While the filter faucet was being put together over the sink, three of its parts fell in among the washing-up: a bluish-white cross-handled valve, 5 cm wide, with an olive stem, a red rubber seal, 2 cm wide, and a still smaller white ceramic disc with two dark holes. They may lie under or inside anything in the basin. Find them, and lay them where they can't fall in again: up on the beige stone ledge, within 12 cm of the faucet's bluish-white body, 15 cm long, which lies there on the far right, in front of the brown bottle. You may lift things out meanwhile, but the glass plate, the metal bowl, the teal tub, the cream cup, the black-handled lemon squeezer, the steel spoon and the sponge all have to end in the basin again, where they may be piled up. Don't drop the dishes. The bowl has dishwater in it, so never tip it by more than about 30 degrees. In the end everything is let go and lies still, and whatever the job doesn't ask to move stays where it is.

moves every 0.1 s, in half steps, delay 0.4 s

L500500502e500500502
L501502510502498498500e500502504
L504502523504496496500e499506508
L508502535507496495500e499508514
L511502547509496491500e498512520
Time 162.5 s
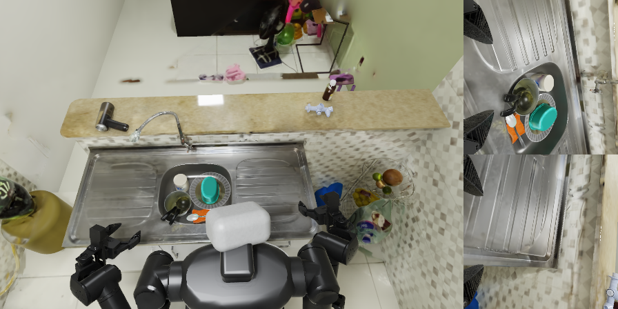C557 R587785379479558578596498527092e575775260 L394787346532556577594495465092e430767238

L512504558511494489500e497514524
L515506566511492489500e497514528
L520506573509492487500e497516532
L526506579510492485500e496516536
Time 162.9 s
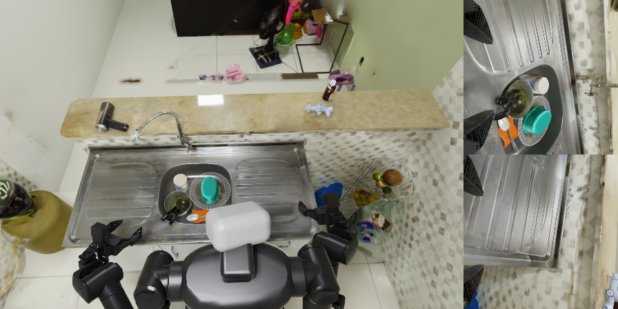C557 R587785379479558578596498527092e575775260 L395787354531550581595492469092e430769241

L529506584510490483500e498518538
L535508586508490483500e500518540
L541510589508490483500e497516544
L549510592506490481500e497516548
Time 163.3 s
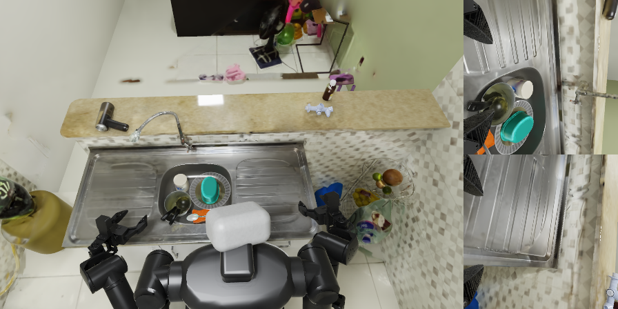C557 R587785379479558578596498527092e575775260 L398787367529542586596487474092e430772247

L557514591502490480500e498516552
L563516589498492480500e496514556
L571520586494494481500e496512558
L576522580492494483500e496510558
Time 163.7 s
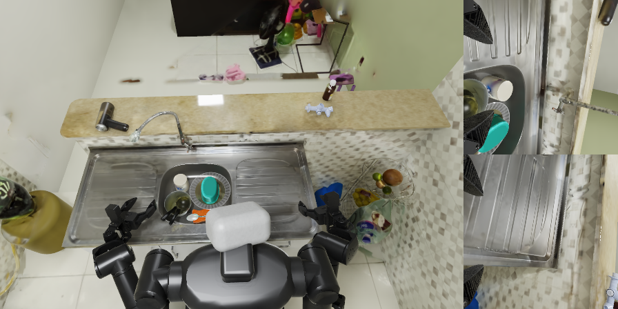C557 R587785379479558578596498527092e575775260 L405789385526533591595476482092e429775256

L585524575490496485500e498508556
L590530566485498488500e498506558
L594530558483498490500e500504558
L597530549483500492500e500502556
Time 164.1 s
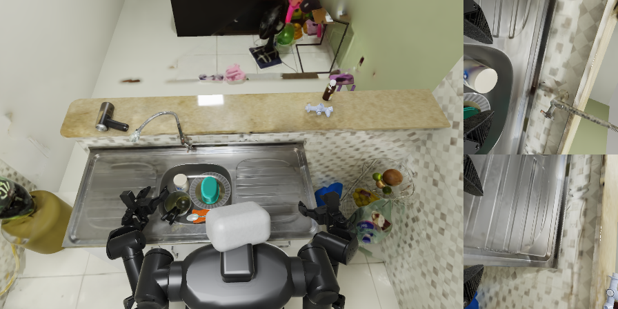C557 R587785379479558578596498527092e575775260 L418793403523533592592462490092e429778266

L598534539480502496500e500500556
L596536528478504500500e498498558
L595536518476506503500e498494556
L586536509475506507500e498494554
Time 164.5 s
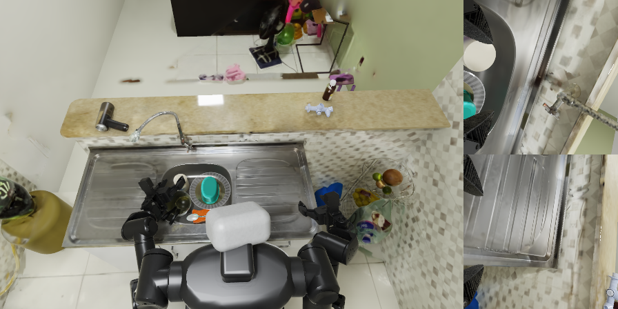C557 R587785379479558578596498527092e575775260 L435799415523542588589455498092e428778278

L578534500477506512500e499492550
L571532493478506514500e499490546
L564532487478508516500e499490544
L552532481480508518500e499488544
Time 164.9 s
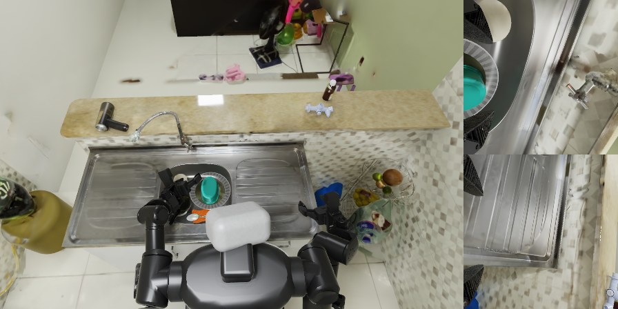C557 R587785379479558578596498527092e575775260 L455808419523559577590458505092e428777290

L540528480482506520500e500488540
L531526477482506520500e500488538
L523520476484508520500e500486536
L514518479486508523500e498486534
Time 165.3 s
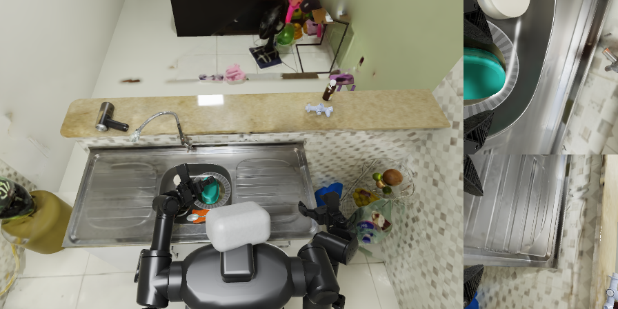C557 R587785379479558578596498527092e575775260 L466814416519571568594468507092e428776298

L508514481488506521500e499488530
L504512482490506519500e499490526
L500510484490504517500e498490522
L498508486492504515500e498492518
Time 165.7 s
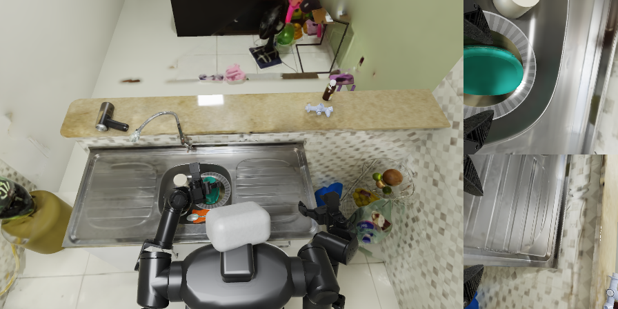C557 R587785379479558578596498527092e575775260 L470819411510581557598483507092e428773305

L497504490495504512500e499494514
L497504492495502508500e499496510
L496502498497502506500e499496506
Le500498502
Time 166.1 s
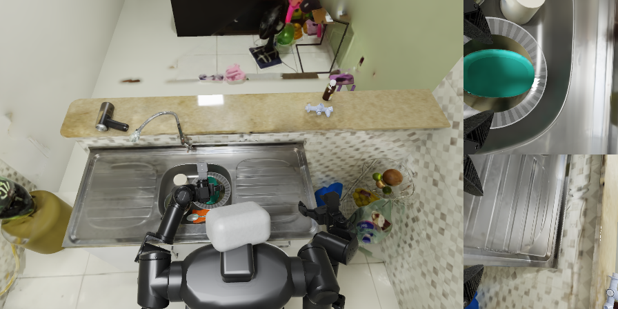C557 R587785379479558578596498527092e575775260 L470820408501586552600496504092e428772309

hold
hold
hold
hold
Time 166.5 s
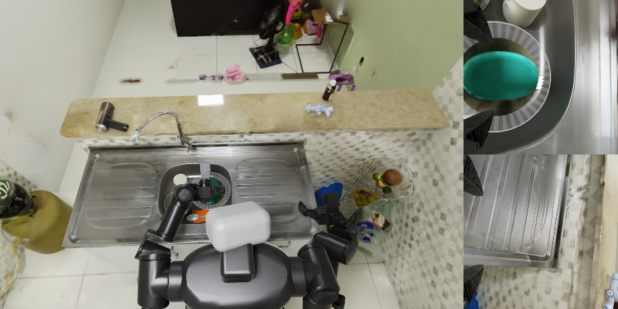C557 R587785379479558578596498527092e575775260 L470821407499587550600499503092e428771311

L500512504
L499522510
L499528510
L497526512
L497526512
L499526512e487490511
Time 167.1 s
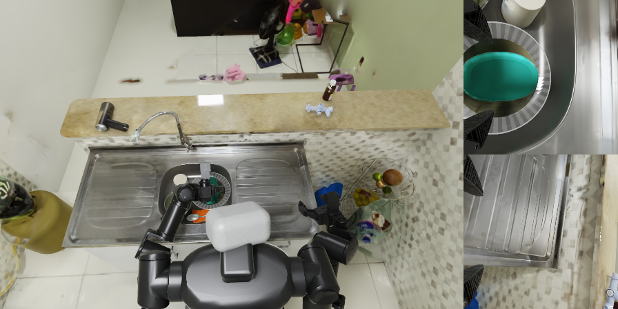C557 R587785379479558578596498527092e575775260 L470823407499587550600500503092e428771311

L499520508e485490510
L497516508
L501514508
L501514508
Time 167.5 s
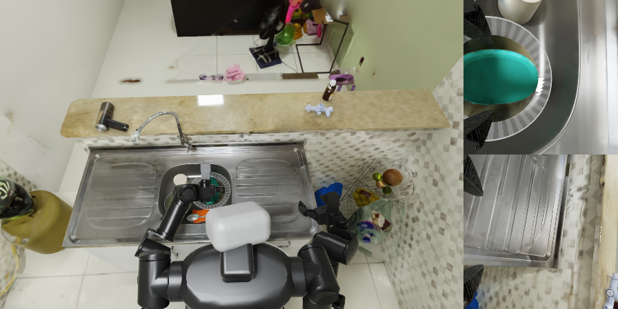C557 R587785379479558578596498527092e575775260 L470828410499587550600500503092e428770313

L501514508
L501508506500500500482
L504502502500500500482
L504500502500500498485
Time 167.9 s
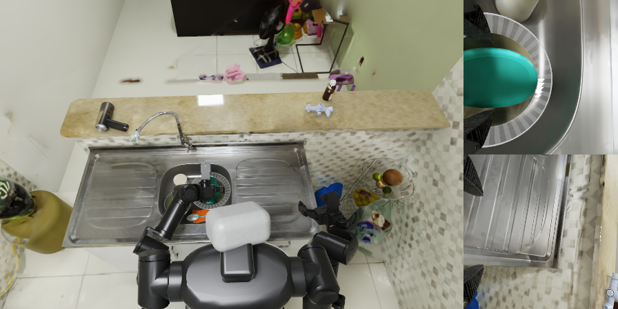C557 R587785379479558578596498527092e575775260 L469832411498587550600500503092e426769314

L502500500500500498489
L502500500500500500489
L502500500500500500488
hold
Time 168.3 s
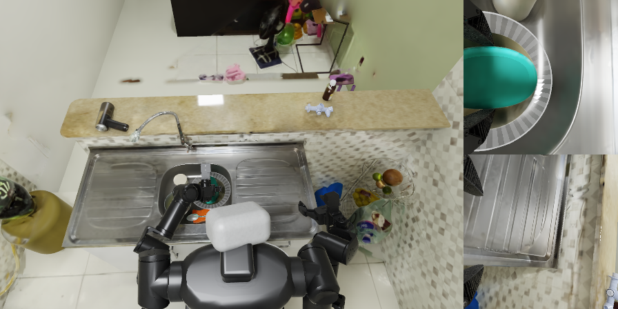C557 R587785379479558578596498527092e575775260 L469833412498587550600500503087e427768315

L500488500
L500476500
L498438500
L496406502
L468404501e465484506
L439420489e444482494
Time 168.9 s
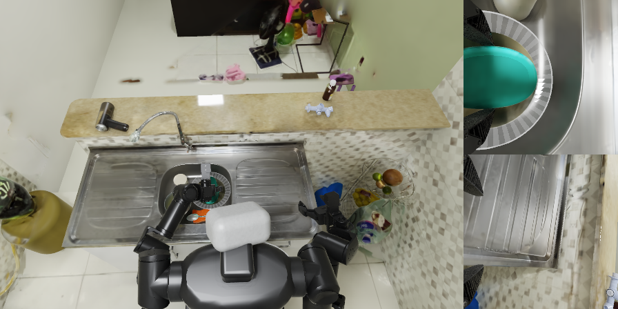C557 R587785379479558578596498527092e575775260 L469831412498587549600500503087e426768315

L410436480
L412440479
L410444476
L408442476
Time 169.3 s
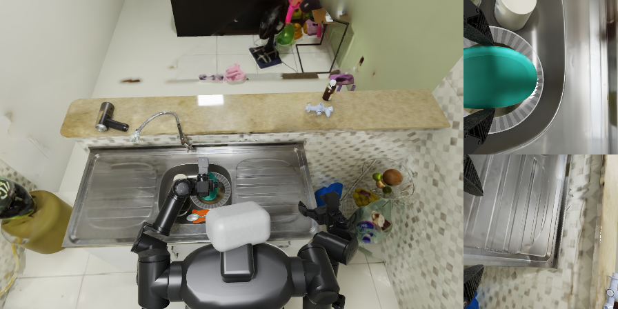C557 R587785379479558578596498527092e575775260 L464814410499587549600500502087e421766315

L408442474e408448472
L408442474e401436469
L404444474
L408442476
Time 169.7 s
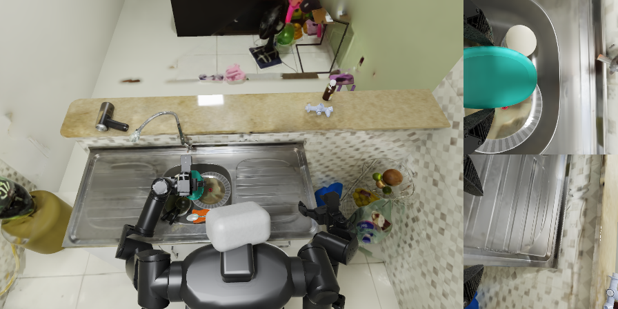C557 R587785379479558578596498527092e575775260 L447802404500587549600499502087e408760311

L443466486e450454475
L478488496e475474489
L500502496
hold
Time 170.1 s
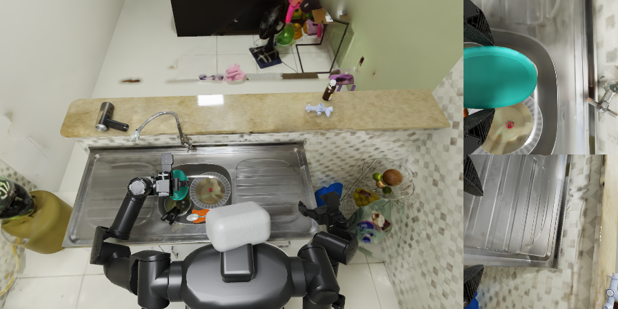C557 R587785379479558578596498527092e575775260 L429791399499587549600499502087e393751306

hold
hold
R496502504e500500502
R484504516502498502500e499504510
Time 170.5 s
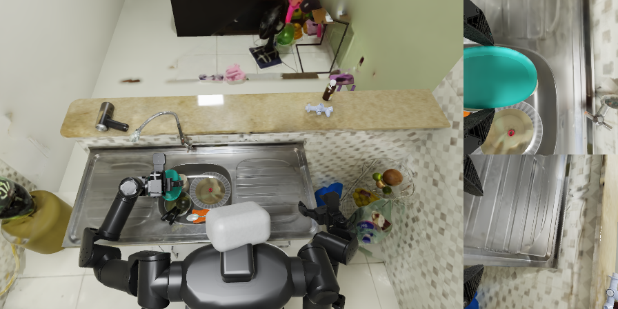C557 R587785379479558578596498527092e575775260 L426789398498587550600500503087e389747304

R464510532503494506500e496506520
R442514550505492511500e495510530
R423516562505492513500e496512540
R402514572504488515500e493512548
R383512580506486515500e492512555
R365510582506486517500e492510559
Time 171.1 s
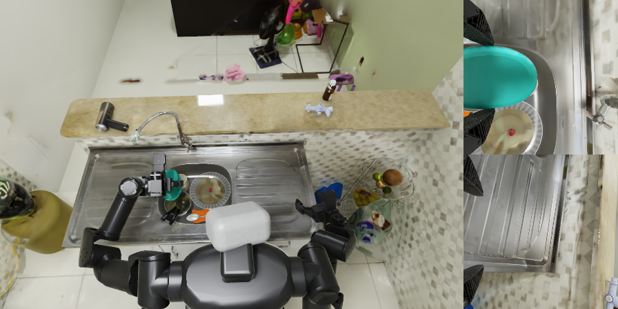C557 R579787386474555579595502530092e574777265 L426789398498587550600500503087e389747304

R347510578504484517500e489508565
R335508573502482514500e488506571
R324506562501482514500e488502573
R320508549499484512500e488498575
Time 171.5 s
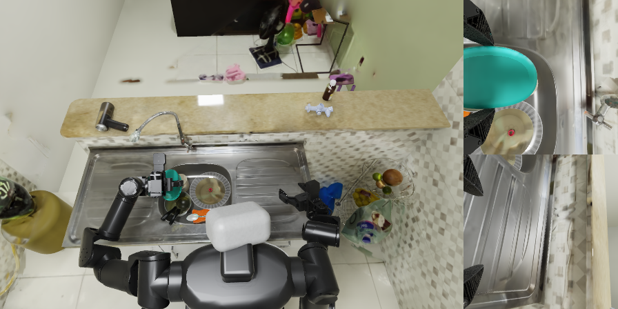C557 R558790400463549579593510536092e572778274 L426789398498587550600500503087e389747304

R321512535497484508500e486496575
R327518522494484503500e486492577
R336526507490486499500e486488577
R352534494490488495500e488484573
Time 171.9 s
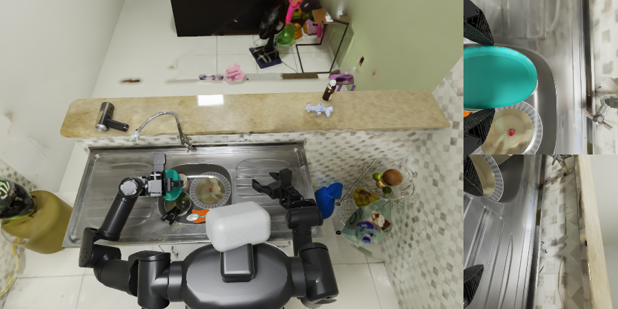C557 R524791414451544575587519546092e570779288 L426789398498587550600500503087e389747304

R371544484489490489500e489482567
R396556479488492485500e489478565
R418558477490494481500e489476561
R444564476490498477500e492476555
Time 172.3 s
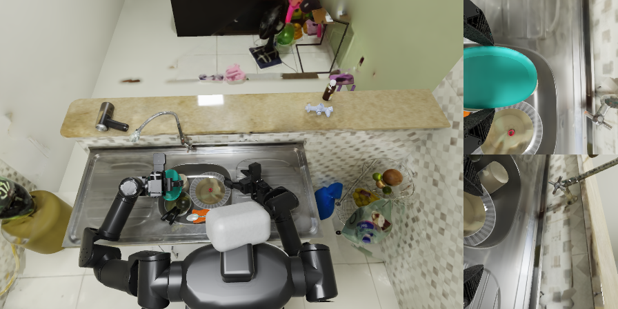C557 R491796416444548568582523552092e567777302 L426789398498587550600500503087e389747304

R464564476491498475500e493476550
R484562480493500475500e493476546
R499556488494502477500e496478538
R509552489494502477500e495482532
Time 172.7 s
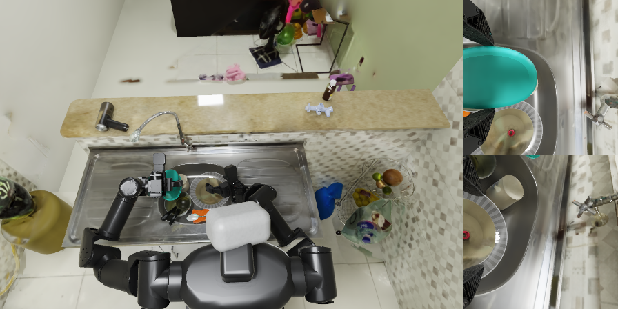C557 R473808411450560562584517552092e565773314 L426789398498587550600500503087e389747304

R515540494496504481500e495484526
R510526497498502486500e498488520
R508516499499500490500e499492512
R504506500e500496504
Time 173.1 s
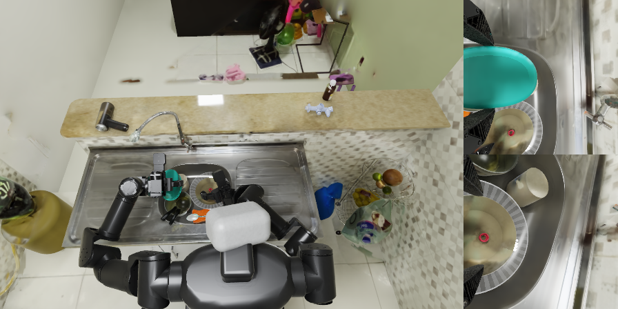C557 R472820408462571559586505550092e564769322 L426789398498587550600500503087e389747304

hold
hold
hold
hold
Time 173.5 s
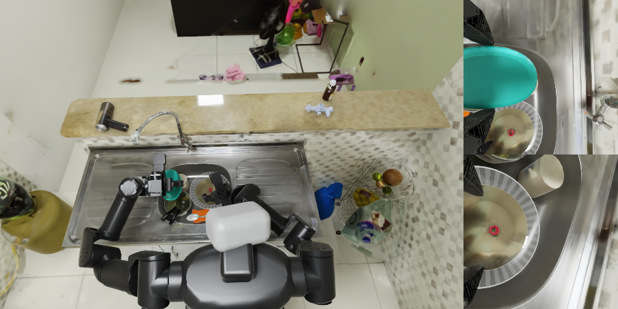C557 R474824408467574559587500549092e563767325 L426789398498587550600500503087e389747304

hold
R493528511500500500460
R488550521500500500460
R490552517500500500460
R490540515500500500464
R491534513500500500479e490486519
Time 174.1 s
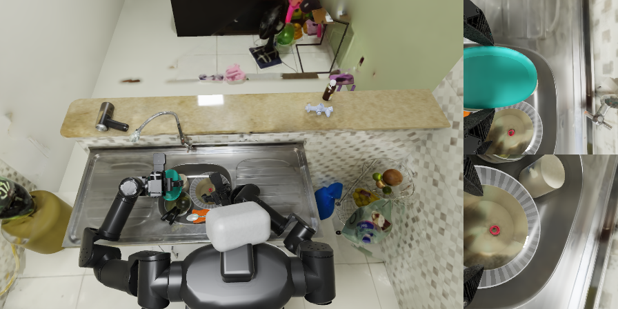C557 R473826409467574559587500549088e562767325 L426789398498587550600500503087e389747304

R491526511500500500488e492484521
R497522512
R499518510
R493512505
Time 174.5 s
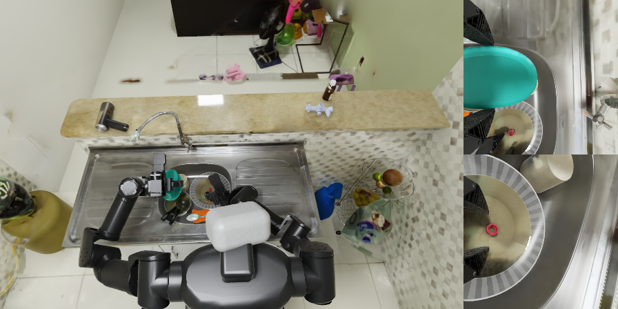C557 R471835412467574558587501549038e559766327 L426789398498587550600500503087e389747304

R495510506
R495510506e497488514
R496506504e500488516
R499506506
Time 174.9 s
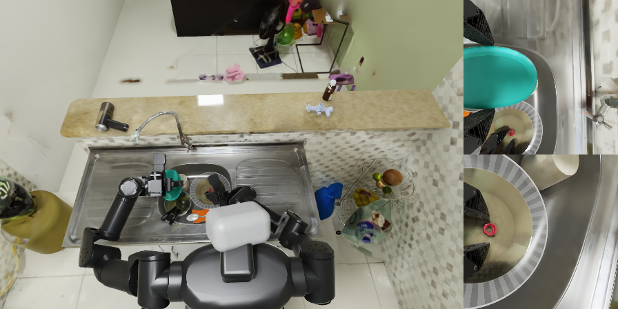C557 R471839413467574558587500549035e557764329 L426789398498587550600500503087e389747304

R501508508
R499508506
R500506500
R502506498
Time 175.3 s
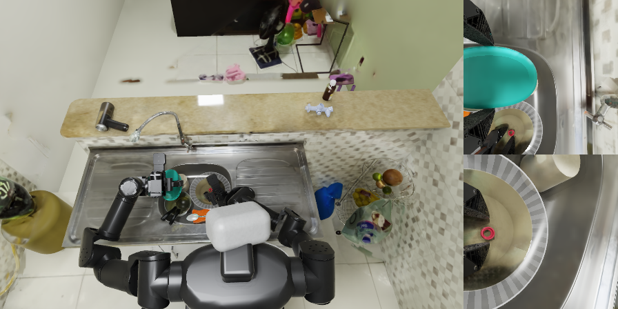C557 R470840414467574558587500549035e556762331 L426789398498587550600500503087e389747304

R502506496
R502506496
R502506496
R502506496
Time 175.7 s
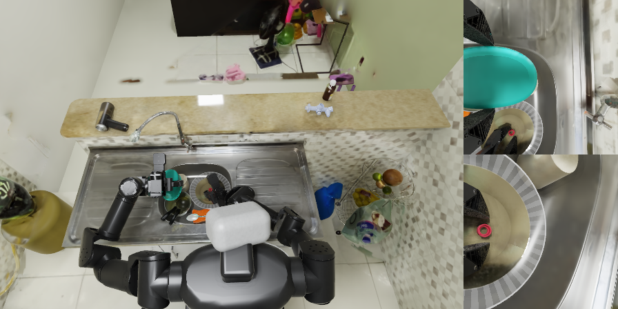C557 R469840416467574559587500549035e556762331 L426789398498587550600500503087e389747304

R500506496
R500504496
R502506496
R502504498
R500500498
R500500496500500500473
R500502496500500500473
R500502498498500500480
R500502498498500500492
R502502498498500500493
R502504498500500500493
hold
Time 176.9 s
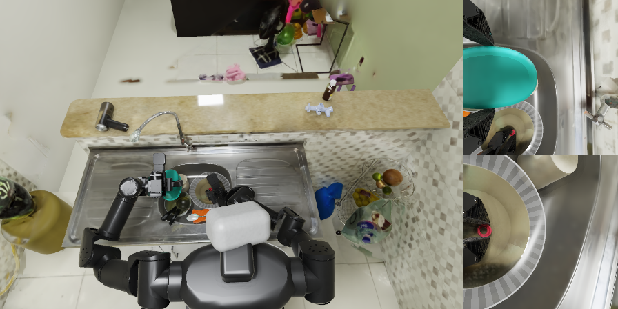C557 R469840416467574559587500549016e556762331 L426789398498587550600500503087e389747304

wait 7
R503472494
R505442492
R517410506502504502490
R533392516504508502490
R562402527506516503490
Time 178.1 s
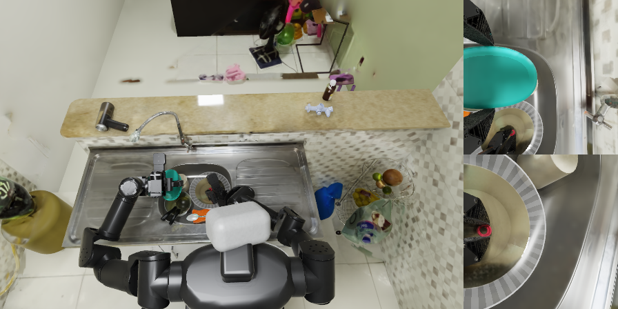C557 R470840414468575558587500549015e557762331 L426789398498587550600500503087e389747304

R579418531506522505490e562490503
R590430528506524503490e564490501
R593432530506524501490
R587428529506524503490
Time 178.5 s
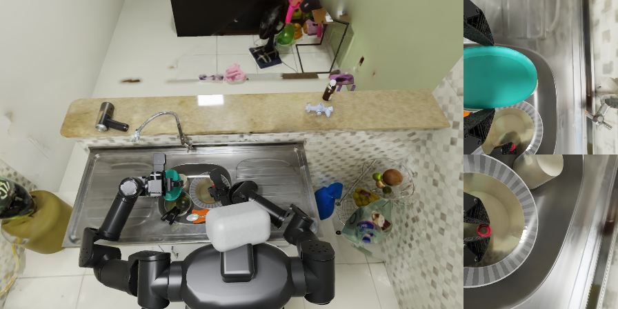C557 R477822415471574560590499544015e566761332 L426789398498587550600500503087e389747304

R591432530506524503490
R592432528506524503490
R592430528506524503490
R592430528506524503490
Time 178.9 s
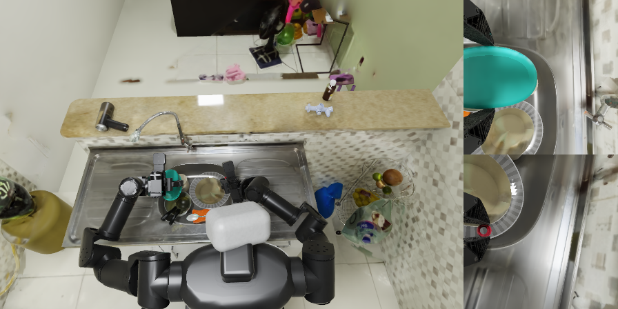C557 R496810420482573566596499527015e577760331 L426789398498587550600500503087e389747304

R594432528506524501490
R594432526506522501490
R592430526504518502490
R594430528504514502490
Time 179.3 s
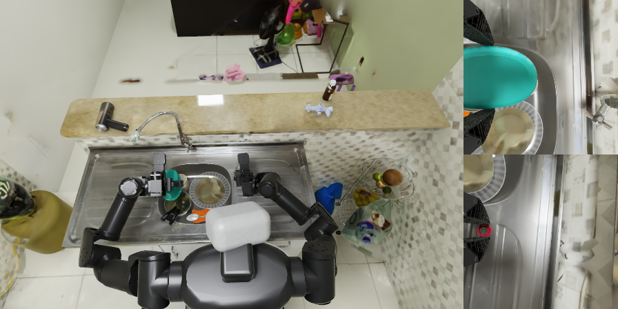C557 R515798424493571570599499511015e585758330 L426789398498587550600500503087e389747304

R595428530506512501490
R596426528506512501490
R596426528504512500490
R596426528504512500490
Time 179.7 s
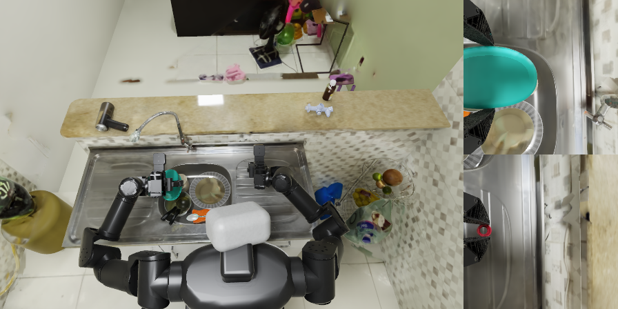C557 R534787429502571571600499498015e593754329 L426789398498587550600500503087e389747304

R598428528506512501490
R598428528506512501490
R598428528504512500490
R596428528504512500490
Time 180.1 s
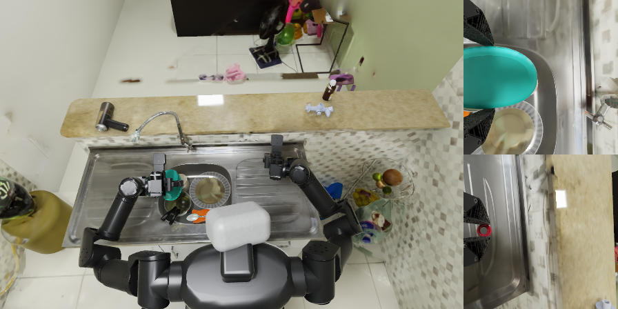C557 R553774433507570571600499491015e601748329 L426789398498587550600500503087e389747304

R596428526504512500490e536446502
R584438523504510500490e532450499
R572446520504510498490
R562456519504508500490
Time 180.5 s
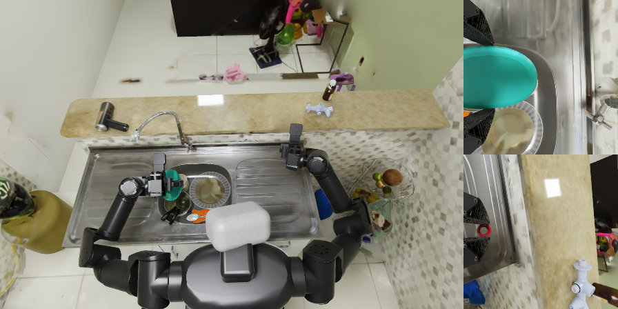C557 R572762438513569571599499483015e608740330 L426789398498587550600500503087e389747304

R539468512504504500490
R547476515502506500490
R558482520
R574480524504508500490
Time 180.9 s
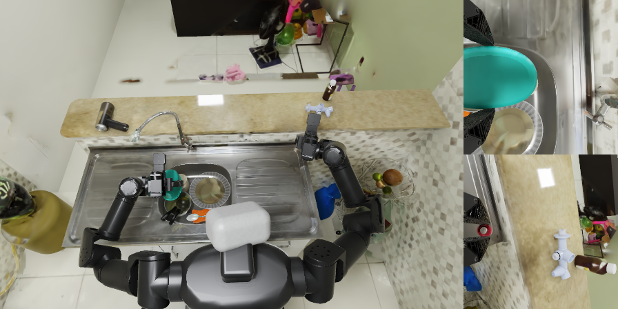C557 R587753442517568571597499478015e613732330 L426789398498587550600500503087e389747304

R547484515504506500490
R542494519
R555500528502504500490
R573502530502508498490
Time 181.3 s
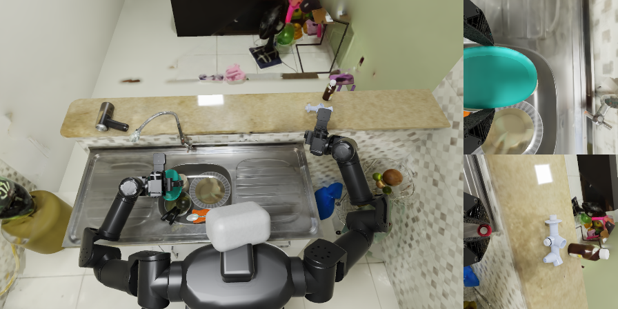C557 R598751445519568571597500474015e614728330 L426789398498587550600500503087e389747304

R540498518
R533504528
R537512546
R545516551
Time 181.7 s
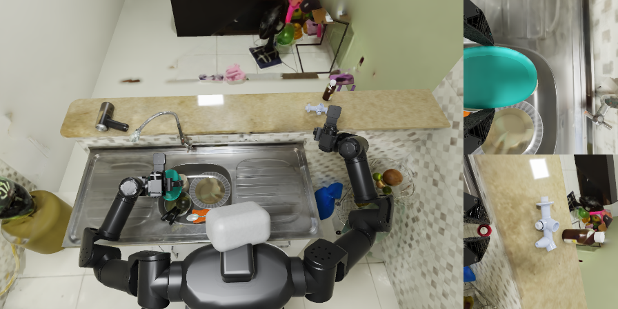C557 R608752450520567571596500472015e615726331 L426789398498587550600500503087e389747304

R525504533
R518504534
R517508544
R520512540
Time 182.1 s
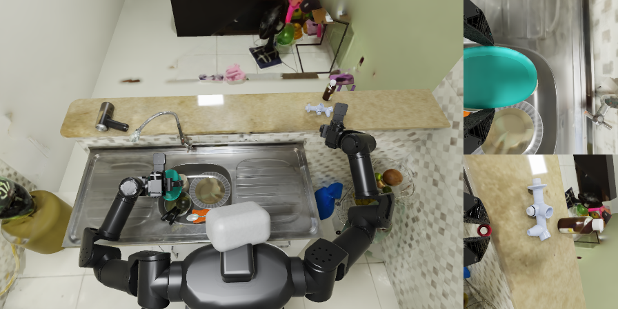C557 R617756458521567571596500471015e613722334 L426789398498587550600500503087e389747304

R514506536
R513502530
R506498519
R502498514
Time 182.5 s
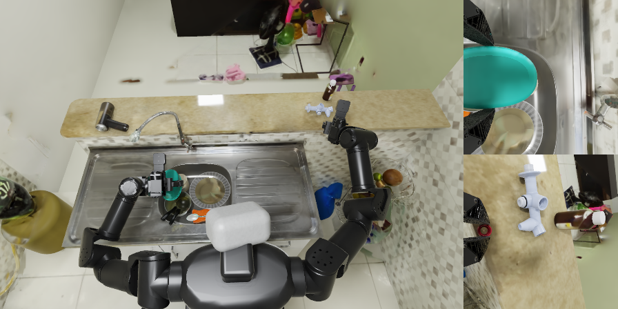C557 R620759464521567571596500472015e609720338 L426789398498587550600500503087e389747304

R501502514
R501504512
R501502512
R501500512
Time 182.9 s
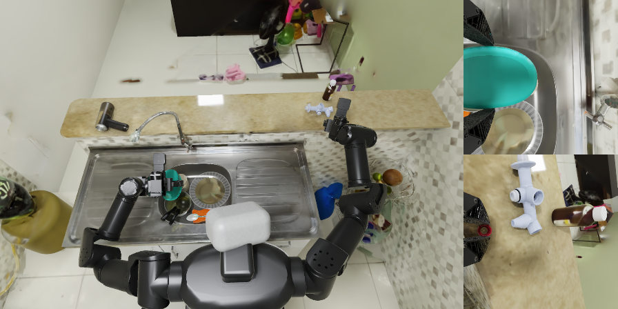C557 R623761468521567571596500471015e606717342 L426789398498587550600500503087e389747304

R499500512
R501500510
R501498510
R499496506
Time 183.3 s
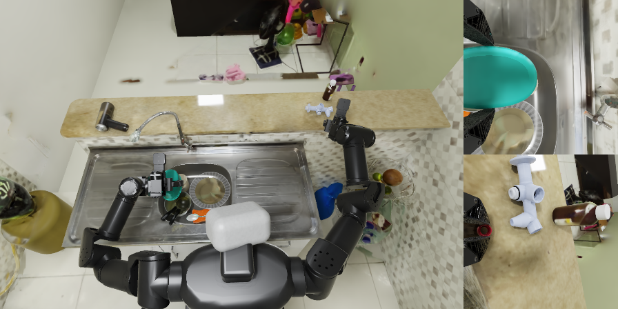C557 R623763469521567571596500471015e604717343 L426789398498587550600500503087e389747304

R498496504
R498496504
R498494504
R498496504
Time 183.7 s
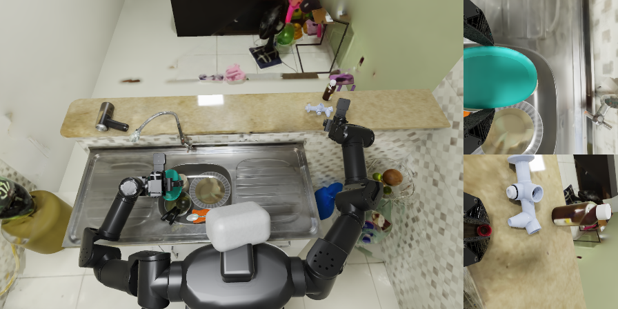C557 R623764471521567571596500471015e603717344 L426789398498587550600500503087e389747304

R498496504
R498496502
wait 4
R500500500500500500514
R500500500500500500514
R500500500500500500511
R500500500500500500505
hold
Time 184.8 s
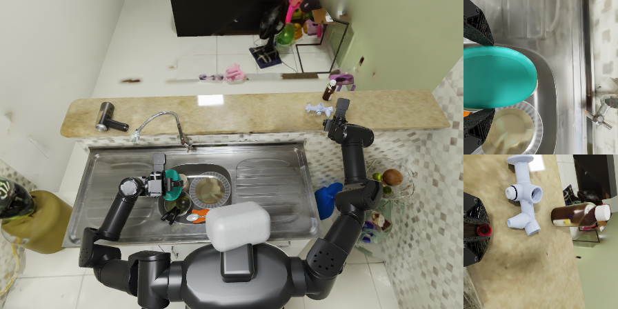C557 R623764471522567571596500471016e603717344 L426789398498587550600500503087e389747304

hold
hold
hold
R498480484
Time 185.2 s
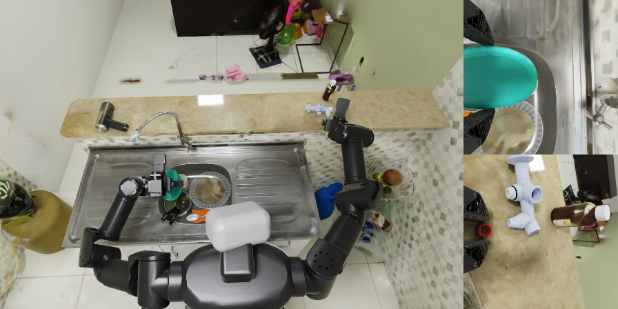C557 R623764471522567571596500471028e604717343 L426789398498587550600500503087e389747304

R493460467
R491440453
R486434442
R477434435
R475438433
R471442431
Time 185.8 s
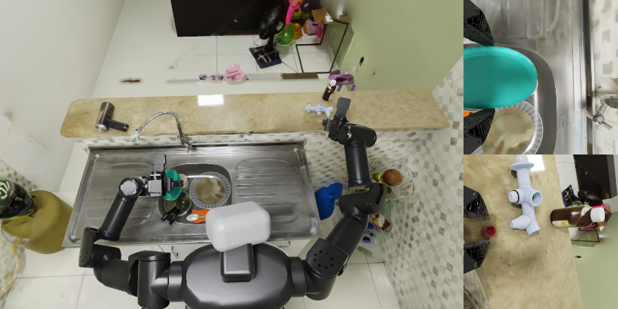C557 R621757465522567571596500471028e608718339 L426789398498587550600500503087e389747304

R471442431
R484466460
R499490490
hold
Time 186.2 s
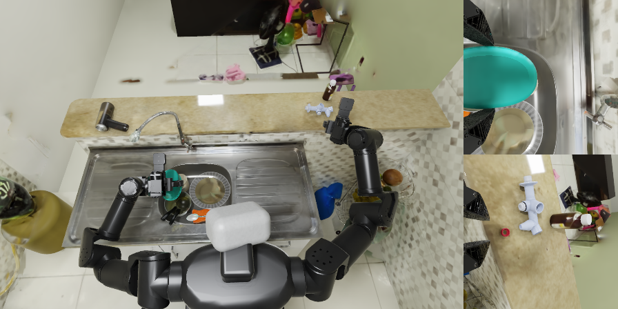C557 R616744451522567571596500471028e615720332 L426789398498587550600500503087e389747304

hold
hold
L510506503
L519514506
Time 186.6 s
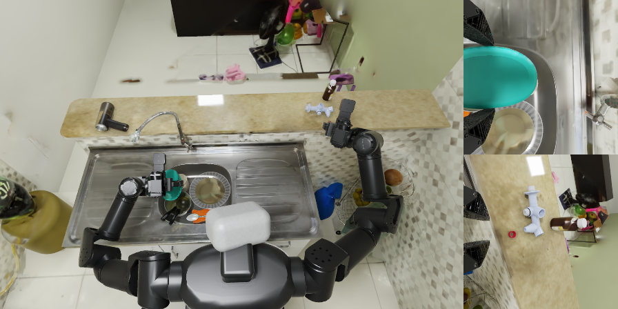C557 R614740446521567571596500471028e618721329 L426789398498587550600500503087e389747304

L525516509
L523516509e497490508
L521514508e493486507
L517516506
L523516507
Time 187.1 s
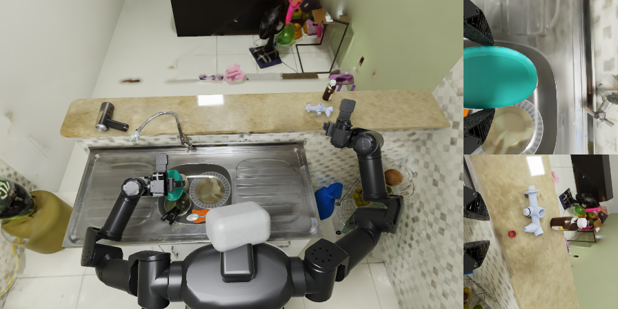C557 R614740446521567571596500471028e618721329 L430792399499587550600500502087e390748305

L525516509
L525516509e505498511
L523516509e503496510
L521516506
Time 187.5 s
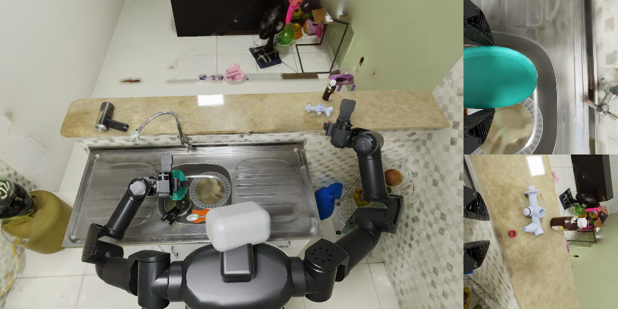C557 R614740446521567571596500471028e618721329 L434795401498587550600500503087e391747307

L523516509
L519512506
L519512506
L519514510e505498511
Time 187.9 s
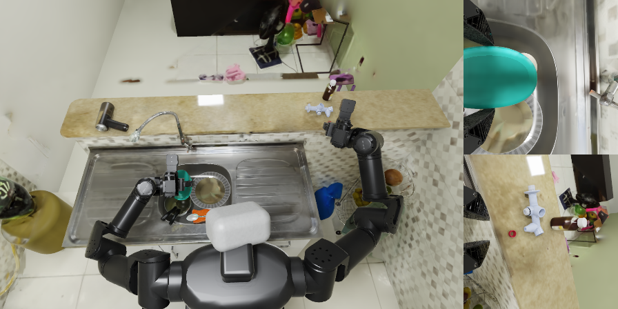C557 R614740446521567571596500471028e618721329 L439798402498587550600500503087e393749309

L525516509e507498513
L521516508
L523516509
L525516509
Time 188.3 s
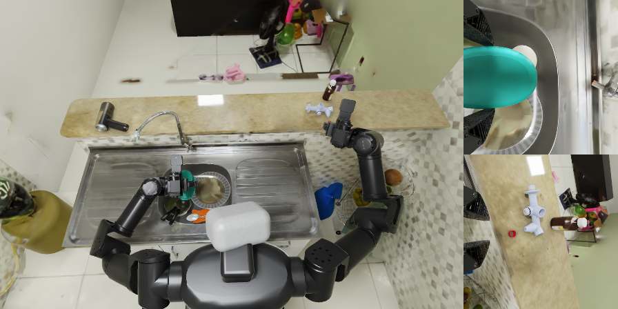C557 R614740446521567571596500471028e618721329 L443801404499587550600500503087e395750311

L525516509
L519512506
L519512506
L521514508e507498511
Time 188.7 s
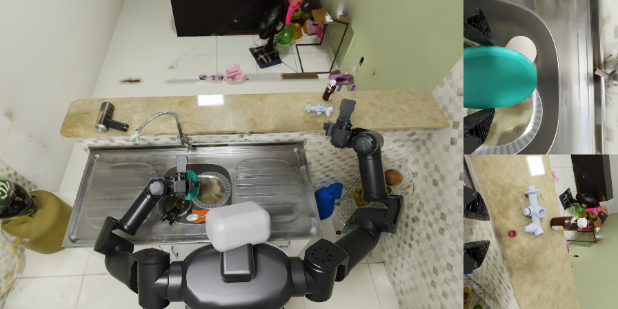C557 R614740446521567571596500471028e618721329 L447804405498587550600500503087e398751313

L525516509e509498513
L523516509
L523516509
L525516509
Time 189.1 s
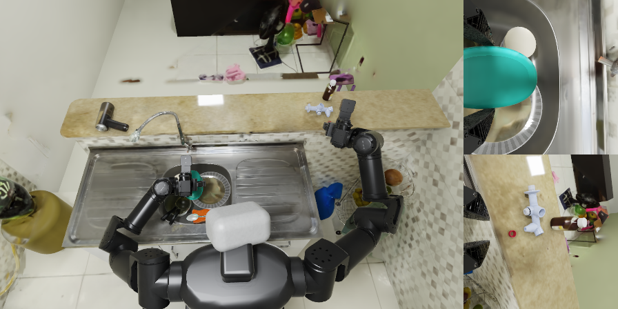C557 R614740446521567571596500471028e618721329 L452807407499587550600500503087e401753315

L523516509
L519512506
L517514506
L517518508
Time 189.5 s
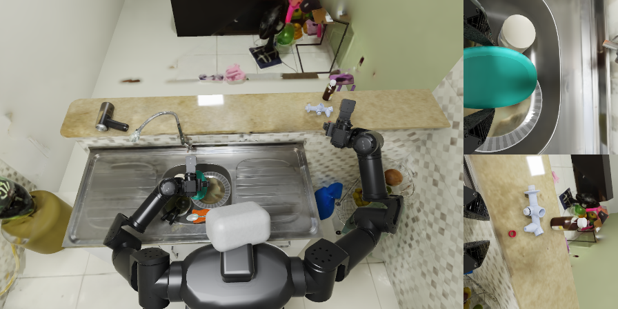C557 R614740446521567571596500471028e618721329 L456810408498587550600500503087e404754317

L519522506
L521522506
L521522506
L519522508
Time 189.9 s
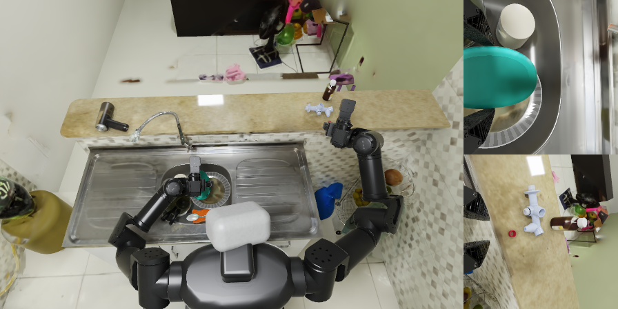C557 R614740446521567571596500471028e618721329 L460814410498587550600500503087e407755318

L519522508
L515516506
L512516503
L508520505
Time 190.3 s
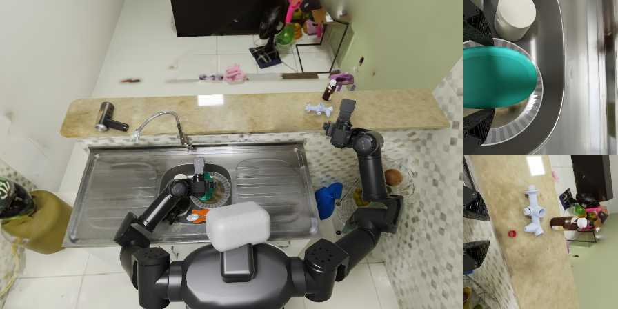C557 R614740446521567571596500471028e618721329 L464818411498587550600500503087e410757320

L508522503
L508520501
L506518501
L504518500
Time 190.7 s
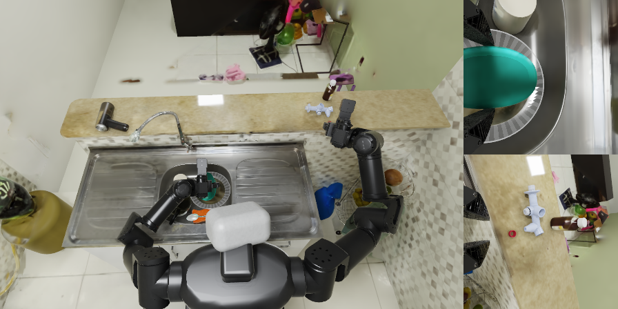C557 R614740446521567571596500471028e618721329 L466822412498587550600500503087e413758320

L504516498
L506516499
L506514501
L504514500
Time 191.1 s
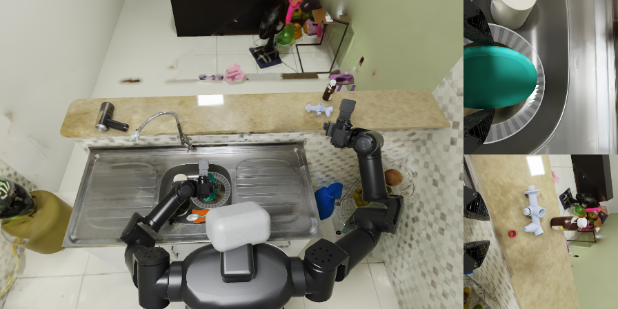C557 R614740446521567571596500471028e618721329 L467825413498587550600500503087e415759321

L502512500
L502510498
L504510498
L504510500
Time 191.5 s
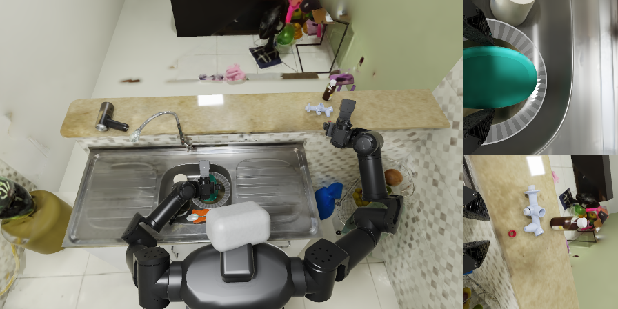C557 R614740446521567571596500471028e618721329 L468827413498587550600500503087e415759321

L504510500
L502510500
L502510500
L500510498
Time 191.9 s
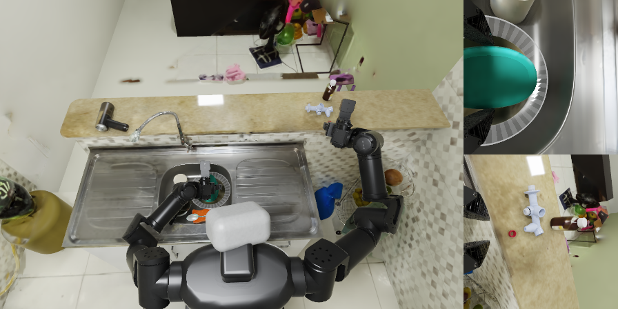C557 R614740446521567571596500471028e618721329 L469829413499587550600500503087e416760321

L500510498
L500512498
L500510498
L500506498
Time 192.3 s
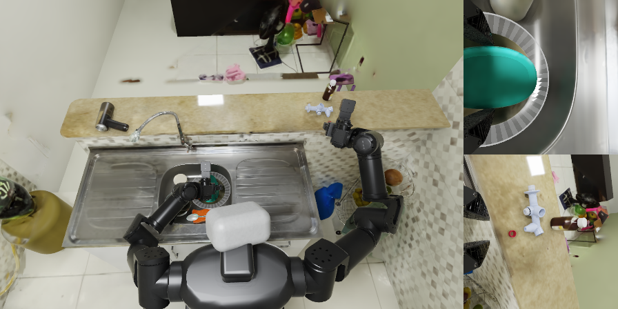C557 R614740446521567571596500471028e618721329 L469831413498587550600500503087e417760321

hold
hold
hold
L502502500500500500514
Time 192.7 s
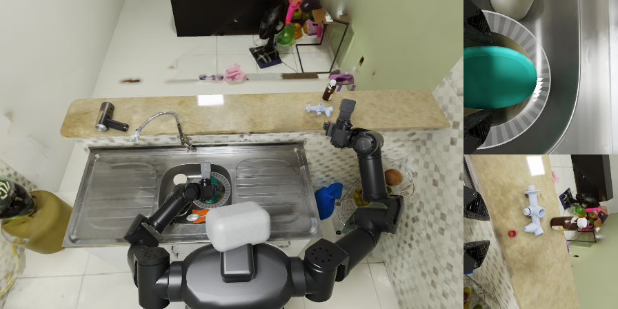C557 R614740446521567571596500471028e618721329 L469832413498587550600500503087e417760321

L500502500500500500507
L500500500500500500505
hold
hold
hold
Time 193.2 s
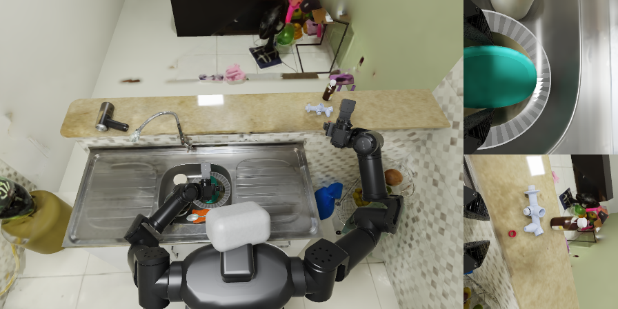C557 R614740446521567571596500471028e618721329 L469832413499587550600500503090e417760321

hold
L501476494
L501452488
L501442486500510500492
L500446484498518502492
L496452479495524506478
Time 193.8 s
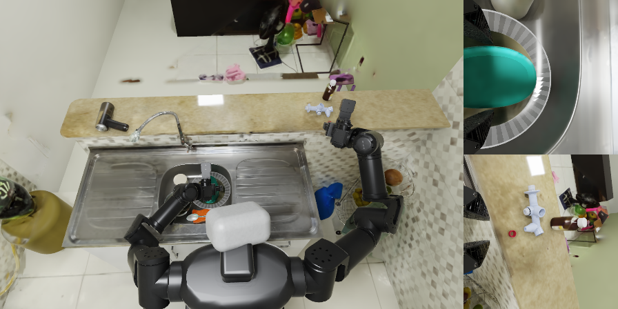C557 R614740446521567571596500471028e618721329 L469831412498587549600500503092e416760321

L501456476493528507481
L501468476495522506468
L502478482498514504476
L500486480498510504484
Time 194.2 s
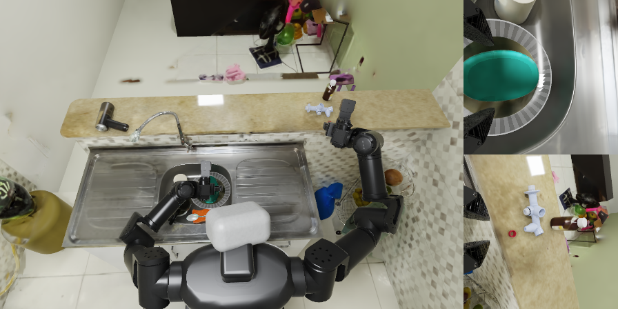C557 R614740446521567571596500471028e618721329 L470820407504589546599502489078e412757321

L502488482498508504494
L502488484498508502500
L503488486498508502500
L499490492498506502500
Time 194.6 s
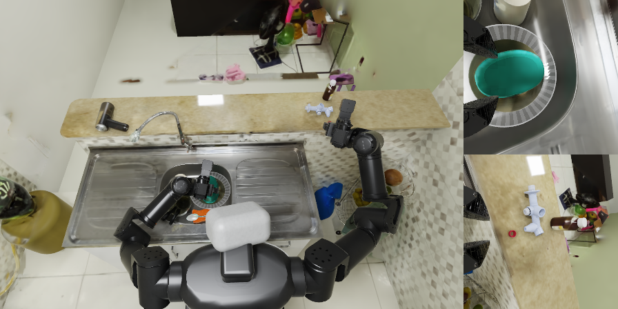C557 R614740446521567571596500471028e618721329 L471817403506590543598504479051e410754323

L501492492498506502480
L499492492498506502480
L501492490500506502485
L501492492500506502494
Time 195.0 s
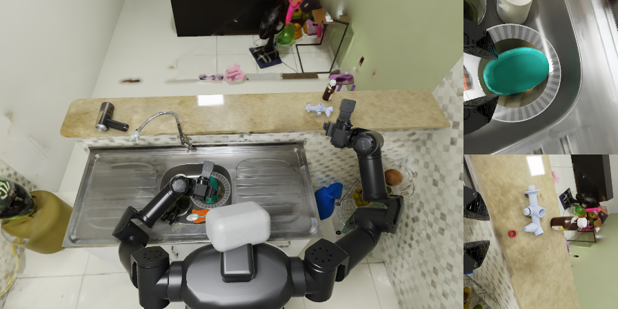C557 R614740446521567571596500471028e618721329 L471815399507591541597504474051e409753323

L501494490
L499494494500504502500
L501494494e491484507
L501494494498504502500e489484507
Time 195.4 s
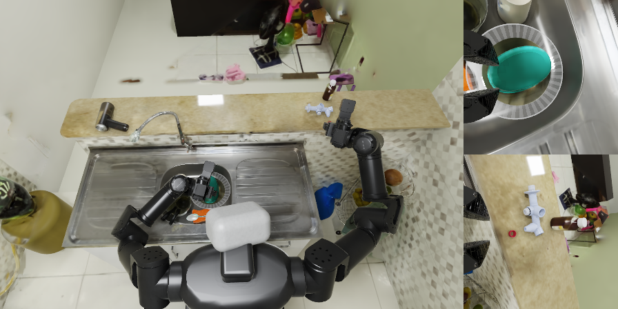C557 R614740446521567571596500471028e618721329 L472814397508592539595505471032e408752324

L499494494
L499494494500504502500
L499496494500504502500
L501494494498504500500
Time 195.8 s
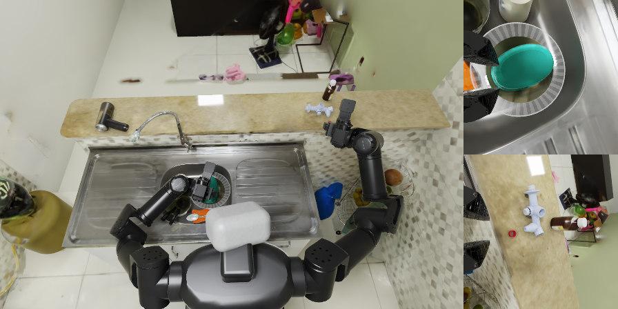C557 R614740446521567571596500471028e618721329 L472813396508592538595505468031e407751324

L501494494498504500500
L499494494500504502500
L501494494500504502500e489484507
L500496496e491484507
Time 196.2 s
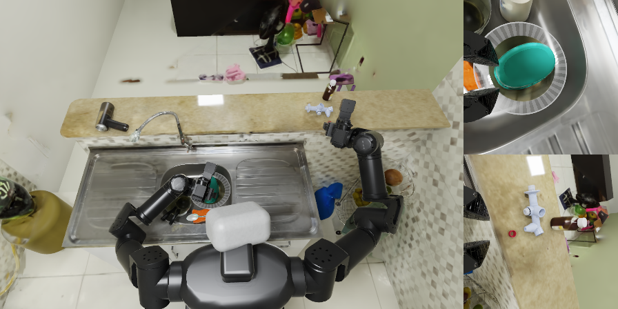C557 R614740446521567571596500471028e618721329 L472812394508593537594505466031e407749325

L498496502
hold
hold
hold
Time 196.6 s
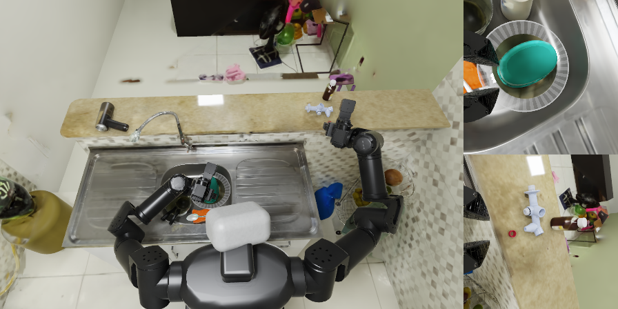C557 R614740446521567571596500471028e618721329 L472811393508593536593506464031e406748325

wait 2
L504500500500502500500e500498502
L518498502502508498500e503494508
L536496504504514496500e504488515
L552494502504520496500e508480523
L564494499506526497500e511472531
L571494497506530497500e512464535
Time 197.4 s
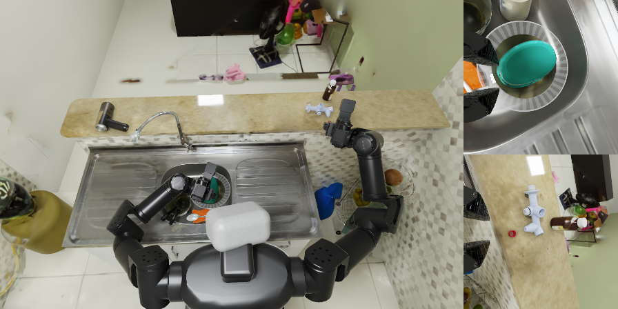C557 R614740446521567571596500471028e618721329 L473811394510593537592505462031e406746327

L571496491506534497500e514458538
L568498487506540499500e516452540
L558504480506542503500e516446540
L545510477503544506500e518440538
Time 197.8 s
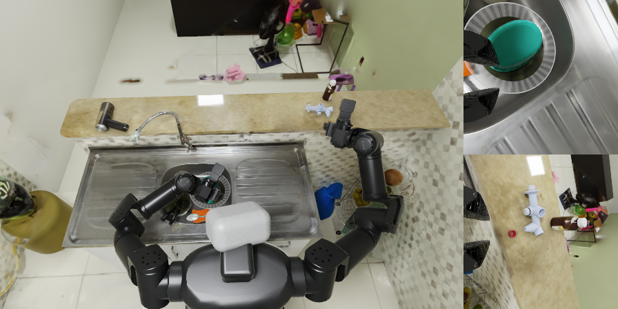C557 R614740446521567571596500471028e618721329 L486810393520591537585503447031e407741332

L527516471501544508500e516436536
L505518470499544512500e513432532
L483522468496542516500e513430528
L463524472494538519500e512430521
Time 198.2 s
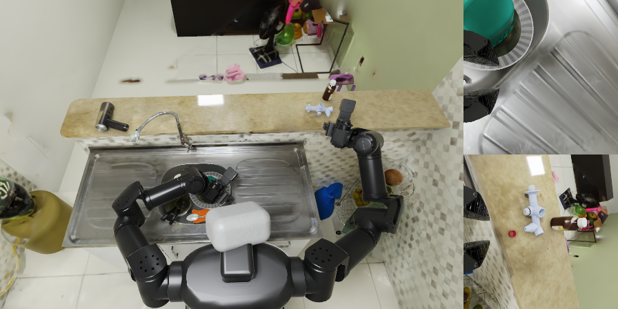C557 R614740446521567571596500471028e618721329 L499811389531590532565504424031e410731339

L444522474494536521500e510430517
L430518478492532521500e507432511
L420514481491528523500e505436507
L417508487491522523500e506442505
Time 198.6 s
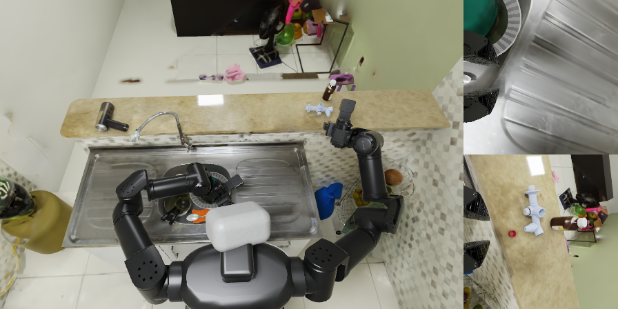C557 R614740446521567571596500471028e618721329 L498815382531593519539506408031e413717344

L423504488492518519500e506450503
L432500493494512517500e502460500
L446498494495508513500e502470498
L468498499497506508500e502482500
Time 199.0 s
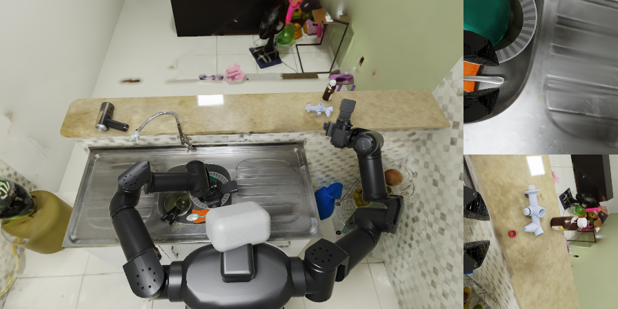C557 R614740446521567571596500471028e618721329 L483818377519598506518503402031e414705346

L486500501e500492500
hold
hold
hold
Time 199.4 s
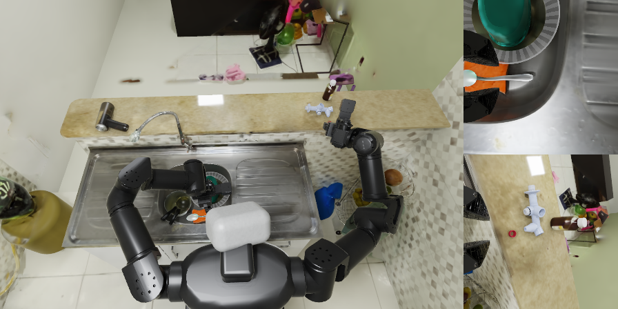C557 R614740446521567571596500471028e618721329 L472818376511599502512500401031e415699346

hold
L502512500502500500491
L504524500502500500491
L504532496502500500493
L502532498504500502500
L502532496504500502500
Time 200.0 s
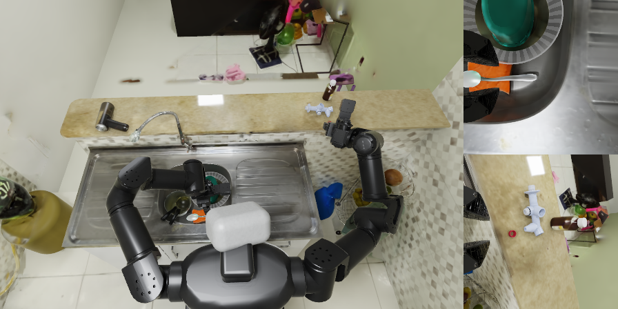C557 R614740446521567571596500471028e618721329 L472818377510599503511501401029e415699347

L504532496
L502530496502500500500
L502530498504500500500
L502530496504498500500
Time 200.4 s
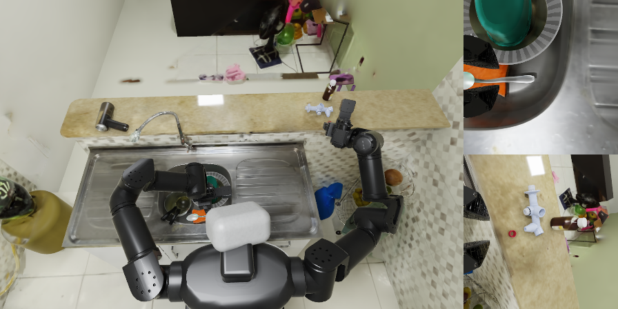C557 R614740446521567571596500471028e618721329 L473824377509599505511504401023e416702347

L502532496504498500500
L504532496504500500500
L504532496
L502532496504500502500
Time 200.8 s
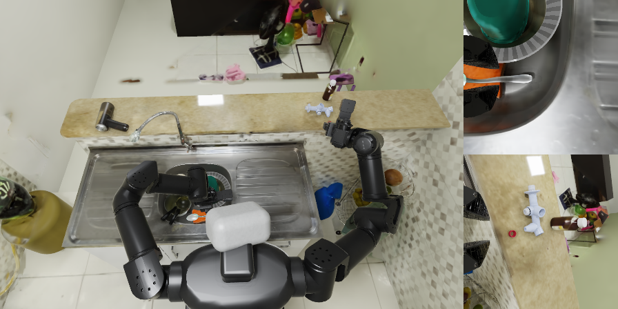C557 R614740446521567571596500471028e618721329 L474830376509599508511507401023e418706348

L502530498
L502526496
L500524500
L498514502500500500478
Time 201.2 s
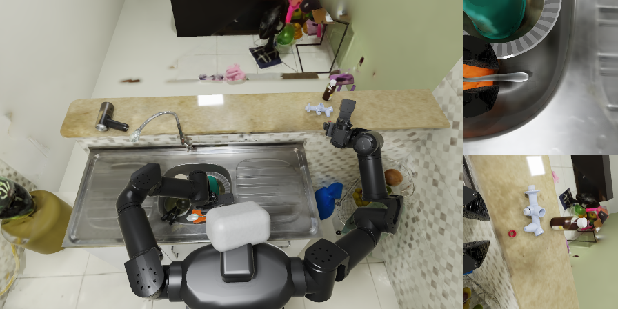C557 R614740446521567571596500471028e618721329 L475836376508599511511510401023e419711349

L498506498500500500478
L500502500500500500486
L500502500500500500488
L498502498500500500488
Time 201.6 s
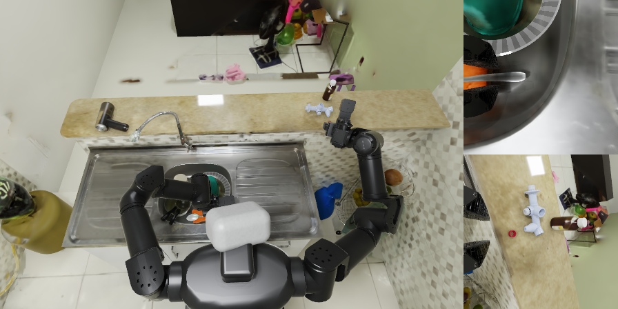C557 R614740446521567571596500471028e618721329 L475840376508599511511511401016e421713349

L500502500500500500488
L502488498
L504474496
L510442497
L514416501
L496410520
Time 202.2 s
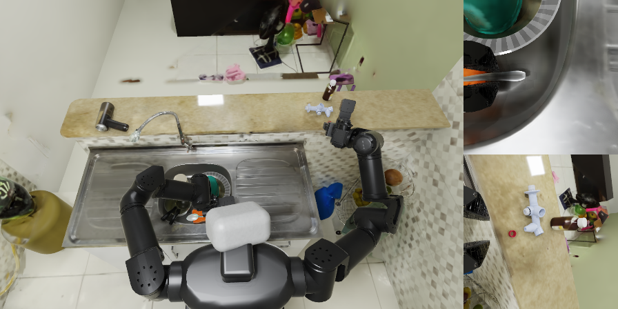C557 R614740446521567571596500471028e618721329 L475840376508599511510510401013e420712349

L472418535
L447432547
L436442552
L432448553
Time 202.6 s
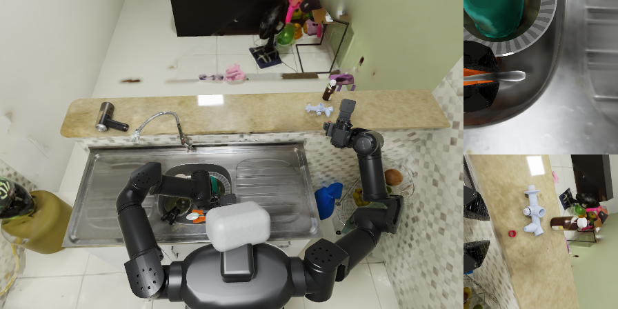C557 R614740446521567571596500471028e618721329 L477826375509599510510509401013e418705348

L434448553
L460468534
L484488514
hold
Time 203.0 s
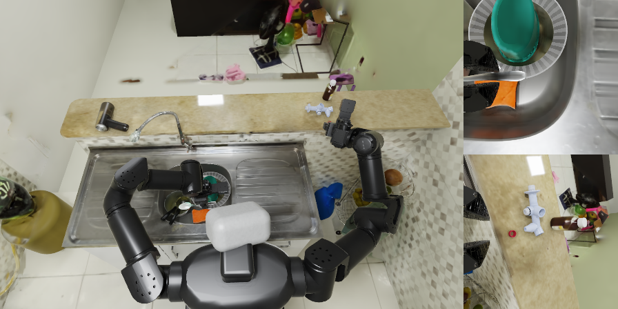C557 R614740446521567571596500471028e618721329 L465814384509599511510510401013e411696344

hold
hold
hold
L495506510e496508500
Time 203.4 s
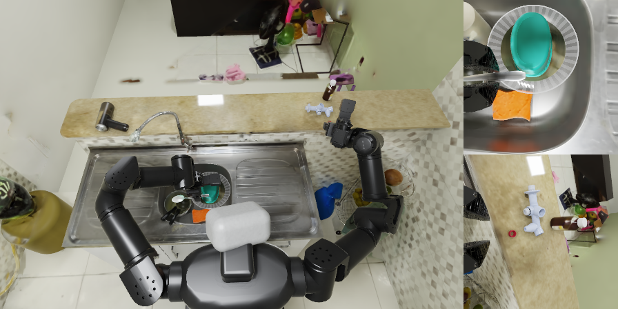C557 R614740446521567571596500471028e618721329 L460810389508599511511511401013e408694342

L480528532500498496490e490532499
L458552552e480556496
L428570551e477570491
L422572538500498502490e479564490
L438552518498498504490e485544490
L472524503e494522495
L496504504
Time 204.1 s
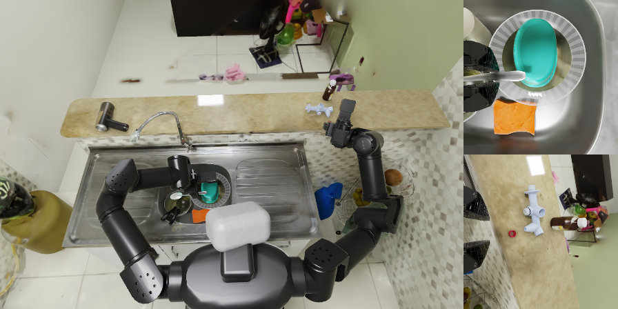C557 R614740446521567571596500471028e618721329 L453818398510599512510511401013e405700341

hold
hold
hold
L500500502500500500514
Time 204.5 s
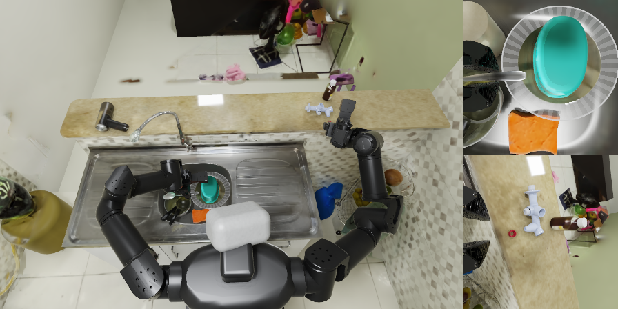C557 R614740446521567571596500471028e618721329 L445825400508599511511510401013e403707340

L500500502500500500509
L500500500500500500506
hold
hold
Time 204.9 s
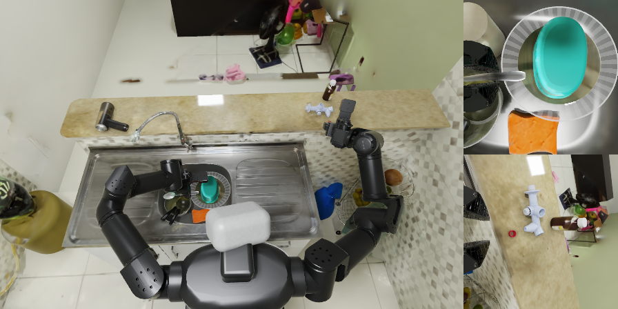C557 R614740446521567571596500471028e618721329 L445825400508599511511510401014e403707340

hold
hold
L503476494500498502507
L505454488500498502507
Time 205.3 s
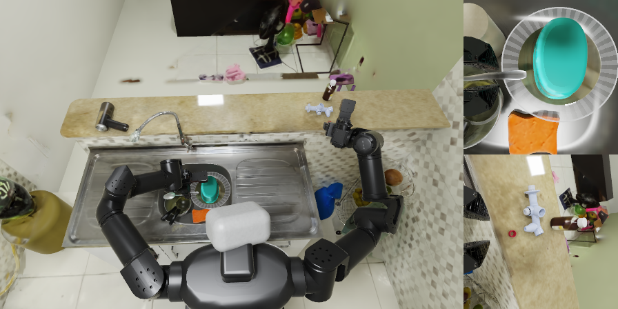C557 R614740446521567571596500471028e618721329 L445825400508599511511510401021e403706340

L517442472495492512532
L523444450490484521529
L540446442490486523540
L540448444490486521535
L527468471495494512525
L515488496500500502512
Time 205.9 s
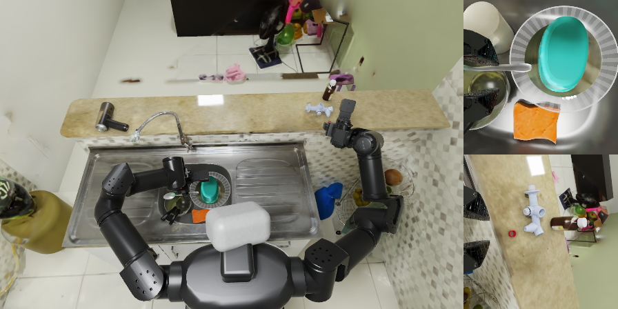C557 R614740446521567571596500471028e618721329 L446816392499600506518506402047e405702341

hold
hold
hold
hold
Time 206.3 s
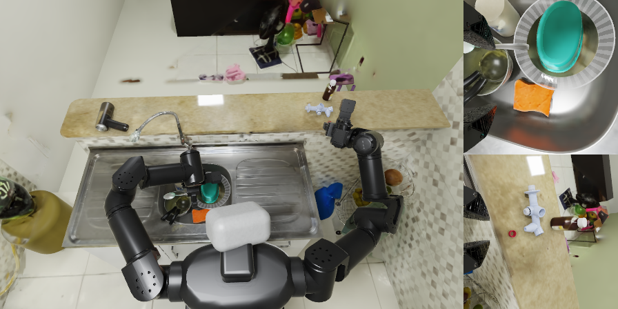C557 R614740446521567571596500471028e618721329 L452809385489599501523504403081e413700346

L501530492500498504500e511522507
L509594471495492510500e536572518
L517644437491490513500e556612520
L517624431489492511500e547600509
L510560459493496505500e524550503
L506512497
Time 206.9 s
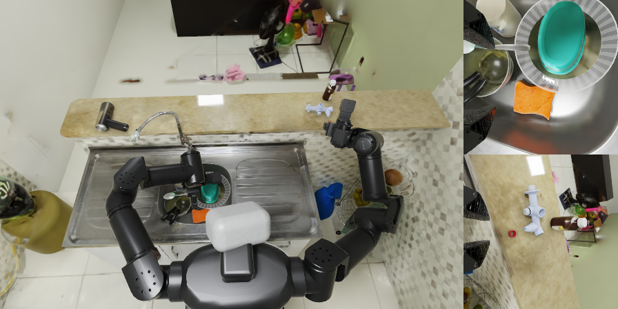C557 R614740446521567571596500471028e618721329 L452817384486599501526505404081e415705346

hold
hold
hold
L500502502
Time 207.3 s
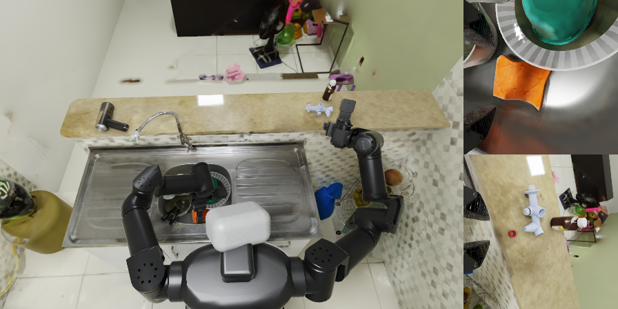C557 R614740446521567571596500471028e618721329 L453833375481598496529502404081e421718348

L500506500
L498508500
L498510500e510486505
L498510500e511484507
L492506501
L494508499
L496508500
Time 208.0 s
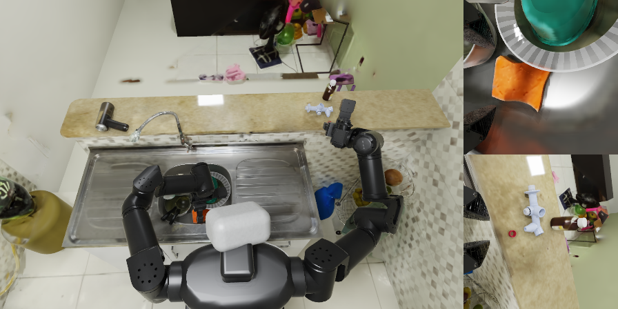C557 R614740446521567571596500471028e618721329 L454834375482598496529502404081e422718349

L498510500
L498508498
L498508498e508490505
L498508498e510488505
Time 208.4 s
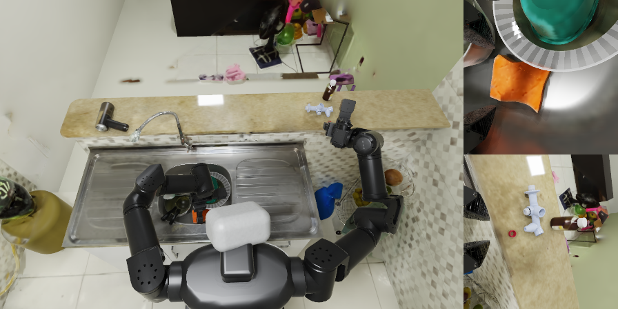C557 R614740446521567571596500471028e618721329 L453835375481598496529502404081e423717349

L494508497
L496510498
L498510498
L498510498
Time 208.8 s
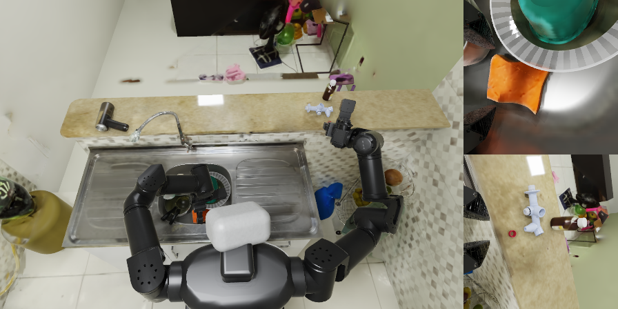C557 R614740446521567571596500471028e618721329 L453837375481598496529502404081e424717349

L496510498
L496510496
L498508496
L496508496
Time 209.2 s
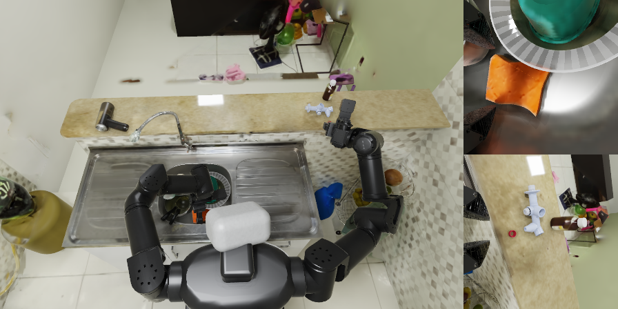C557 R614740446521567571596500471028e618721329 L453838376481598497529502404081e424717350

L496510496
L496512496
L496512496
L495512493
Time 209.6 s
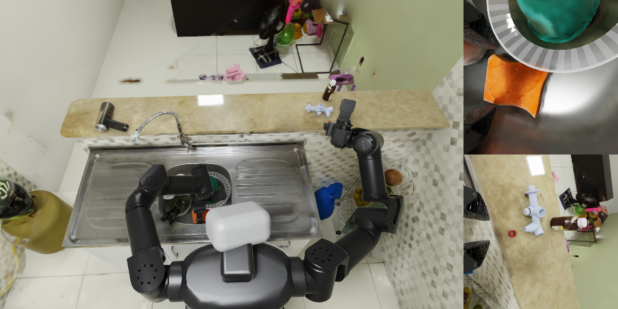C557 R614740446521567571596500471028e618721329 L452839376481598497529503404081e425717350

L495512493
L497512494
L497512494
L497512494
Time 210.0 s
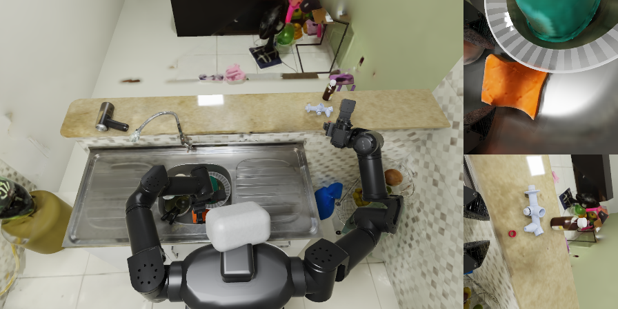C557 R614740446521567571596500471028e618721329 L452841376481598497529503404081e425718349

L497510494
L497510492
L497512492
L497510492
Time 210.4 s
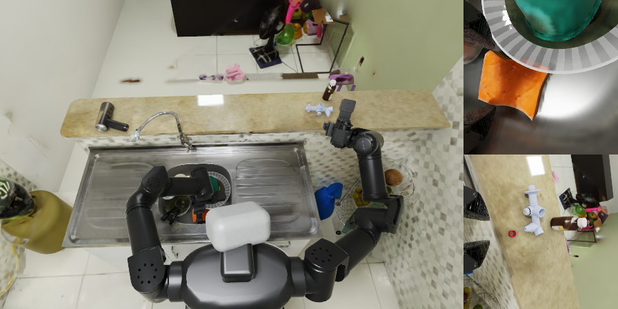C557 R614740446521567571596500471028e618721329 L452843376481598497529503404081e425719349

L497508492
L499506492
L499504492
L499504492
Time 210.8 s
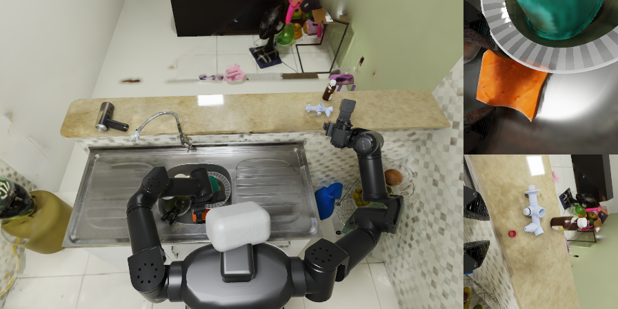C557 R614740446521567571596500471028e618721329 L451844376481598497529503404081e425720349

L499504492
L499504492
L499502492
L499502492
L499504494498500500477
L501502494498500500477
L500502496498500500482
L500500500500500500489
L500500502500500500489
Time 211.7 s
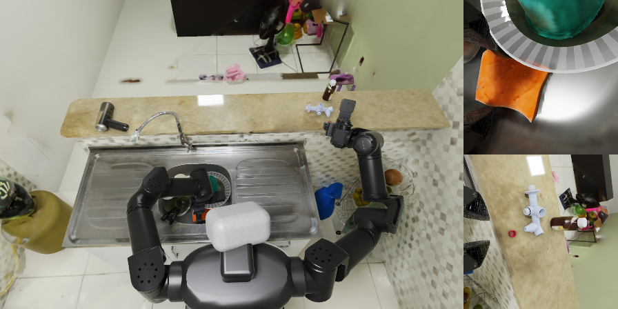C557 R614740446521567571596500471028e618721329 L451844376481598497529503404077e425720349

L500500502500500500489
L500494500
L500490496498500500490
L500488498498514500490
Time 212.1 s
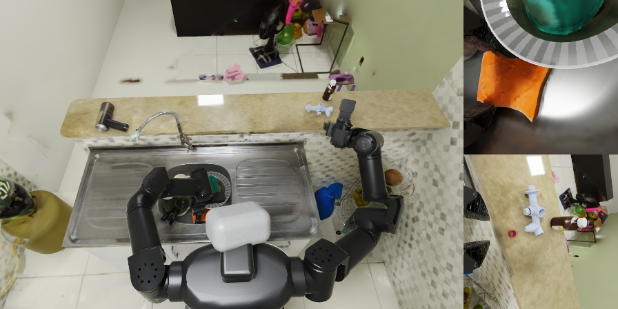C557 R614740446521567571596500471028e618721329 L451844375481598496529502404070e425720349

L498488498498526500490
L496488498500526500490
L494486497500522500490
L496466498498512500490
L498446500
L506424505
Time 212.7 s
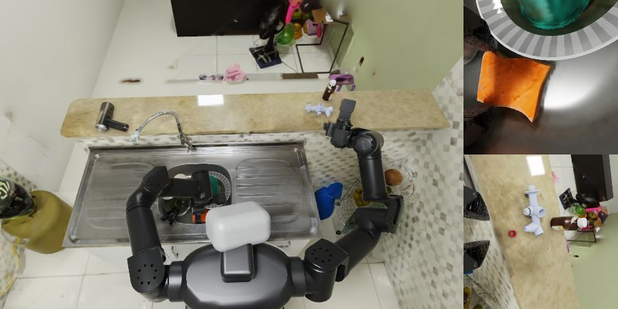C557 R614740446521567571596500471028e618721329 L452842375481598498516501401070e425716350

L511412511
L516418542
L517430570
L519438586
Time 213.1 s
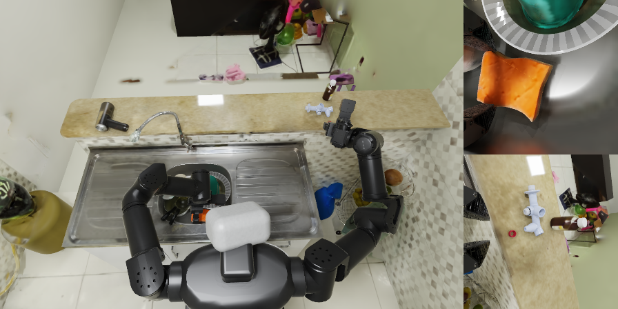C557 R614740446521567571596500471028e618721329 L451833374480598498511500401070e423709350

L517444588
L517446590
L515446588
L508466557
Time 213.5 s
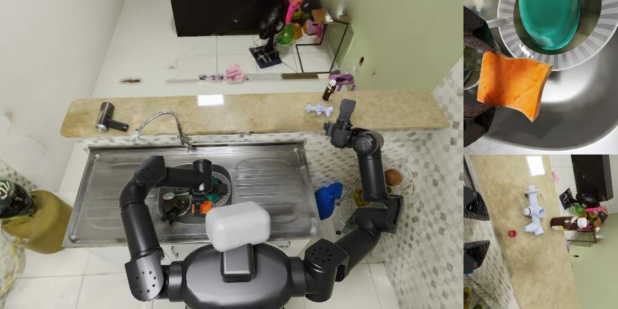C557 R614740446521567571596500471028e618721329 L455819383481598496511498401070e426700351

L501486526
L499496506
L500496504
L500496504
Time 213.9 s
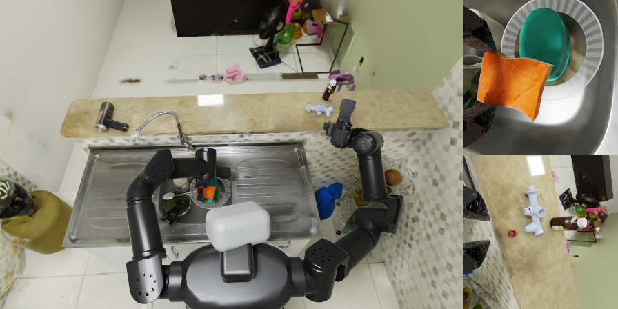C557 R614740446521567571596500471028e618721329 L458810398481598498510500401070e433696352

L500496504
L502498504
hold
L508512523504502500490e508520503
L521544565510502499490e525568509
L528576579512500499490e537606508
L519574552508496499490e534596504
L511542513e516548500
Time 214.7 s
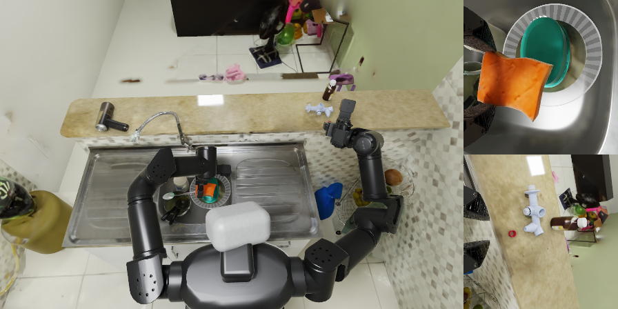C557 R614740446521567571596500471028e618721329 L458811401480598500510502400070e435699352

L504512500
hold
hold
hold
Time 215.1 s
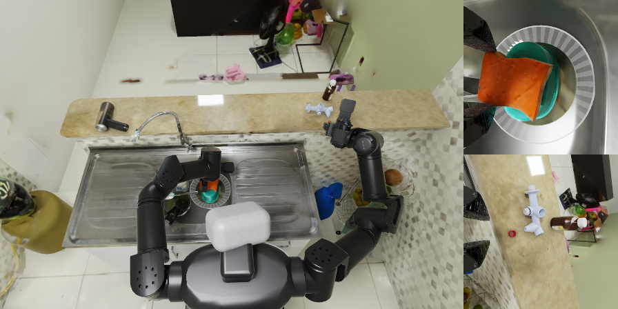C557 R614740446521567571596500471028e618721329 L461822412480598506510508401070e439711353

L500500500500500500515
L500500500500500500515
L500500500500500500511
L500500500500500500505
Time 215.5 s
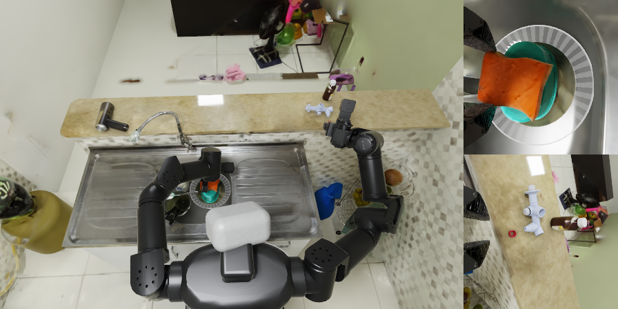C557 R614740446521567571596500471028e618721329 L461822412481598506510508401070e439712353

hold
hold
hold
hold
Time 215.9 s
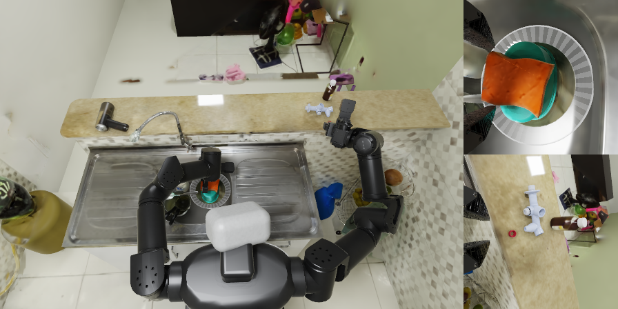C557 R614740446521567571596500471028e618721329 L461822412481598506510508401083e439712353

L498476498
L496450496
L487446493505488494500
L479458490509476489500
L471468485511472487500
L474470483511474487500
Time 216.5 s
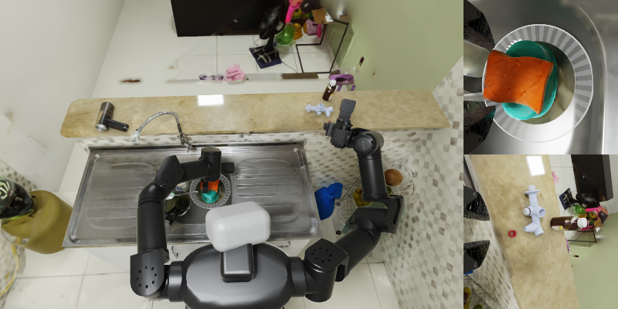C557 R614740446521567571596500471028e618721329 L461818411481598506510508401083e436710353

L476472481512474485500
L476472481512472485500
L485484488505484490500
L498494496
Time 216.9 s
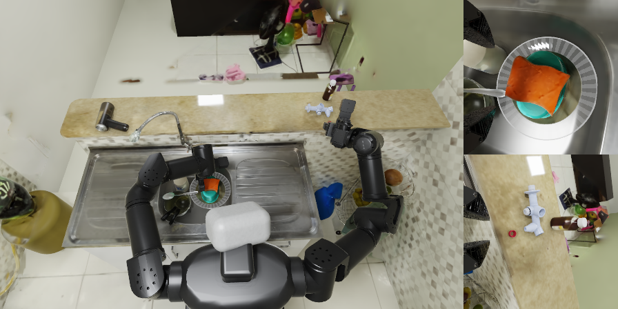C557 R614740446521567571596500471028e618721329 L456810409486598511529514405083e426707351

L504500496
hold
hold
L506504497e500506500
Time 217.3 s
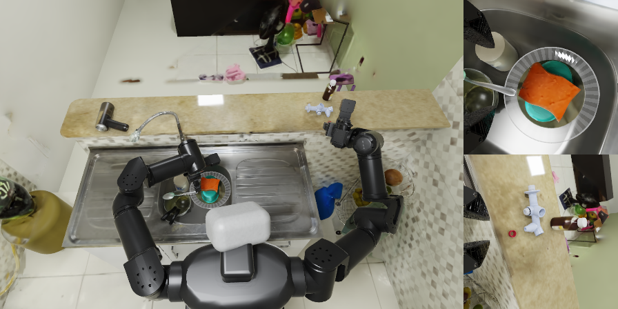C557 R614740446521567571596500471028e618721329 L452807407491599514541517410083e416708347

L524512497503500494500e498516498
L547520495504498484500e494530495
L569526493505498476500e491544491
L579528496507494473500e489556487
L589526495509490469500e488566483
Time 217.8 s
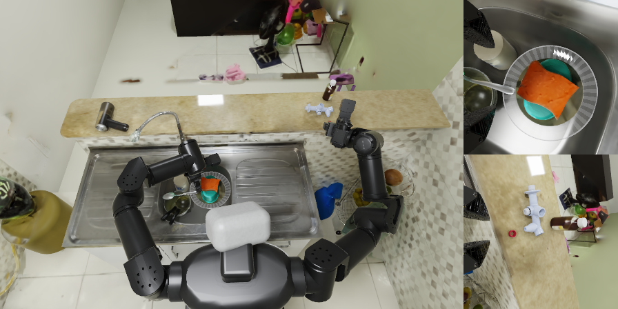C557 R614740446521567571596500471028e618721329 L454808407492599515541517411083e416710347

L584520501510482465500e485572474
L572512508510476463500e480578466
L550506517512468463500e476580457
L524500523512462465500e475578449
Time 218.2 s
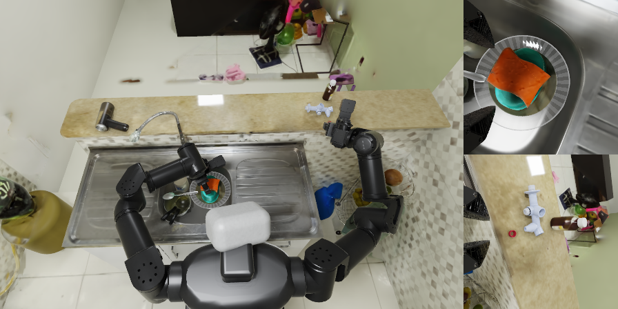C557 R614740446521567571596500471028e618721329 L470813407510597521548514413083e414720344

L491500527511456471500e474576443
L457500530511450475500e473570437
L427504526506446479500e473564431
L397510521503444486500e473556431
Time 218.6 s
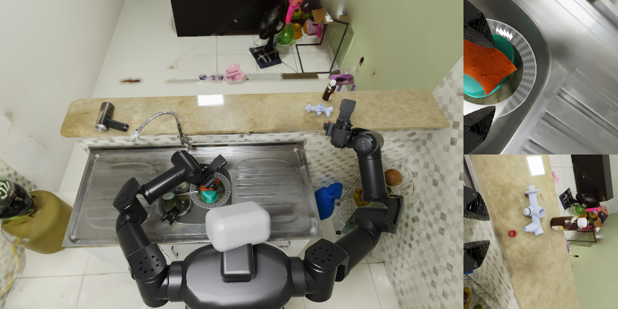C557 R614740446521567571596500471028e618721329 L481814411528590534568507427083e410735337

L380512513503444490500e473546429
L369514500503446494500e473538429
L366516490500452498500e477530435
L379516483498458502500e480522444
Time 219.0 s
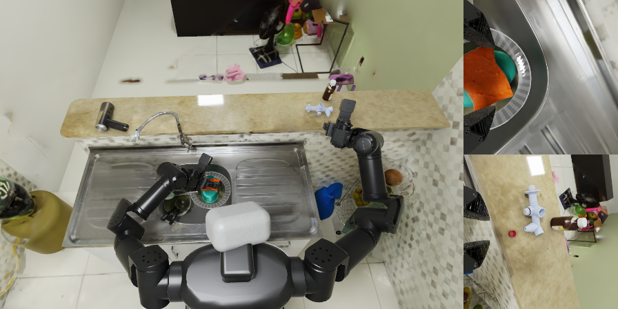C557 R614740446521567571596500471028e618721329 L467814417524583550590500457083e405748324

L395512481498464502500e485516454
L422510482498476502500e488512465
L451506487500486502500e492506477
L483502494500494500500e495502489
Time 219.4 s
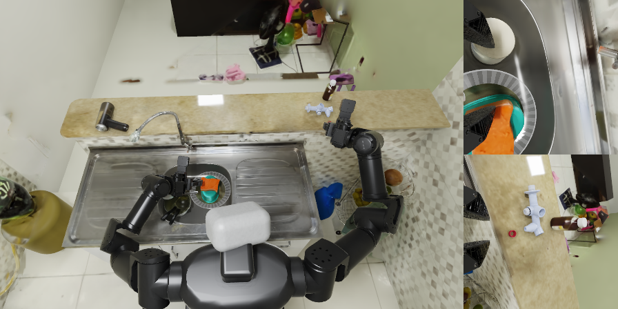C557 R614740446521567571596500471028e618721329 L441817416505583556600499491083e400754312

L498500498
hold
hold
hold
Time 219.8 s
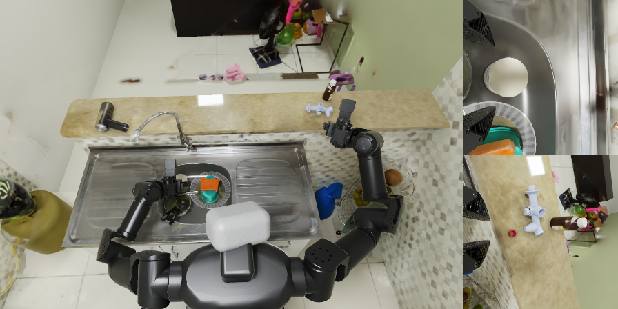C557 R614740446521567571596500471028e618721329 L430818414498583556600500503083e399756307

L497510506500500500507
L499520514500500500507
L500524516500500500506
L504524517
L502518514
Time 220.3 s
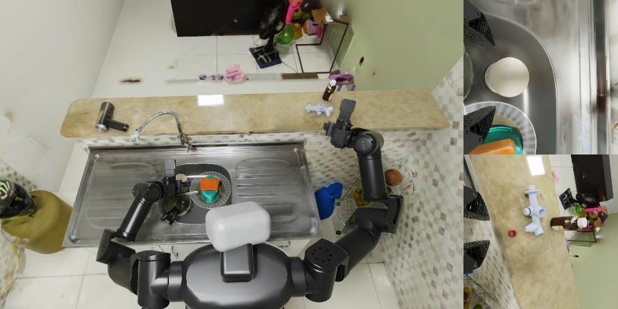C557 R614740446521567571596500471028e618721329 L430819414498583556600500503084e399756307

L502518514
L502522516
L502526516
L502524516
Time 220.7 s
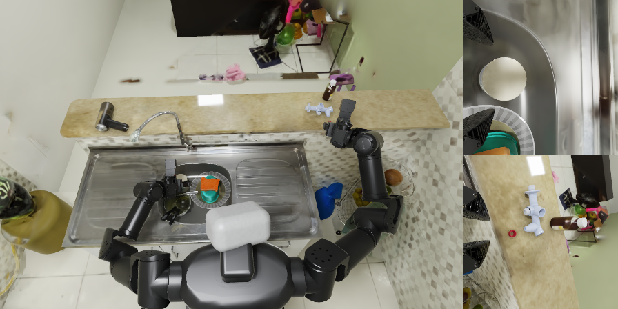C557 R614740446521567571596500471028e618721329 L430824417498583556600500503090e401757309

L502518514
L503516512
L503516510
L503510506500500500470
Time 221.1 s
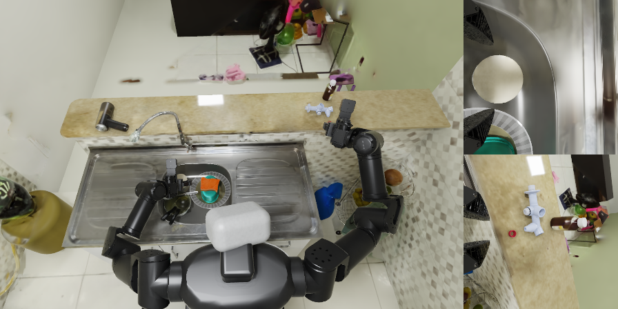C557 R614740446521567571596500471028e618721329 L430828420498583556600500503090e403757311

L502502502500500500470
L502498502500500500475
L500500502500500500489
L500500500500500500490
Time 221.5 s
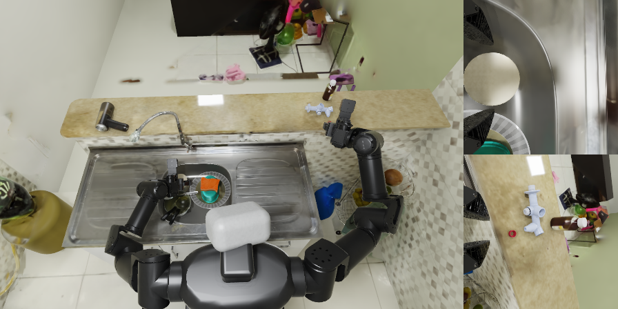C557 R614740446521567571596500471028e618721329 L430831422498583556600500504086e404757313

L502500500500500500490
hold
L502488500
L500474500
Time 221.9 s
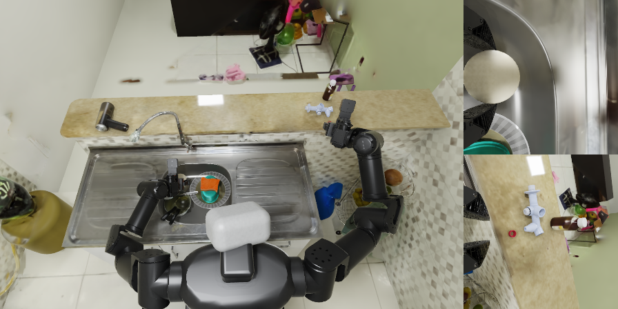C557 R614740446521567571596500471028e618721329 L430831422498583556600500504072e404757313

L500436504
L497402508
L494390501
L491396487
L483418456
L479436433
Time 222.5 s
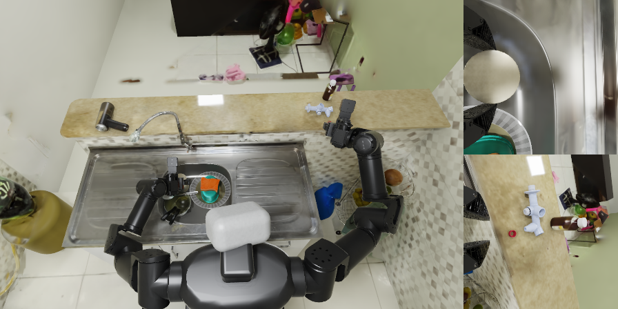C557 R614740446521567571596500471028e618721329 L430821421498584554600500503072e402756313

L474448419
L474446419
L474444421
L474444421
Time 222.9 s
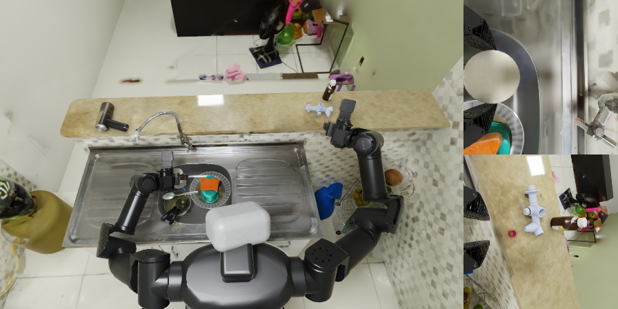C557 R614740446521567571596500471028e618721329 L428804413499583555600499504072e396752308

L483466454
L489488487
hold
hold
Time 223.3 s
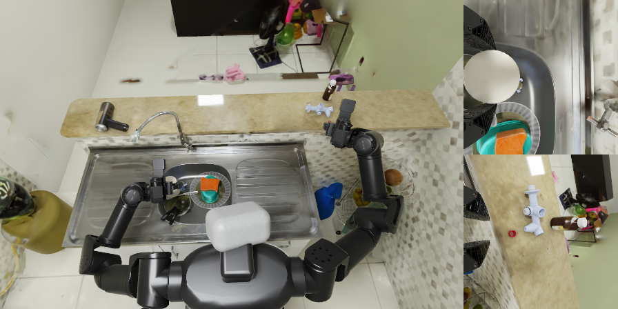C557 R614740446521567571596500471028e618721329 L424793396499583555600499503072e388749297

hold
hold
hold
hold
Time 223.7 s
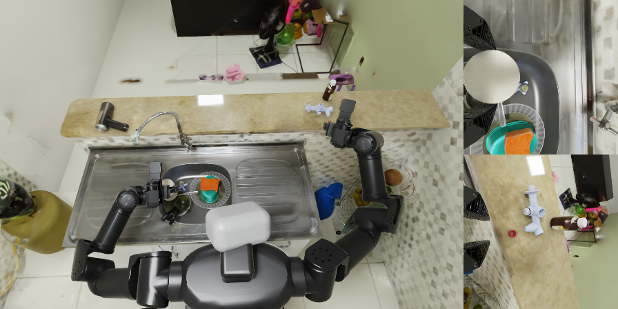C557 R614740446521567571596500471028e618721329 L423792394498583555600500503072e386747293

hold
L496502500e500500498
L482510500e495498487
L462520498502498498490e491496475
L439526491500496498490e488492461
L423530484500496498490e485488454
L413530483e483482450
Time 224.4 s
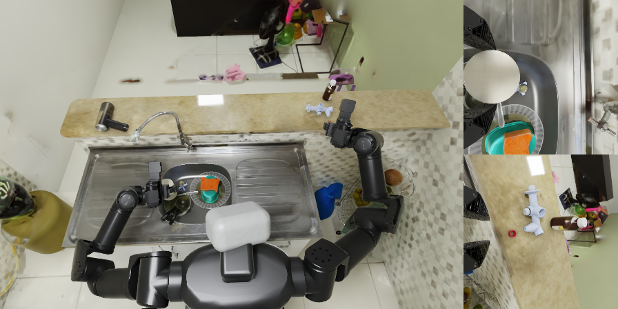C557 R614740446521567571596500471028e618721329 L422792394499583556600499503072e385747291

L408530474e483478452
L409526470e485476456
L415520469496500504490e486476460
L427516470496500504490e487476470
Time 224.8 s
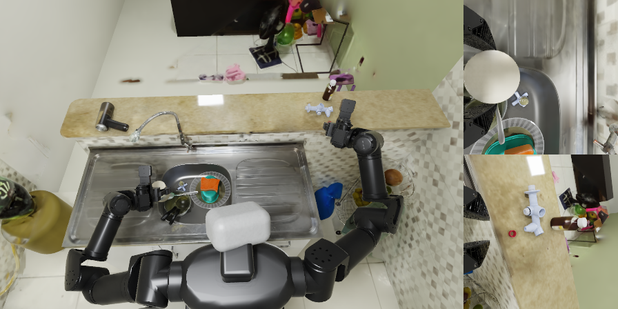C557 R614740446521567571596500471028e618721329 L409798393500582558600497505072e382745284

L444508478498500504490e490480477
L465506484e496488485
L487502493e499496494
L496502498
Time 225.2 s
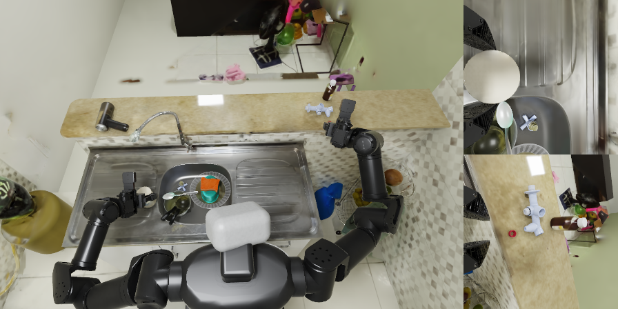C557 R614740446521567571596500471028e618721329 L392802387499583556600499504072e380741276

hold
hold
hold
L500506498
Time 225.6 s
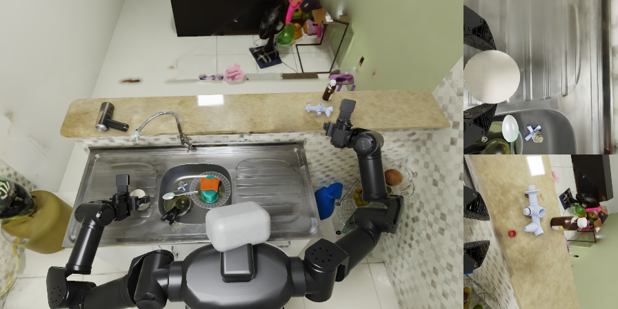C557 R614740446521567571596500471028e618721329 L388802385498583556600500504072e379739274

L500510498
L500512498
L502512498
L502508500
L502504500
L500504498500502500517
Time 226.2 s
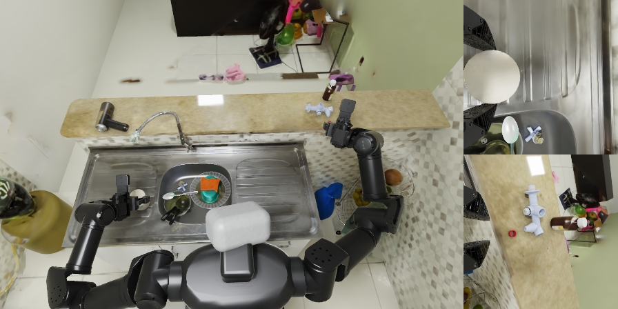C557 R614740446521567571596500471028e618721329 L388803385497583556600501504072e379739274

L500504498500502500518
L500502498498500500514
L502502498498500498507
hold
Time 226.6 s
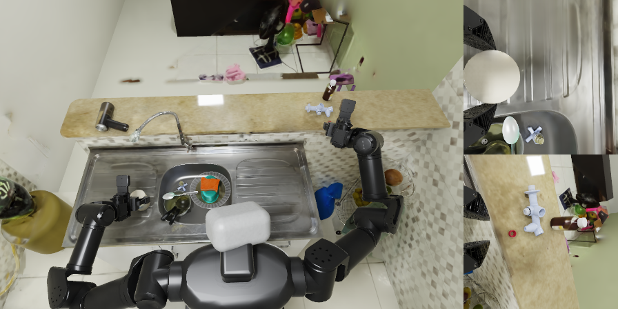C557 R614740446521567571596500471028e618721329 L388804386498583556600500504073e379739274

L500504498
hold
hold
L501482494
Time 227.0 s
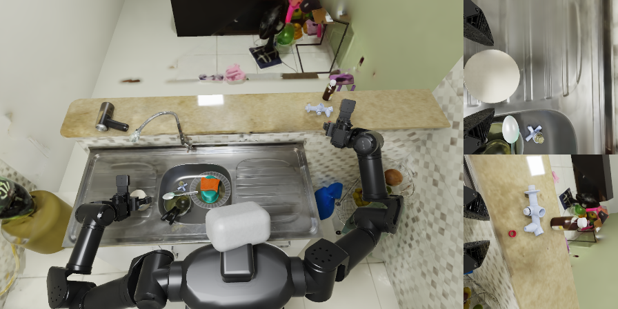C557 R614740446521567571596500471028e618721329 L388804386498583556600500503088e379739274

L501462490
L511442487498502502500
L524436482496504502500
L542442482494510499488
L550450483490512499488
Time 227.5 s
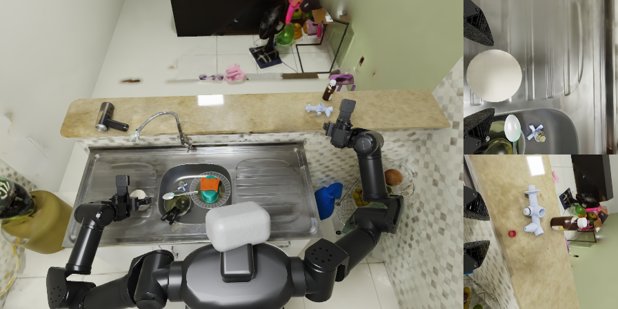C557 R614740446521567571596500471028e618721329 L388801384499583555600499503088e378738274

L531472491494508499490e484458514
L506490501500502502495
hold
hold
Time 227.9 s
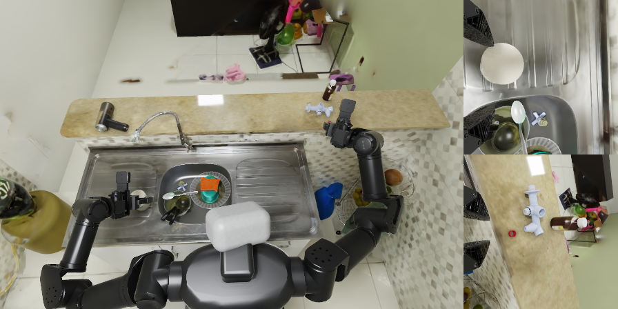C557 R614740446521567571596500471028e618721329 L397790379503587550600498498081e376733275

hold
hold
L504500500e500498504
L512504501498502498500e499498508
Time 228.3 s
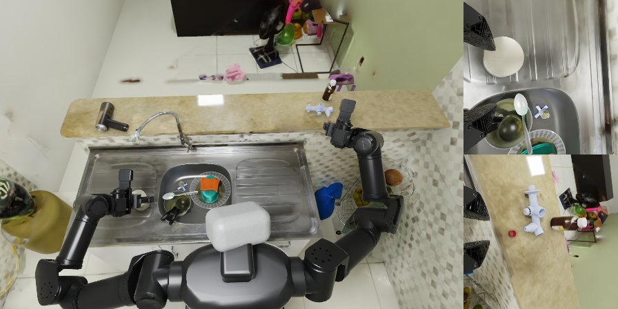C557 R614740446521567571596500471028e618721329 L397789379503587549600499497077e375729276

L522510500496506498500e501502514
L532516503494508495500e502504520
L544520503492510495500e501504526
L550522501492512495500e503504528
L552522500492514495500e503504530
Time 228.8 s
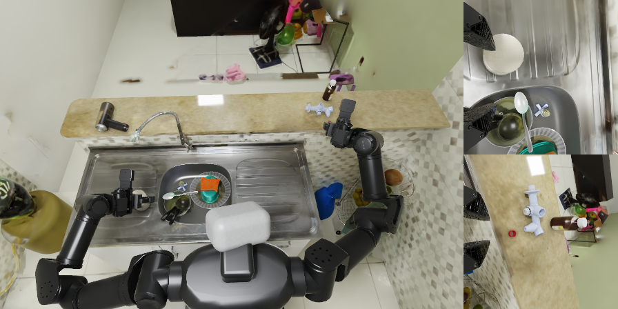C557 R614740446521567571596500471028e618721329 L400790379504587549600498496077e375730278

L555524496490514495500e502500534
L553524494488516497500e502498538
L551524491488516497500e504496539
L545524491488516499500e504492539
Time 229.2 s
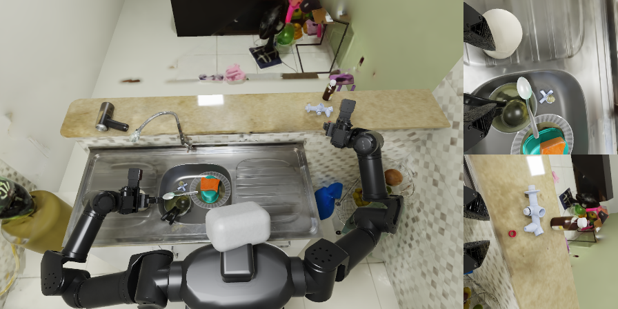C557 R614740446521567571596500471028e618721329 L409794380511589543599494488077e375730283

L538524486488516501500e502488536
L530522483488514503500e502486534
L522520482488512503500e503484532
L514518481487512505500e503482528
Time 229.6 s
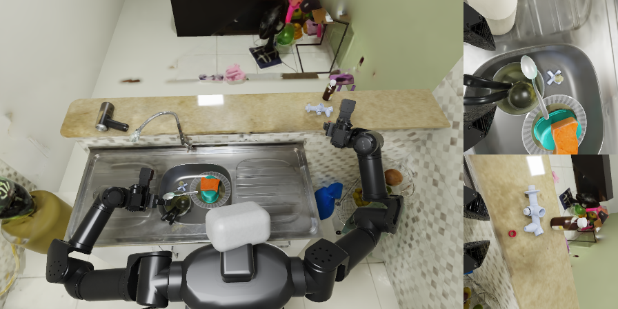C557 R614740446521567571596500471028e618721329 L420799378517592534597490478077e376729290

L506516481489510505500e501482526
L502514482489508505500e502482520
L496514483489506507500e502482518
L494510485491506505500e500484516
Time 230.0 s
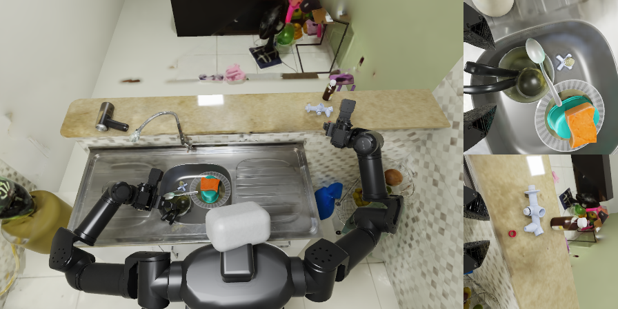C557 R614740446521567571596500471028e618721329 L425804374519595524595489469077e377727297

L491508487493504505500e499486508
L491506491496502504500e499490506
L494504495e500494502
L494500499e500498500
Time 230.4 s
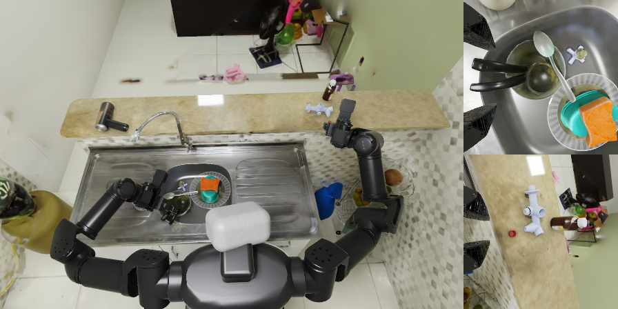C557 R614740446521567571596500471028e618721329 L425806370516597516593490465077e377723301

L498500500
hold
hold
hold
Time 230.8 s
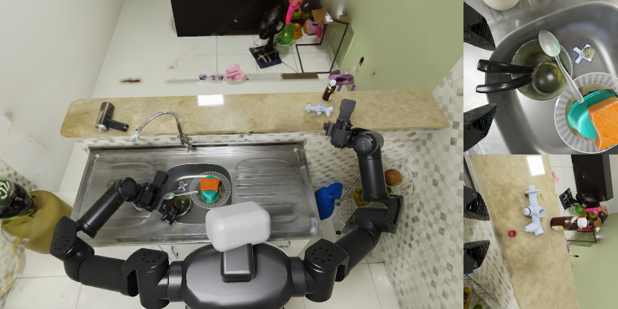C557 R614740446521567571596500471028e618721329 L424807369515598515593491465077e377722302

hold
L502512502500502502492
L504524504498502502492
L508530503496500502493
L506530501
L506530503498502502500
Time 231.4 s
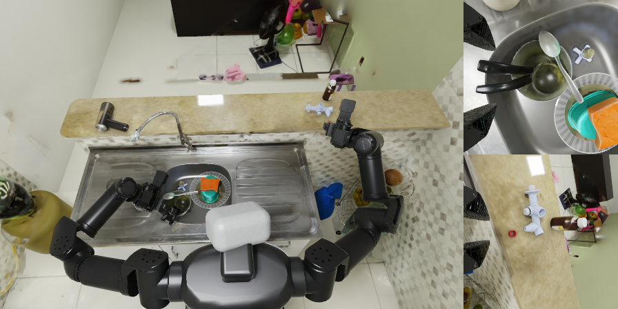C557 R614740446521567571596500471028e618721329 L424807370514598515593492464075e377723302

L506526503
L510526501498500502500
L506530501
L508532503498500502500e508504517
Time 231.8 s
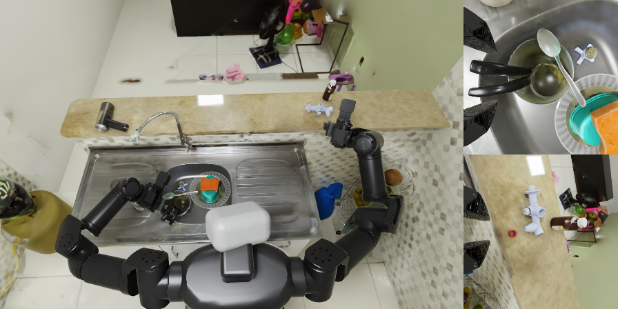C557 R614740446521567571596500471028e618721329 L424813371513598514593493464069e379726305

L508530503496502502500e510504519
L506528505
L505524507
L506522503
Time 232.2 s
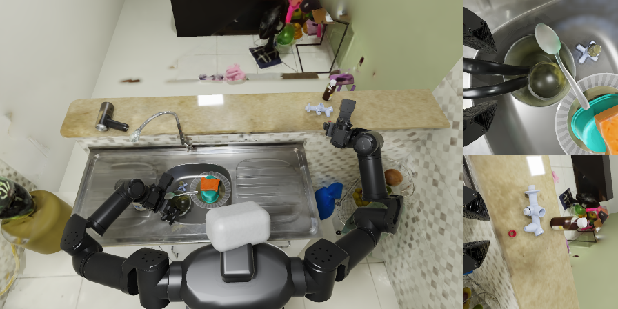C557 R614740446521567571596500471028e618721329 L426819371512599512593493464069e380728307

L506520501
L504512498498500502470
L500506496498500502470
L500504496500500500477
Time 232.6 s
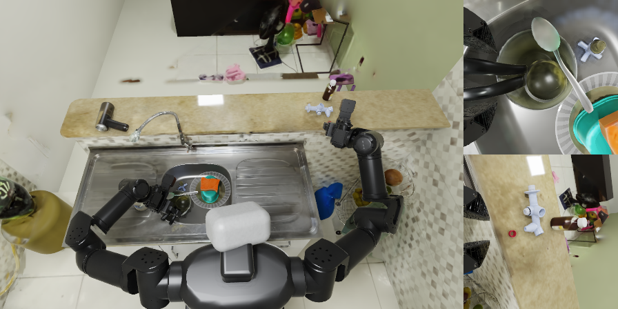C557 R614740446521567571596500471028e618721329 L426824373511599511593494463069e382729309

L500502498500500500485
L500502498500500500485
L500502498500500500485
L499492494
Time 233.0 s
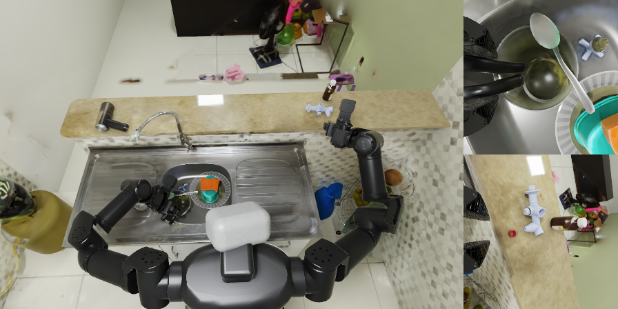C557 R614740446521567571596500471028e618721329 L427825373511599511593494463054e383730310

L497484488
L494464479
L491450475
L492424485
L496404498
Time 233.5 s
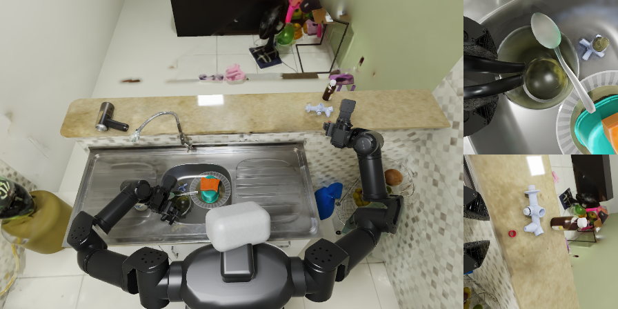C557 R614740446521567571596500471028e618721329 L427824371511599511593494464054e382729308

L503392512
L502390516e493454509
L501434514e497468508
L495478510
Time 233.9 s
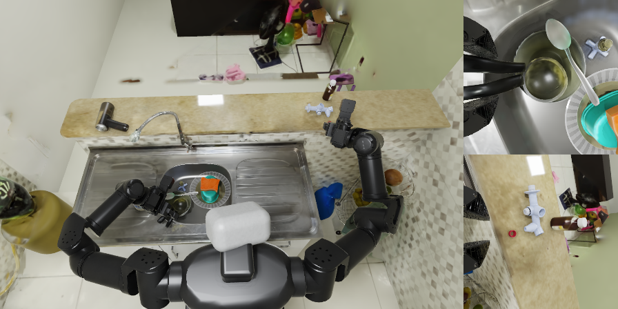C557 R614740446521567571596500471028e618721329 L426811366511599509593493464054e379723306

hold
hold
L500496502
L500496502
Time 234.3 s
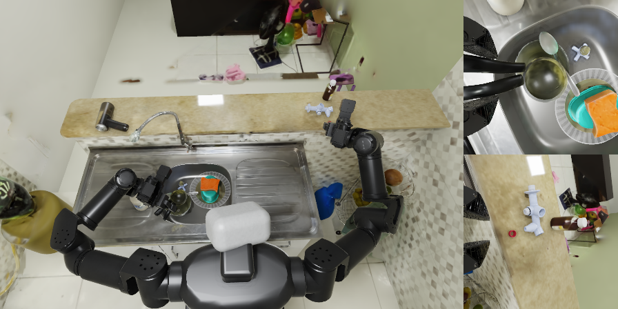C557 R614740446521567571596500471028e618721329 L427797368511599511593494463054e378718306

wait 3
L504500502e502500504
L513504505500504498490e503500508
L527510509500508496490e506500515
L541514512503510494490e510500521
L552516518505514492490e511498525
L563516517505520490490e515496532
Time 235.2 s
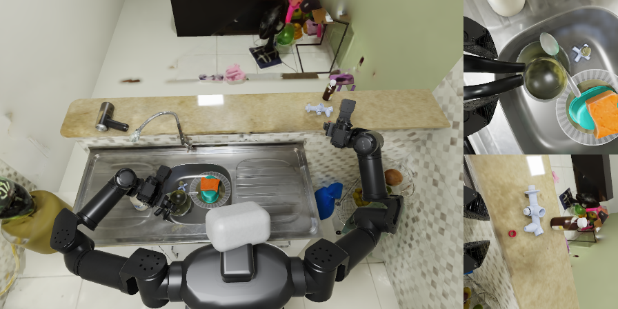C557 R614740446521567571596500471028e618721329 L428797368512599511592493462054e378718308

L569516517505524490490e518494536
L571514518505526492490e520490540
L571512516505530492490e524484543
L569510511505534492490e524480543
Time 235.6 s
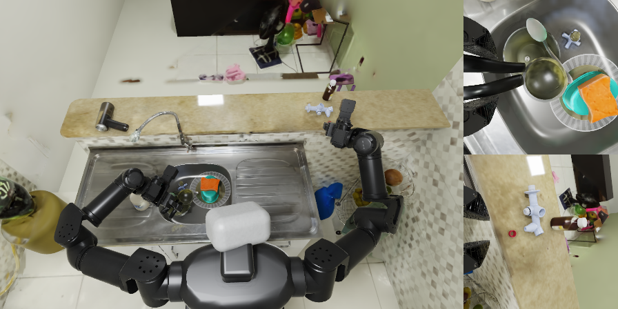C557 R614740446521567571596500471028e618721329 L437800372518598512588490453054e380717312

L564510507505536494490e524476541
L556508502504538498490e526472541
L547506497502538500490e526468539
L535504494500538502490e524466535
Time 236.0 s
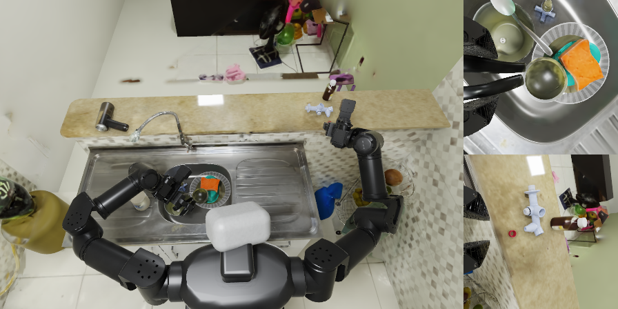C557 R614740446521567571596500471028e618721329 L451803375526596511575487435054e384714320

L523504490500538504490e523466529
L513502487499536506490e522466524
L505500487497532506490e520468520
L499500486497526506490e516470516
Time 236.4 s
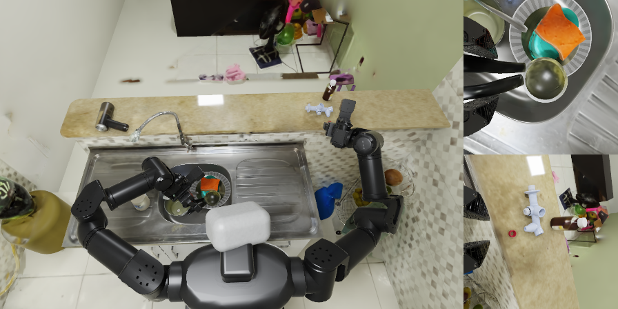C557 R614740446521567571596500471028e618721329 L461804375529595505555488417054e389708327

L495500489497522508490e515474514
L493500489497518506490e513482511
L496500496500510504490e506488505
Le504496502
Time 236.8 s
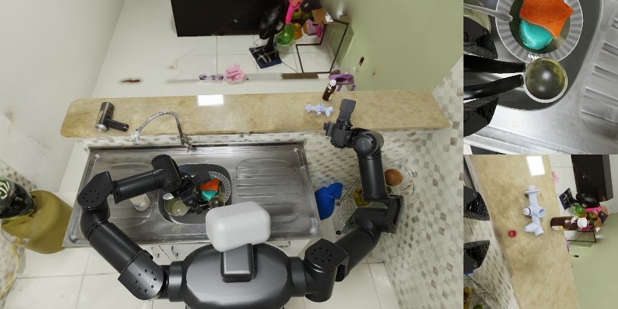C557 R614740446521567571596500471028e618721329 L462804373526596498535488407054e393702331

hold
hold
hold
hold
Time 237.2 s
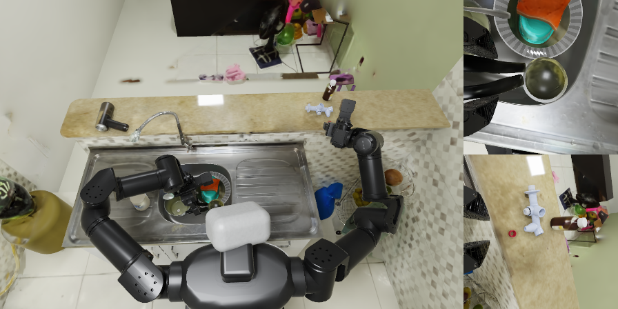C557 R614740446521567571596500471028e618721329 L461804372523597495528488405054e394699333

L500504500498500498490
L502508500
L500510500498500498490
L500510498498500496490
L500510498
L498512500496498498490
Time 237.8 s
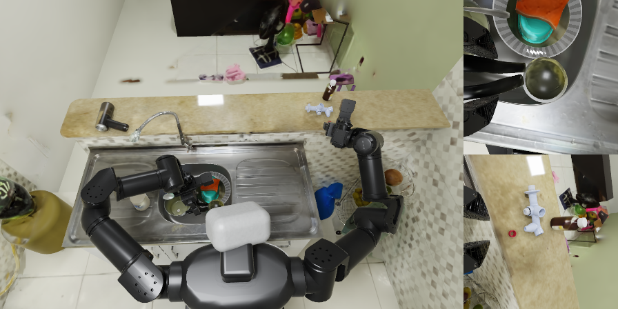C557 R614740446521567571596500471028e618721329 L461804372524597494527488405054e394700333

L500510500496498496490
L500510502
L500510498496500498490
L500512498
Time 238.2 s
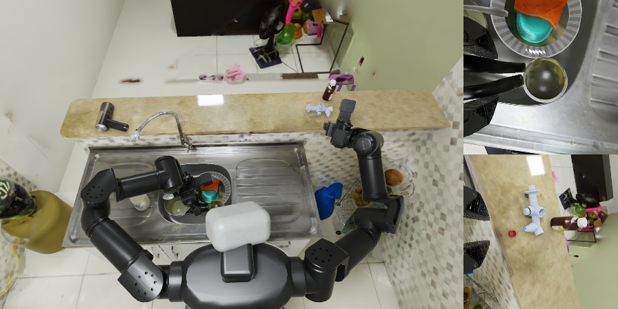C557 R614740446521567571596500471028e618721329 L461806372526596493527486405054e394701332

L500512500498500496490
L502510500
L498510500496498498490
L500510500496500496490
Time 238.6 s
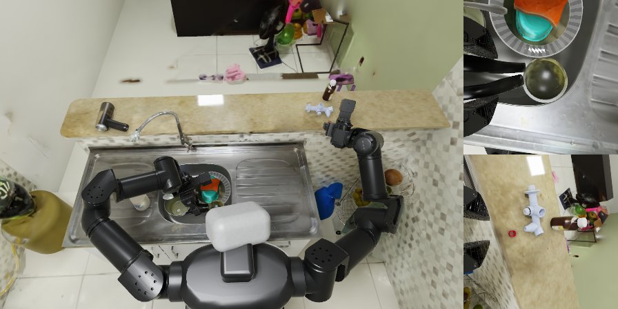C557 R614740446521567571596500471028e618721329 L462808372528596492527484405054e394702332

L500512500
L500512498
L500510500498498498490
L500510500498498496490
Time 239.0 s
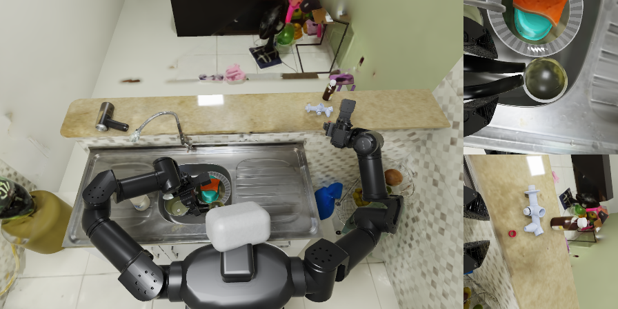C557 R614740446521567571596500471028e618721329 L462809372530595490526482405054e394703332

L500510500496500496490
L498512498
L498510500498498498490
L502510498
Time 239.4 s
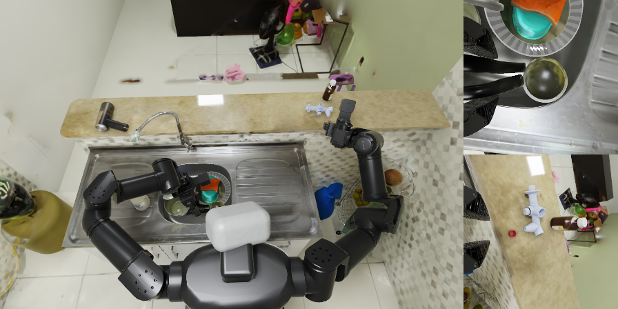C557 R614740446521567571596500471028e618721329 L462811372531594490526481405054e394704332

L500510500498500496490
L500510500
L498512500496498498490
L500512500
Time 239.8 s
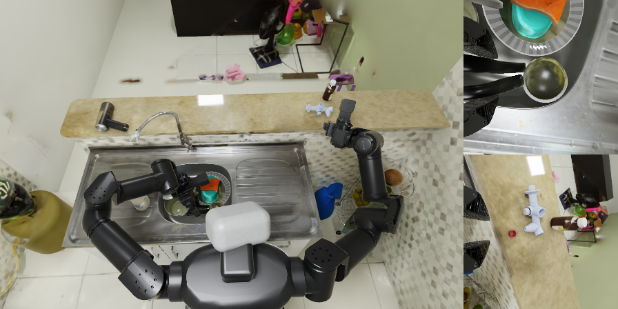C557 R614740446521567571596500471028e618721329 L462812372533594489526479406054e394705332

L500510500498500498490
L502510498498500496490
L500510498
L498512498498500498490
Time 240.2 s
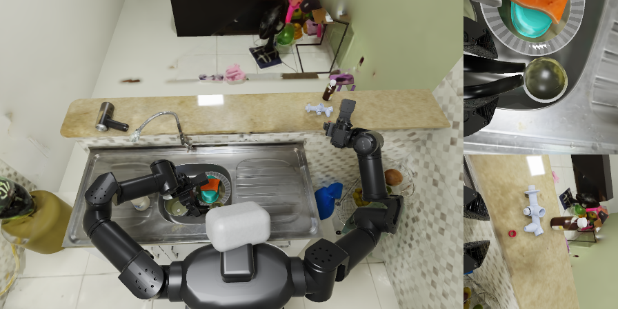C557 R614740446521567571596500471028e618721329 L462814373535593487526478406054e393706332

L498510500496500496490
L498510500
L500512500
L500510498498500498490
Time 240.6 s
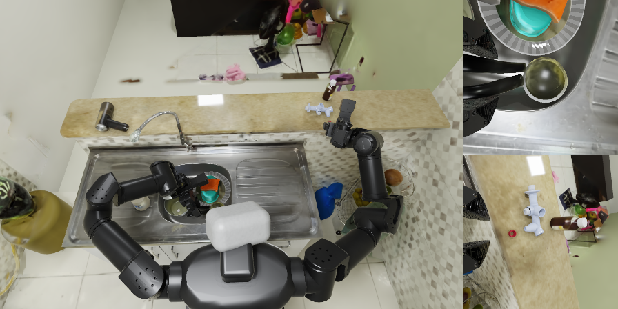C557 R614740446521567571596500471028e618721329 L462816372536592487525477406054e394707332

L500510498
L500510500498498496490
L500512500
L498512498496500498490
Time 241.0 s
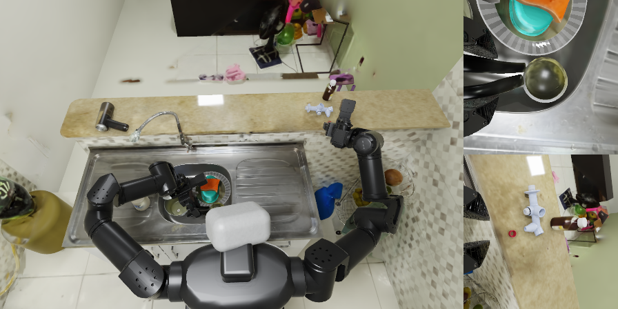C557 R614740446521567571596500471028e618721329 L462817372538591485525475406054e394708332

L500510498
L500508500498500498490
L500508498
L500510498
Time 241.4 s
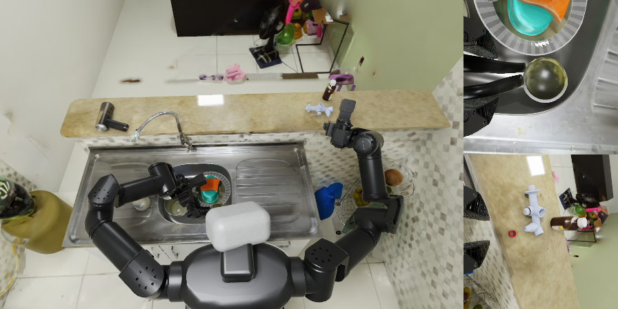C557 R614740446521567571596500471028e618721329 L462819373540590484524473407054e394710332

L500512498
L500512500
L500510500498500498490
L500510500
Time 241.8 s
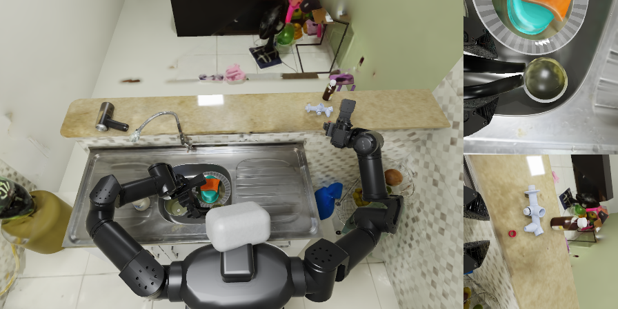C557 R614740446521567571596500471028e618721329 L462820372541590484524472407054e394710332

L498512500
L500512498
L500510498
L500510498
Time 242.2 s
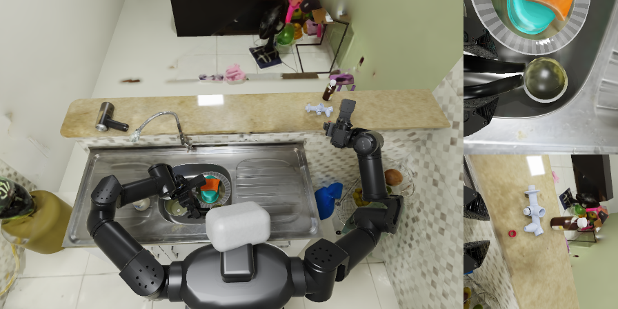C557 R614740446521567571596500471028e618721329 L462822373542589483524472407054e394712333

L500510498500500498490
L500510498
L500512498
L498512500
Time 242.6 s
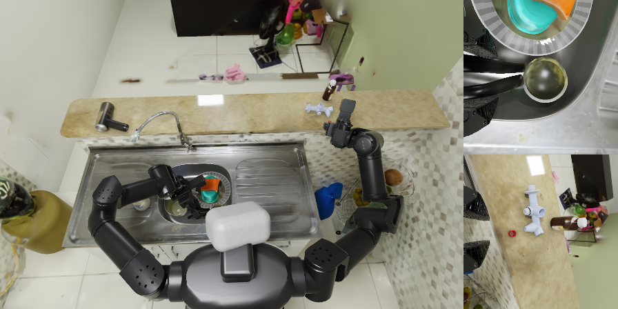C557 R614740446521567571596500471028e618721329 L462824373542589483524471407054e395713333

L500510500498498498490
L500508500
L500510498
L502510498
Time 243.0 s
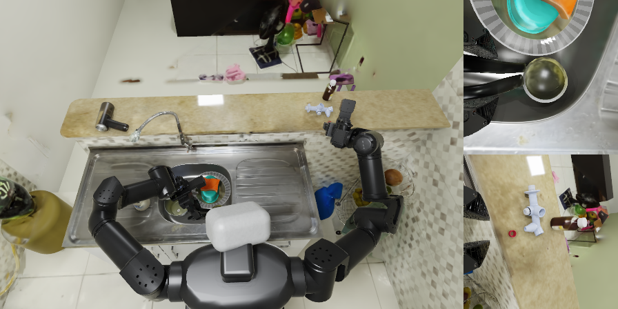C557 R614740446521567571596500471028e618721329 L462826372542589483523471407054e395714333

L502510498
L500510498
L500510498
L500510498
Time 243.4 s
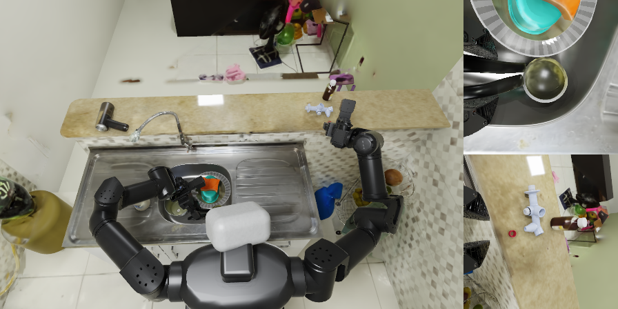C557 R614740446521567571596500471028e618721329 L462827373543589483524471407054e395715333

L500510500
L500512500
L500512500
L500512498
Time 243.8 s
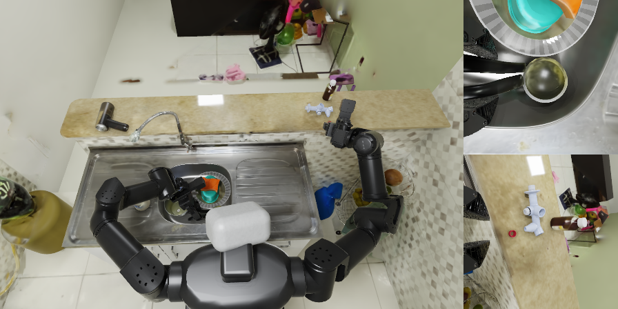C557 R614740446521567571596500471028e618721329 L462829372543589483524470408054e396715333

L500508500
L500508500
L500510498
L500512496
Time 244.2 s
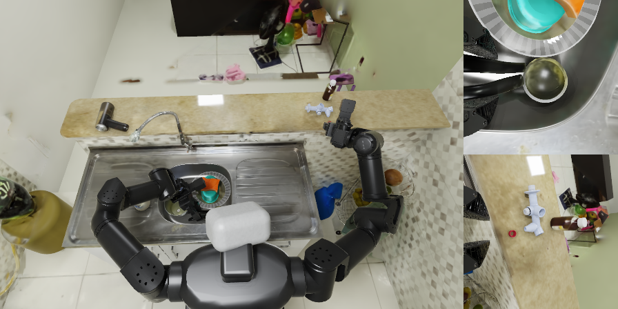C557 R614740446521567571596500471028e618721329 L462831373543589483524470408054e396716334

L502512496
L500500500
L500500500
hold
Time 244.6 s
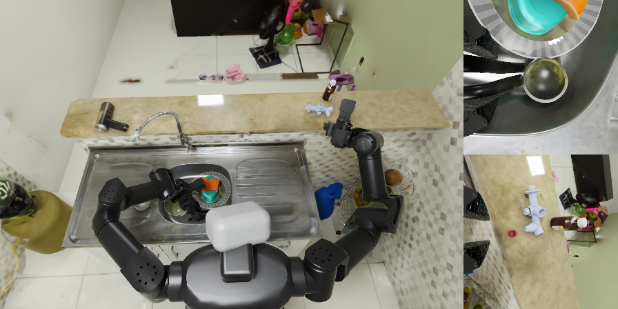C557 R614740446521567571596500471028e618721329 L462832373543589483524471408054e397717334

hold
hold
L500500500500500500514
L500500500500500500511
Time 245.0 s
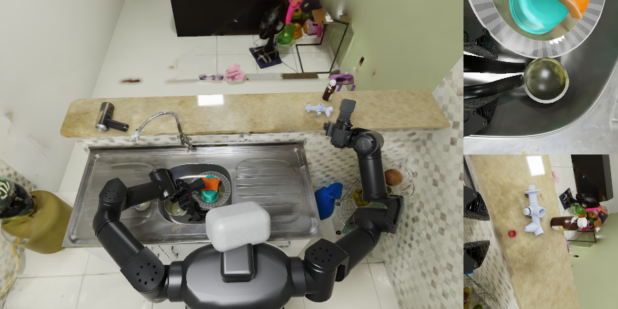C557 R614740446521567571596500471028e618721329 L461832373543589483524471408054e397717334

L500502498500500500509
hold
hold
hold
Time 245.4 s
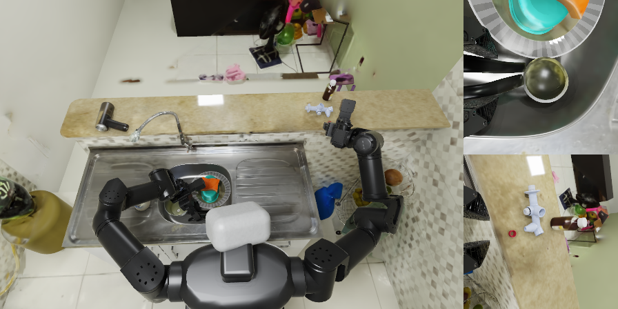C557 R614740446521567571596500471028e618721329 L462832373543589483524471408061e397717334

hold
L497480506
L497460512
L490438519502488504500
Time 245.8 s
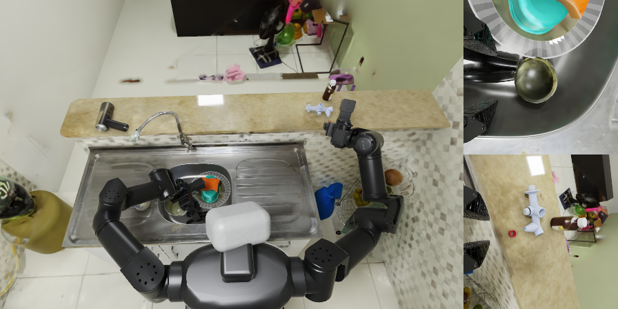C557 R614740446521567571596500471028e618721329 L462832373543589483524471408064e396716334

L486426521501478508500
L472426519501474510486
L460430518503474512486
L448442515503474512465
L446448514501474512472
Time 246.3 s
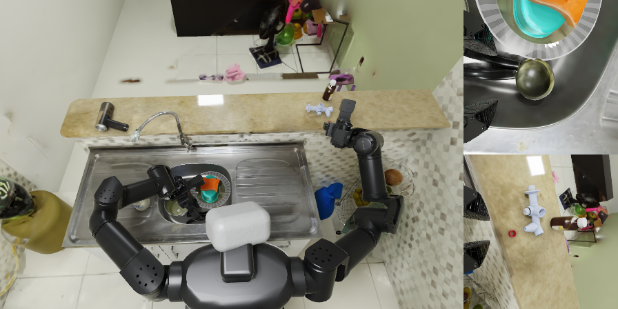C557 R614740446521567571596500471028e618721329 L459823374541590485532470410064e394712332

L465470508501484506481
L491486507502496500493
hold
hold
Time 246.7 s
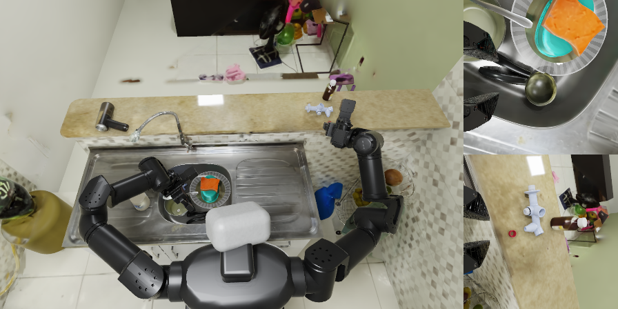C557 R614740446521567571596500471028e618721329 L450811377535593492552474419033e390706328

hold
hold
L500500504502498500500e500500500
L499504506502492502500e500500500
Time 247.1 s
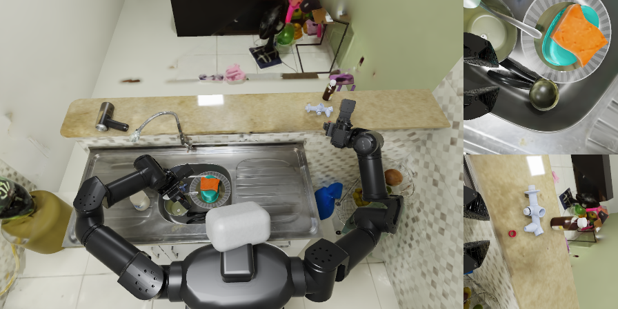C557 R614740446521567571596500471028e618721329 L448810377535594494553475419027e389705327

L497510510502486502500e502500502
L492516515502480504500e504502504
L488522519503474506500e504502504
L484522520503470508500e504502504
L474526517501466510500e504502504
L468524519501464512500e504502504
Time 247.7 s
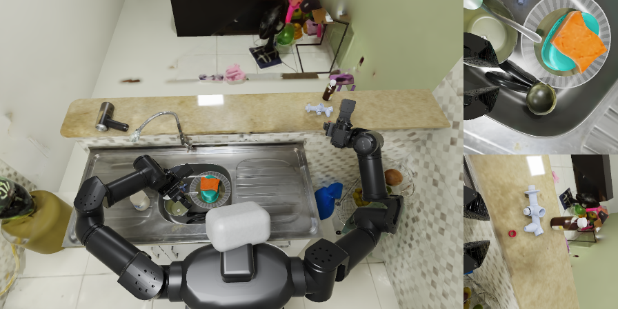C557 R614740446521567571596500471028e618721329 L448811379534594498561477424027e389705327

L461524512498462516500e504502504
L455522509496462518500e506502505
L451520503496464518500e506502505
L450518499494468517500e504502504
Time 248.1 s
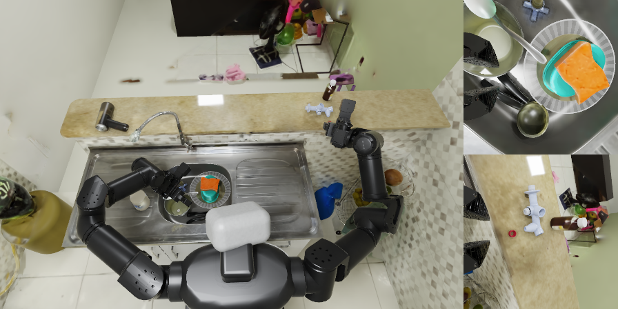C557 R614740446521567571596500471028e618721329 L444816383526596507579483441027e390705328

L453514491494472517500e504502504
L460508494494476515500e504502504
L469506491495484512500e504502502
L480502496497490508500e502502502
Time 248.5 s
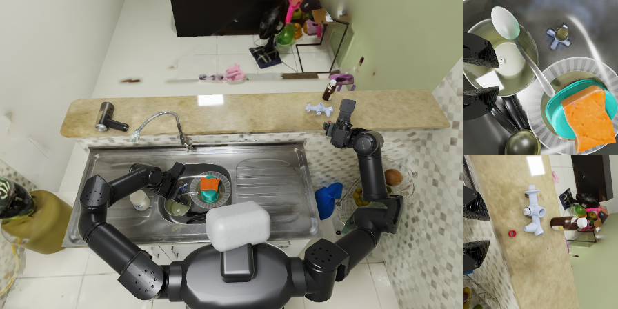C557 R614740446521567571596500471028e618721329 L435820384512599509593492465027e390706329

L492502495498496504500e502502502
hold
hold
hold
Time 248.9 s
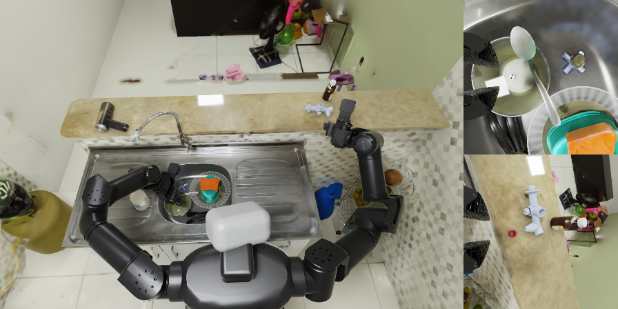C557 R614740446521567571596500471028e618721329 L428821383502600507597500477027e391706329

hold
L500514498
L500524500
L502530500
L502530500
L500532498
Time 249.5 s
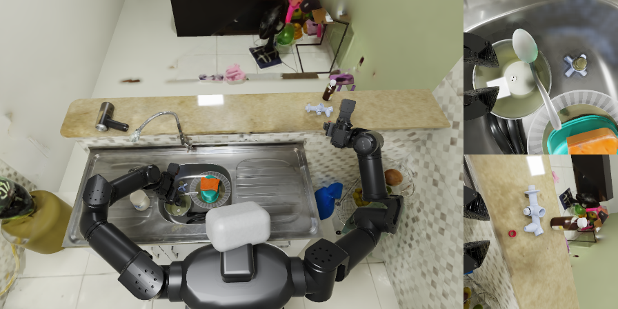C557 R614740446521567571596500471028e618721329 L428821383501600507597500477027e391706330

L500532498
L500526498
L500522498
L500522500
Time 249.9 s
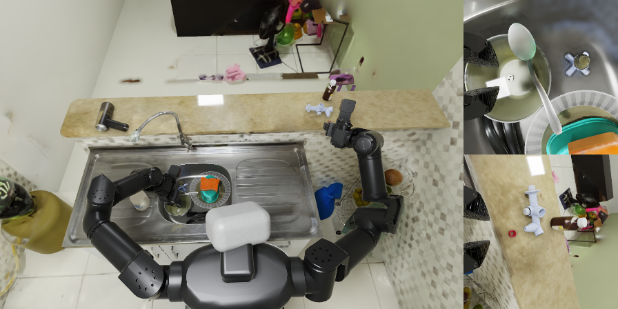C557 R614740446521567571596500471028e618721329 L429827384502600507597500477027e393709331

L500522500
L500520500
L500518500
L500516498
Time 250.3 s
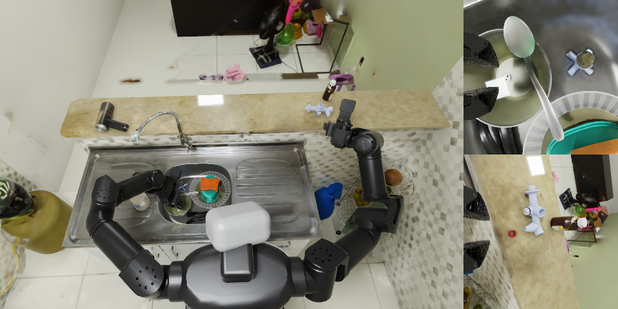C557 R614740446521567571596500471028e618721329 L429832383502600507597500477027e394711332

L500514498
L500512500
L500512500
L500512500
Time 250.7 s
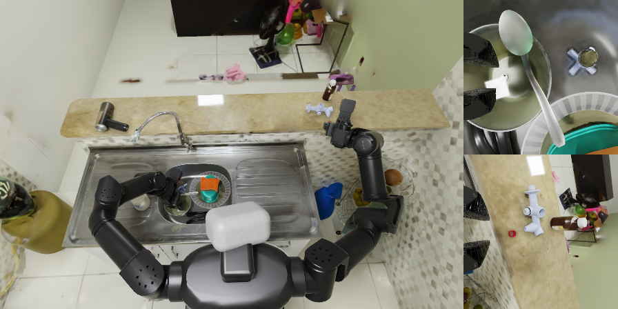C557 R614740446521567571596500471028e618721329 L429835383502600507597500477027e395713333

L500510500
L500510500
L500510500
L500510500
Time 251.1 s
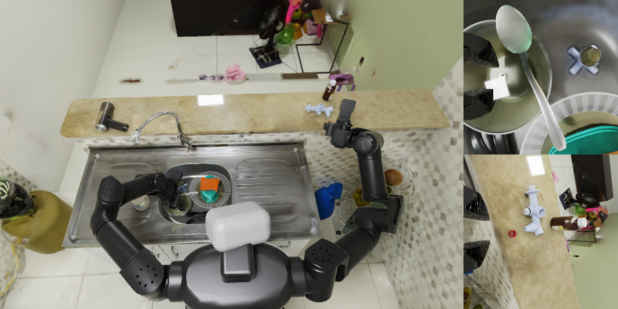C557 R614740446521567571596500471028e618721329 L429838383502600507597500477027e396714334

L500510500
L500508500
L498508500
L498510500
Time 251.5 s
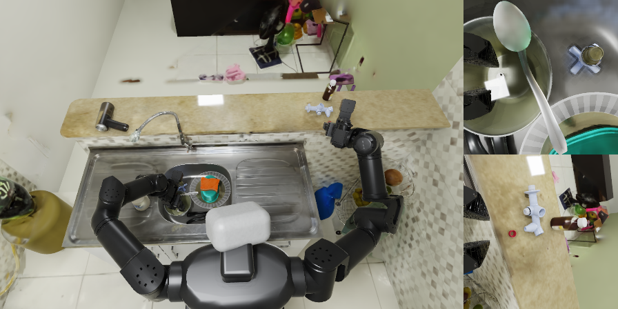C557 R614740446521567571596500471028e618721329 L429839384502600507597500477027e397715334

L500510500
L500508500
L500504500
hold
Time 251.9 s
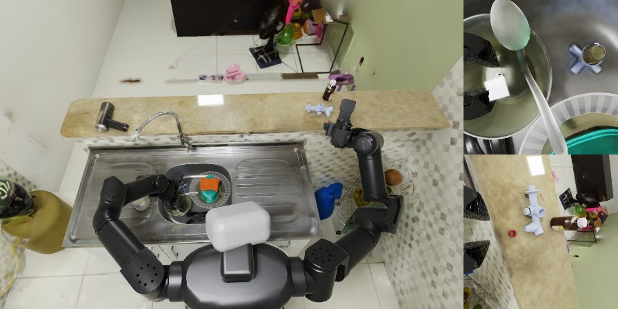C557 R614740446521567571596500471028e618721329 L429841384502600507597500477027e397716335

hold
hold
L498504500
L500506500
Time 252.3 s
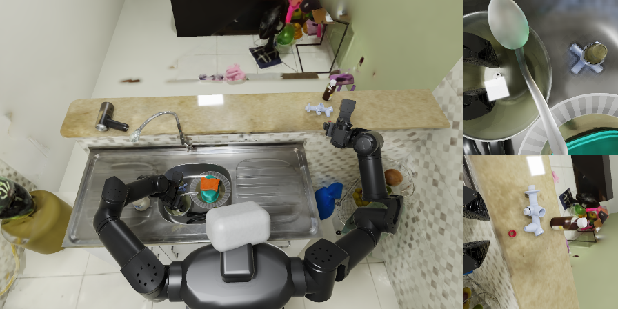C557 R614740446521567571596500471028e618721329 L429842384501600507597500477027e398717335

L500506500
L500504500
L500504500
L500506500
L500500500
hold
L500498500
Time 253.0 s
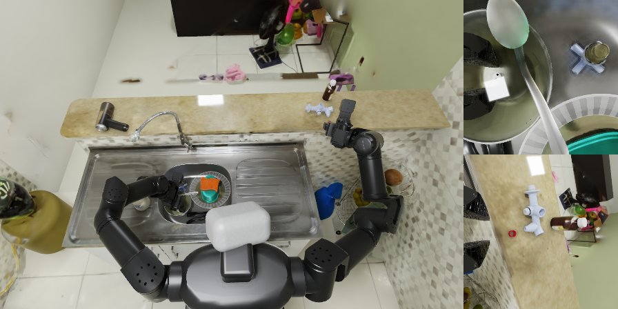C557 R614740446521567571596500471028e618721329 L429843384502600507597500477027e398717335

L500496498
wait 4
L500500504
L498502504
L498502502500500500479
L500500500500500500479
L500500500500500500486
L500500500500500500495
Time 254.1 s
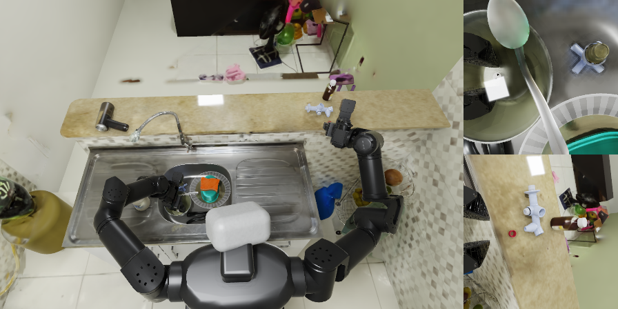C557 R614740446521567571596500471028e618721329 L429842384502600507597500478027e398717335

L500502500500500500495
L500500500500500500495
hold
hold
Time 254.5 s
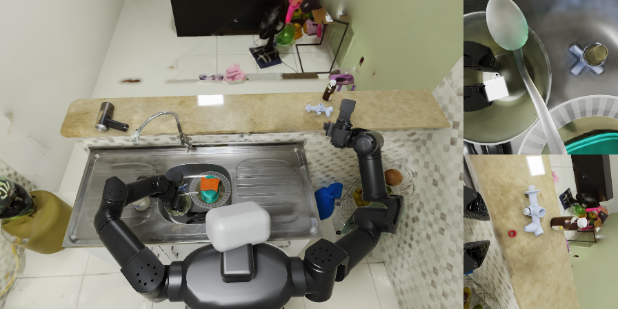C557 R614740446521567571596500471028e618721329 L429842384502600507597500478012e397716335

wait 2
L500472498
L500444498
L502412502
L504394502
L516392504
L526396503
L553414498
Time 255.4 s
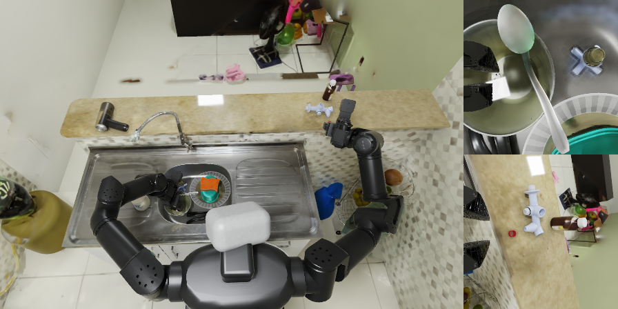C557 R614740446521567571596500471028e618721329 L429833382501600506597500478012e395712333

L573428496
L551460495
L518486502
hold
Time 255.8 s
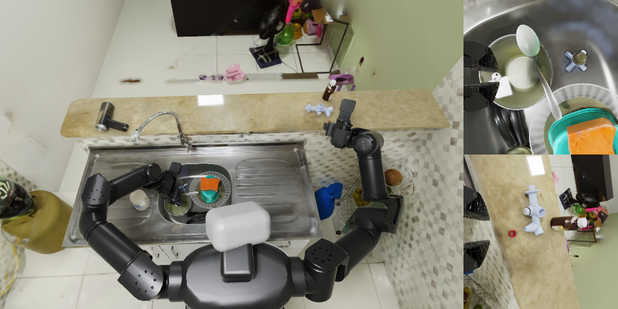C557 R614740446521567571596500471028e618721329 L434813382501600506598500479012e391704330

hold
hold
L511500509e507502509
L543504529506502503490e529508529
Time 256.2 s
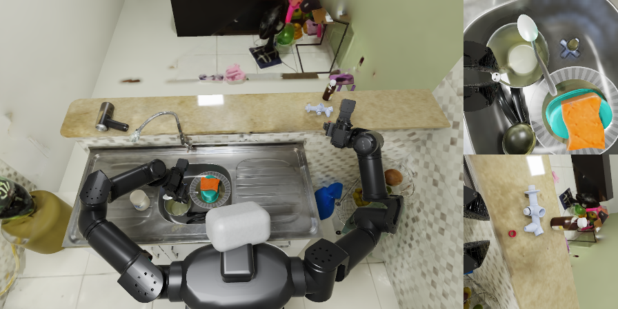C557 R614740446521567571596500471028e618721329 L440808381502600507597500477012e393701332

L595510550510504503490e559520553
L651514554512506501490e587534570
L694518545510506497490e609548574
L721518519507504493490e622560565
L726516494503500488490e623564549
L710510470498500486490e613560532
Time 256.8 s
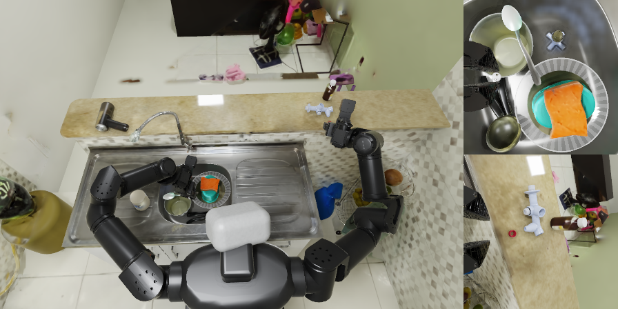C557 R614740446521567571596500471028e618721329 L456809391499599514597504477012e403705339

L669506460495500487490e593550518
L606502469497498492490e559532508
L542500484e524514503
L508500497
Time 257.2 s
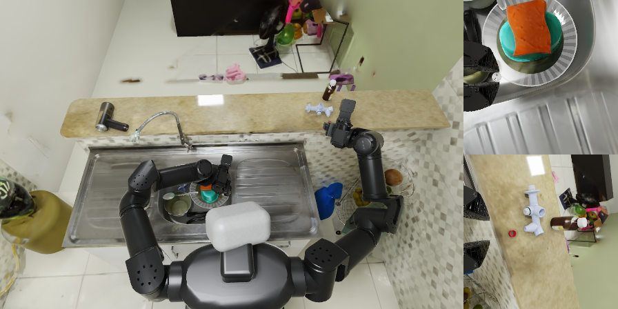C557 R614740446521567571596500471028e618721329 L499812391505598517597499476012e424715349

hold
hold
hold
L500504500
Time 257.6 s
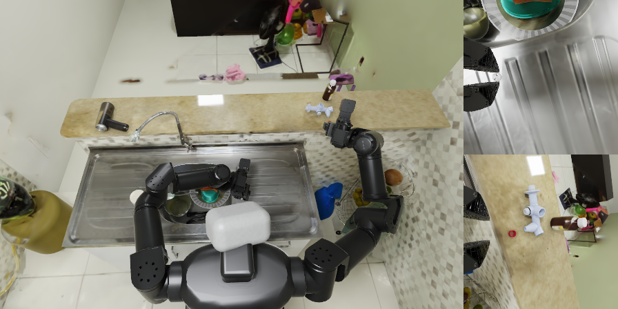C557 R614740446521567571596500471028e618721329 L513812388508598516597496477012e434720351

L500508500
L500510500
L502510500
L502510498
L500510498
L500510500
L500510500
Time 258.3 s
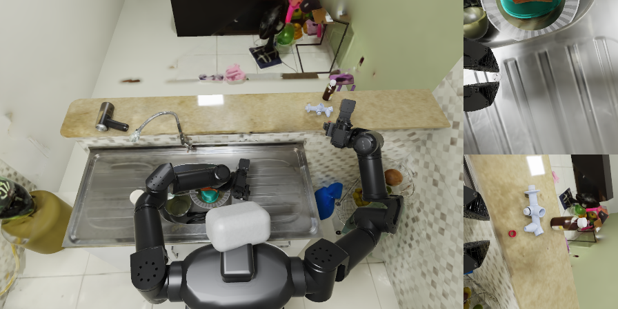C557 R614740446521567571596500471028e618721329 L512814388508598515597496477012e434721351

L502510498
L502510498
L500510498
L500508498e500516496
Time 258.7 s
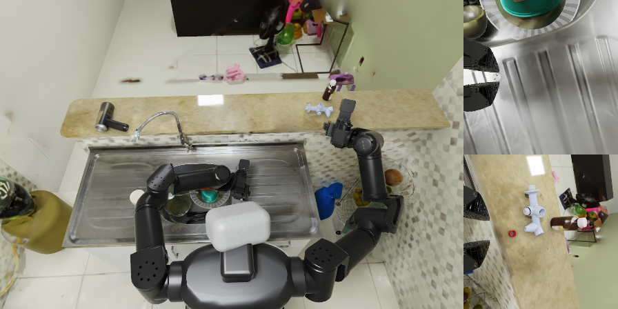C557 R614740446521567571596500471028e618721329 L512815388508598516597495478012e434722351

L500506498e500514496
hold
hold
hold
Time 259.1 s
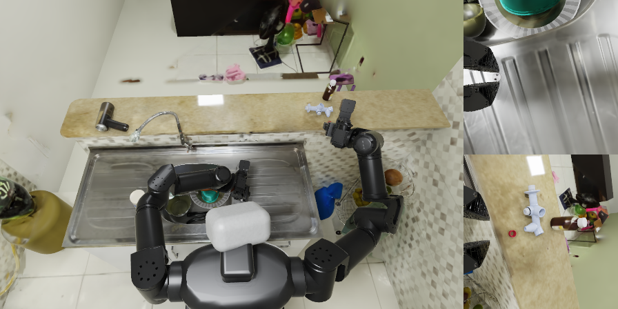C557 R614740446521567571596500471028e618721329 L513817388508598516597496477012e435723351

L498502498500500500514
L498502498500500500513
L500502498500500500510
hold
hold
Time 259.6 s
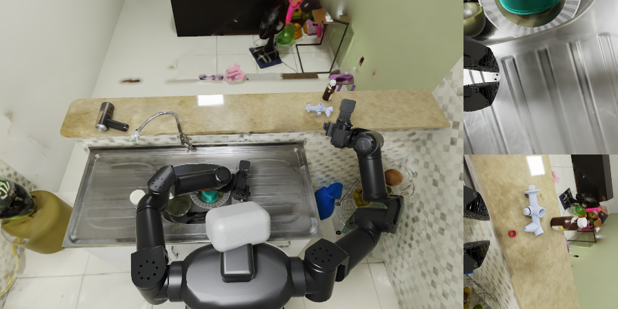C557 R614740446521567571596500471028e618721329 L513817388508598516597495477013e434724350

hold
hold
L490478497
L482454496
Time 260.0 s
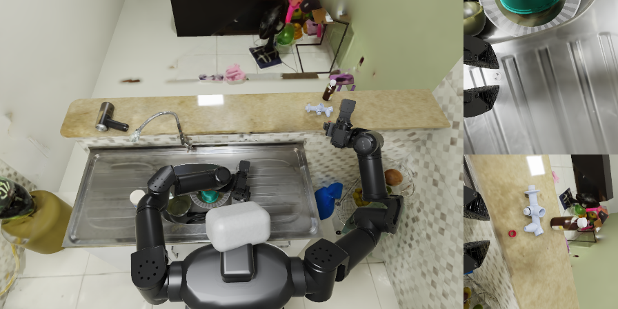C557 R614740446521567571596500471028e618721329 L513817388509598516597495477023e433723350

L461434504508494497505
L442428512517488494505
L427436508517486494508
L425438508517486494506
L425438510519486494509
L425440510519486494506
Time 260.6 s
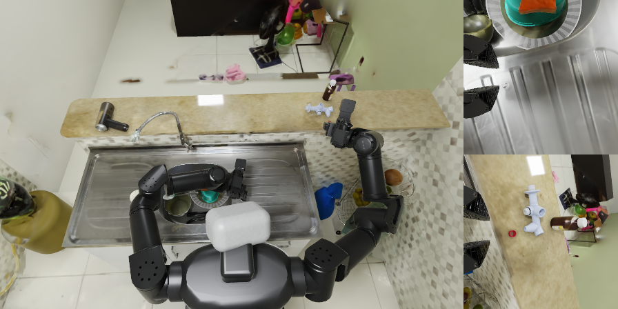C557 R614740446521567571596500471028e618721329 L504808387508597521598496482026e423720348

L425440508519484494509
L423440510519484494506
L457462506511492495500
L488482503
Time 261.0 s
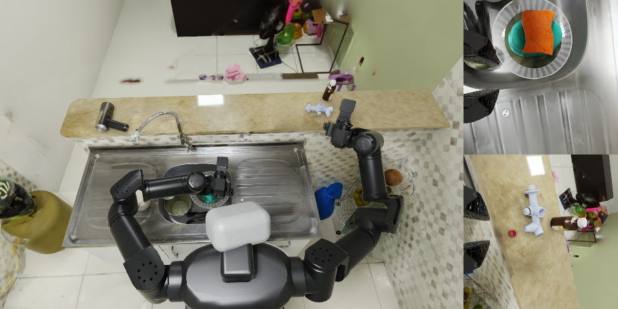C557 R614740446521567571596500471028e618721329 L488797389509594533599494491035e405717340

L504492502
L504492504
L504492504
L504492504
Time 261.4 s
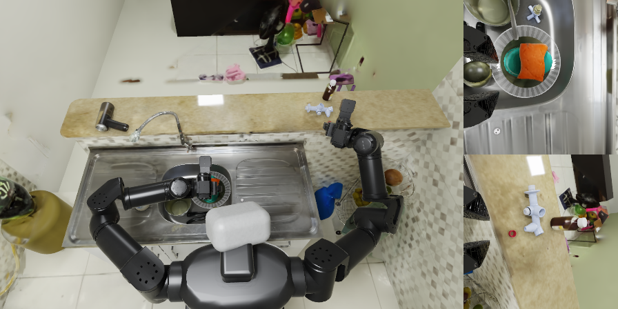C557 R614740446521567571596500471028e618721329 L478790389508591541600492498040e395715333

L504496502
hold
hold
hold
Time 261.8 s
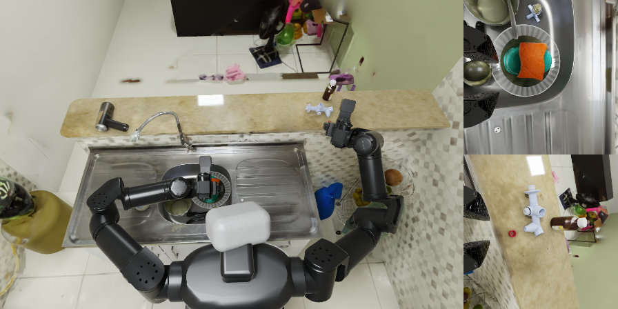C557 R614740446521567571596500471028e618721329 L479790390509591541600491498040e395715333

L495504512502500498500e498502498
L480516540506498497500e493510491
L450538575509496495500e486520482
L416562592509494493500e481528474
L378580592506492497500e476530465
L347596574502492502500e476530463
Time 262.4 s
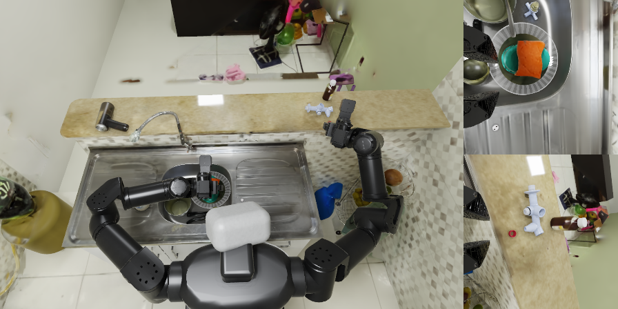C557 R614740446521567571596500471028e618721329 L478790394511589544599490497040e394716331

L330602548499494506500e476526463
L333598520495494508500e478522465
L358582497491494507500e483516472
L406552492493496505500e490510483
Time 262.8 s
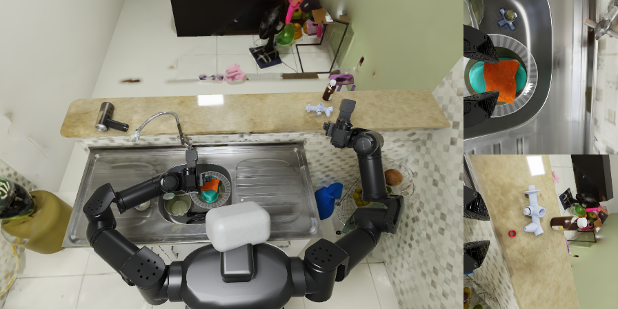C557 R614740446521567571596500471028e618721329 L458804412513586549599486498040e390720326

L460522494e497504492
L492506497
hold
hold
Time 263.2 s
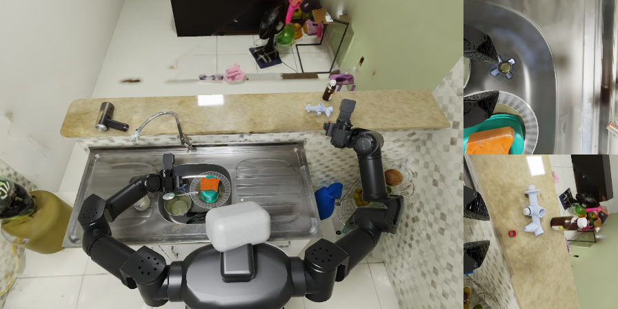C557 R614740446521567571596500471028e618721329 L430820414508588547600491501040e387724321

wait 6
L502512504
L503522508
L503528510
L503530510
L501528508
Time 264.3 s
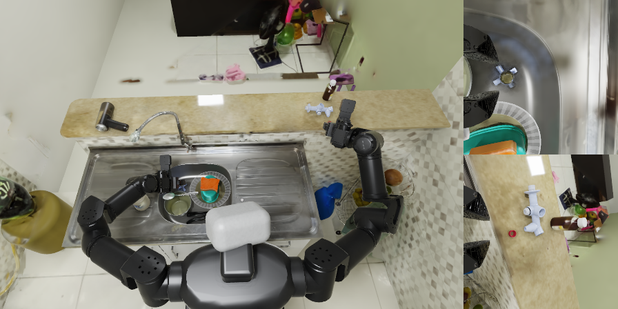C557 R614740446521567571596500471028e618721329 L429821414508588547600491501040e387725321

L503526508
L501528510
L503528510
L503530510
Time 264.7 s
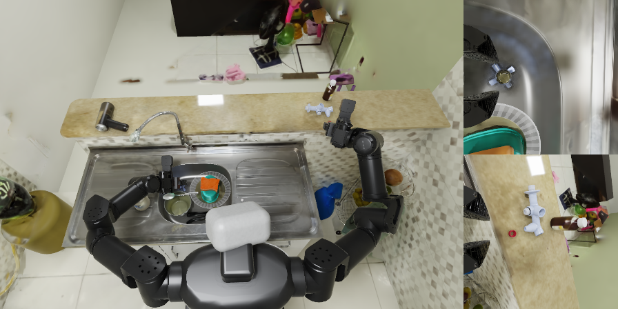C557 R614740446521567571596500471028e618721329 L430826416508588546600491501040e390727323

L503526510
L501522508
L499520508
L499512506500498500467
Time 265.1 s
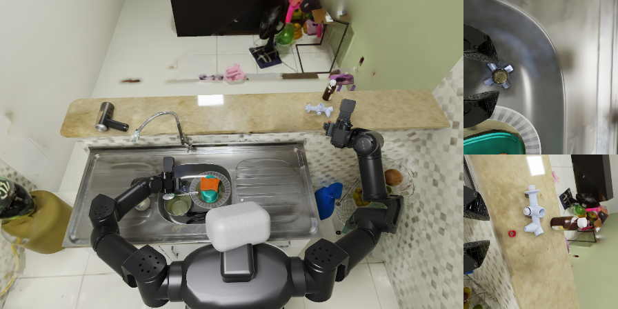C557 R614740446521567571596500471028e618721329 L431832419508588546600491501040e393729325

L500504502500498500467
L500500502500500500476
L500500502500500500480
L500500502500500500480
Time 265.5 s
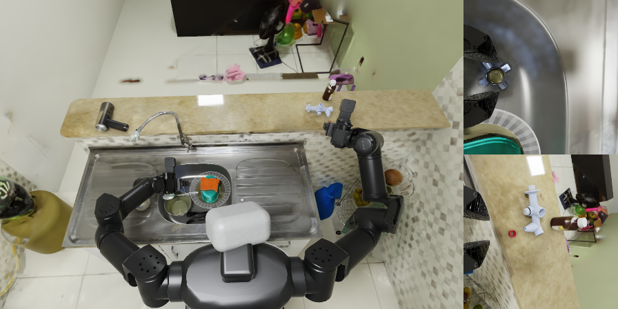C557 R614740446521567571596500471028e618721329 L431835420508588546600491501033e395731327

L498500500500500500480
L498474500
L500448498
L504416498
L511398495
L524398484
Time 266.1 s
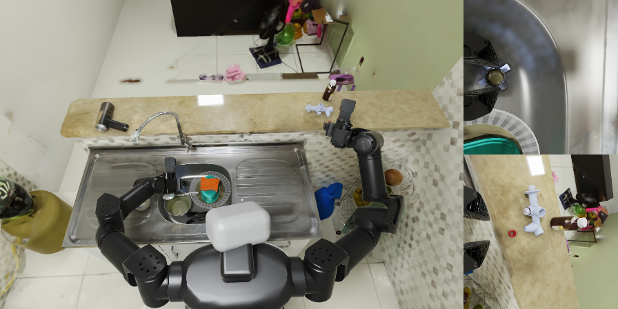C557 R614740446521567571596500471028e618721329 L431835419508589545600491501029e394730327

L535404474
L542410464
L542412464
L526446483
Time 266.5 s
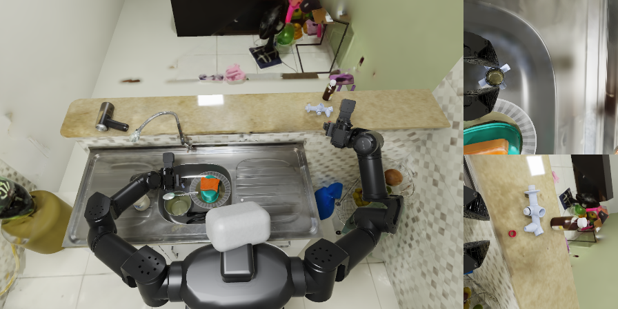C557 R614740446521567571596500471028e618721329 L433817417507589546600491502029e389724323

L510478499
L498496502
hold
hold
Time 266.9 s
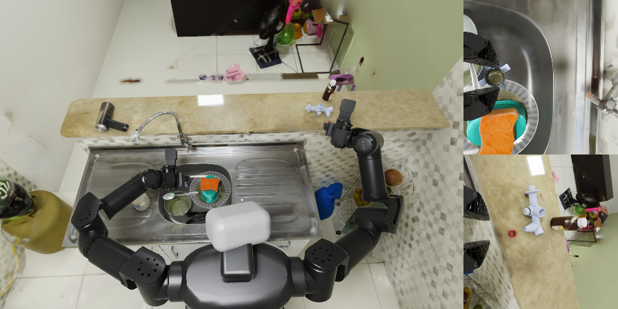C557 R614740446521567571596500471028e618721329 L441802410508588546600490501029e385720320

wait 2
L518500502500502500490e507502509
L567502509500508498490e525506533
L633502514498516496490e554512564
L686502510498524496490e581514585
L717498499500528496490e603512593
L727496482500530500490e617508589
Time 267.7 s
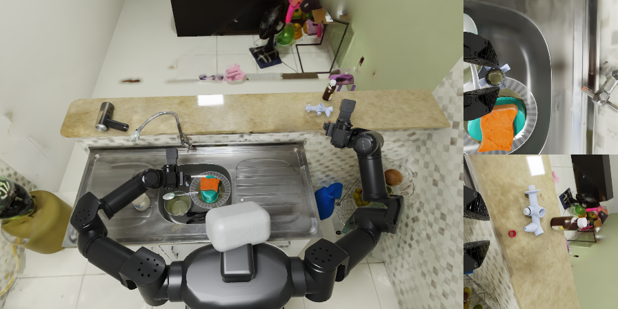C557 R614740446521567571596500471028e618721329 L445802411509588546600490499029e389720324

L719492465500530502490e625502578
L692490458502526502490e616496561
L647492459502520502490e596494542
L588496471502514502490e562496523
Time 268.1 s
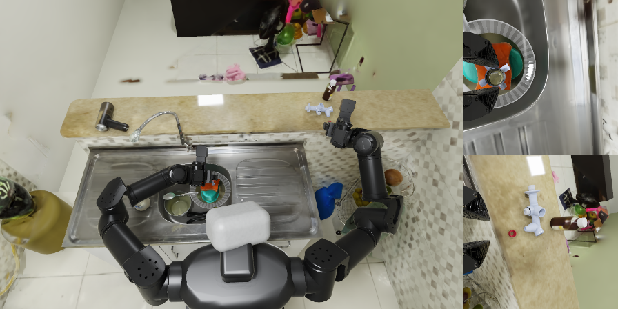C557 R614740446521567571596500471028e618721329 L491802410520588542597488479029e408722340

L533498489502506502490e525498509
L504500502
L500500504
hold
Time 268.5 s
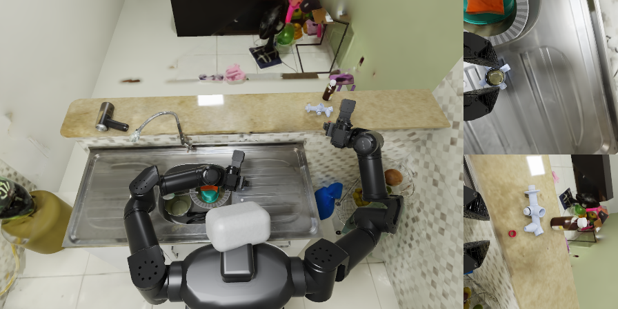C557 R614740446521567571596500471028e618721329 L517800403524588540594489467029e423722348

hold
hold
hold
L500506502
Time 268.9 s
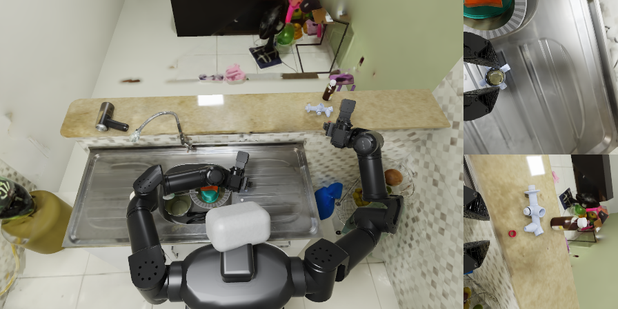C557 R614740446521567571596500471028e618721329 L517800403524588541594490467029e425722349

L500512500
L500516498
L500518496
L500516498
L502514498
L502512496
L502512496
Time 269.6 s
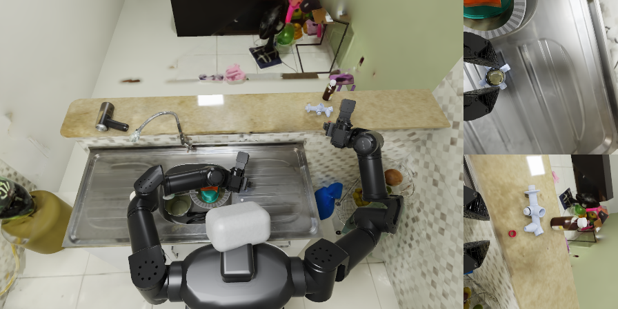C557 R614740446521567571596500471028e618721329 L517802403523588541594491467029e426722349

L500512496
L500512496
L500512498
L500512498
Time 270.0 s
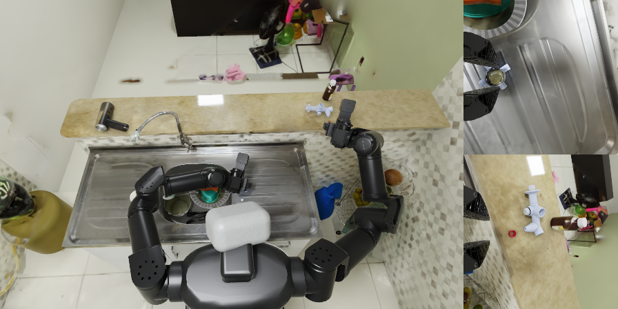C557 R614740446521567571596500471028e618721329 L517804404523588541594491467029e426723349

L502510498
L502510496
L502510496
L500512496
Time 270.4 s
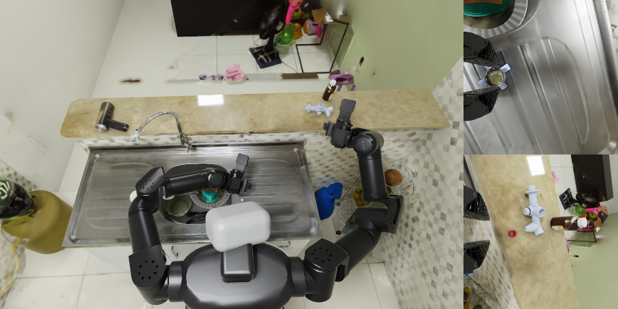C557 R614740446521567571596500471028e618721329 L517806404523588541594491467029e426724349

L500512496
L500508498
L502504498
L502502498
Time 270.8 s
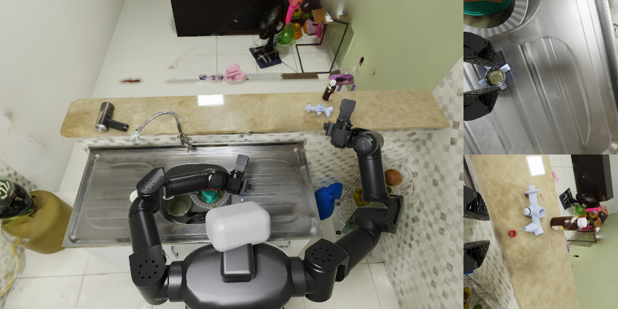C557 R614740446521567571596500471028e618721329 L517807404523588541594491467029e427725349

L502502496
L502502496
hold
hold
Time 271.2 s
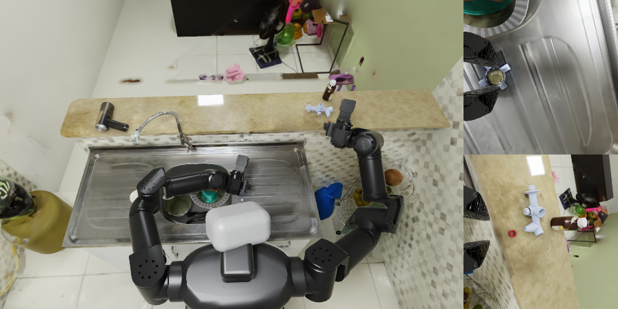C557 R614740446521567571596500471028e618721329 L517808403523588541594491467029e427725348

hold
L500500500500500500520
L500500500500500500520
L500500500500500500516
L500500500500500500507
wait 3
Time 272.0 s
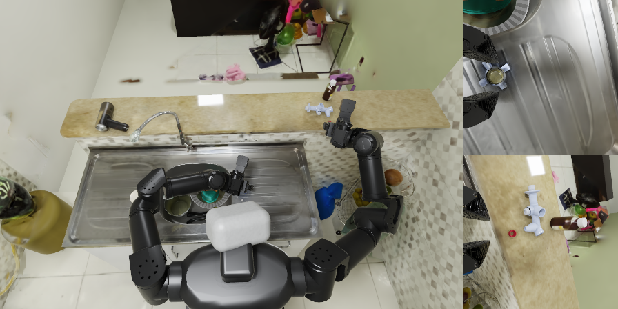C557 R614740446521567571596500471028e618721329 L517808403523588541594491467045e427725348

hold
L493476489
L488454481
L466434476504492500519
L448424474506484503519
L437428469506480503537
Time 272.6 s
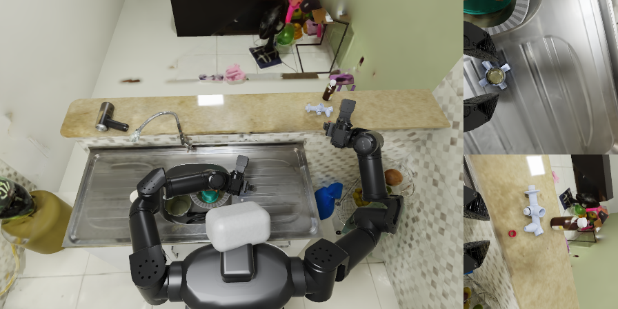C557 R614740446521567571596500471028e618721329 L517808402523589540594490467046e425724348

L433430471510480503528
L460460482506488503519
L491486493502498500508
hold
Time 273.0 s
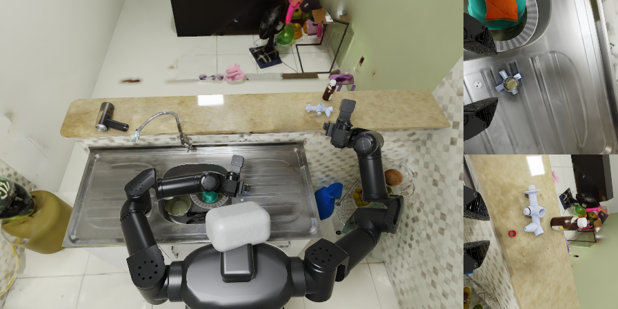C557 R614740446521567571596500471028e618721329 L507794396517588545597493476068e417722346

hold
hold
hold
Le500500500
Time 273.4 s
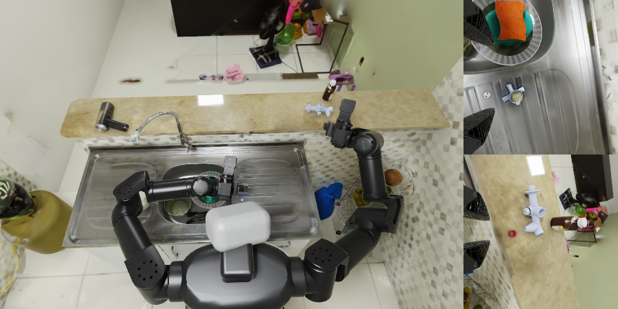C557 R614740446521567571596500471028e618721329 L502789394514587548598495481088e411721343

L506496501500502496500e498506498
L514492499499502492500e497514494
L520490498499504488500e495524489
L524486501500504484500e491532487
L522482502500504482500e490538483
L520478504500504480500e488542479
L513474507500502478500e485546472
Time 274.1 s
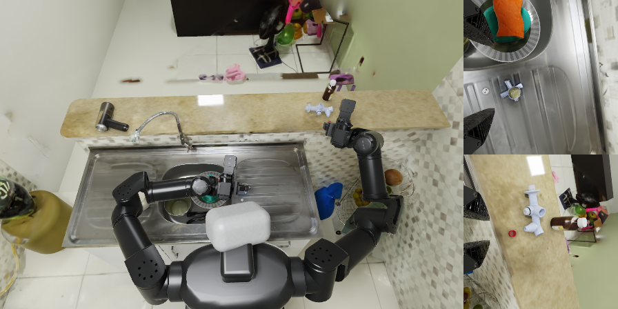C557 R614740446521567571596500471028e618721329 L506787394521585548597488479088e410724341

L505472513502500478500e483548468
L494472517504500478500e482550462
L480476522504498478500e479550455
L461480526504496480500e475550449
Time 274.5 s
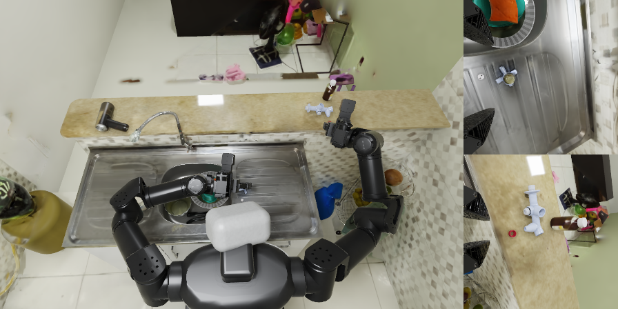C557 R614740446521567571596500471028e618721329 L509782395532582548594477476088e408731338

L443486528506494483500e474548443
L424492530505490487500e473546437
L407502526505488490500e473542433
L393508523505488492500e471536429
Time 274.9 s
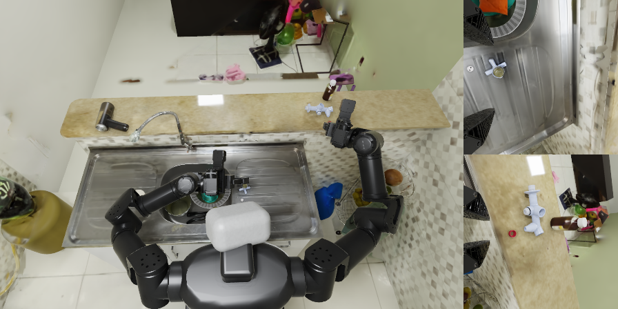C557 R614740446521567571596500471028e618721329 L506777400544574551590464475088e404741329

L378516517504486498500e470530426
L366524510504486502500e470524424
L359530501503486506500e470518422
L350536490501484510500e470510422
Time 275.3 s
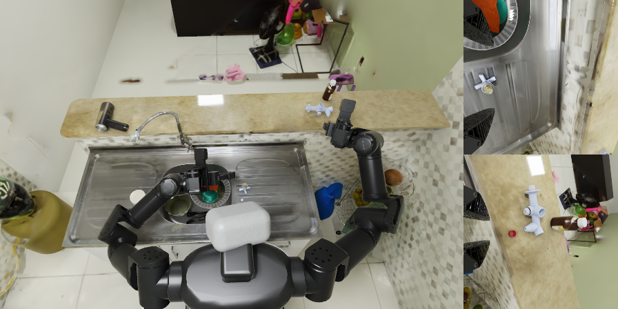C557 R614740446521567571596500471028e618721329 L489776405546568557588459478088e398749316

L347536480499486512500e472504423
L346536470496488516500e474498427
L345534463496486518500e473492429
L350532456494488519500e475486431
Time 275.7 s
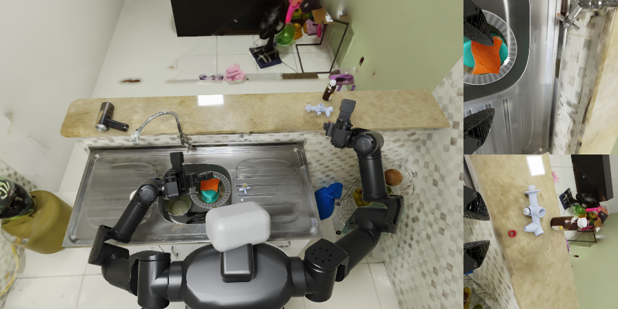C557 R614740446521567571596500471028e618721329 L461782406537568563592463486088e393752302

L359528447492490521500e477482437
L367520448492490519500e480480442
L377514445492492519500e482478446
L387512446492494519500e483478452
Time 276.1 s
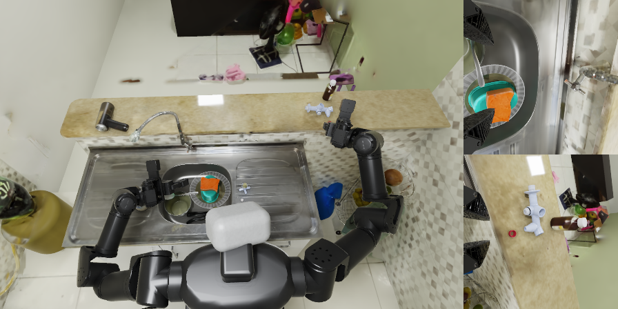C557 R614740446521567571596500471028e618721329 L430789399523573564597475494088e388751288

L401506449492494517500e486478458
L417502453492494515500e488478465
L432500459493496513500e491480471
L445500464493498509500e492484477
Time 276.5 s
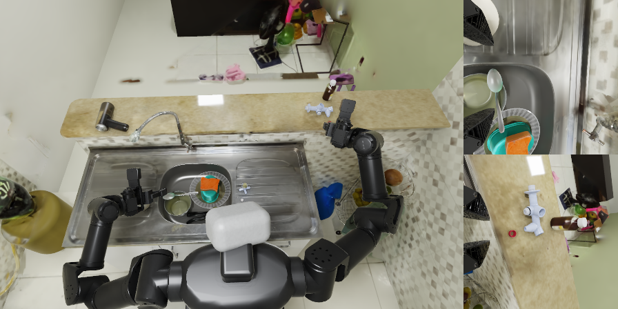C557 R614740446521567571596500471028e618721329 L405792388509579561599489500088e384747277

L461500474495498508500e496490483
L475500485e497494490
L491502493e499498494
L498502496
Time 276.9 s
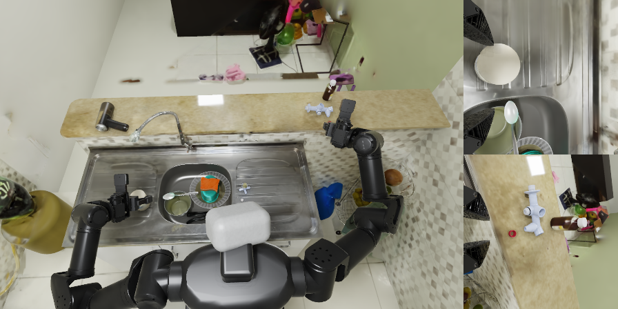C557 R614740446521567571596500471028e618721329 L391792380500582557600498503088e382744272

L500502496
L500502498
L500504498
L500502498
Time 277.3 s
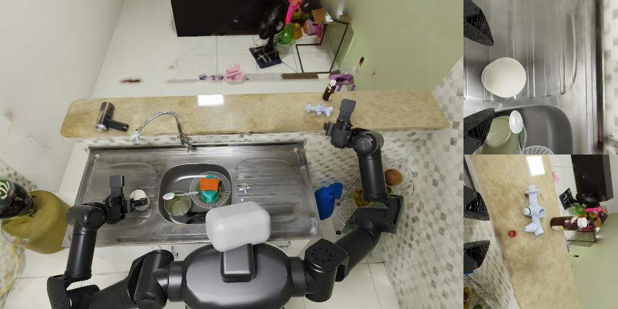C557 R614740446521567571596500471028e618721329 L388792378498583556600500504088e381743270

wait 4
L500512504
L499522512
L502526516e490480501
L502524516e486476501
L499518506
L499520508
L499520514
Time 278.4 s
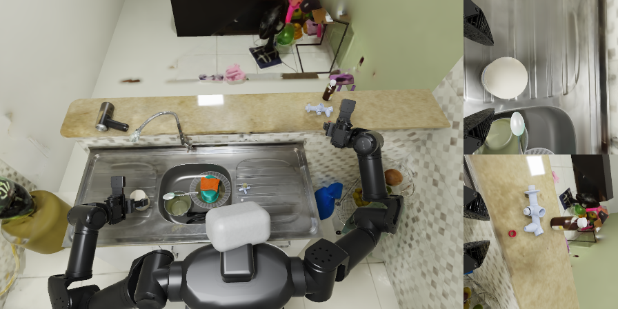C557 R614740446521567571596500471028e618721329 L388795381498583556600500504088e381742271

L500524516
L502522518
L501514512
L501510510
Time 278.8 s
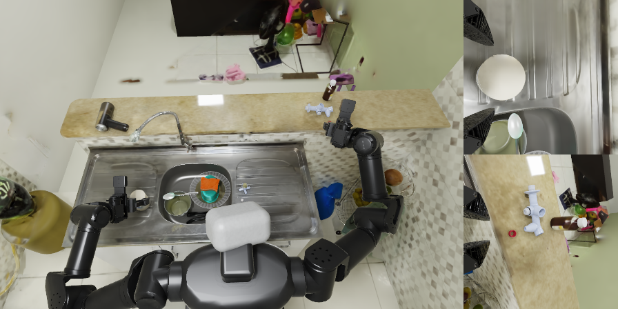C557 R614740446521567571596500471028e618721329 L388800382498583555600500503088e380740272

L499510514
L499506510502500500472
L499500506502500500472
L502498504500500500477
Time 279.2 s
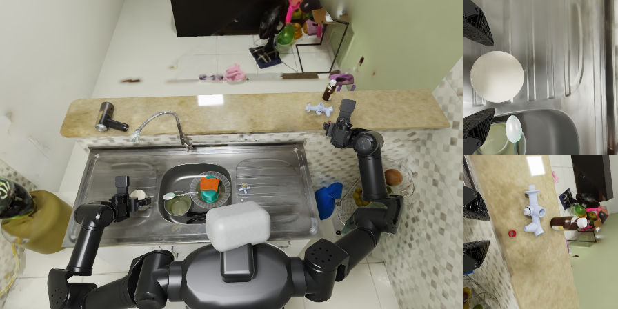C557 R614740446521567571596500471028e618721329 L388803384498583555600500503088e380740273

L502498502500500500489
L502498502500500498489
L500498502500500498489
L514474503502498500490
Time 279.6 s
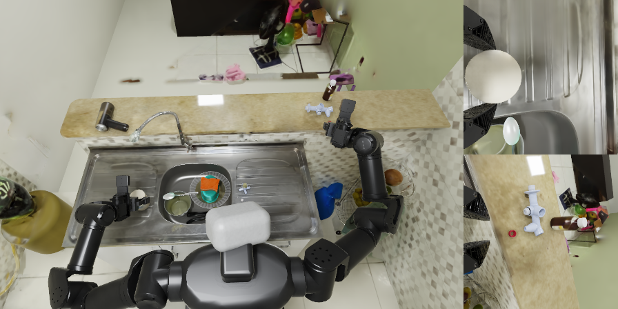C557 R614740446521567571596500471028e618721329 L388804385498583556600500503072e380740274

L532452505504494500490
L565434517508492501490
L584430521510488501490
L600432521510488499490
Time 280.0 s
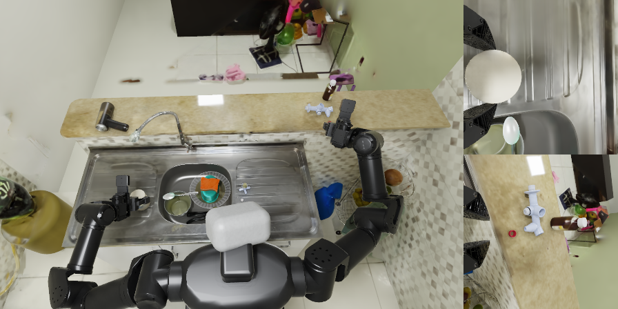C557 R614740446521567571596500471028e618721329 L388804384497584554600500504072e380741275

L603436519510488499490
L603436519508490501490
L605438517508490501490e502494557
L565460513506496499490e498490536
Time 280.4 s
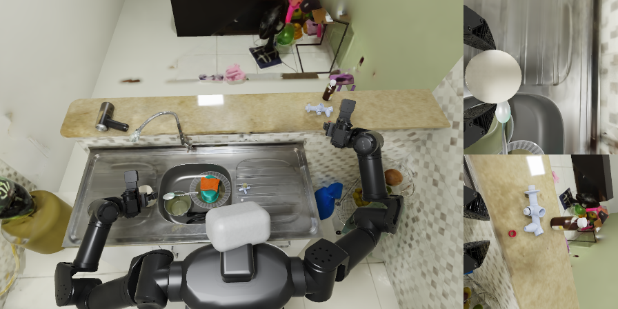C557 R614740446521567571596500471028e618721329 L403791387491581558599501514072e381743279

L524486503
L498496502
L498496502
L498496504
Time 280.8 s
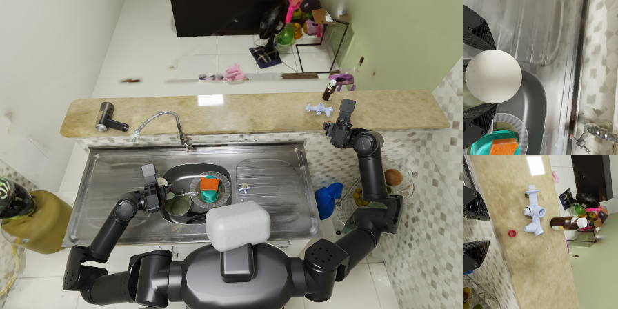C557 R614740446521567571596500471028e618721329 L421781390487578561598500521072e382744286

L498496504
L500496502
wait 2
L501504506e502502504
L508516519500502496490e505504513
L514534538499502494490e509508527
L521552552495504491490e516510542
L529564563495508491490e518510554
L529570569495510493490e522506561
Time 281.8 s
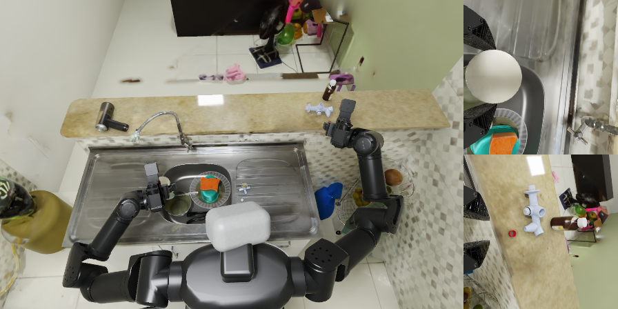C557 R614740446521567571596500471028e618721329 L422781392488578562598499520072e383744289

L531574570492510497490e523500567
L525572569494510501490e525494569
L520566562494512503490e523488565
L508558553493512505490e522484559
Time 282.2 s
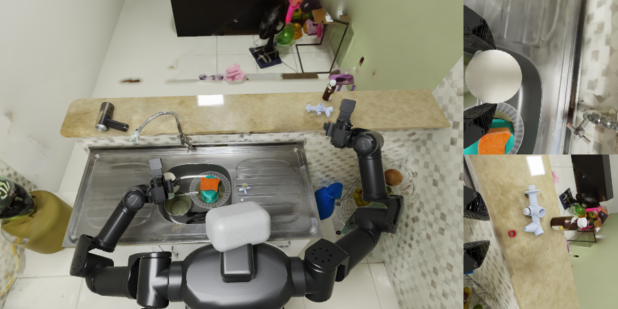C557 R614740446521567571596500471028e618721329 L426793404496580560599494515072e386745298

L497546546495510508490e519482550
L494532534497508508490e514484538
L496518520497504506490e510490523
L499508508e505496511
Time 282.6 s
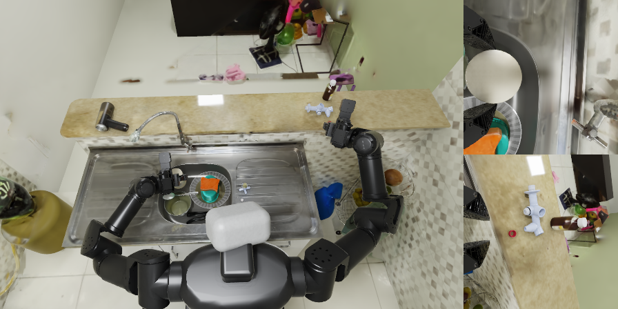C557 R614740446521567571596500471028e618721329 L430806417499582557600496507072e390744310

L502502502
hold
hold
hold
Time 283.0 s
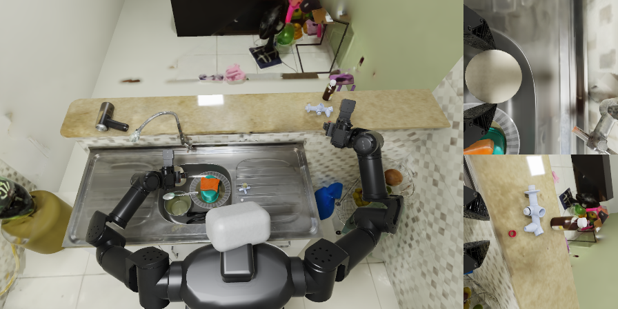C557 R614740446521567571596500471028e618721329 L429811422498583555600500504072e392742316

L502512500
L502524498
L502532496
L503536494
L503534494
L503530494
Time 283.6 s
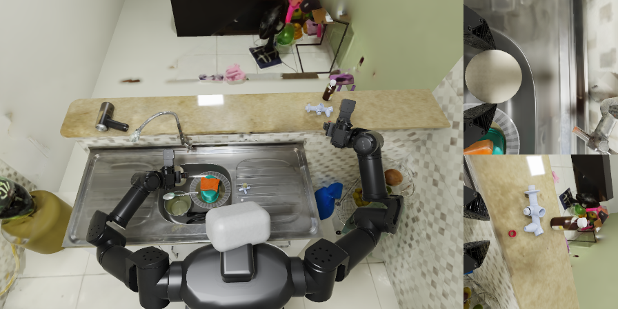C557 R614740446521567571596500471028e618721329 L429812422498583556600500504072e393742316

L502524496
L502522498
L500520498
L500522496
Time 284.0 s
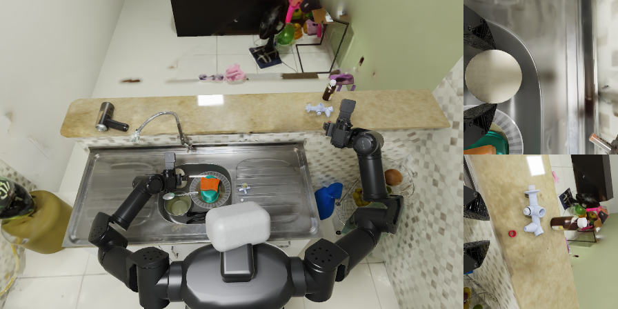C557 R614740446521567571596500471028e618721329 L429818421498583556600500504072e394744316

L500520498
L502518498
L502516498
L502516498
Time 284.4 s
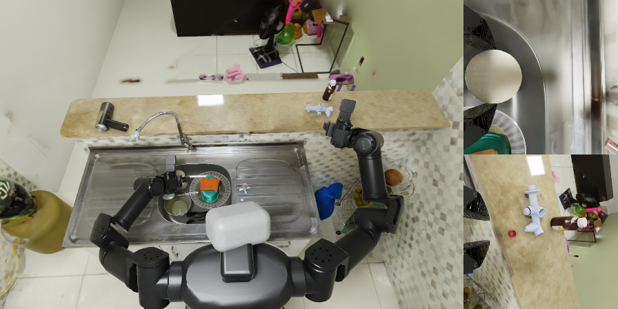C557 R614740446521567571596500471028e618721329 L429822421498583556600500504072e394745316

L502514498
L502512498
L502512498
L502512498
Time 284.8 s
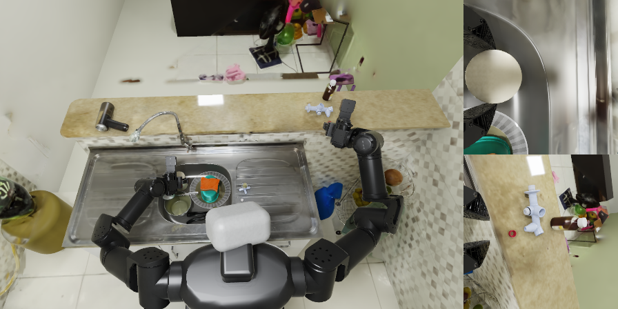C557 R614740446521567571596500471028e618721329 L429825421498583555600500504072e395746316

L500512498
L500512498
L500512498
L502510498
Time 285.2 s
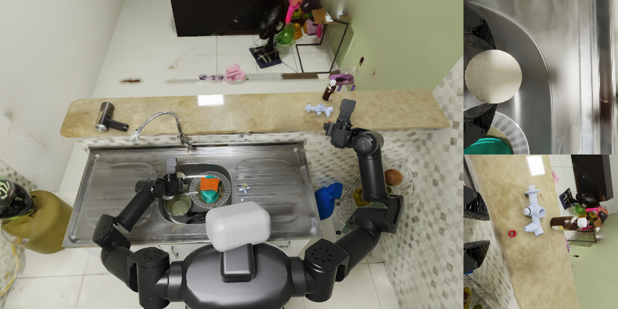C557 R614740446521567571596500471028e618721329 L429827421498583555600500504072e396747316

L502510498
L502510498
L502512498
L502512498
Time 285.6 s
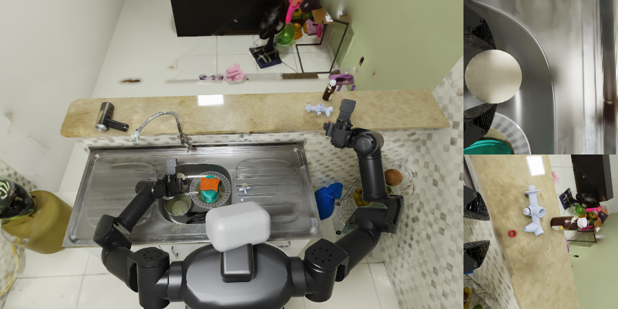C557 R614740446521567571596500471028e618721329 L429828421498583555600500504072e396747316

L502508498
L500504498
hold
hold
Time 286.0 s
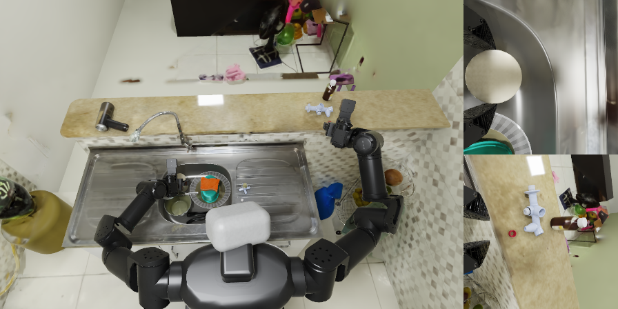C557 R614740446521567571596500471028e618721329 L429830421498583555600500504072e396747316

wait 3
L500504500
L500506500
L500506500500500500517
L502504500500500500517
L502502498500500500514
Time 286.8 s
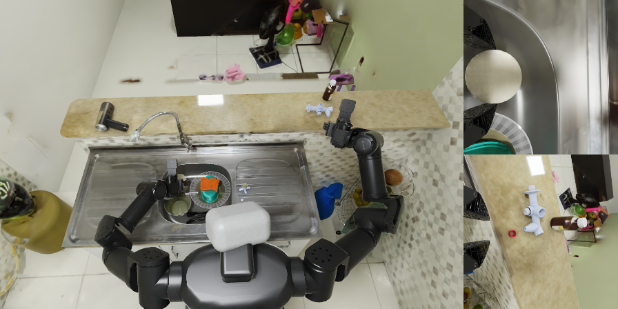C557 R614740446521567571596500471028e618721329 L429830421498583555600500504072e397748316

L500502498500500500507
hold
L500502496
L500502496
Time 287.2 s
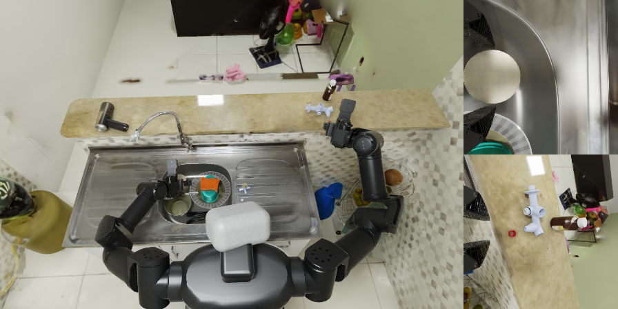C557 R614740446521567571596500471028e618721329 L429831421498583556600500504087e397748316

hold
L499476486
L501450472
L498424458
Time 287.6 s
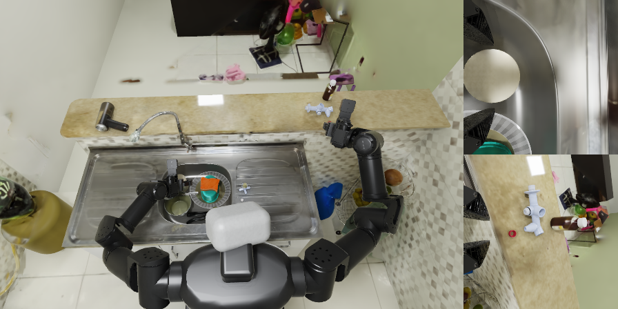C557 R614740446521567571596500471028e618721329 L430831421498583556600500504088e396748315

L498412445
L497410437
L495414433
L495416431
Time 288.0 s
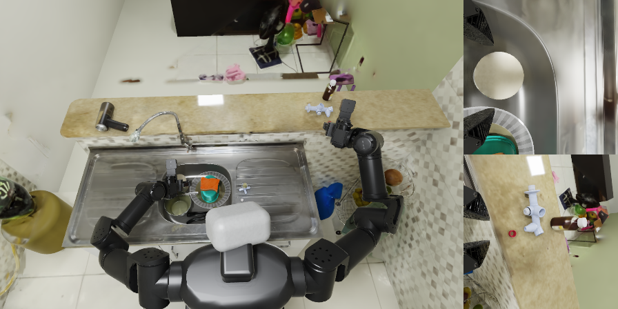C557 R614740446521567571596500471028e618721329 L430822416498583556600499505088e392745311

L495416431
L496448461
L495484489
hold
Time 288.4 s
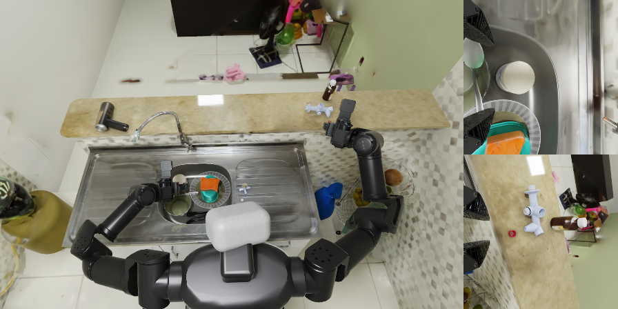C557 R614740446521567571596500471028e618721329 L429805402498583555600499504088e383737303

hold
hold
hold
R488514501498500498500e496508502
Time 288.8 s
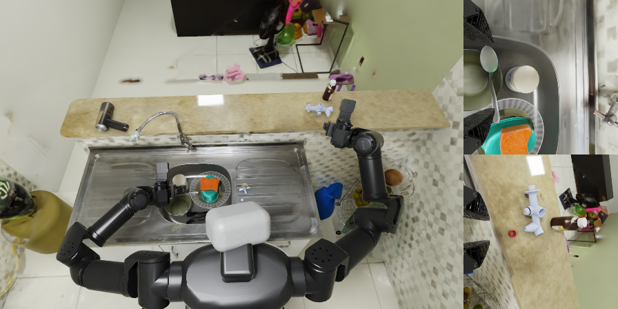C557 R614740446521567571596500471028e618721329 L428798397498583556600500504088e378731299

R454556499495494491500e488528503
R403614490490486485500e478556502
R352666470484476480500e466582496
R311694442484470480500e457602485
R279702404486466484500e453614469
R357628428491476493500e471572475
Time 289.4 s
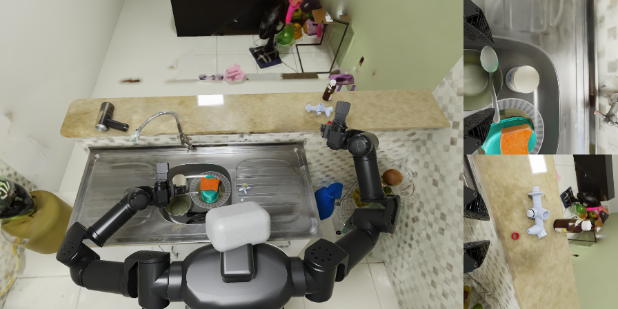C557 R606749445523567570596494474028e615727329 L428798397498583556600500504088e378731299

R349614406492476501500e468572462
R313612366497476506500e458590441
R339594384491476507500e466568456
R360570375493480511500e467560446
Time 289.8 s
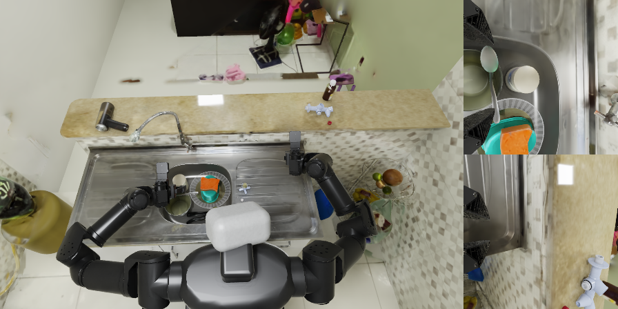C557 R569785431516572568598482496028e607745325 L428798397498583556600500504088e378731299

R352540358498484518500e461566430
R322544322491480525500e454570419
R376516364494488521500e465548432
R430502418497494514500e481526456
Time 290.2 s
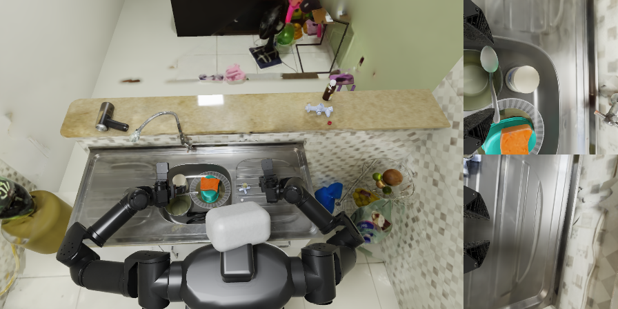C557 R543799412507572569599485506028e600759315 L428798397498583556600500504088e378731299

R473500467499498506500e492510481
R493500493
hold
hold
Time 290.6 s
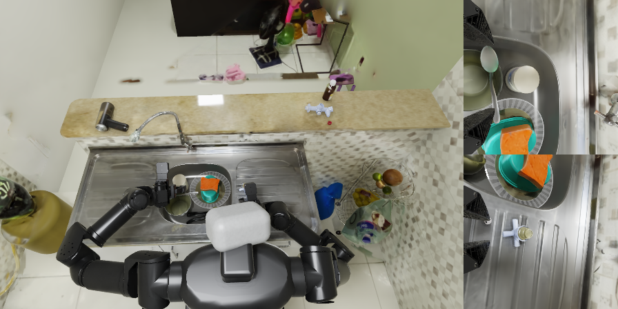C557 R515805383489574566598500518028e595768304 L428798397498583556600500504088e378731299

hold
R495518510
R494532517
R497534514
R497528514
R497524514
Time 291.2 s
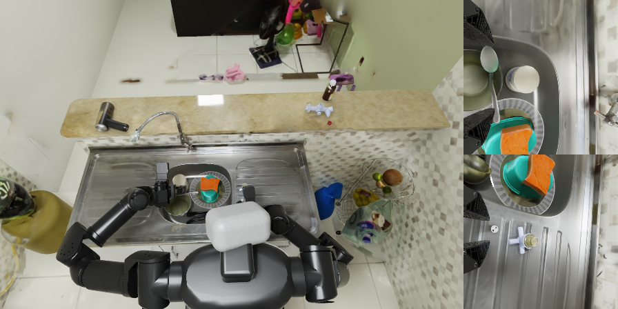C557 R514805384488574566598500518028e594769303 L428798397498583556600500504088e378731299

R499520512
R497516508
R497512506
R497512506
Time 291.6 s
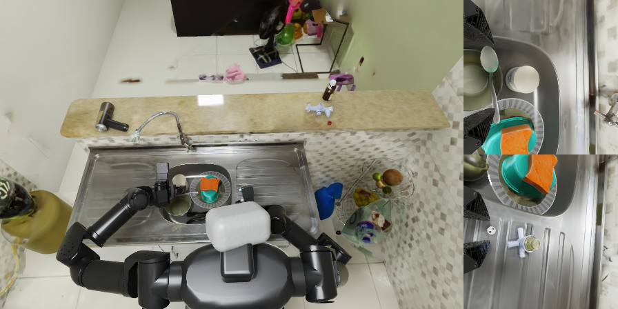C557 R513812387488574566598500518028e593770303 L428798397498583556600500504088e378731299

R497510506
R497508506
R497508508
R499506508
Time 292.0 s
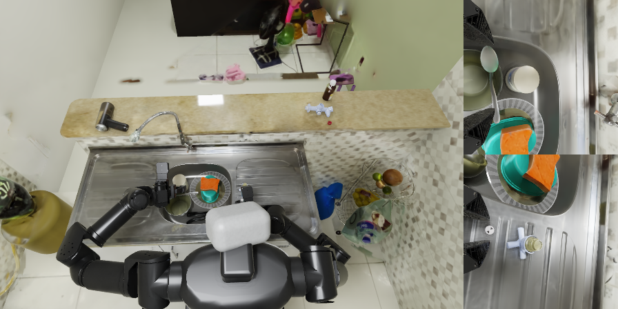C557 R513815388488574566598500518028e592770303 L428798397498583556600500504088e378731299

R500504504
Re492506495
hold
hold
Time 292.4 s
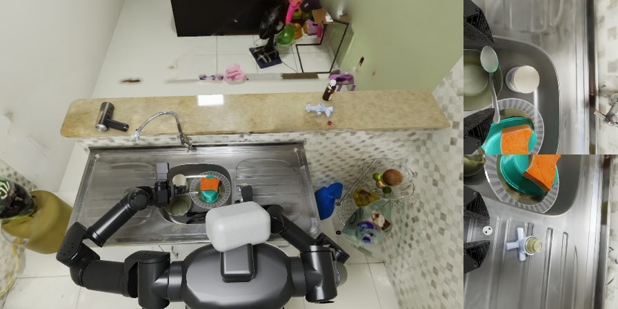C557 R513816389488574566598500518028e591770303 L428798397498583556600500504088e378731299

hold
hold
hold
R502500502
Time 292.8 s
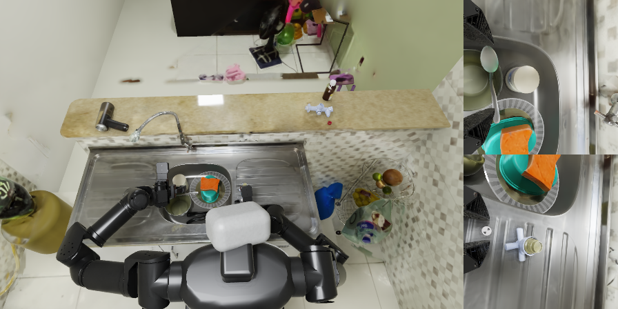C557 R512816389488574566598500518028e591771303 L428798397498583556600500504088e378731299

R502502502
hold
R502504500
R500504500
R500506500
R500506500
R500506498
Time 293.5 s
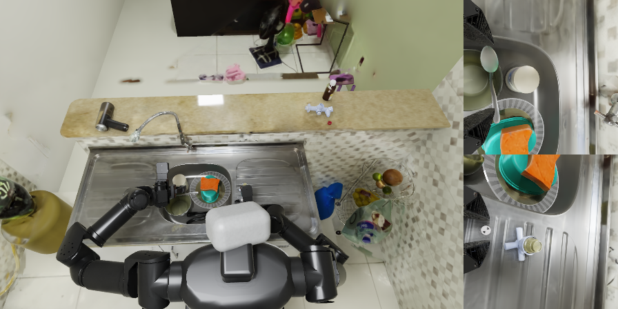C557 R513816390488574566598500518028e591771303 L428798397498583556600500504088e378731299

R500508496
R500510496
R500500500
hold
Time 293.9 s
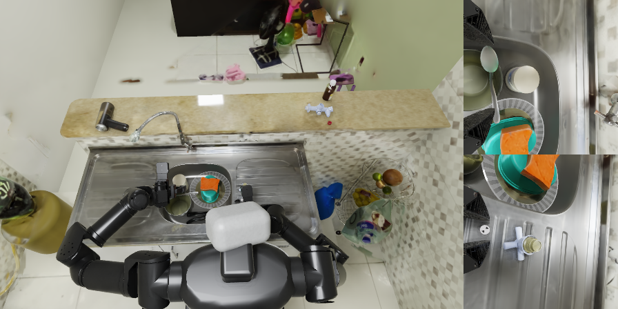C557 R513817390488574566598500518028e591771303 L428798397498583556600500504088e378731299

hold
hold
hold
R500502500
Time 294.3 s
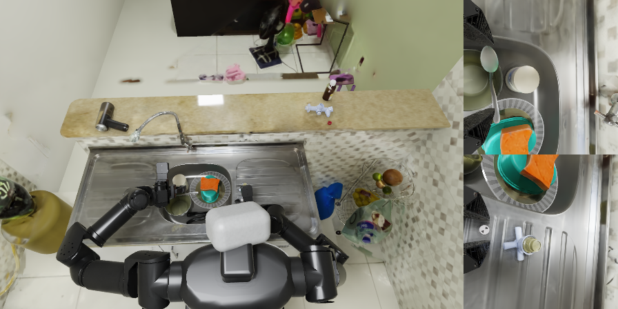C557 R513817390488574566598500518028e591771303 L428798397498583556600500504088e378731299

R500504500
R500504500502500500478
R502502500502500500478
R498502496500500500485
R498502496500500500495
R498502498500500500495
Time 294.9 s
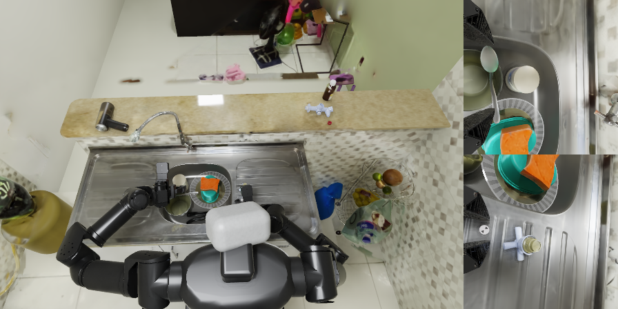C557 R513817391488573567598500517022e591771303 L428798397498583556600500504088e378731299

R500502498500500500495
hold
hold
hold
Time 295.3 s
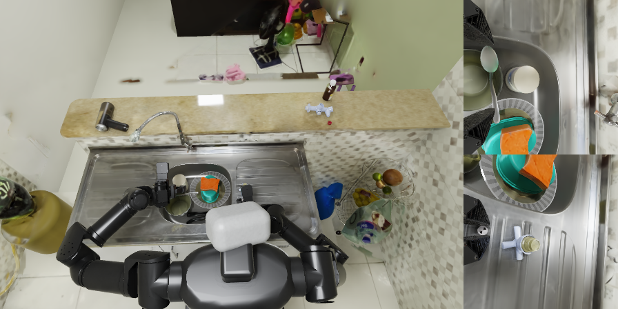C557 R513816391488573567599500517012e591771303 L428798397498583556600500504088e378731299

hold
R500502498500500500515
R500502498500500500515
R500502498500500500512
R504502500500500500505
R504502502
R504502502
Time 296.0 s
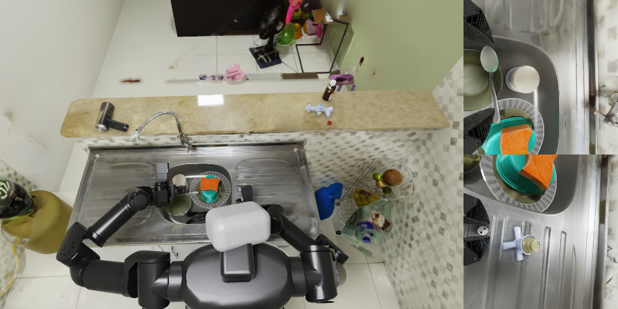C557 R512816390487573567598501518021e591771303 L428798397498583556600500504088e378731299

R504502502
R506502503
R506502503
R504502502
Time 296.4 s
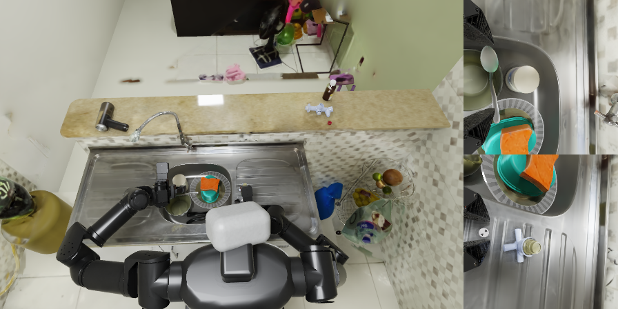C557 R512816390487573567598501518025e591771302 L428798397498583556600500504088e378731299

R506502503
R506502503
R504502502
R506502503
R506502503
R504502502
R506498499
R509496495
R508498497
R504500500
hold
R504502502
R504502502500502498481
R504502502498502498481
R500502502498500500486
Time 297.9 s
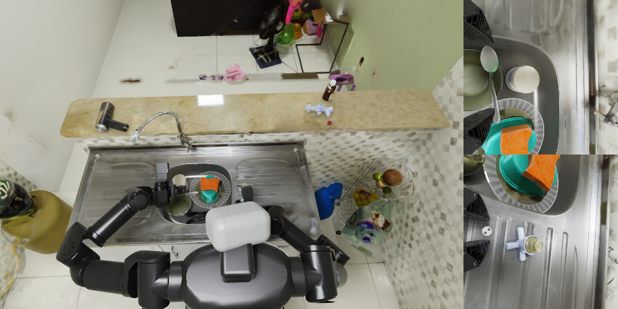C557 R513817389487573567598501518025e591771302 L428798397498583556600500504088e378731299

R500502502500500500495
R500502502500500500495
R500502500500500500495
hold
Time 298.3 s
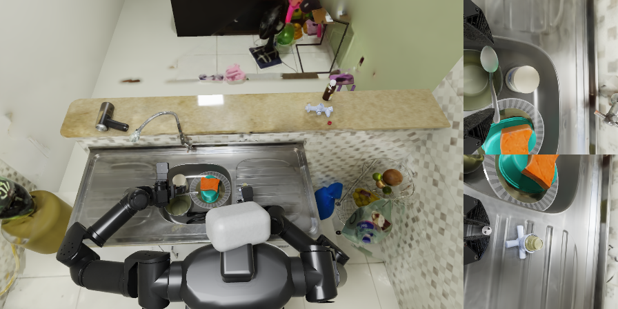C557 R513816389489574567599500517012e591771302 L428798397498583556600500504088e378731299

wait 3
R504472500
R508444499
R533422526504506502490
R559412551506514503490
R578418563508518501490
R578424565508518501490
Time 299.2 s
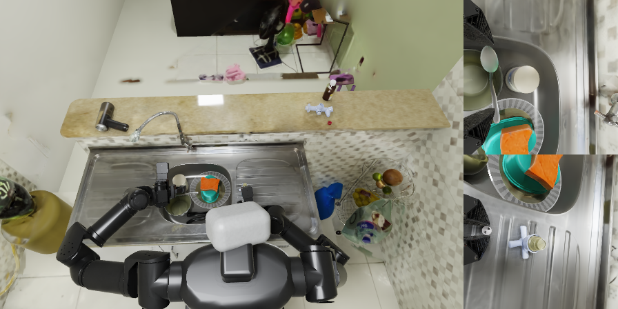C557 R514814387489575565598499518012e592770303 L428798397498583556600500504088e378731299

R582430563506518501490
R580428563506518501490
R584428563506518499490
R582428563508518501490
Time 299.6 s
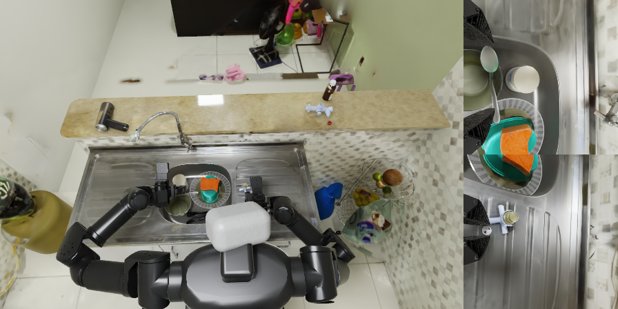C557 R527800396495574567600500508012e596766307 L428798397498583556600500504088e378731299

R582428563508518501490
R582430561506516501490
R582428561504512500490e541444534
R582426561504510500490e545436533
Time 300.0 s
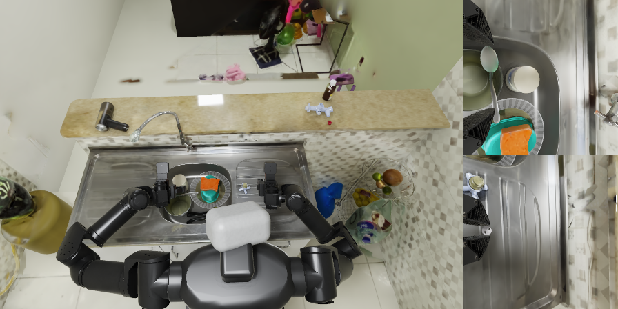C557 R543788407503572569600500497012e601761312 L428798397498583556600500504088e378731299

R584426561506510499490
R580428559506508501490
R580426559506508501490
R582424559504510500490e527434527
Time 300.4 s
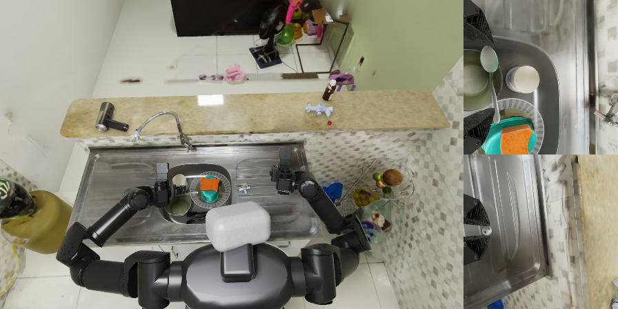C557 R559776418508572569599500488012e607752318 L428798397498583556600500504088e378731299

R580426559504510500490e525432527
R582426559504510498490
R567440551504508500490
R557448546506506503490
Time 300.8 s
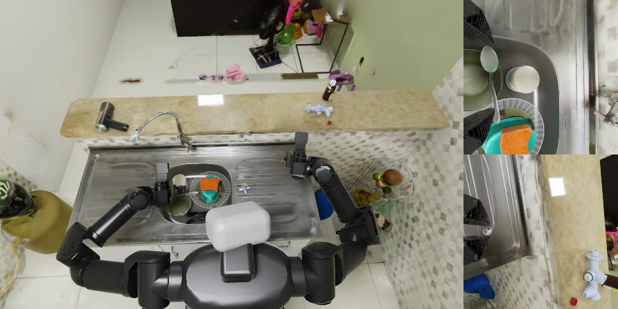C557 R574764428512571569599500483012e612742323 L428798397498583556600500504088e378731299

R554454542504506500490
R553470546502506500490
R551486554504506500490e496468520
R547496553e494472519
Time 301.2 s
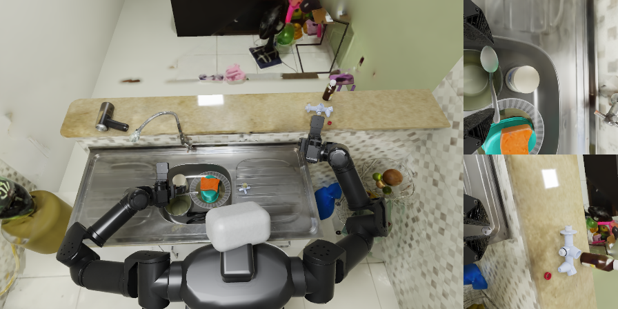C557 R589754438515570570598500479012e614732328 L428798397498583556600500504088e378731299

R543506553
R538510558
R530516559
R528514557
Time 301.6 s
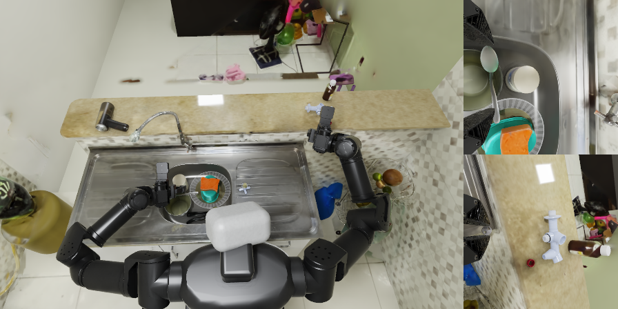C557 R600752448518570570597500475012e613726332 L428798397498583556600500504088e378731299

R523510551
R515508544
R512504535
R509500529
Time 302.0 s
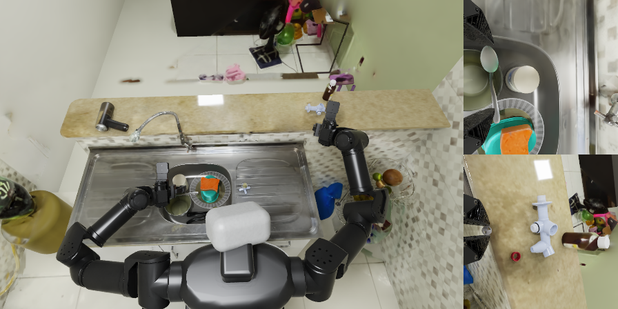C557 R608757459518570570597500475012e609722337 L428798397498583556600500504088e378731299

R504494521
R500496516
R501500514
R499502512
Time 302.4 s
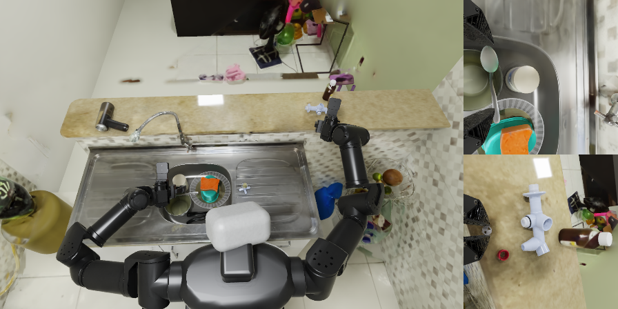C557 R611760466518570569597500475012e606719341 L428798397498583556600500504088e378731299

R499500512
R497500514
R499500514
R497498512
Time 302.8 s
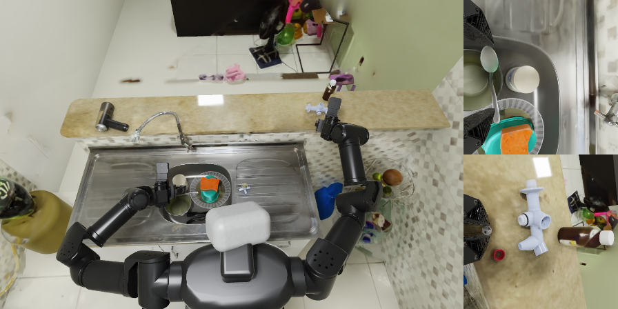C557 R612762467518570569597500475012e604718343 L428798397498583556600500504088e378731299

R497494510
R495492508
R495492506
R495492506
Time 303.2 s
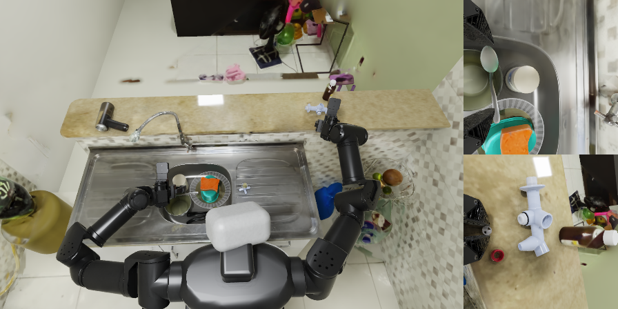C557 R613764469518570569597500475012e603718344 L428798397498583556600500504088e378731299

R495492506
R498494504
R500494504
R500496502
hold
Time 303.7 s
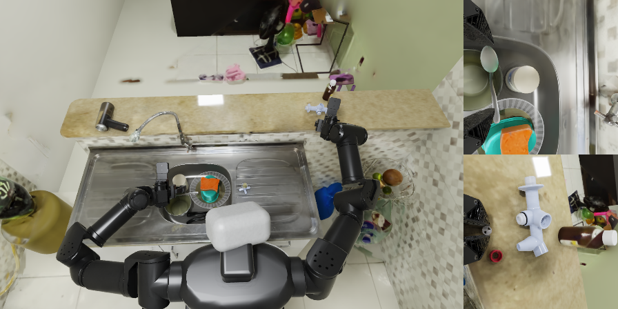C557 R612764470518569570597500475012e602718344 L428798397498583556600500504088e378731299

hold
hold
R500500500500502500514
R500500500500502500513
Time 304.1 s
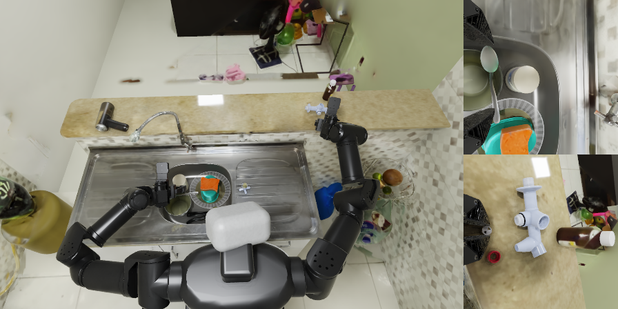C557 R612763470518569570597500475012e602717344 L428798397498583556600500504088e378731299

R496500500500500502510
hold
hold
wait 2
R496480481
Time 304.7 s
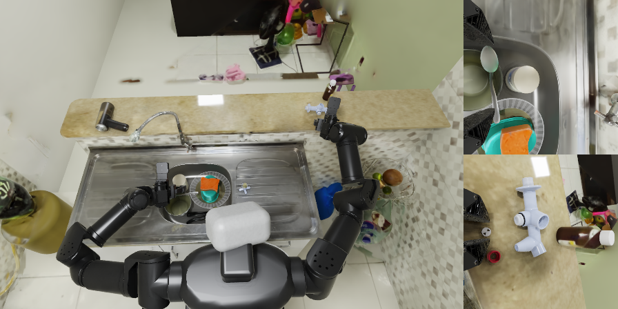C557 R612763470518569570597500474023e603718344 L428798397498583556600500504088e378731299

R492458463
R488436446502500498507
R481430434502500498507
R472434427502498500517
R470438424502500500514
R483464456502500500510
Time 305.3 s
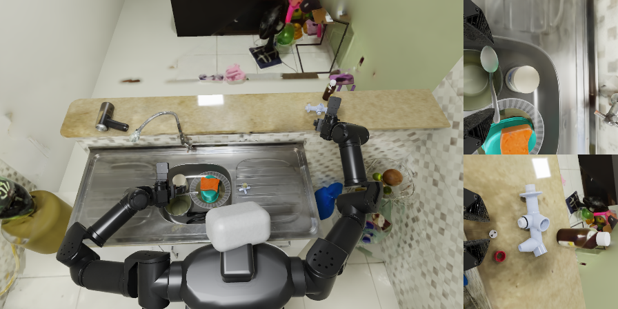C557 R610756463519570569596500474025e607719340 L428798397498583556600500504088e378731299

R495490489
R504502498
R504500498
R504500498
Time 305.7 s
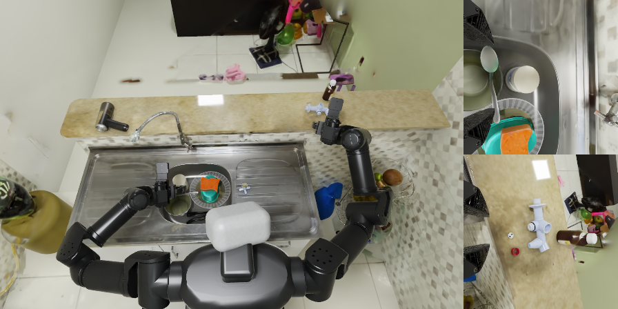C557 R604744450518569570597501474041e612722335 L428798397498583556600500504088e378731299

R504500498
hold
hold
hold
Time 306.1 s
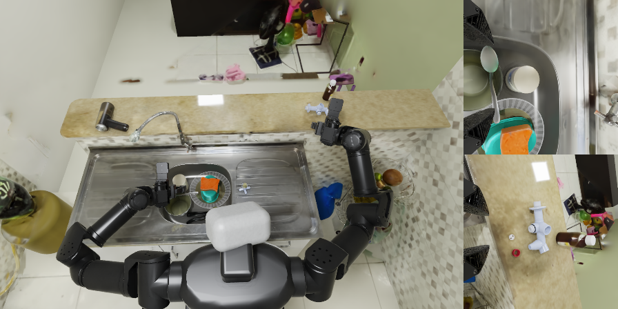C557 R604745450518569570597501474042e613722334 L428798397498583556600500504088e378731299

R492506501500500498500e498502502
R463522504501496492500e494510503
R421548502499492486500e490520503
R376578493500486484500e486532502
R332604472500478484500e482542498
R303626441497474488500e481550494
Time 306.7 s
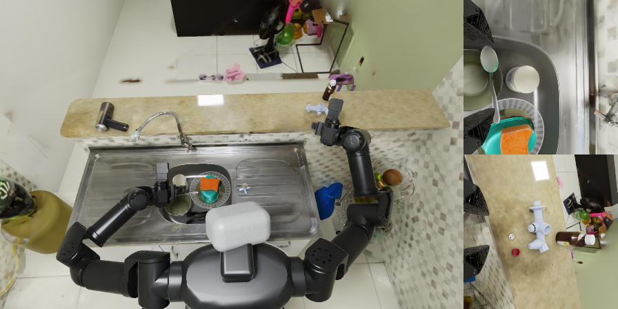C557 R602745450520568571597499474042e613724334 L428798397498583556600500504088e378731299

R285640407495470493500e481552492
R282644370492468499500e481554486
R296636340489468507500e484552482
R320618324485470512500e486546480
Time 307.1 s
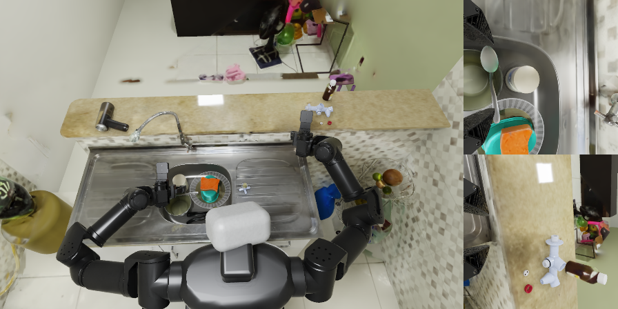C557 R572763445518565574598490485042e610730333 L428798397498583556600500504088e378731299

R355594330483476512500e488538483
R394566358485482510500e489530487
R439538409491490507500e495518491
R476514463496496504500e498508496
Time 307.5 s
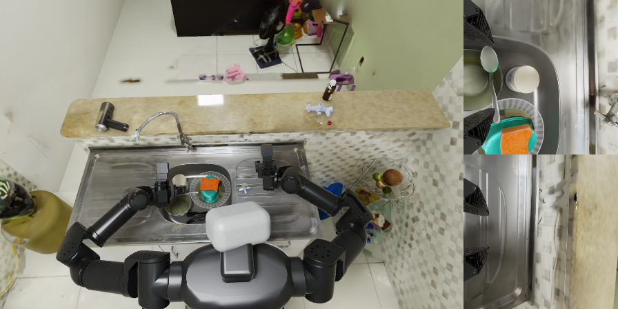C557 R532789416500570572600494506042e607740331 L428798397498583556600500504088e378731299

R493504491
hold
hold
hold
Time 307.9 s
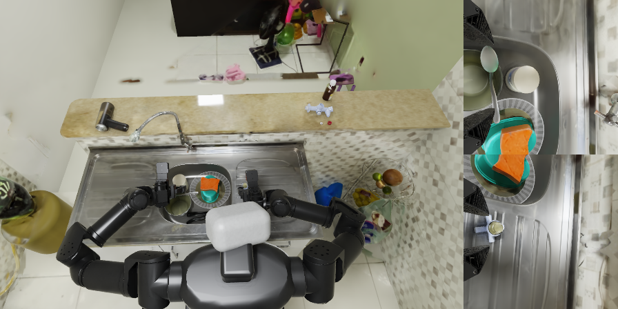C557 R518797397491574566599500514042e605744328 L428798397498583556600500504088e378731299

hold
hold
hold
hold
R496524518
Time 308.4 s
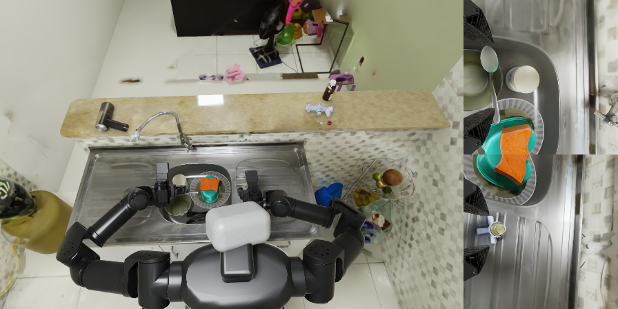C557 R518797397491574566599500514042e605745328 L428798397498583556600500504088e378731299

R494548536
R498558538
R499542524
R501524514
R499516512
R499510508500500498466
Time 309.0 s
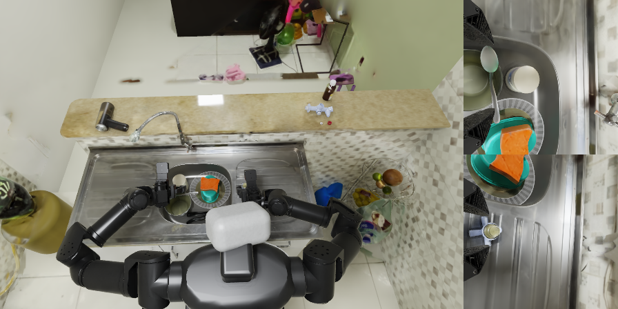C557 R516804403490574566599501514042e603746329 L428798397498583556600500504088e378731299

R500504502500500498466
R502500500502500500474
R502500502502500500480
R502502500500500500480
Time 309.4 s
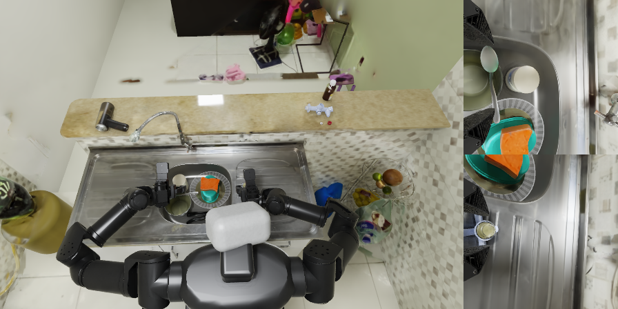C557 R516808405490575566599501514034e601747330 L428798397498583556600500504088e378731299

R502502500500500498480
R504486500
R508468503
R508448505
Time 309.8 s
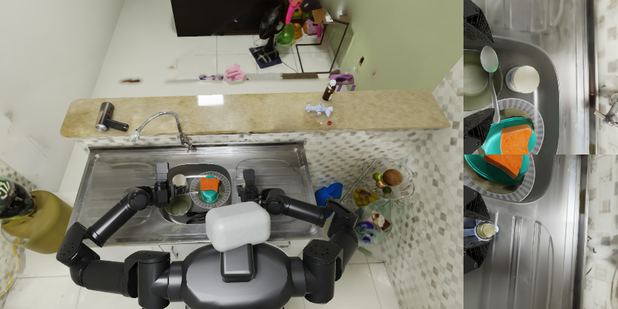C557 R516808405490574566599500514029e601747330 L428798397498583556600500504088e378731299

R509438509
R505458509
R501482506
hold
hold
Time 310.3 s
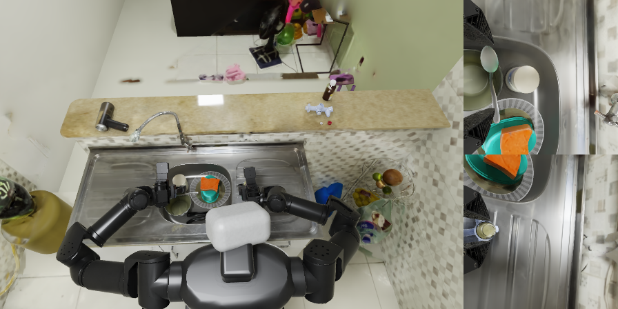C557 R517800405491575566599500514029e602745331 L428798397498583556600500504088e378731299

hold
R521484512500504500490
R543468527500508500490
R565448547502512500490
R577438554504514500490
R582434557504514500490
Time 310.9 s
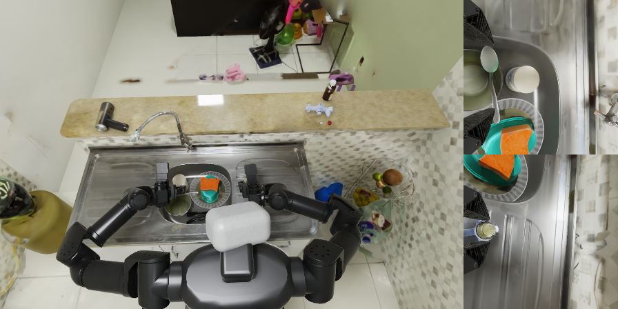C557 R518798405491575566599500514029e604742331 L428798397498583556600500504088e378731299

R580436557504514500490
R580434557504516500490
R580436557504516500490
R582434557504512500490
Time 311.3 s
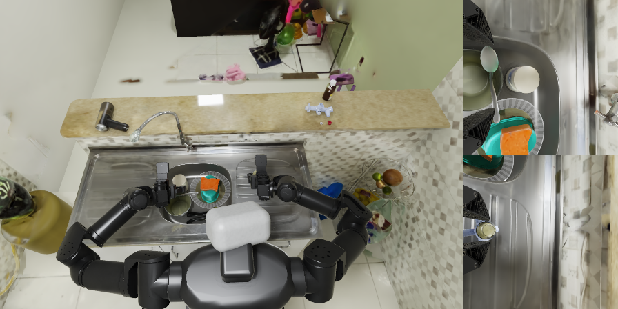C557 R532787414497574567600500505029e609736331 L428798397498583556600500504088e378731299

R583436555502510500490
R584434557502510500490
R582434557504508500490
R583432555504508500490
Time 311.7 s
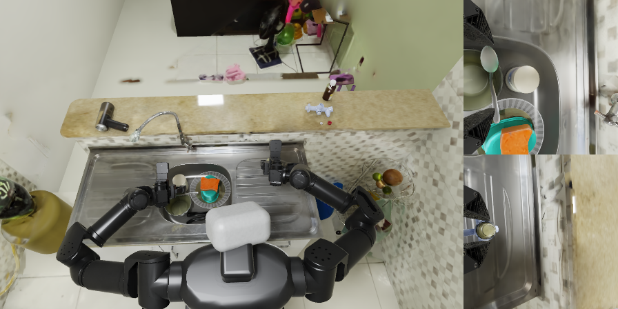C557 R548776425503573568600500496029e614728330 L428798397498583556600500504088e378731299

R583434555502508500490
R583432555502508500490
R583432555502508500490
R569444552504508502490
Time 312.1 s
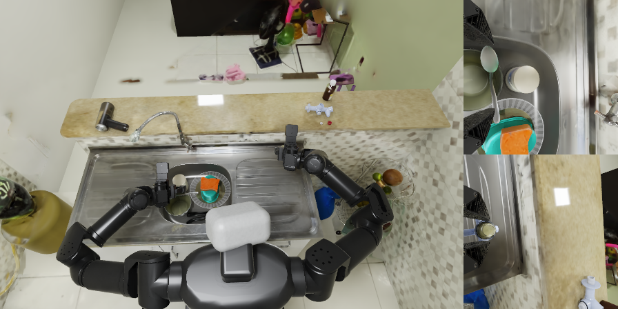C557 R565764435506573568600500491029e616721331 L428798397498583556600500504088e378731299

R555456548504506502490
R550466543502504500490
R545480553
R540496561
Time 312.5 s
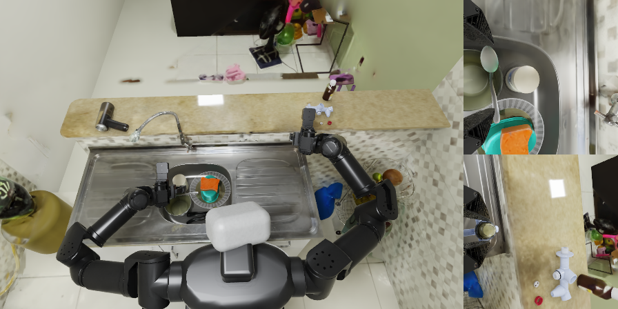C557 R581752446510572568599500486029e616714333 L428798397498583556600500504088e378731299

R538506560498504500490
R534508558
R525510553
R520512542
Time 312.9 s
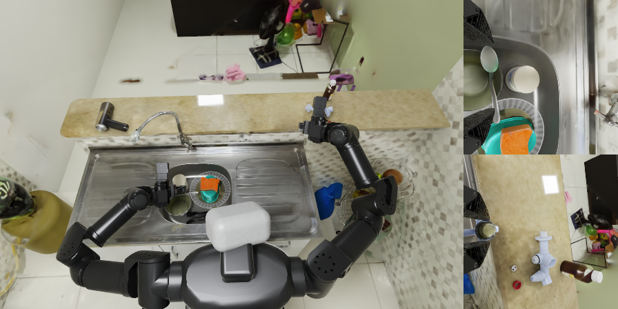C557 R590748456510572569599500485029e611710338 L428798397498583556600500504088e378731299

R517510534
R513506528
R508504517
R505506511
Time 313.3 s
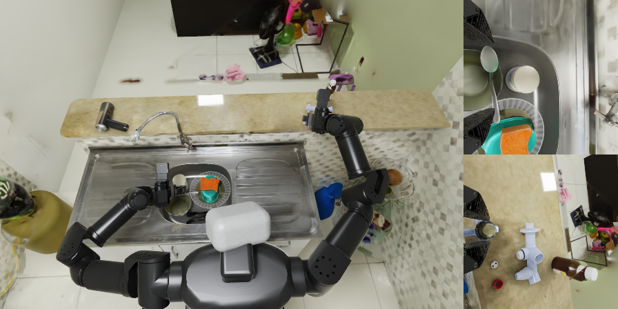C557 R596750467511572568599500484029e604706344 L428798397498583556600500504088e378731299

R505510511
R503512510
R501510508
R501508508
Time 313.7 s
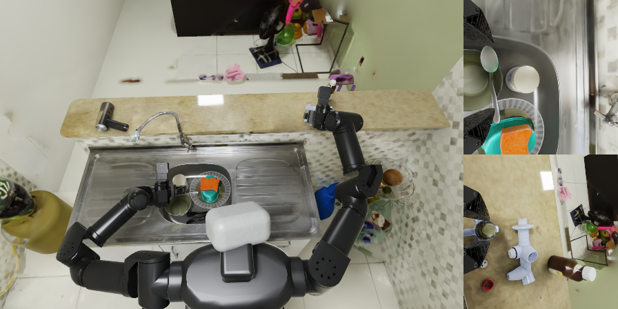C557 R598752471511572568599500483029e599704348 L428798397498583556600500504088e378731299

R503508508
R503508508
R501506506
hold
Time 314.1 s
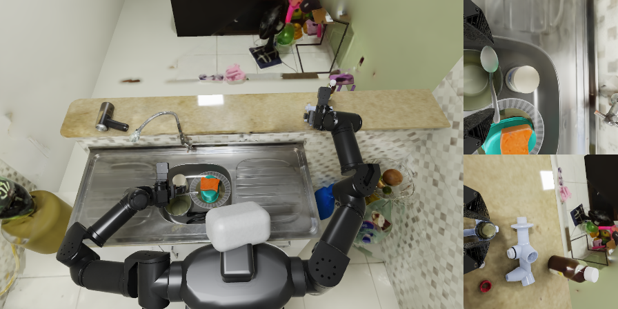C557 R598754472511572568599500483029e597704349 L428798397498583556600500504088e378731299

hold
hold
hold
R500500502502502500523
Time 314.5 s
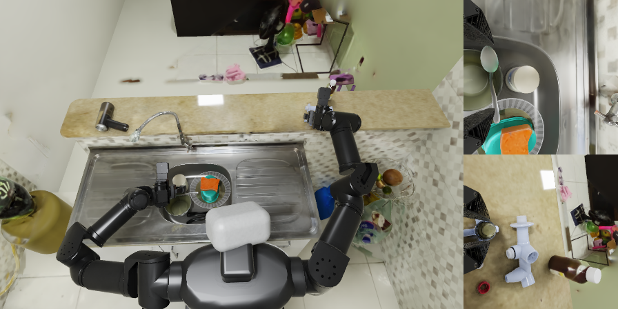C557 R599755473512572568599500483029e596704349 L428798397498583556600500504088e378731299

R500500500502502500523
R498502498500500500519
R504500498500500500507
hold
hold
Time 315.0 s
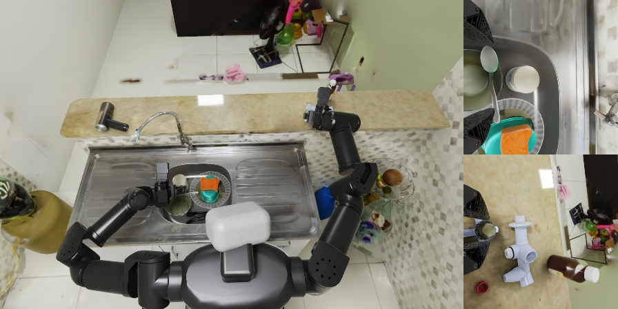C557 R598755474512572569599500483043e596704349 L428798397498583556600500504088e378731299

hold
hold
R496482485
R493466471
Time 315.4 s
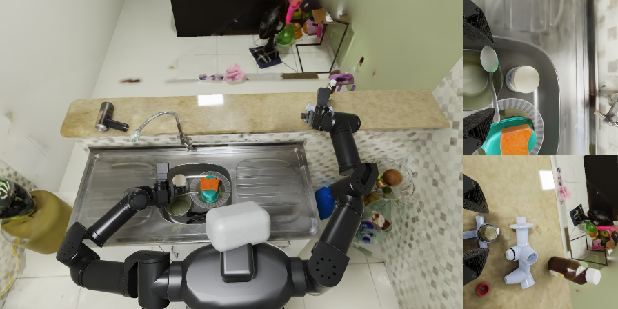C557 R599756473512572568599500483050e597704349 L428798397498583556600500504088e378731299

R491450457
R488444444
R486444438500498500506
R485448436500498500506
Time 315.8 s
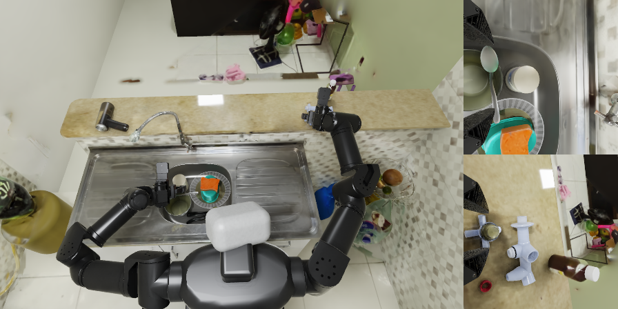C557 R598751469513572568598500482050e601705346 L428798397498583556600500504088e378731299

R483450436502498500509
R483452434502498500507
R490472461
R497492490
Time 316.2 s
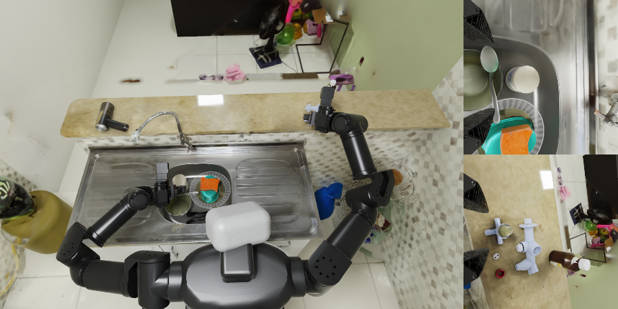C557 R596741458512572568598500482053e609705340 L428798397498583556600500504088e378731299

R500502500
hold
hold
hold
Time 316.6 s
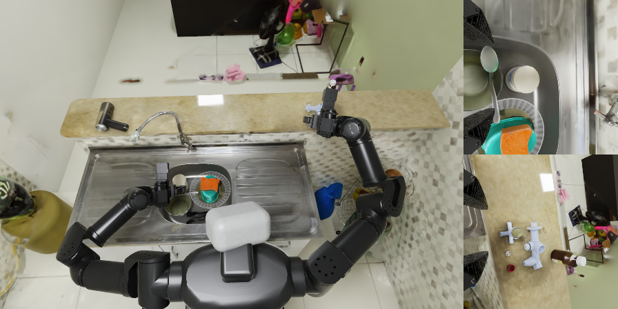C557 R594735450512572569599500483060e615705335 L428798397498583556600500504088e378731299

hold
hold
hold
hold
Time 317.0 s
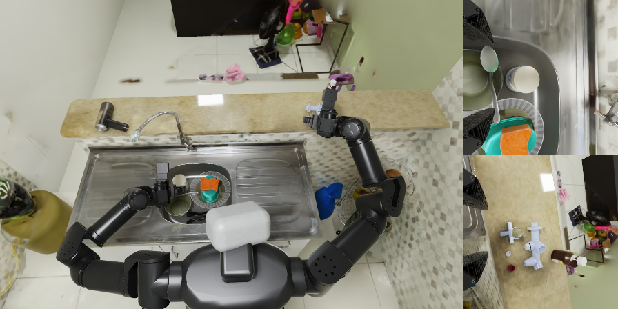C557 R594735449512572569599500483060e615705335 L428798397498583556600500504088e378731299

hold
hold
hold
hold
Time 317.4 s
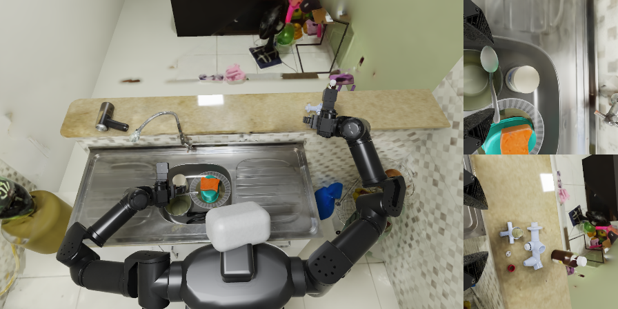C557 R594735449512572569599500483060e615705335 L428798397498583556600500504088e378731299

hold
hold
hold
hold
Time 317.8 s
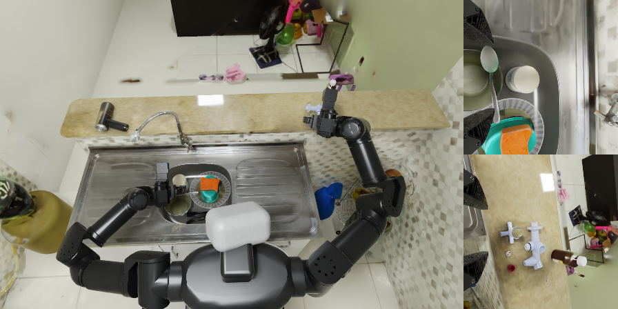C557 R594735449512572569599500483060e615705335 L428798397498583556600500504088e378731299

done
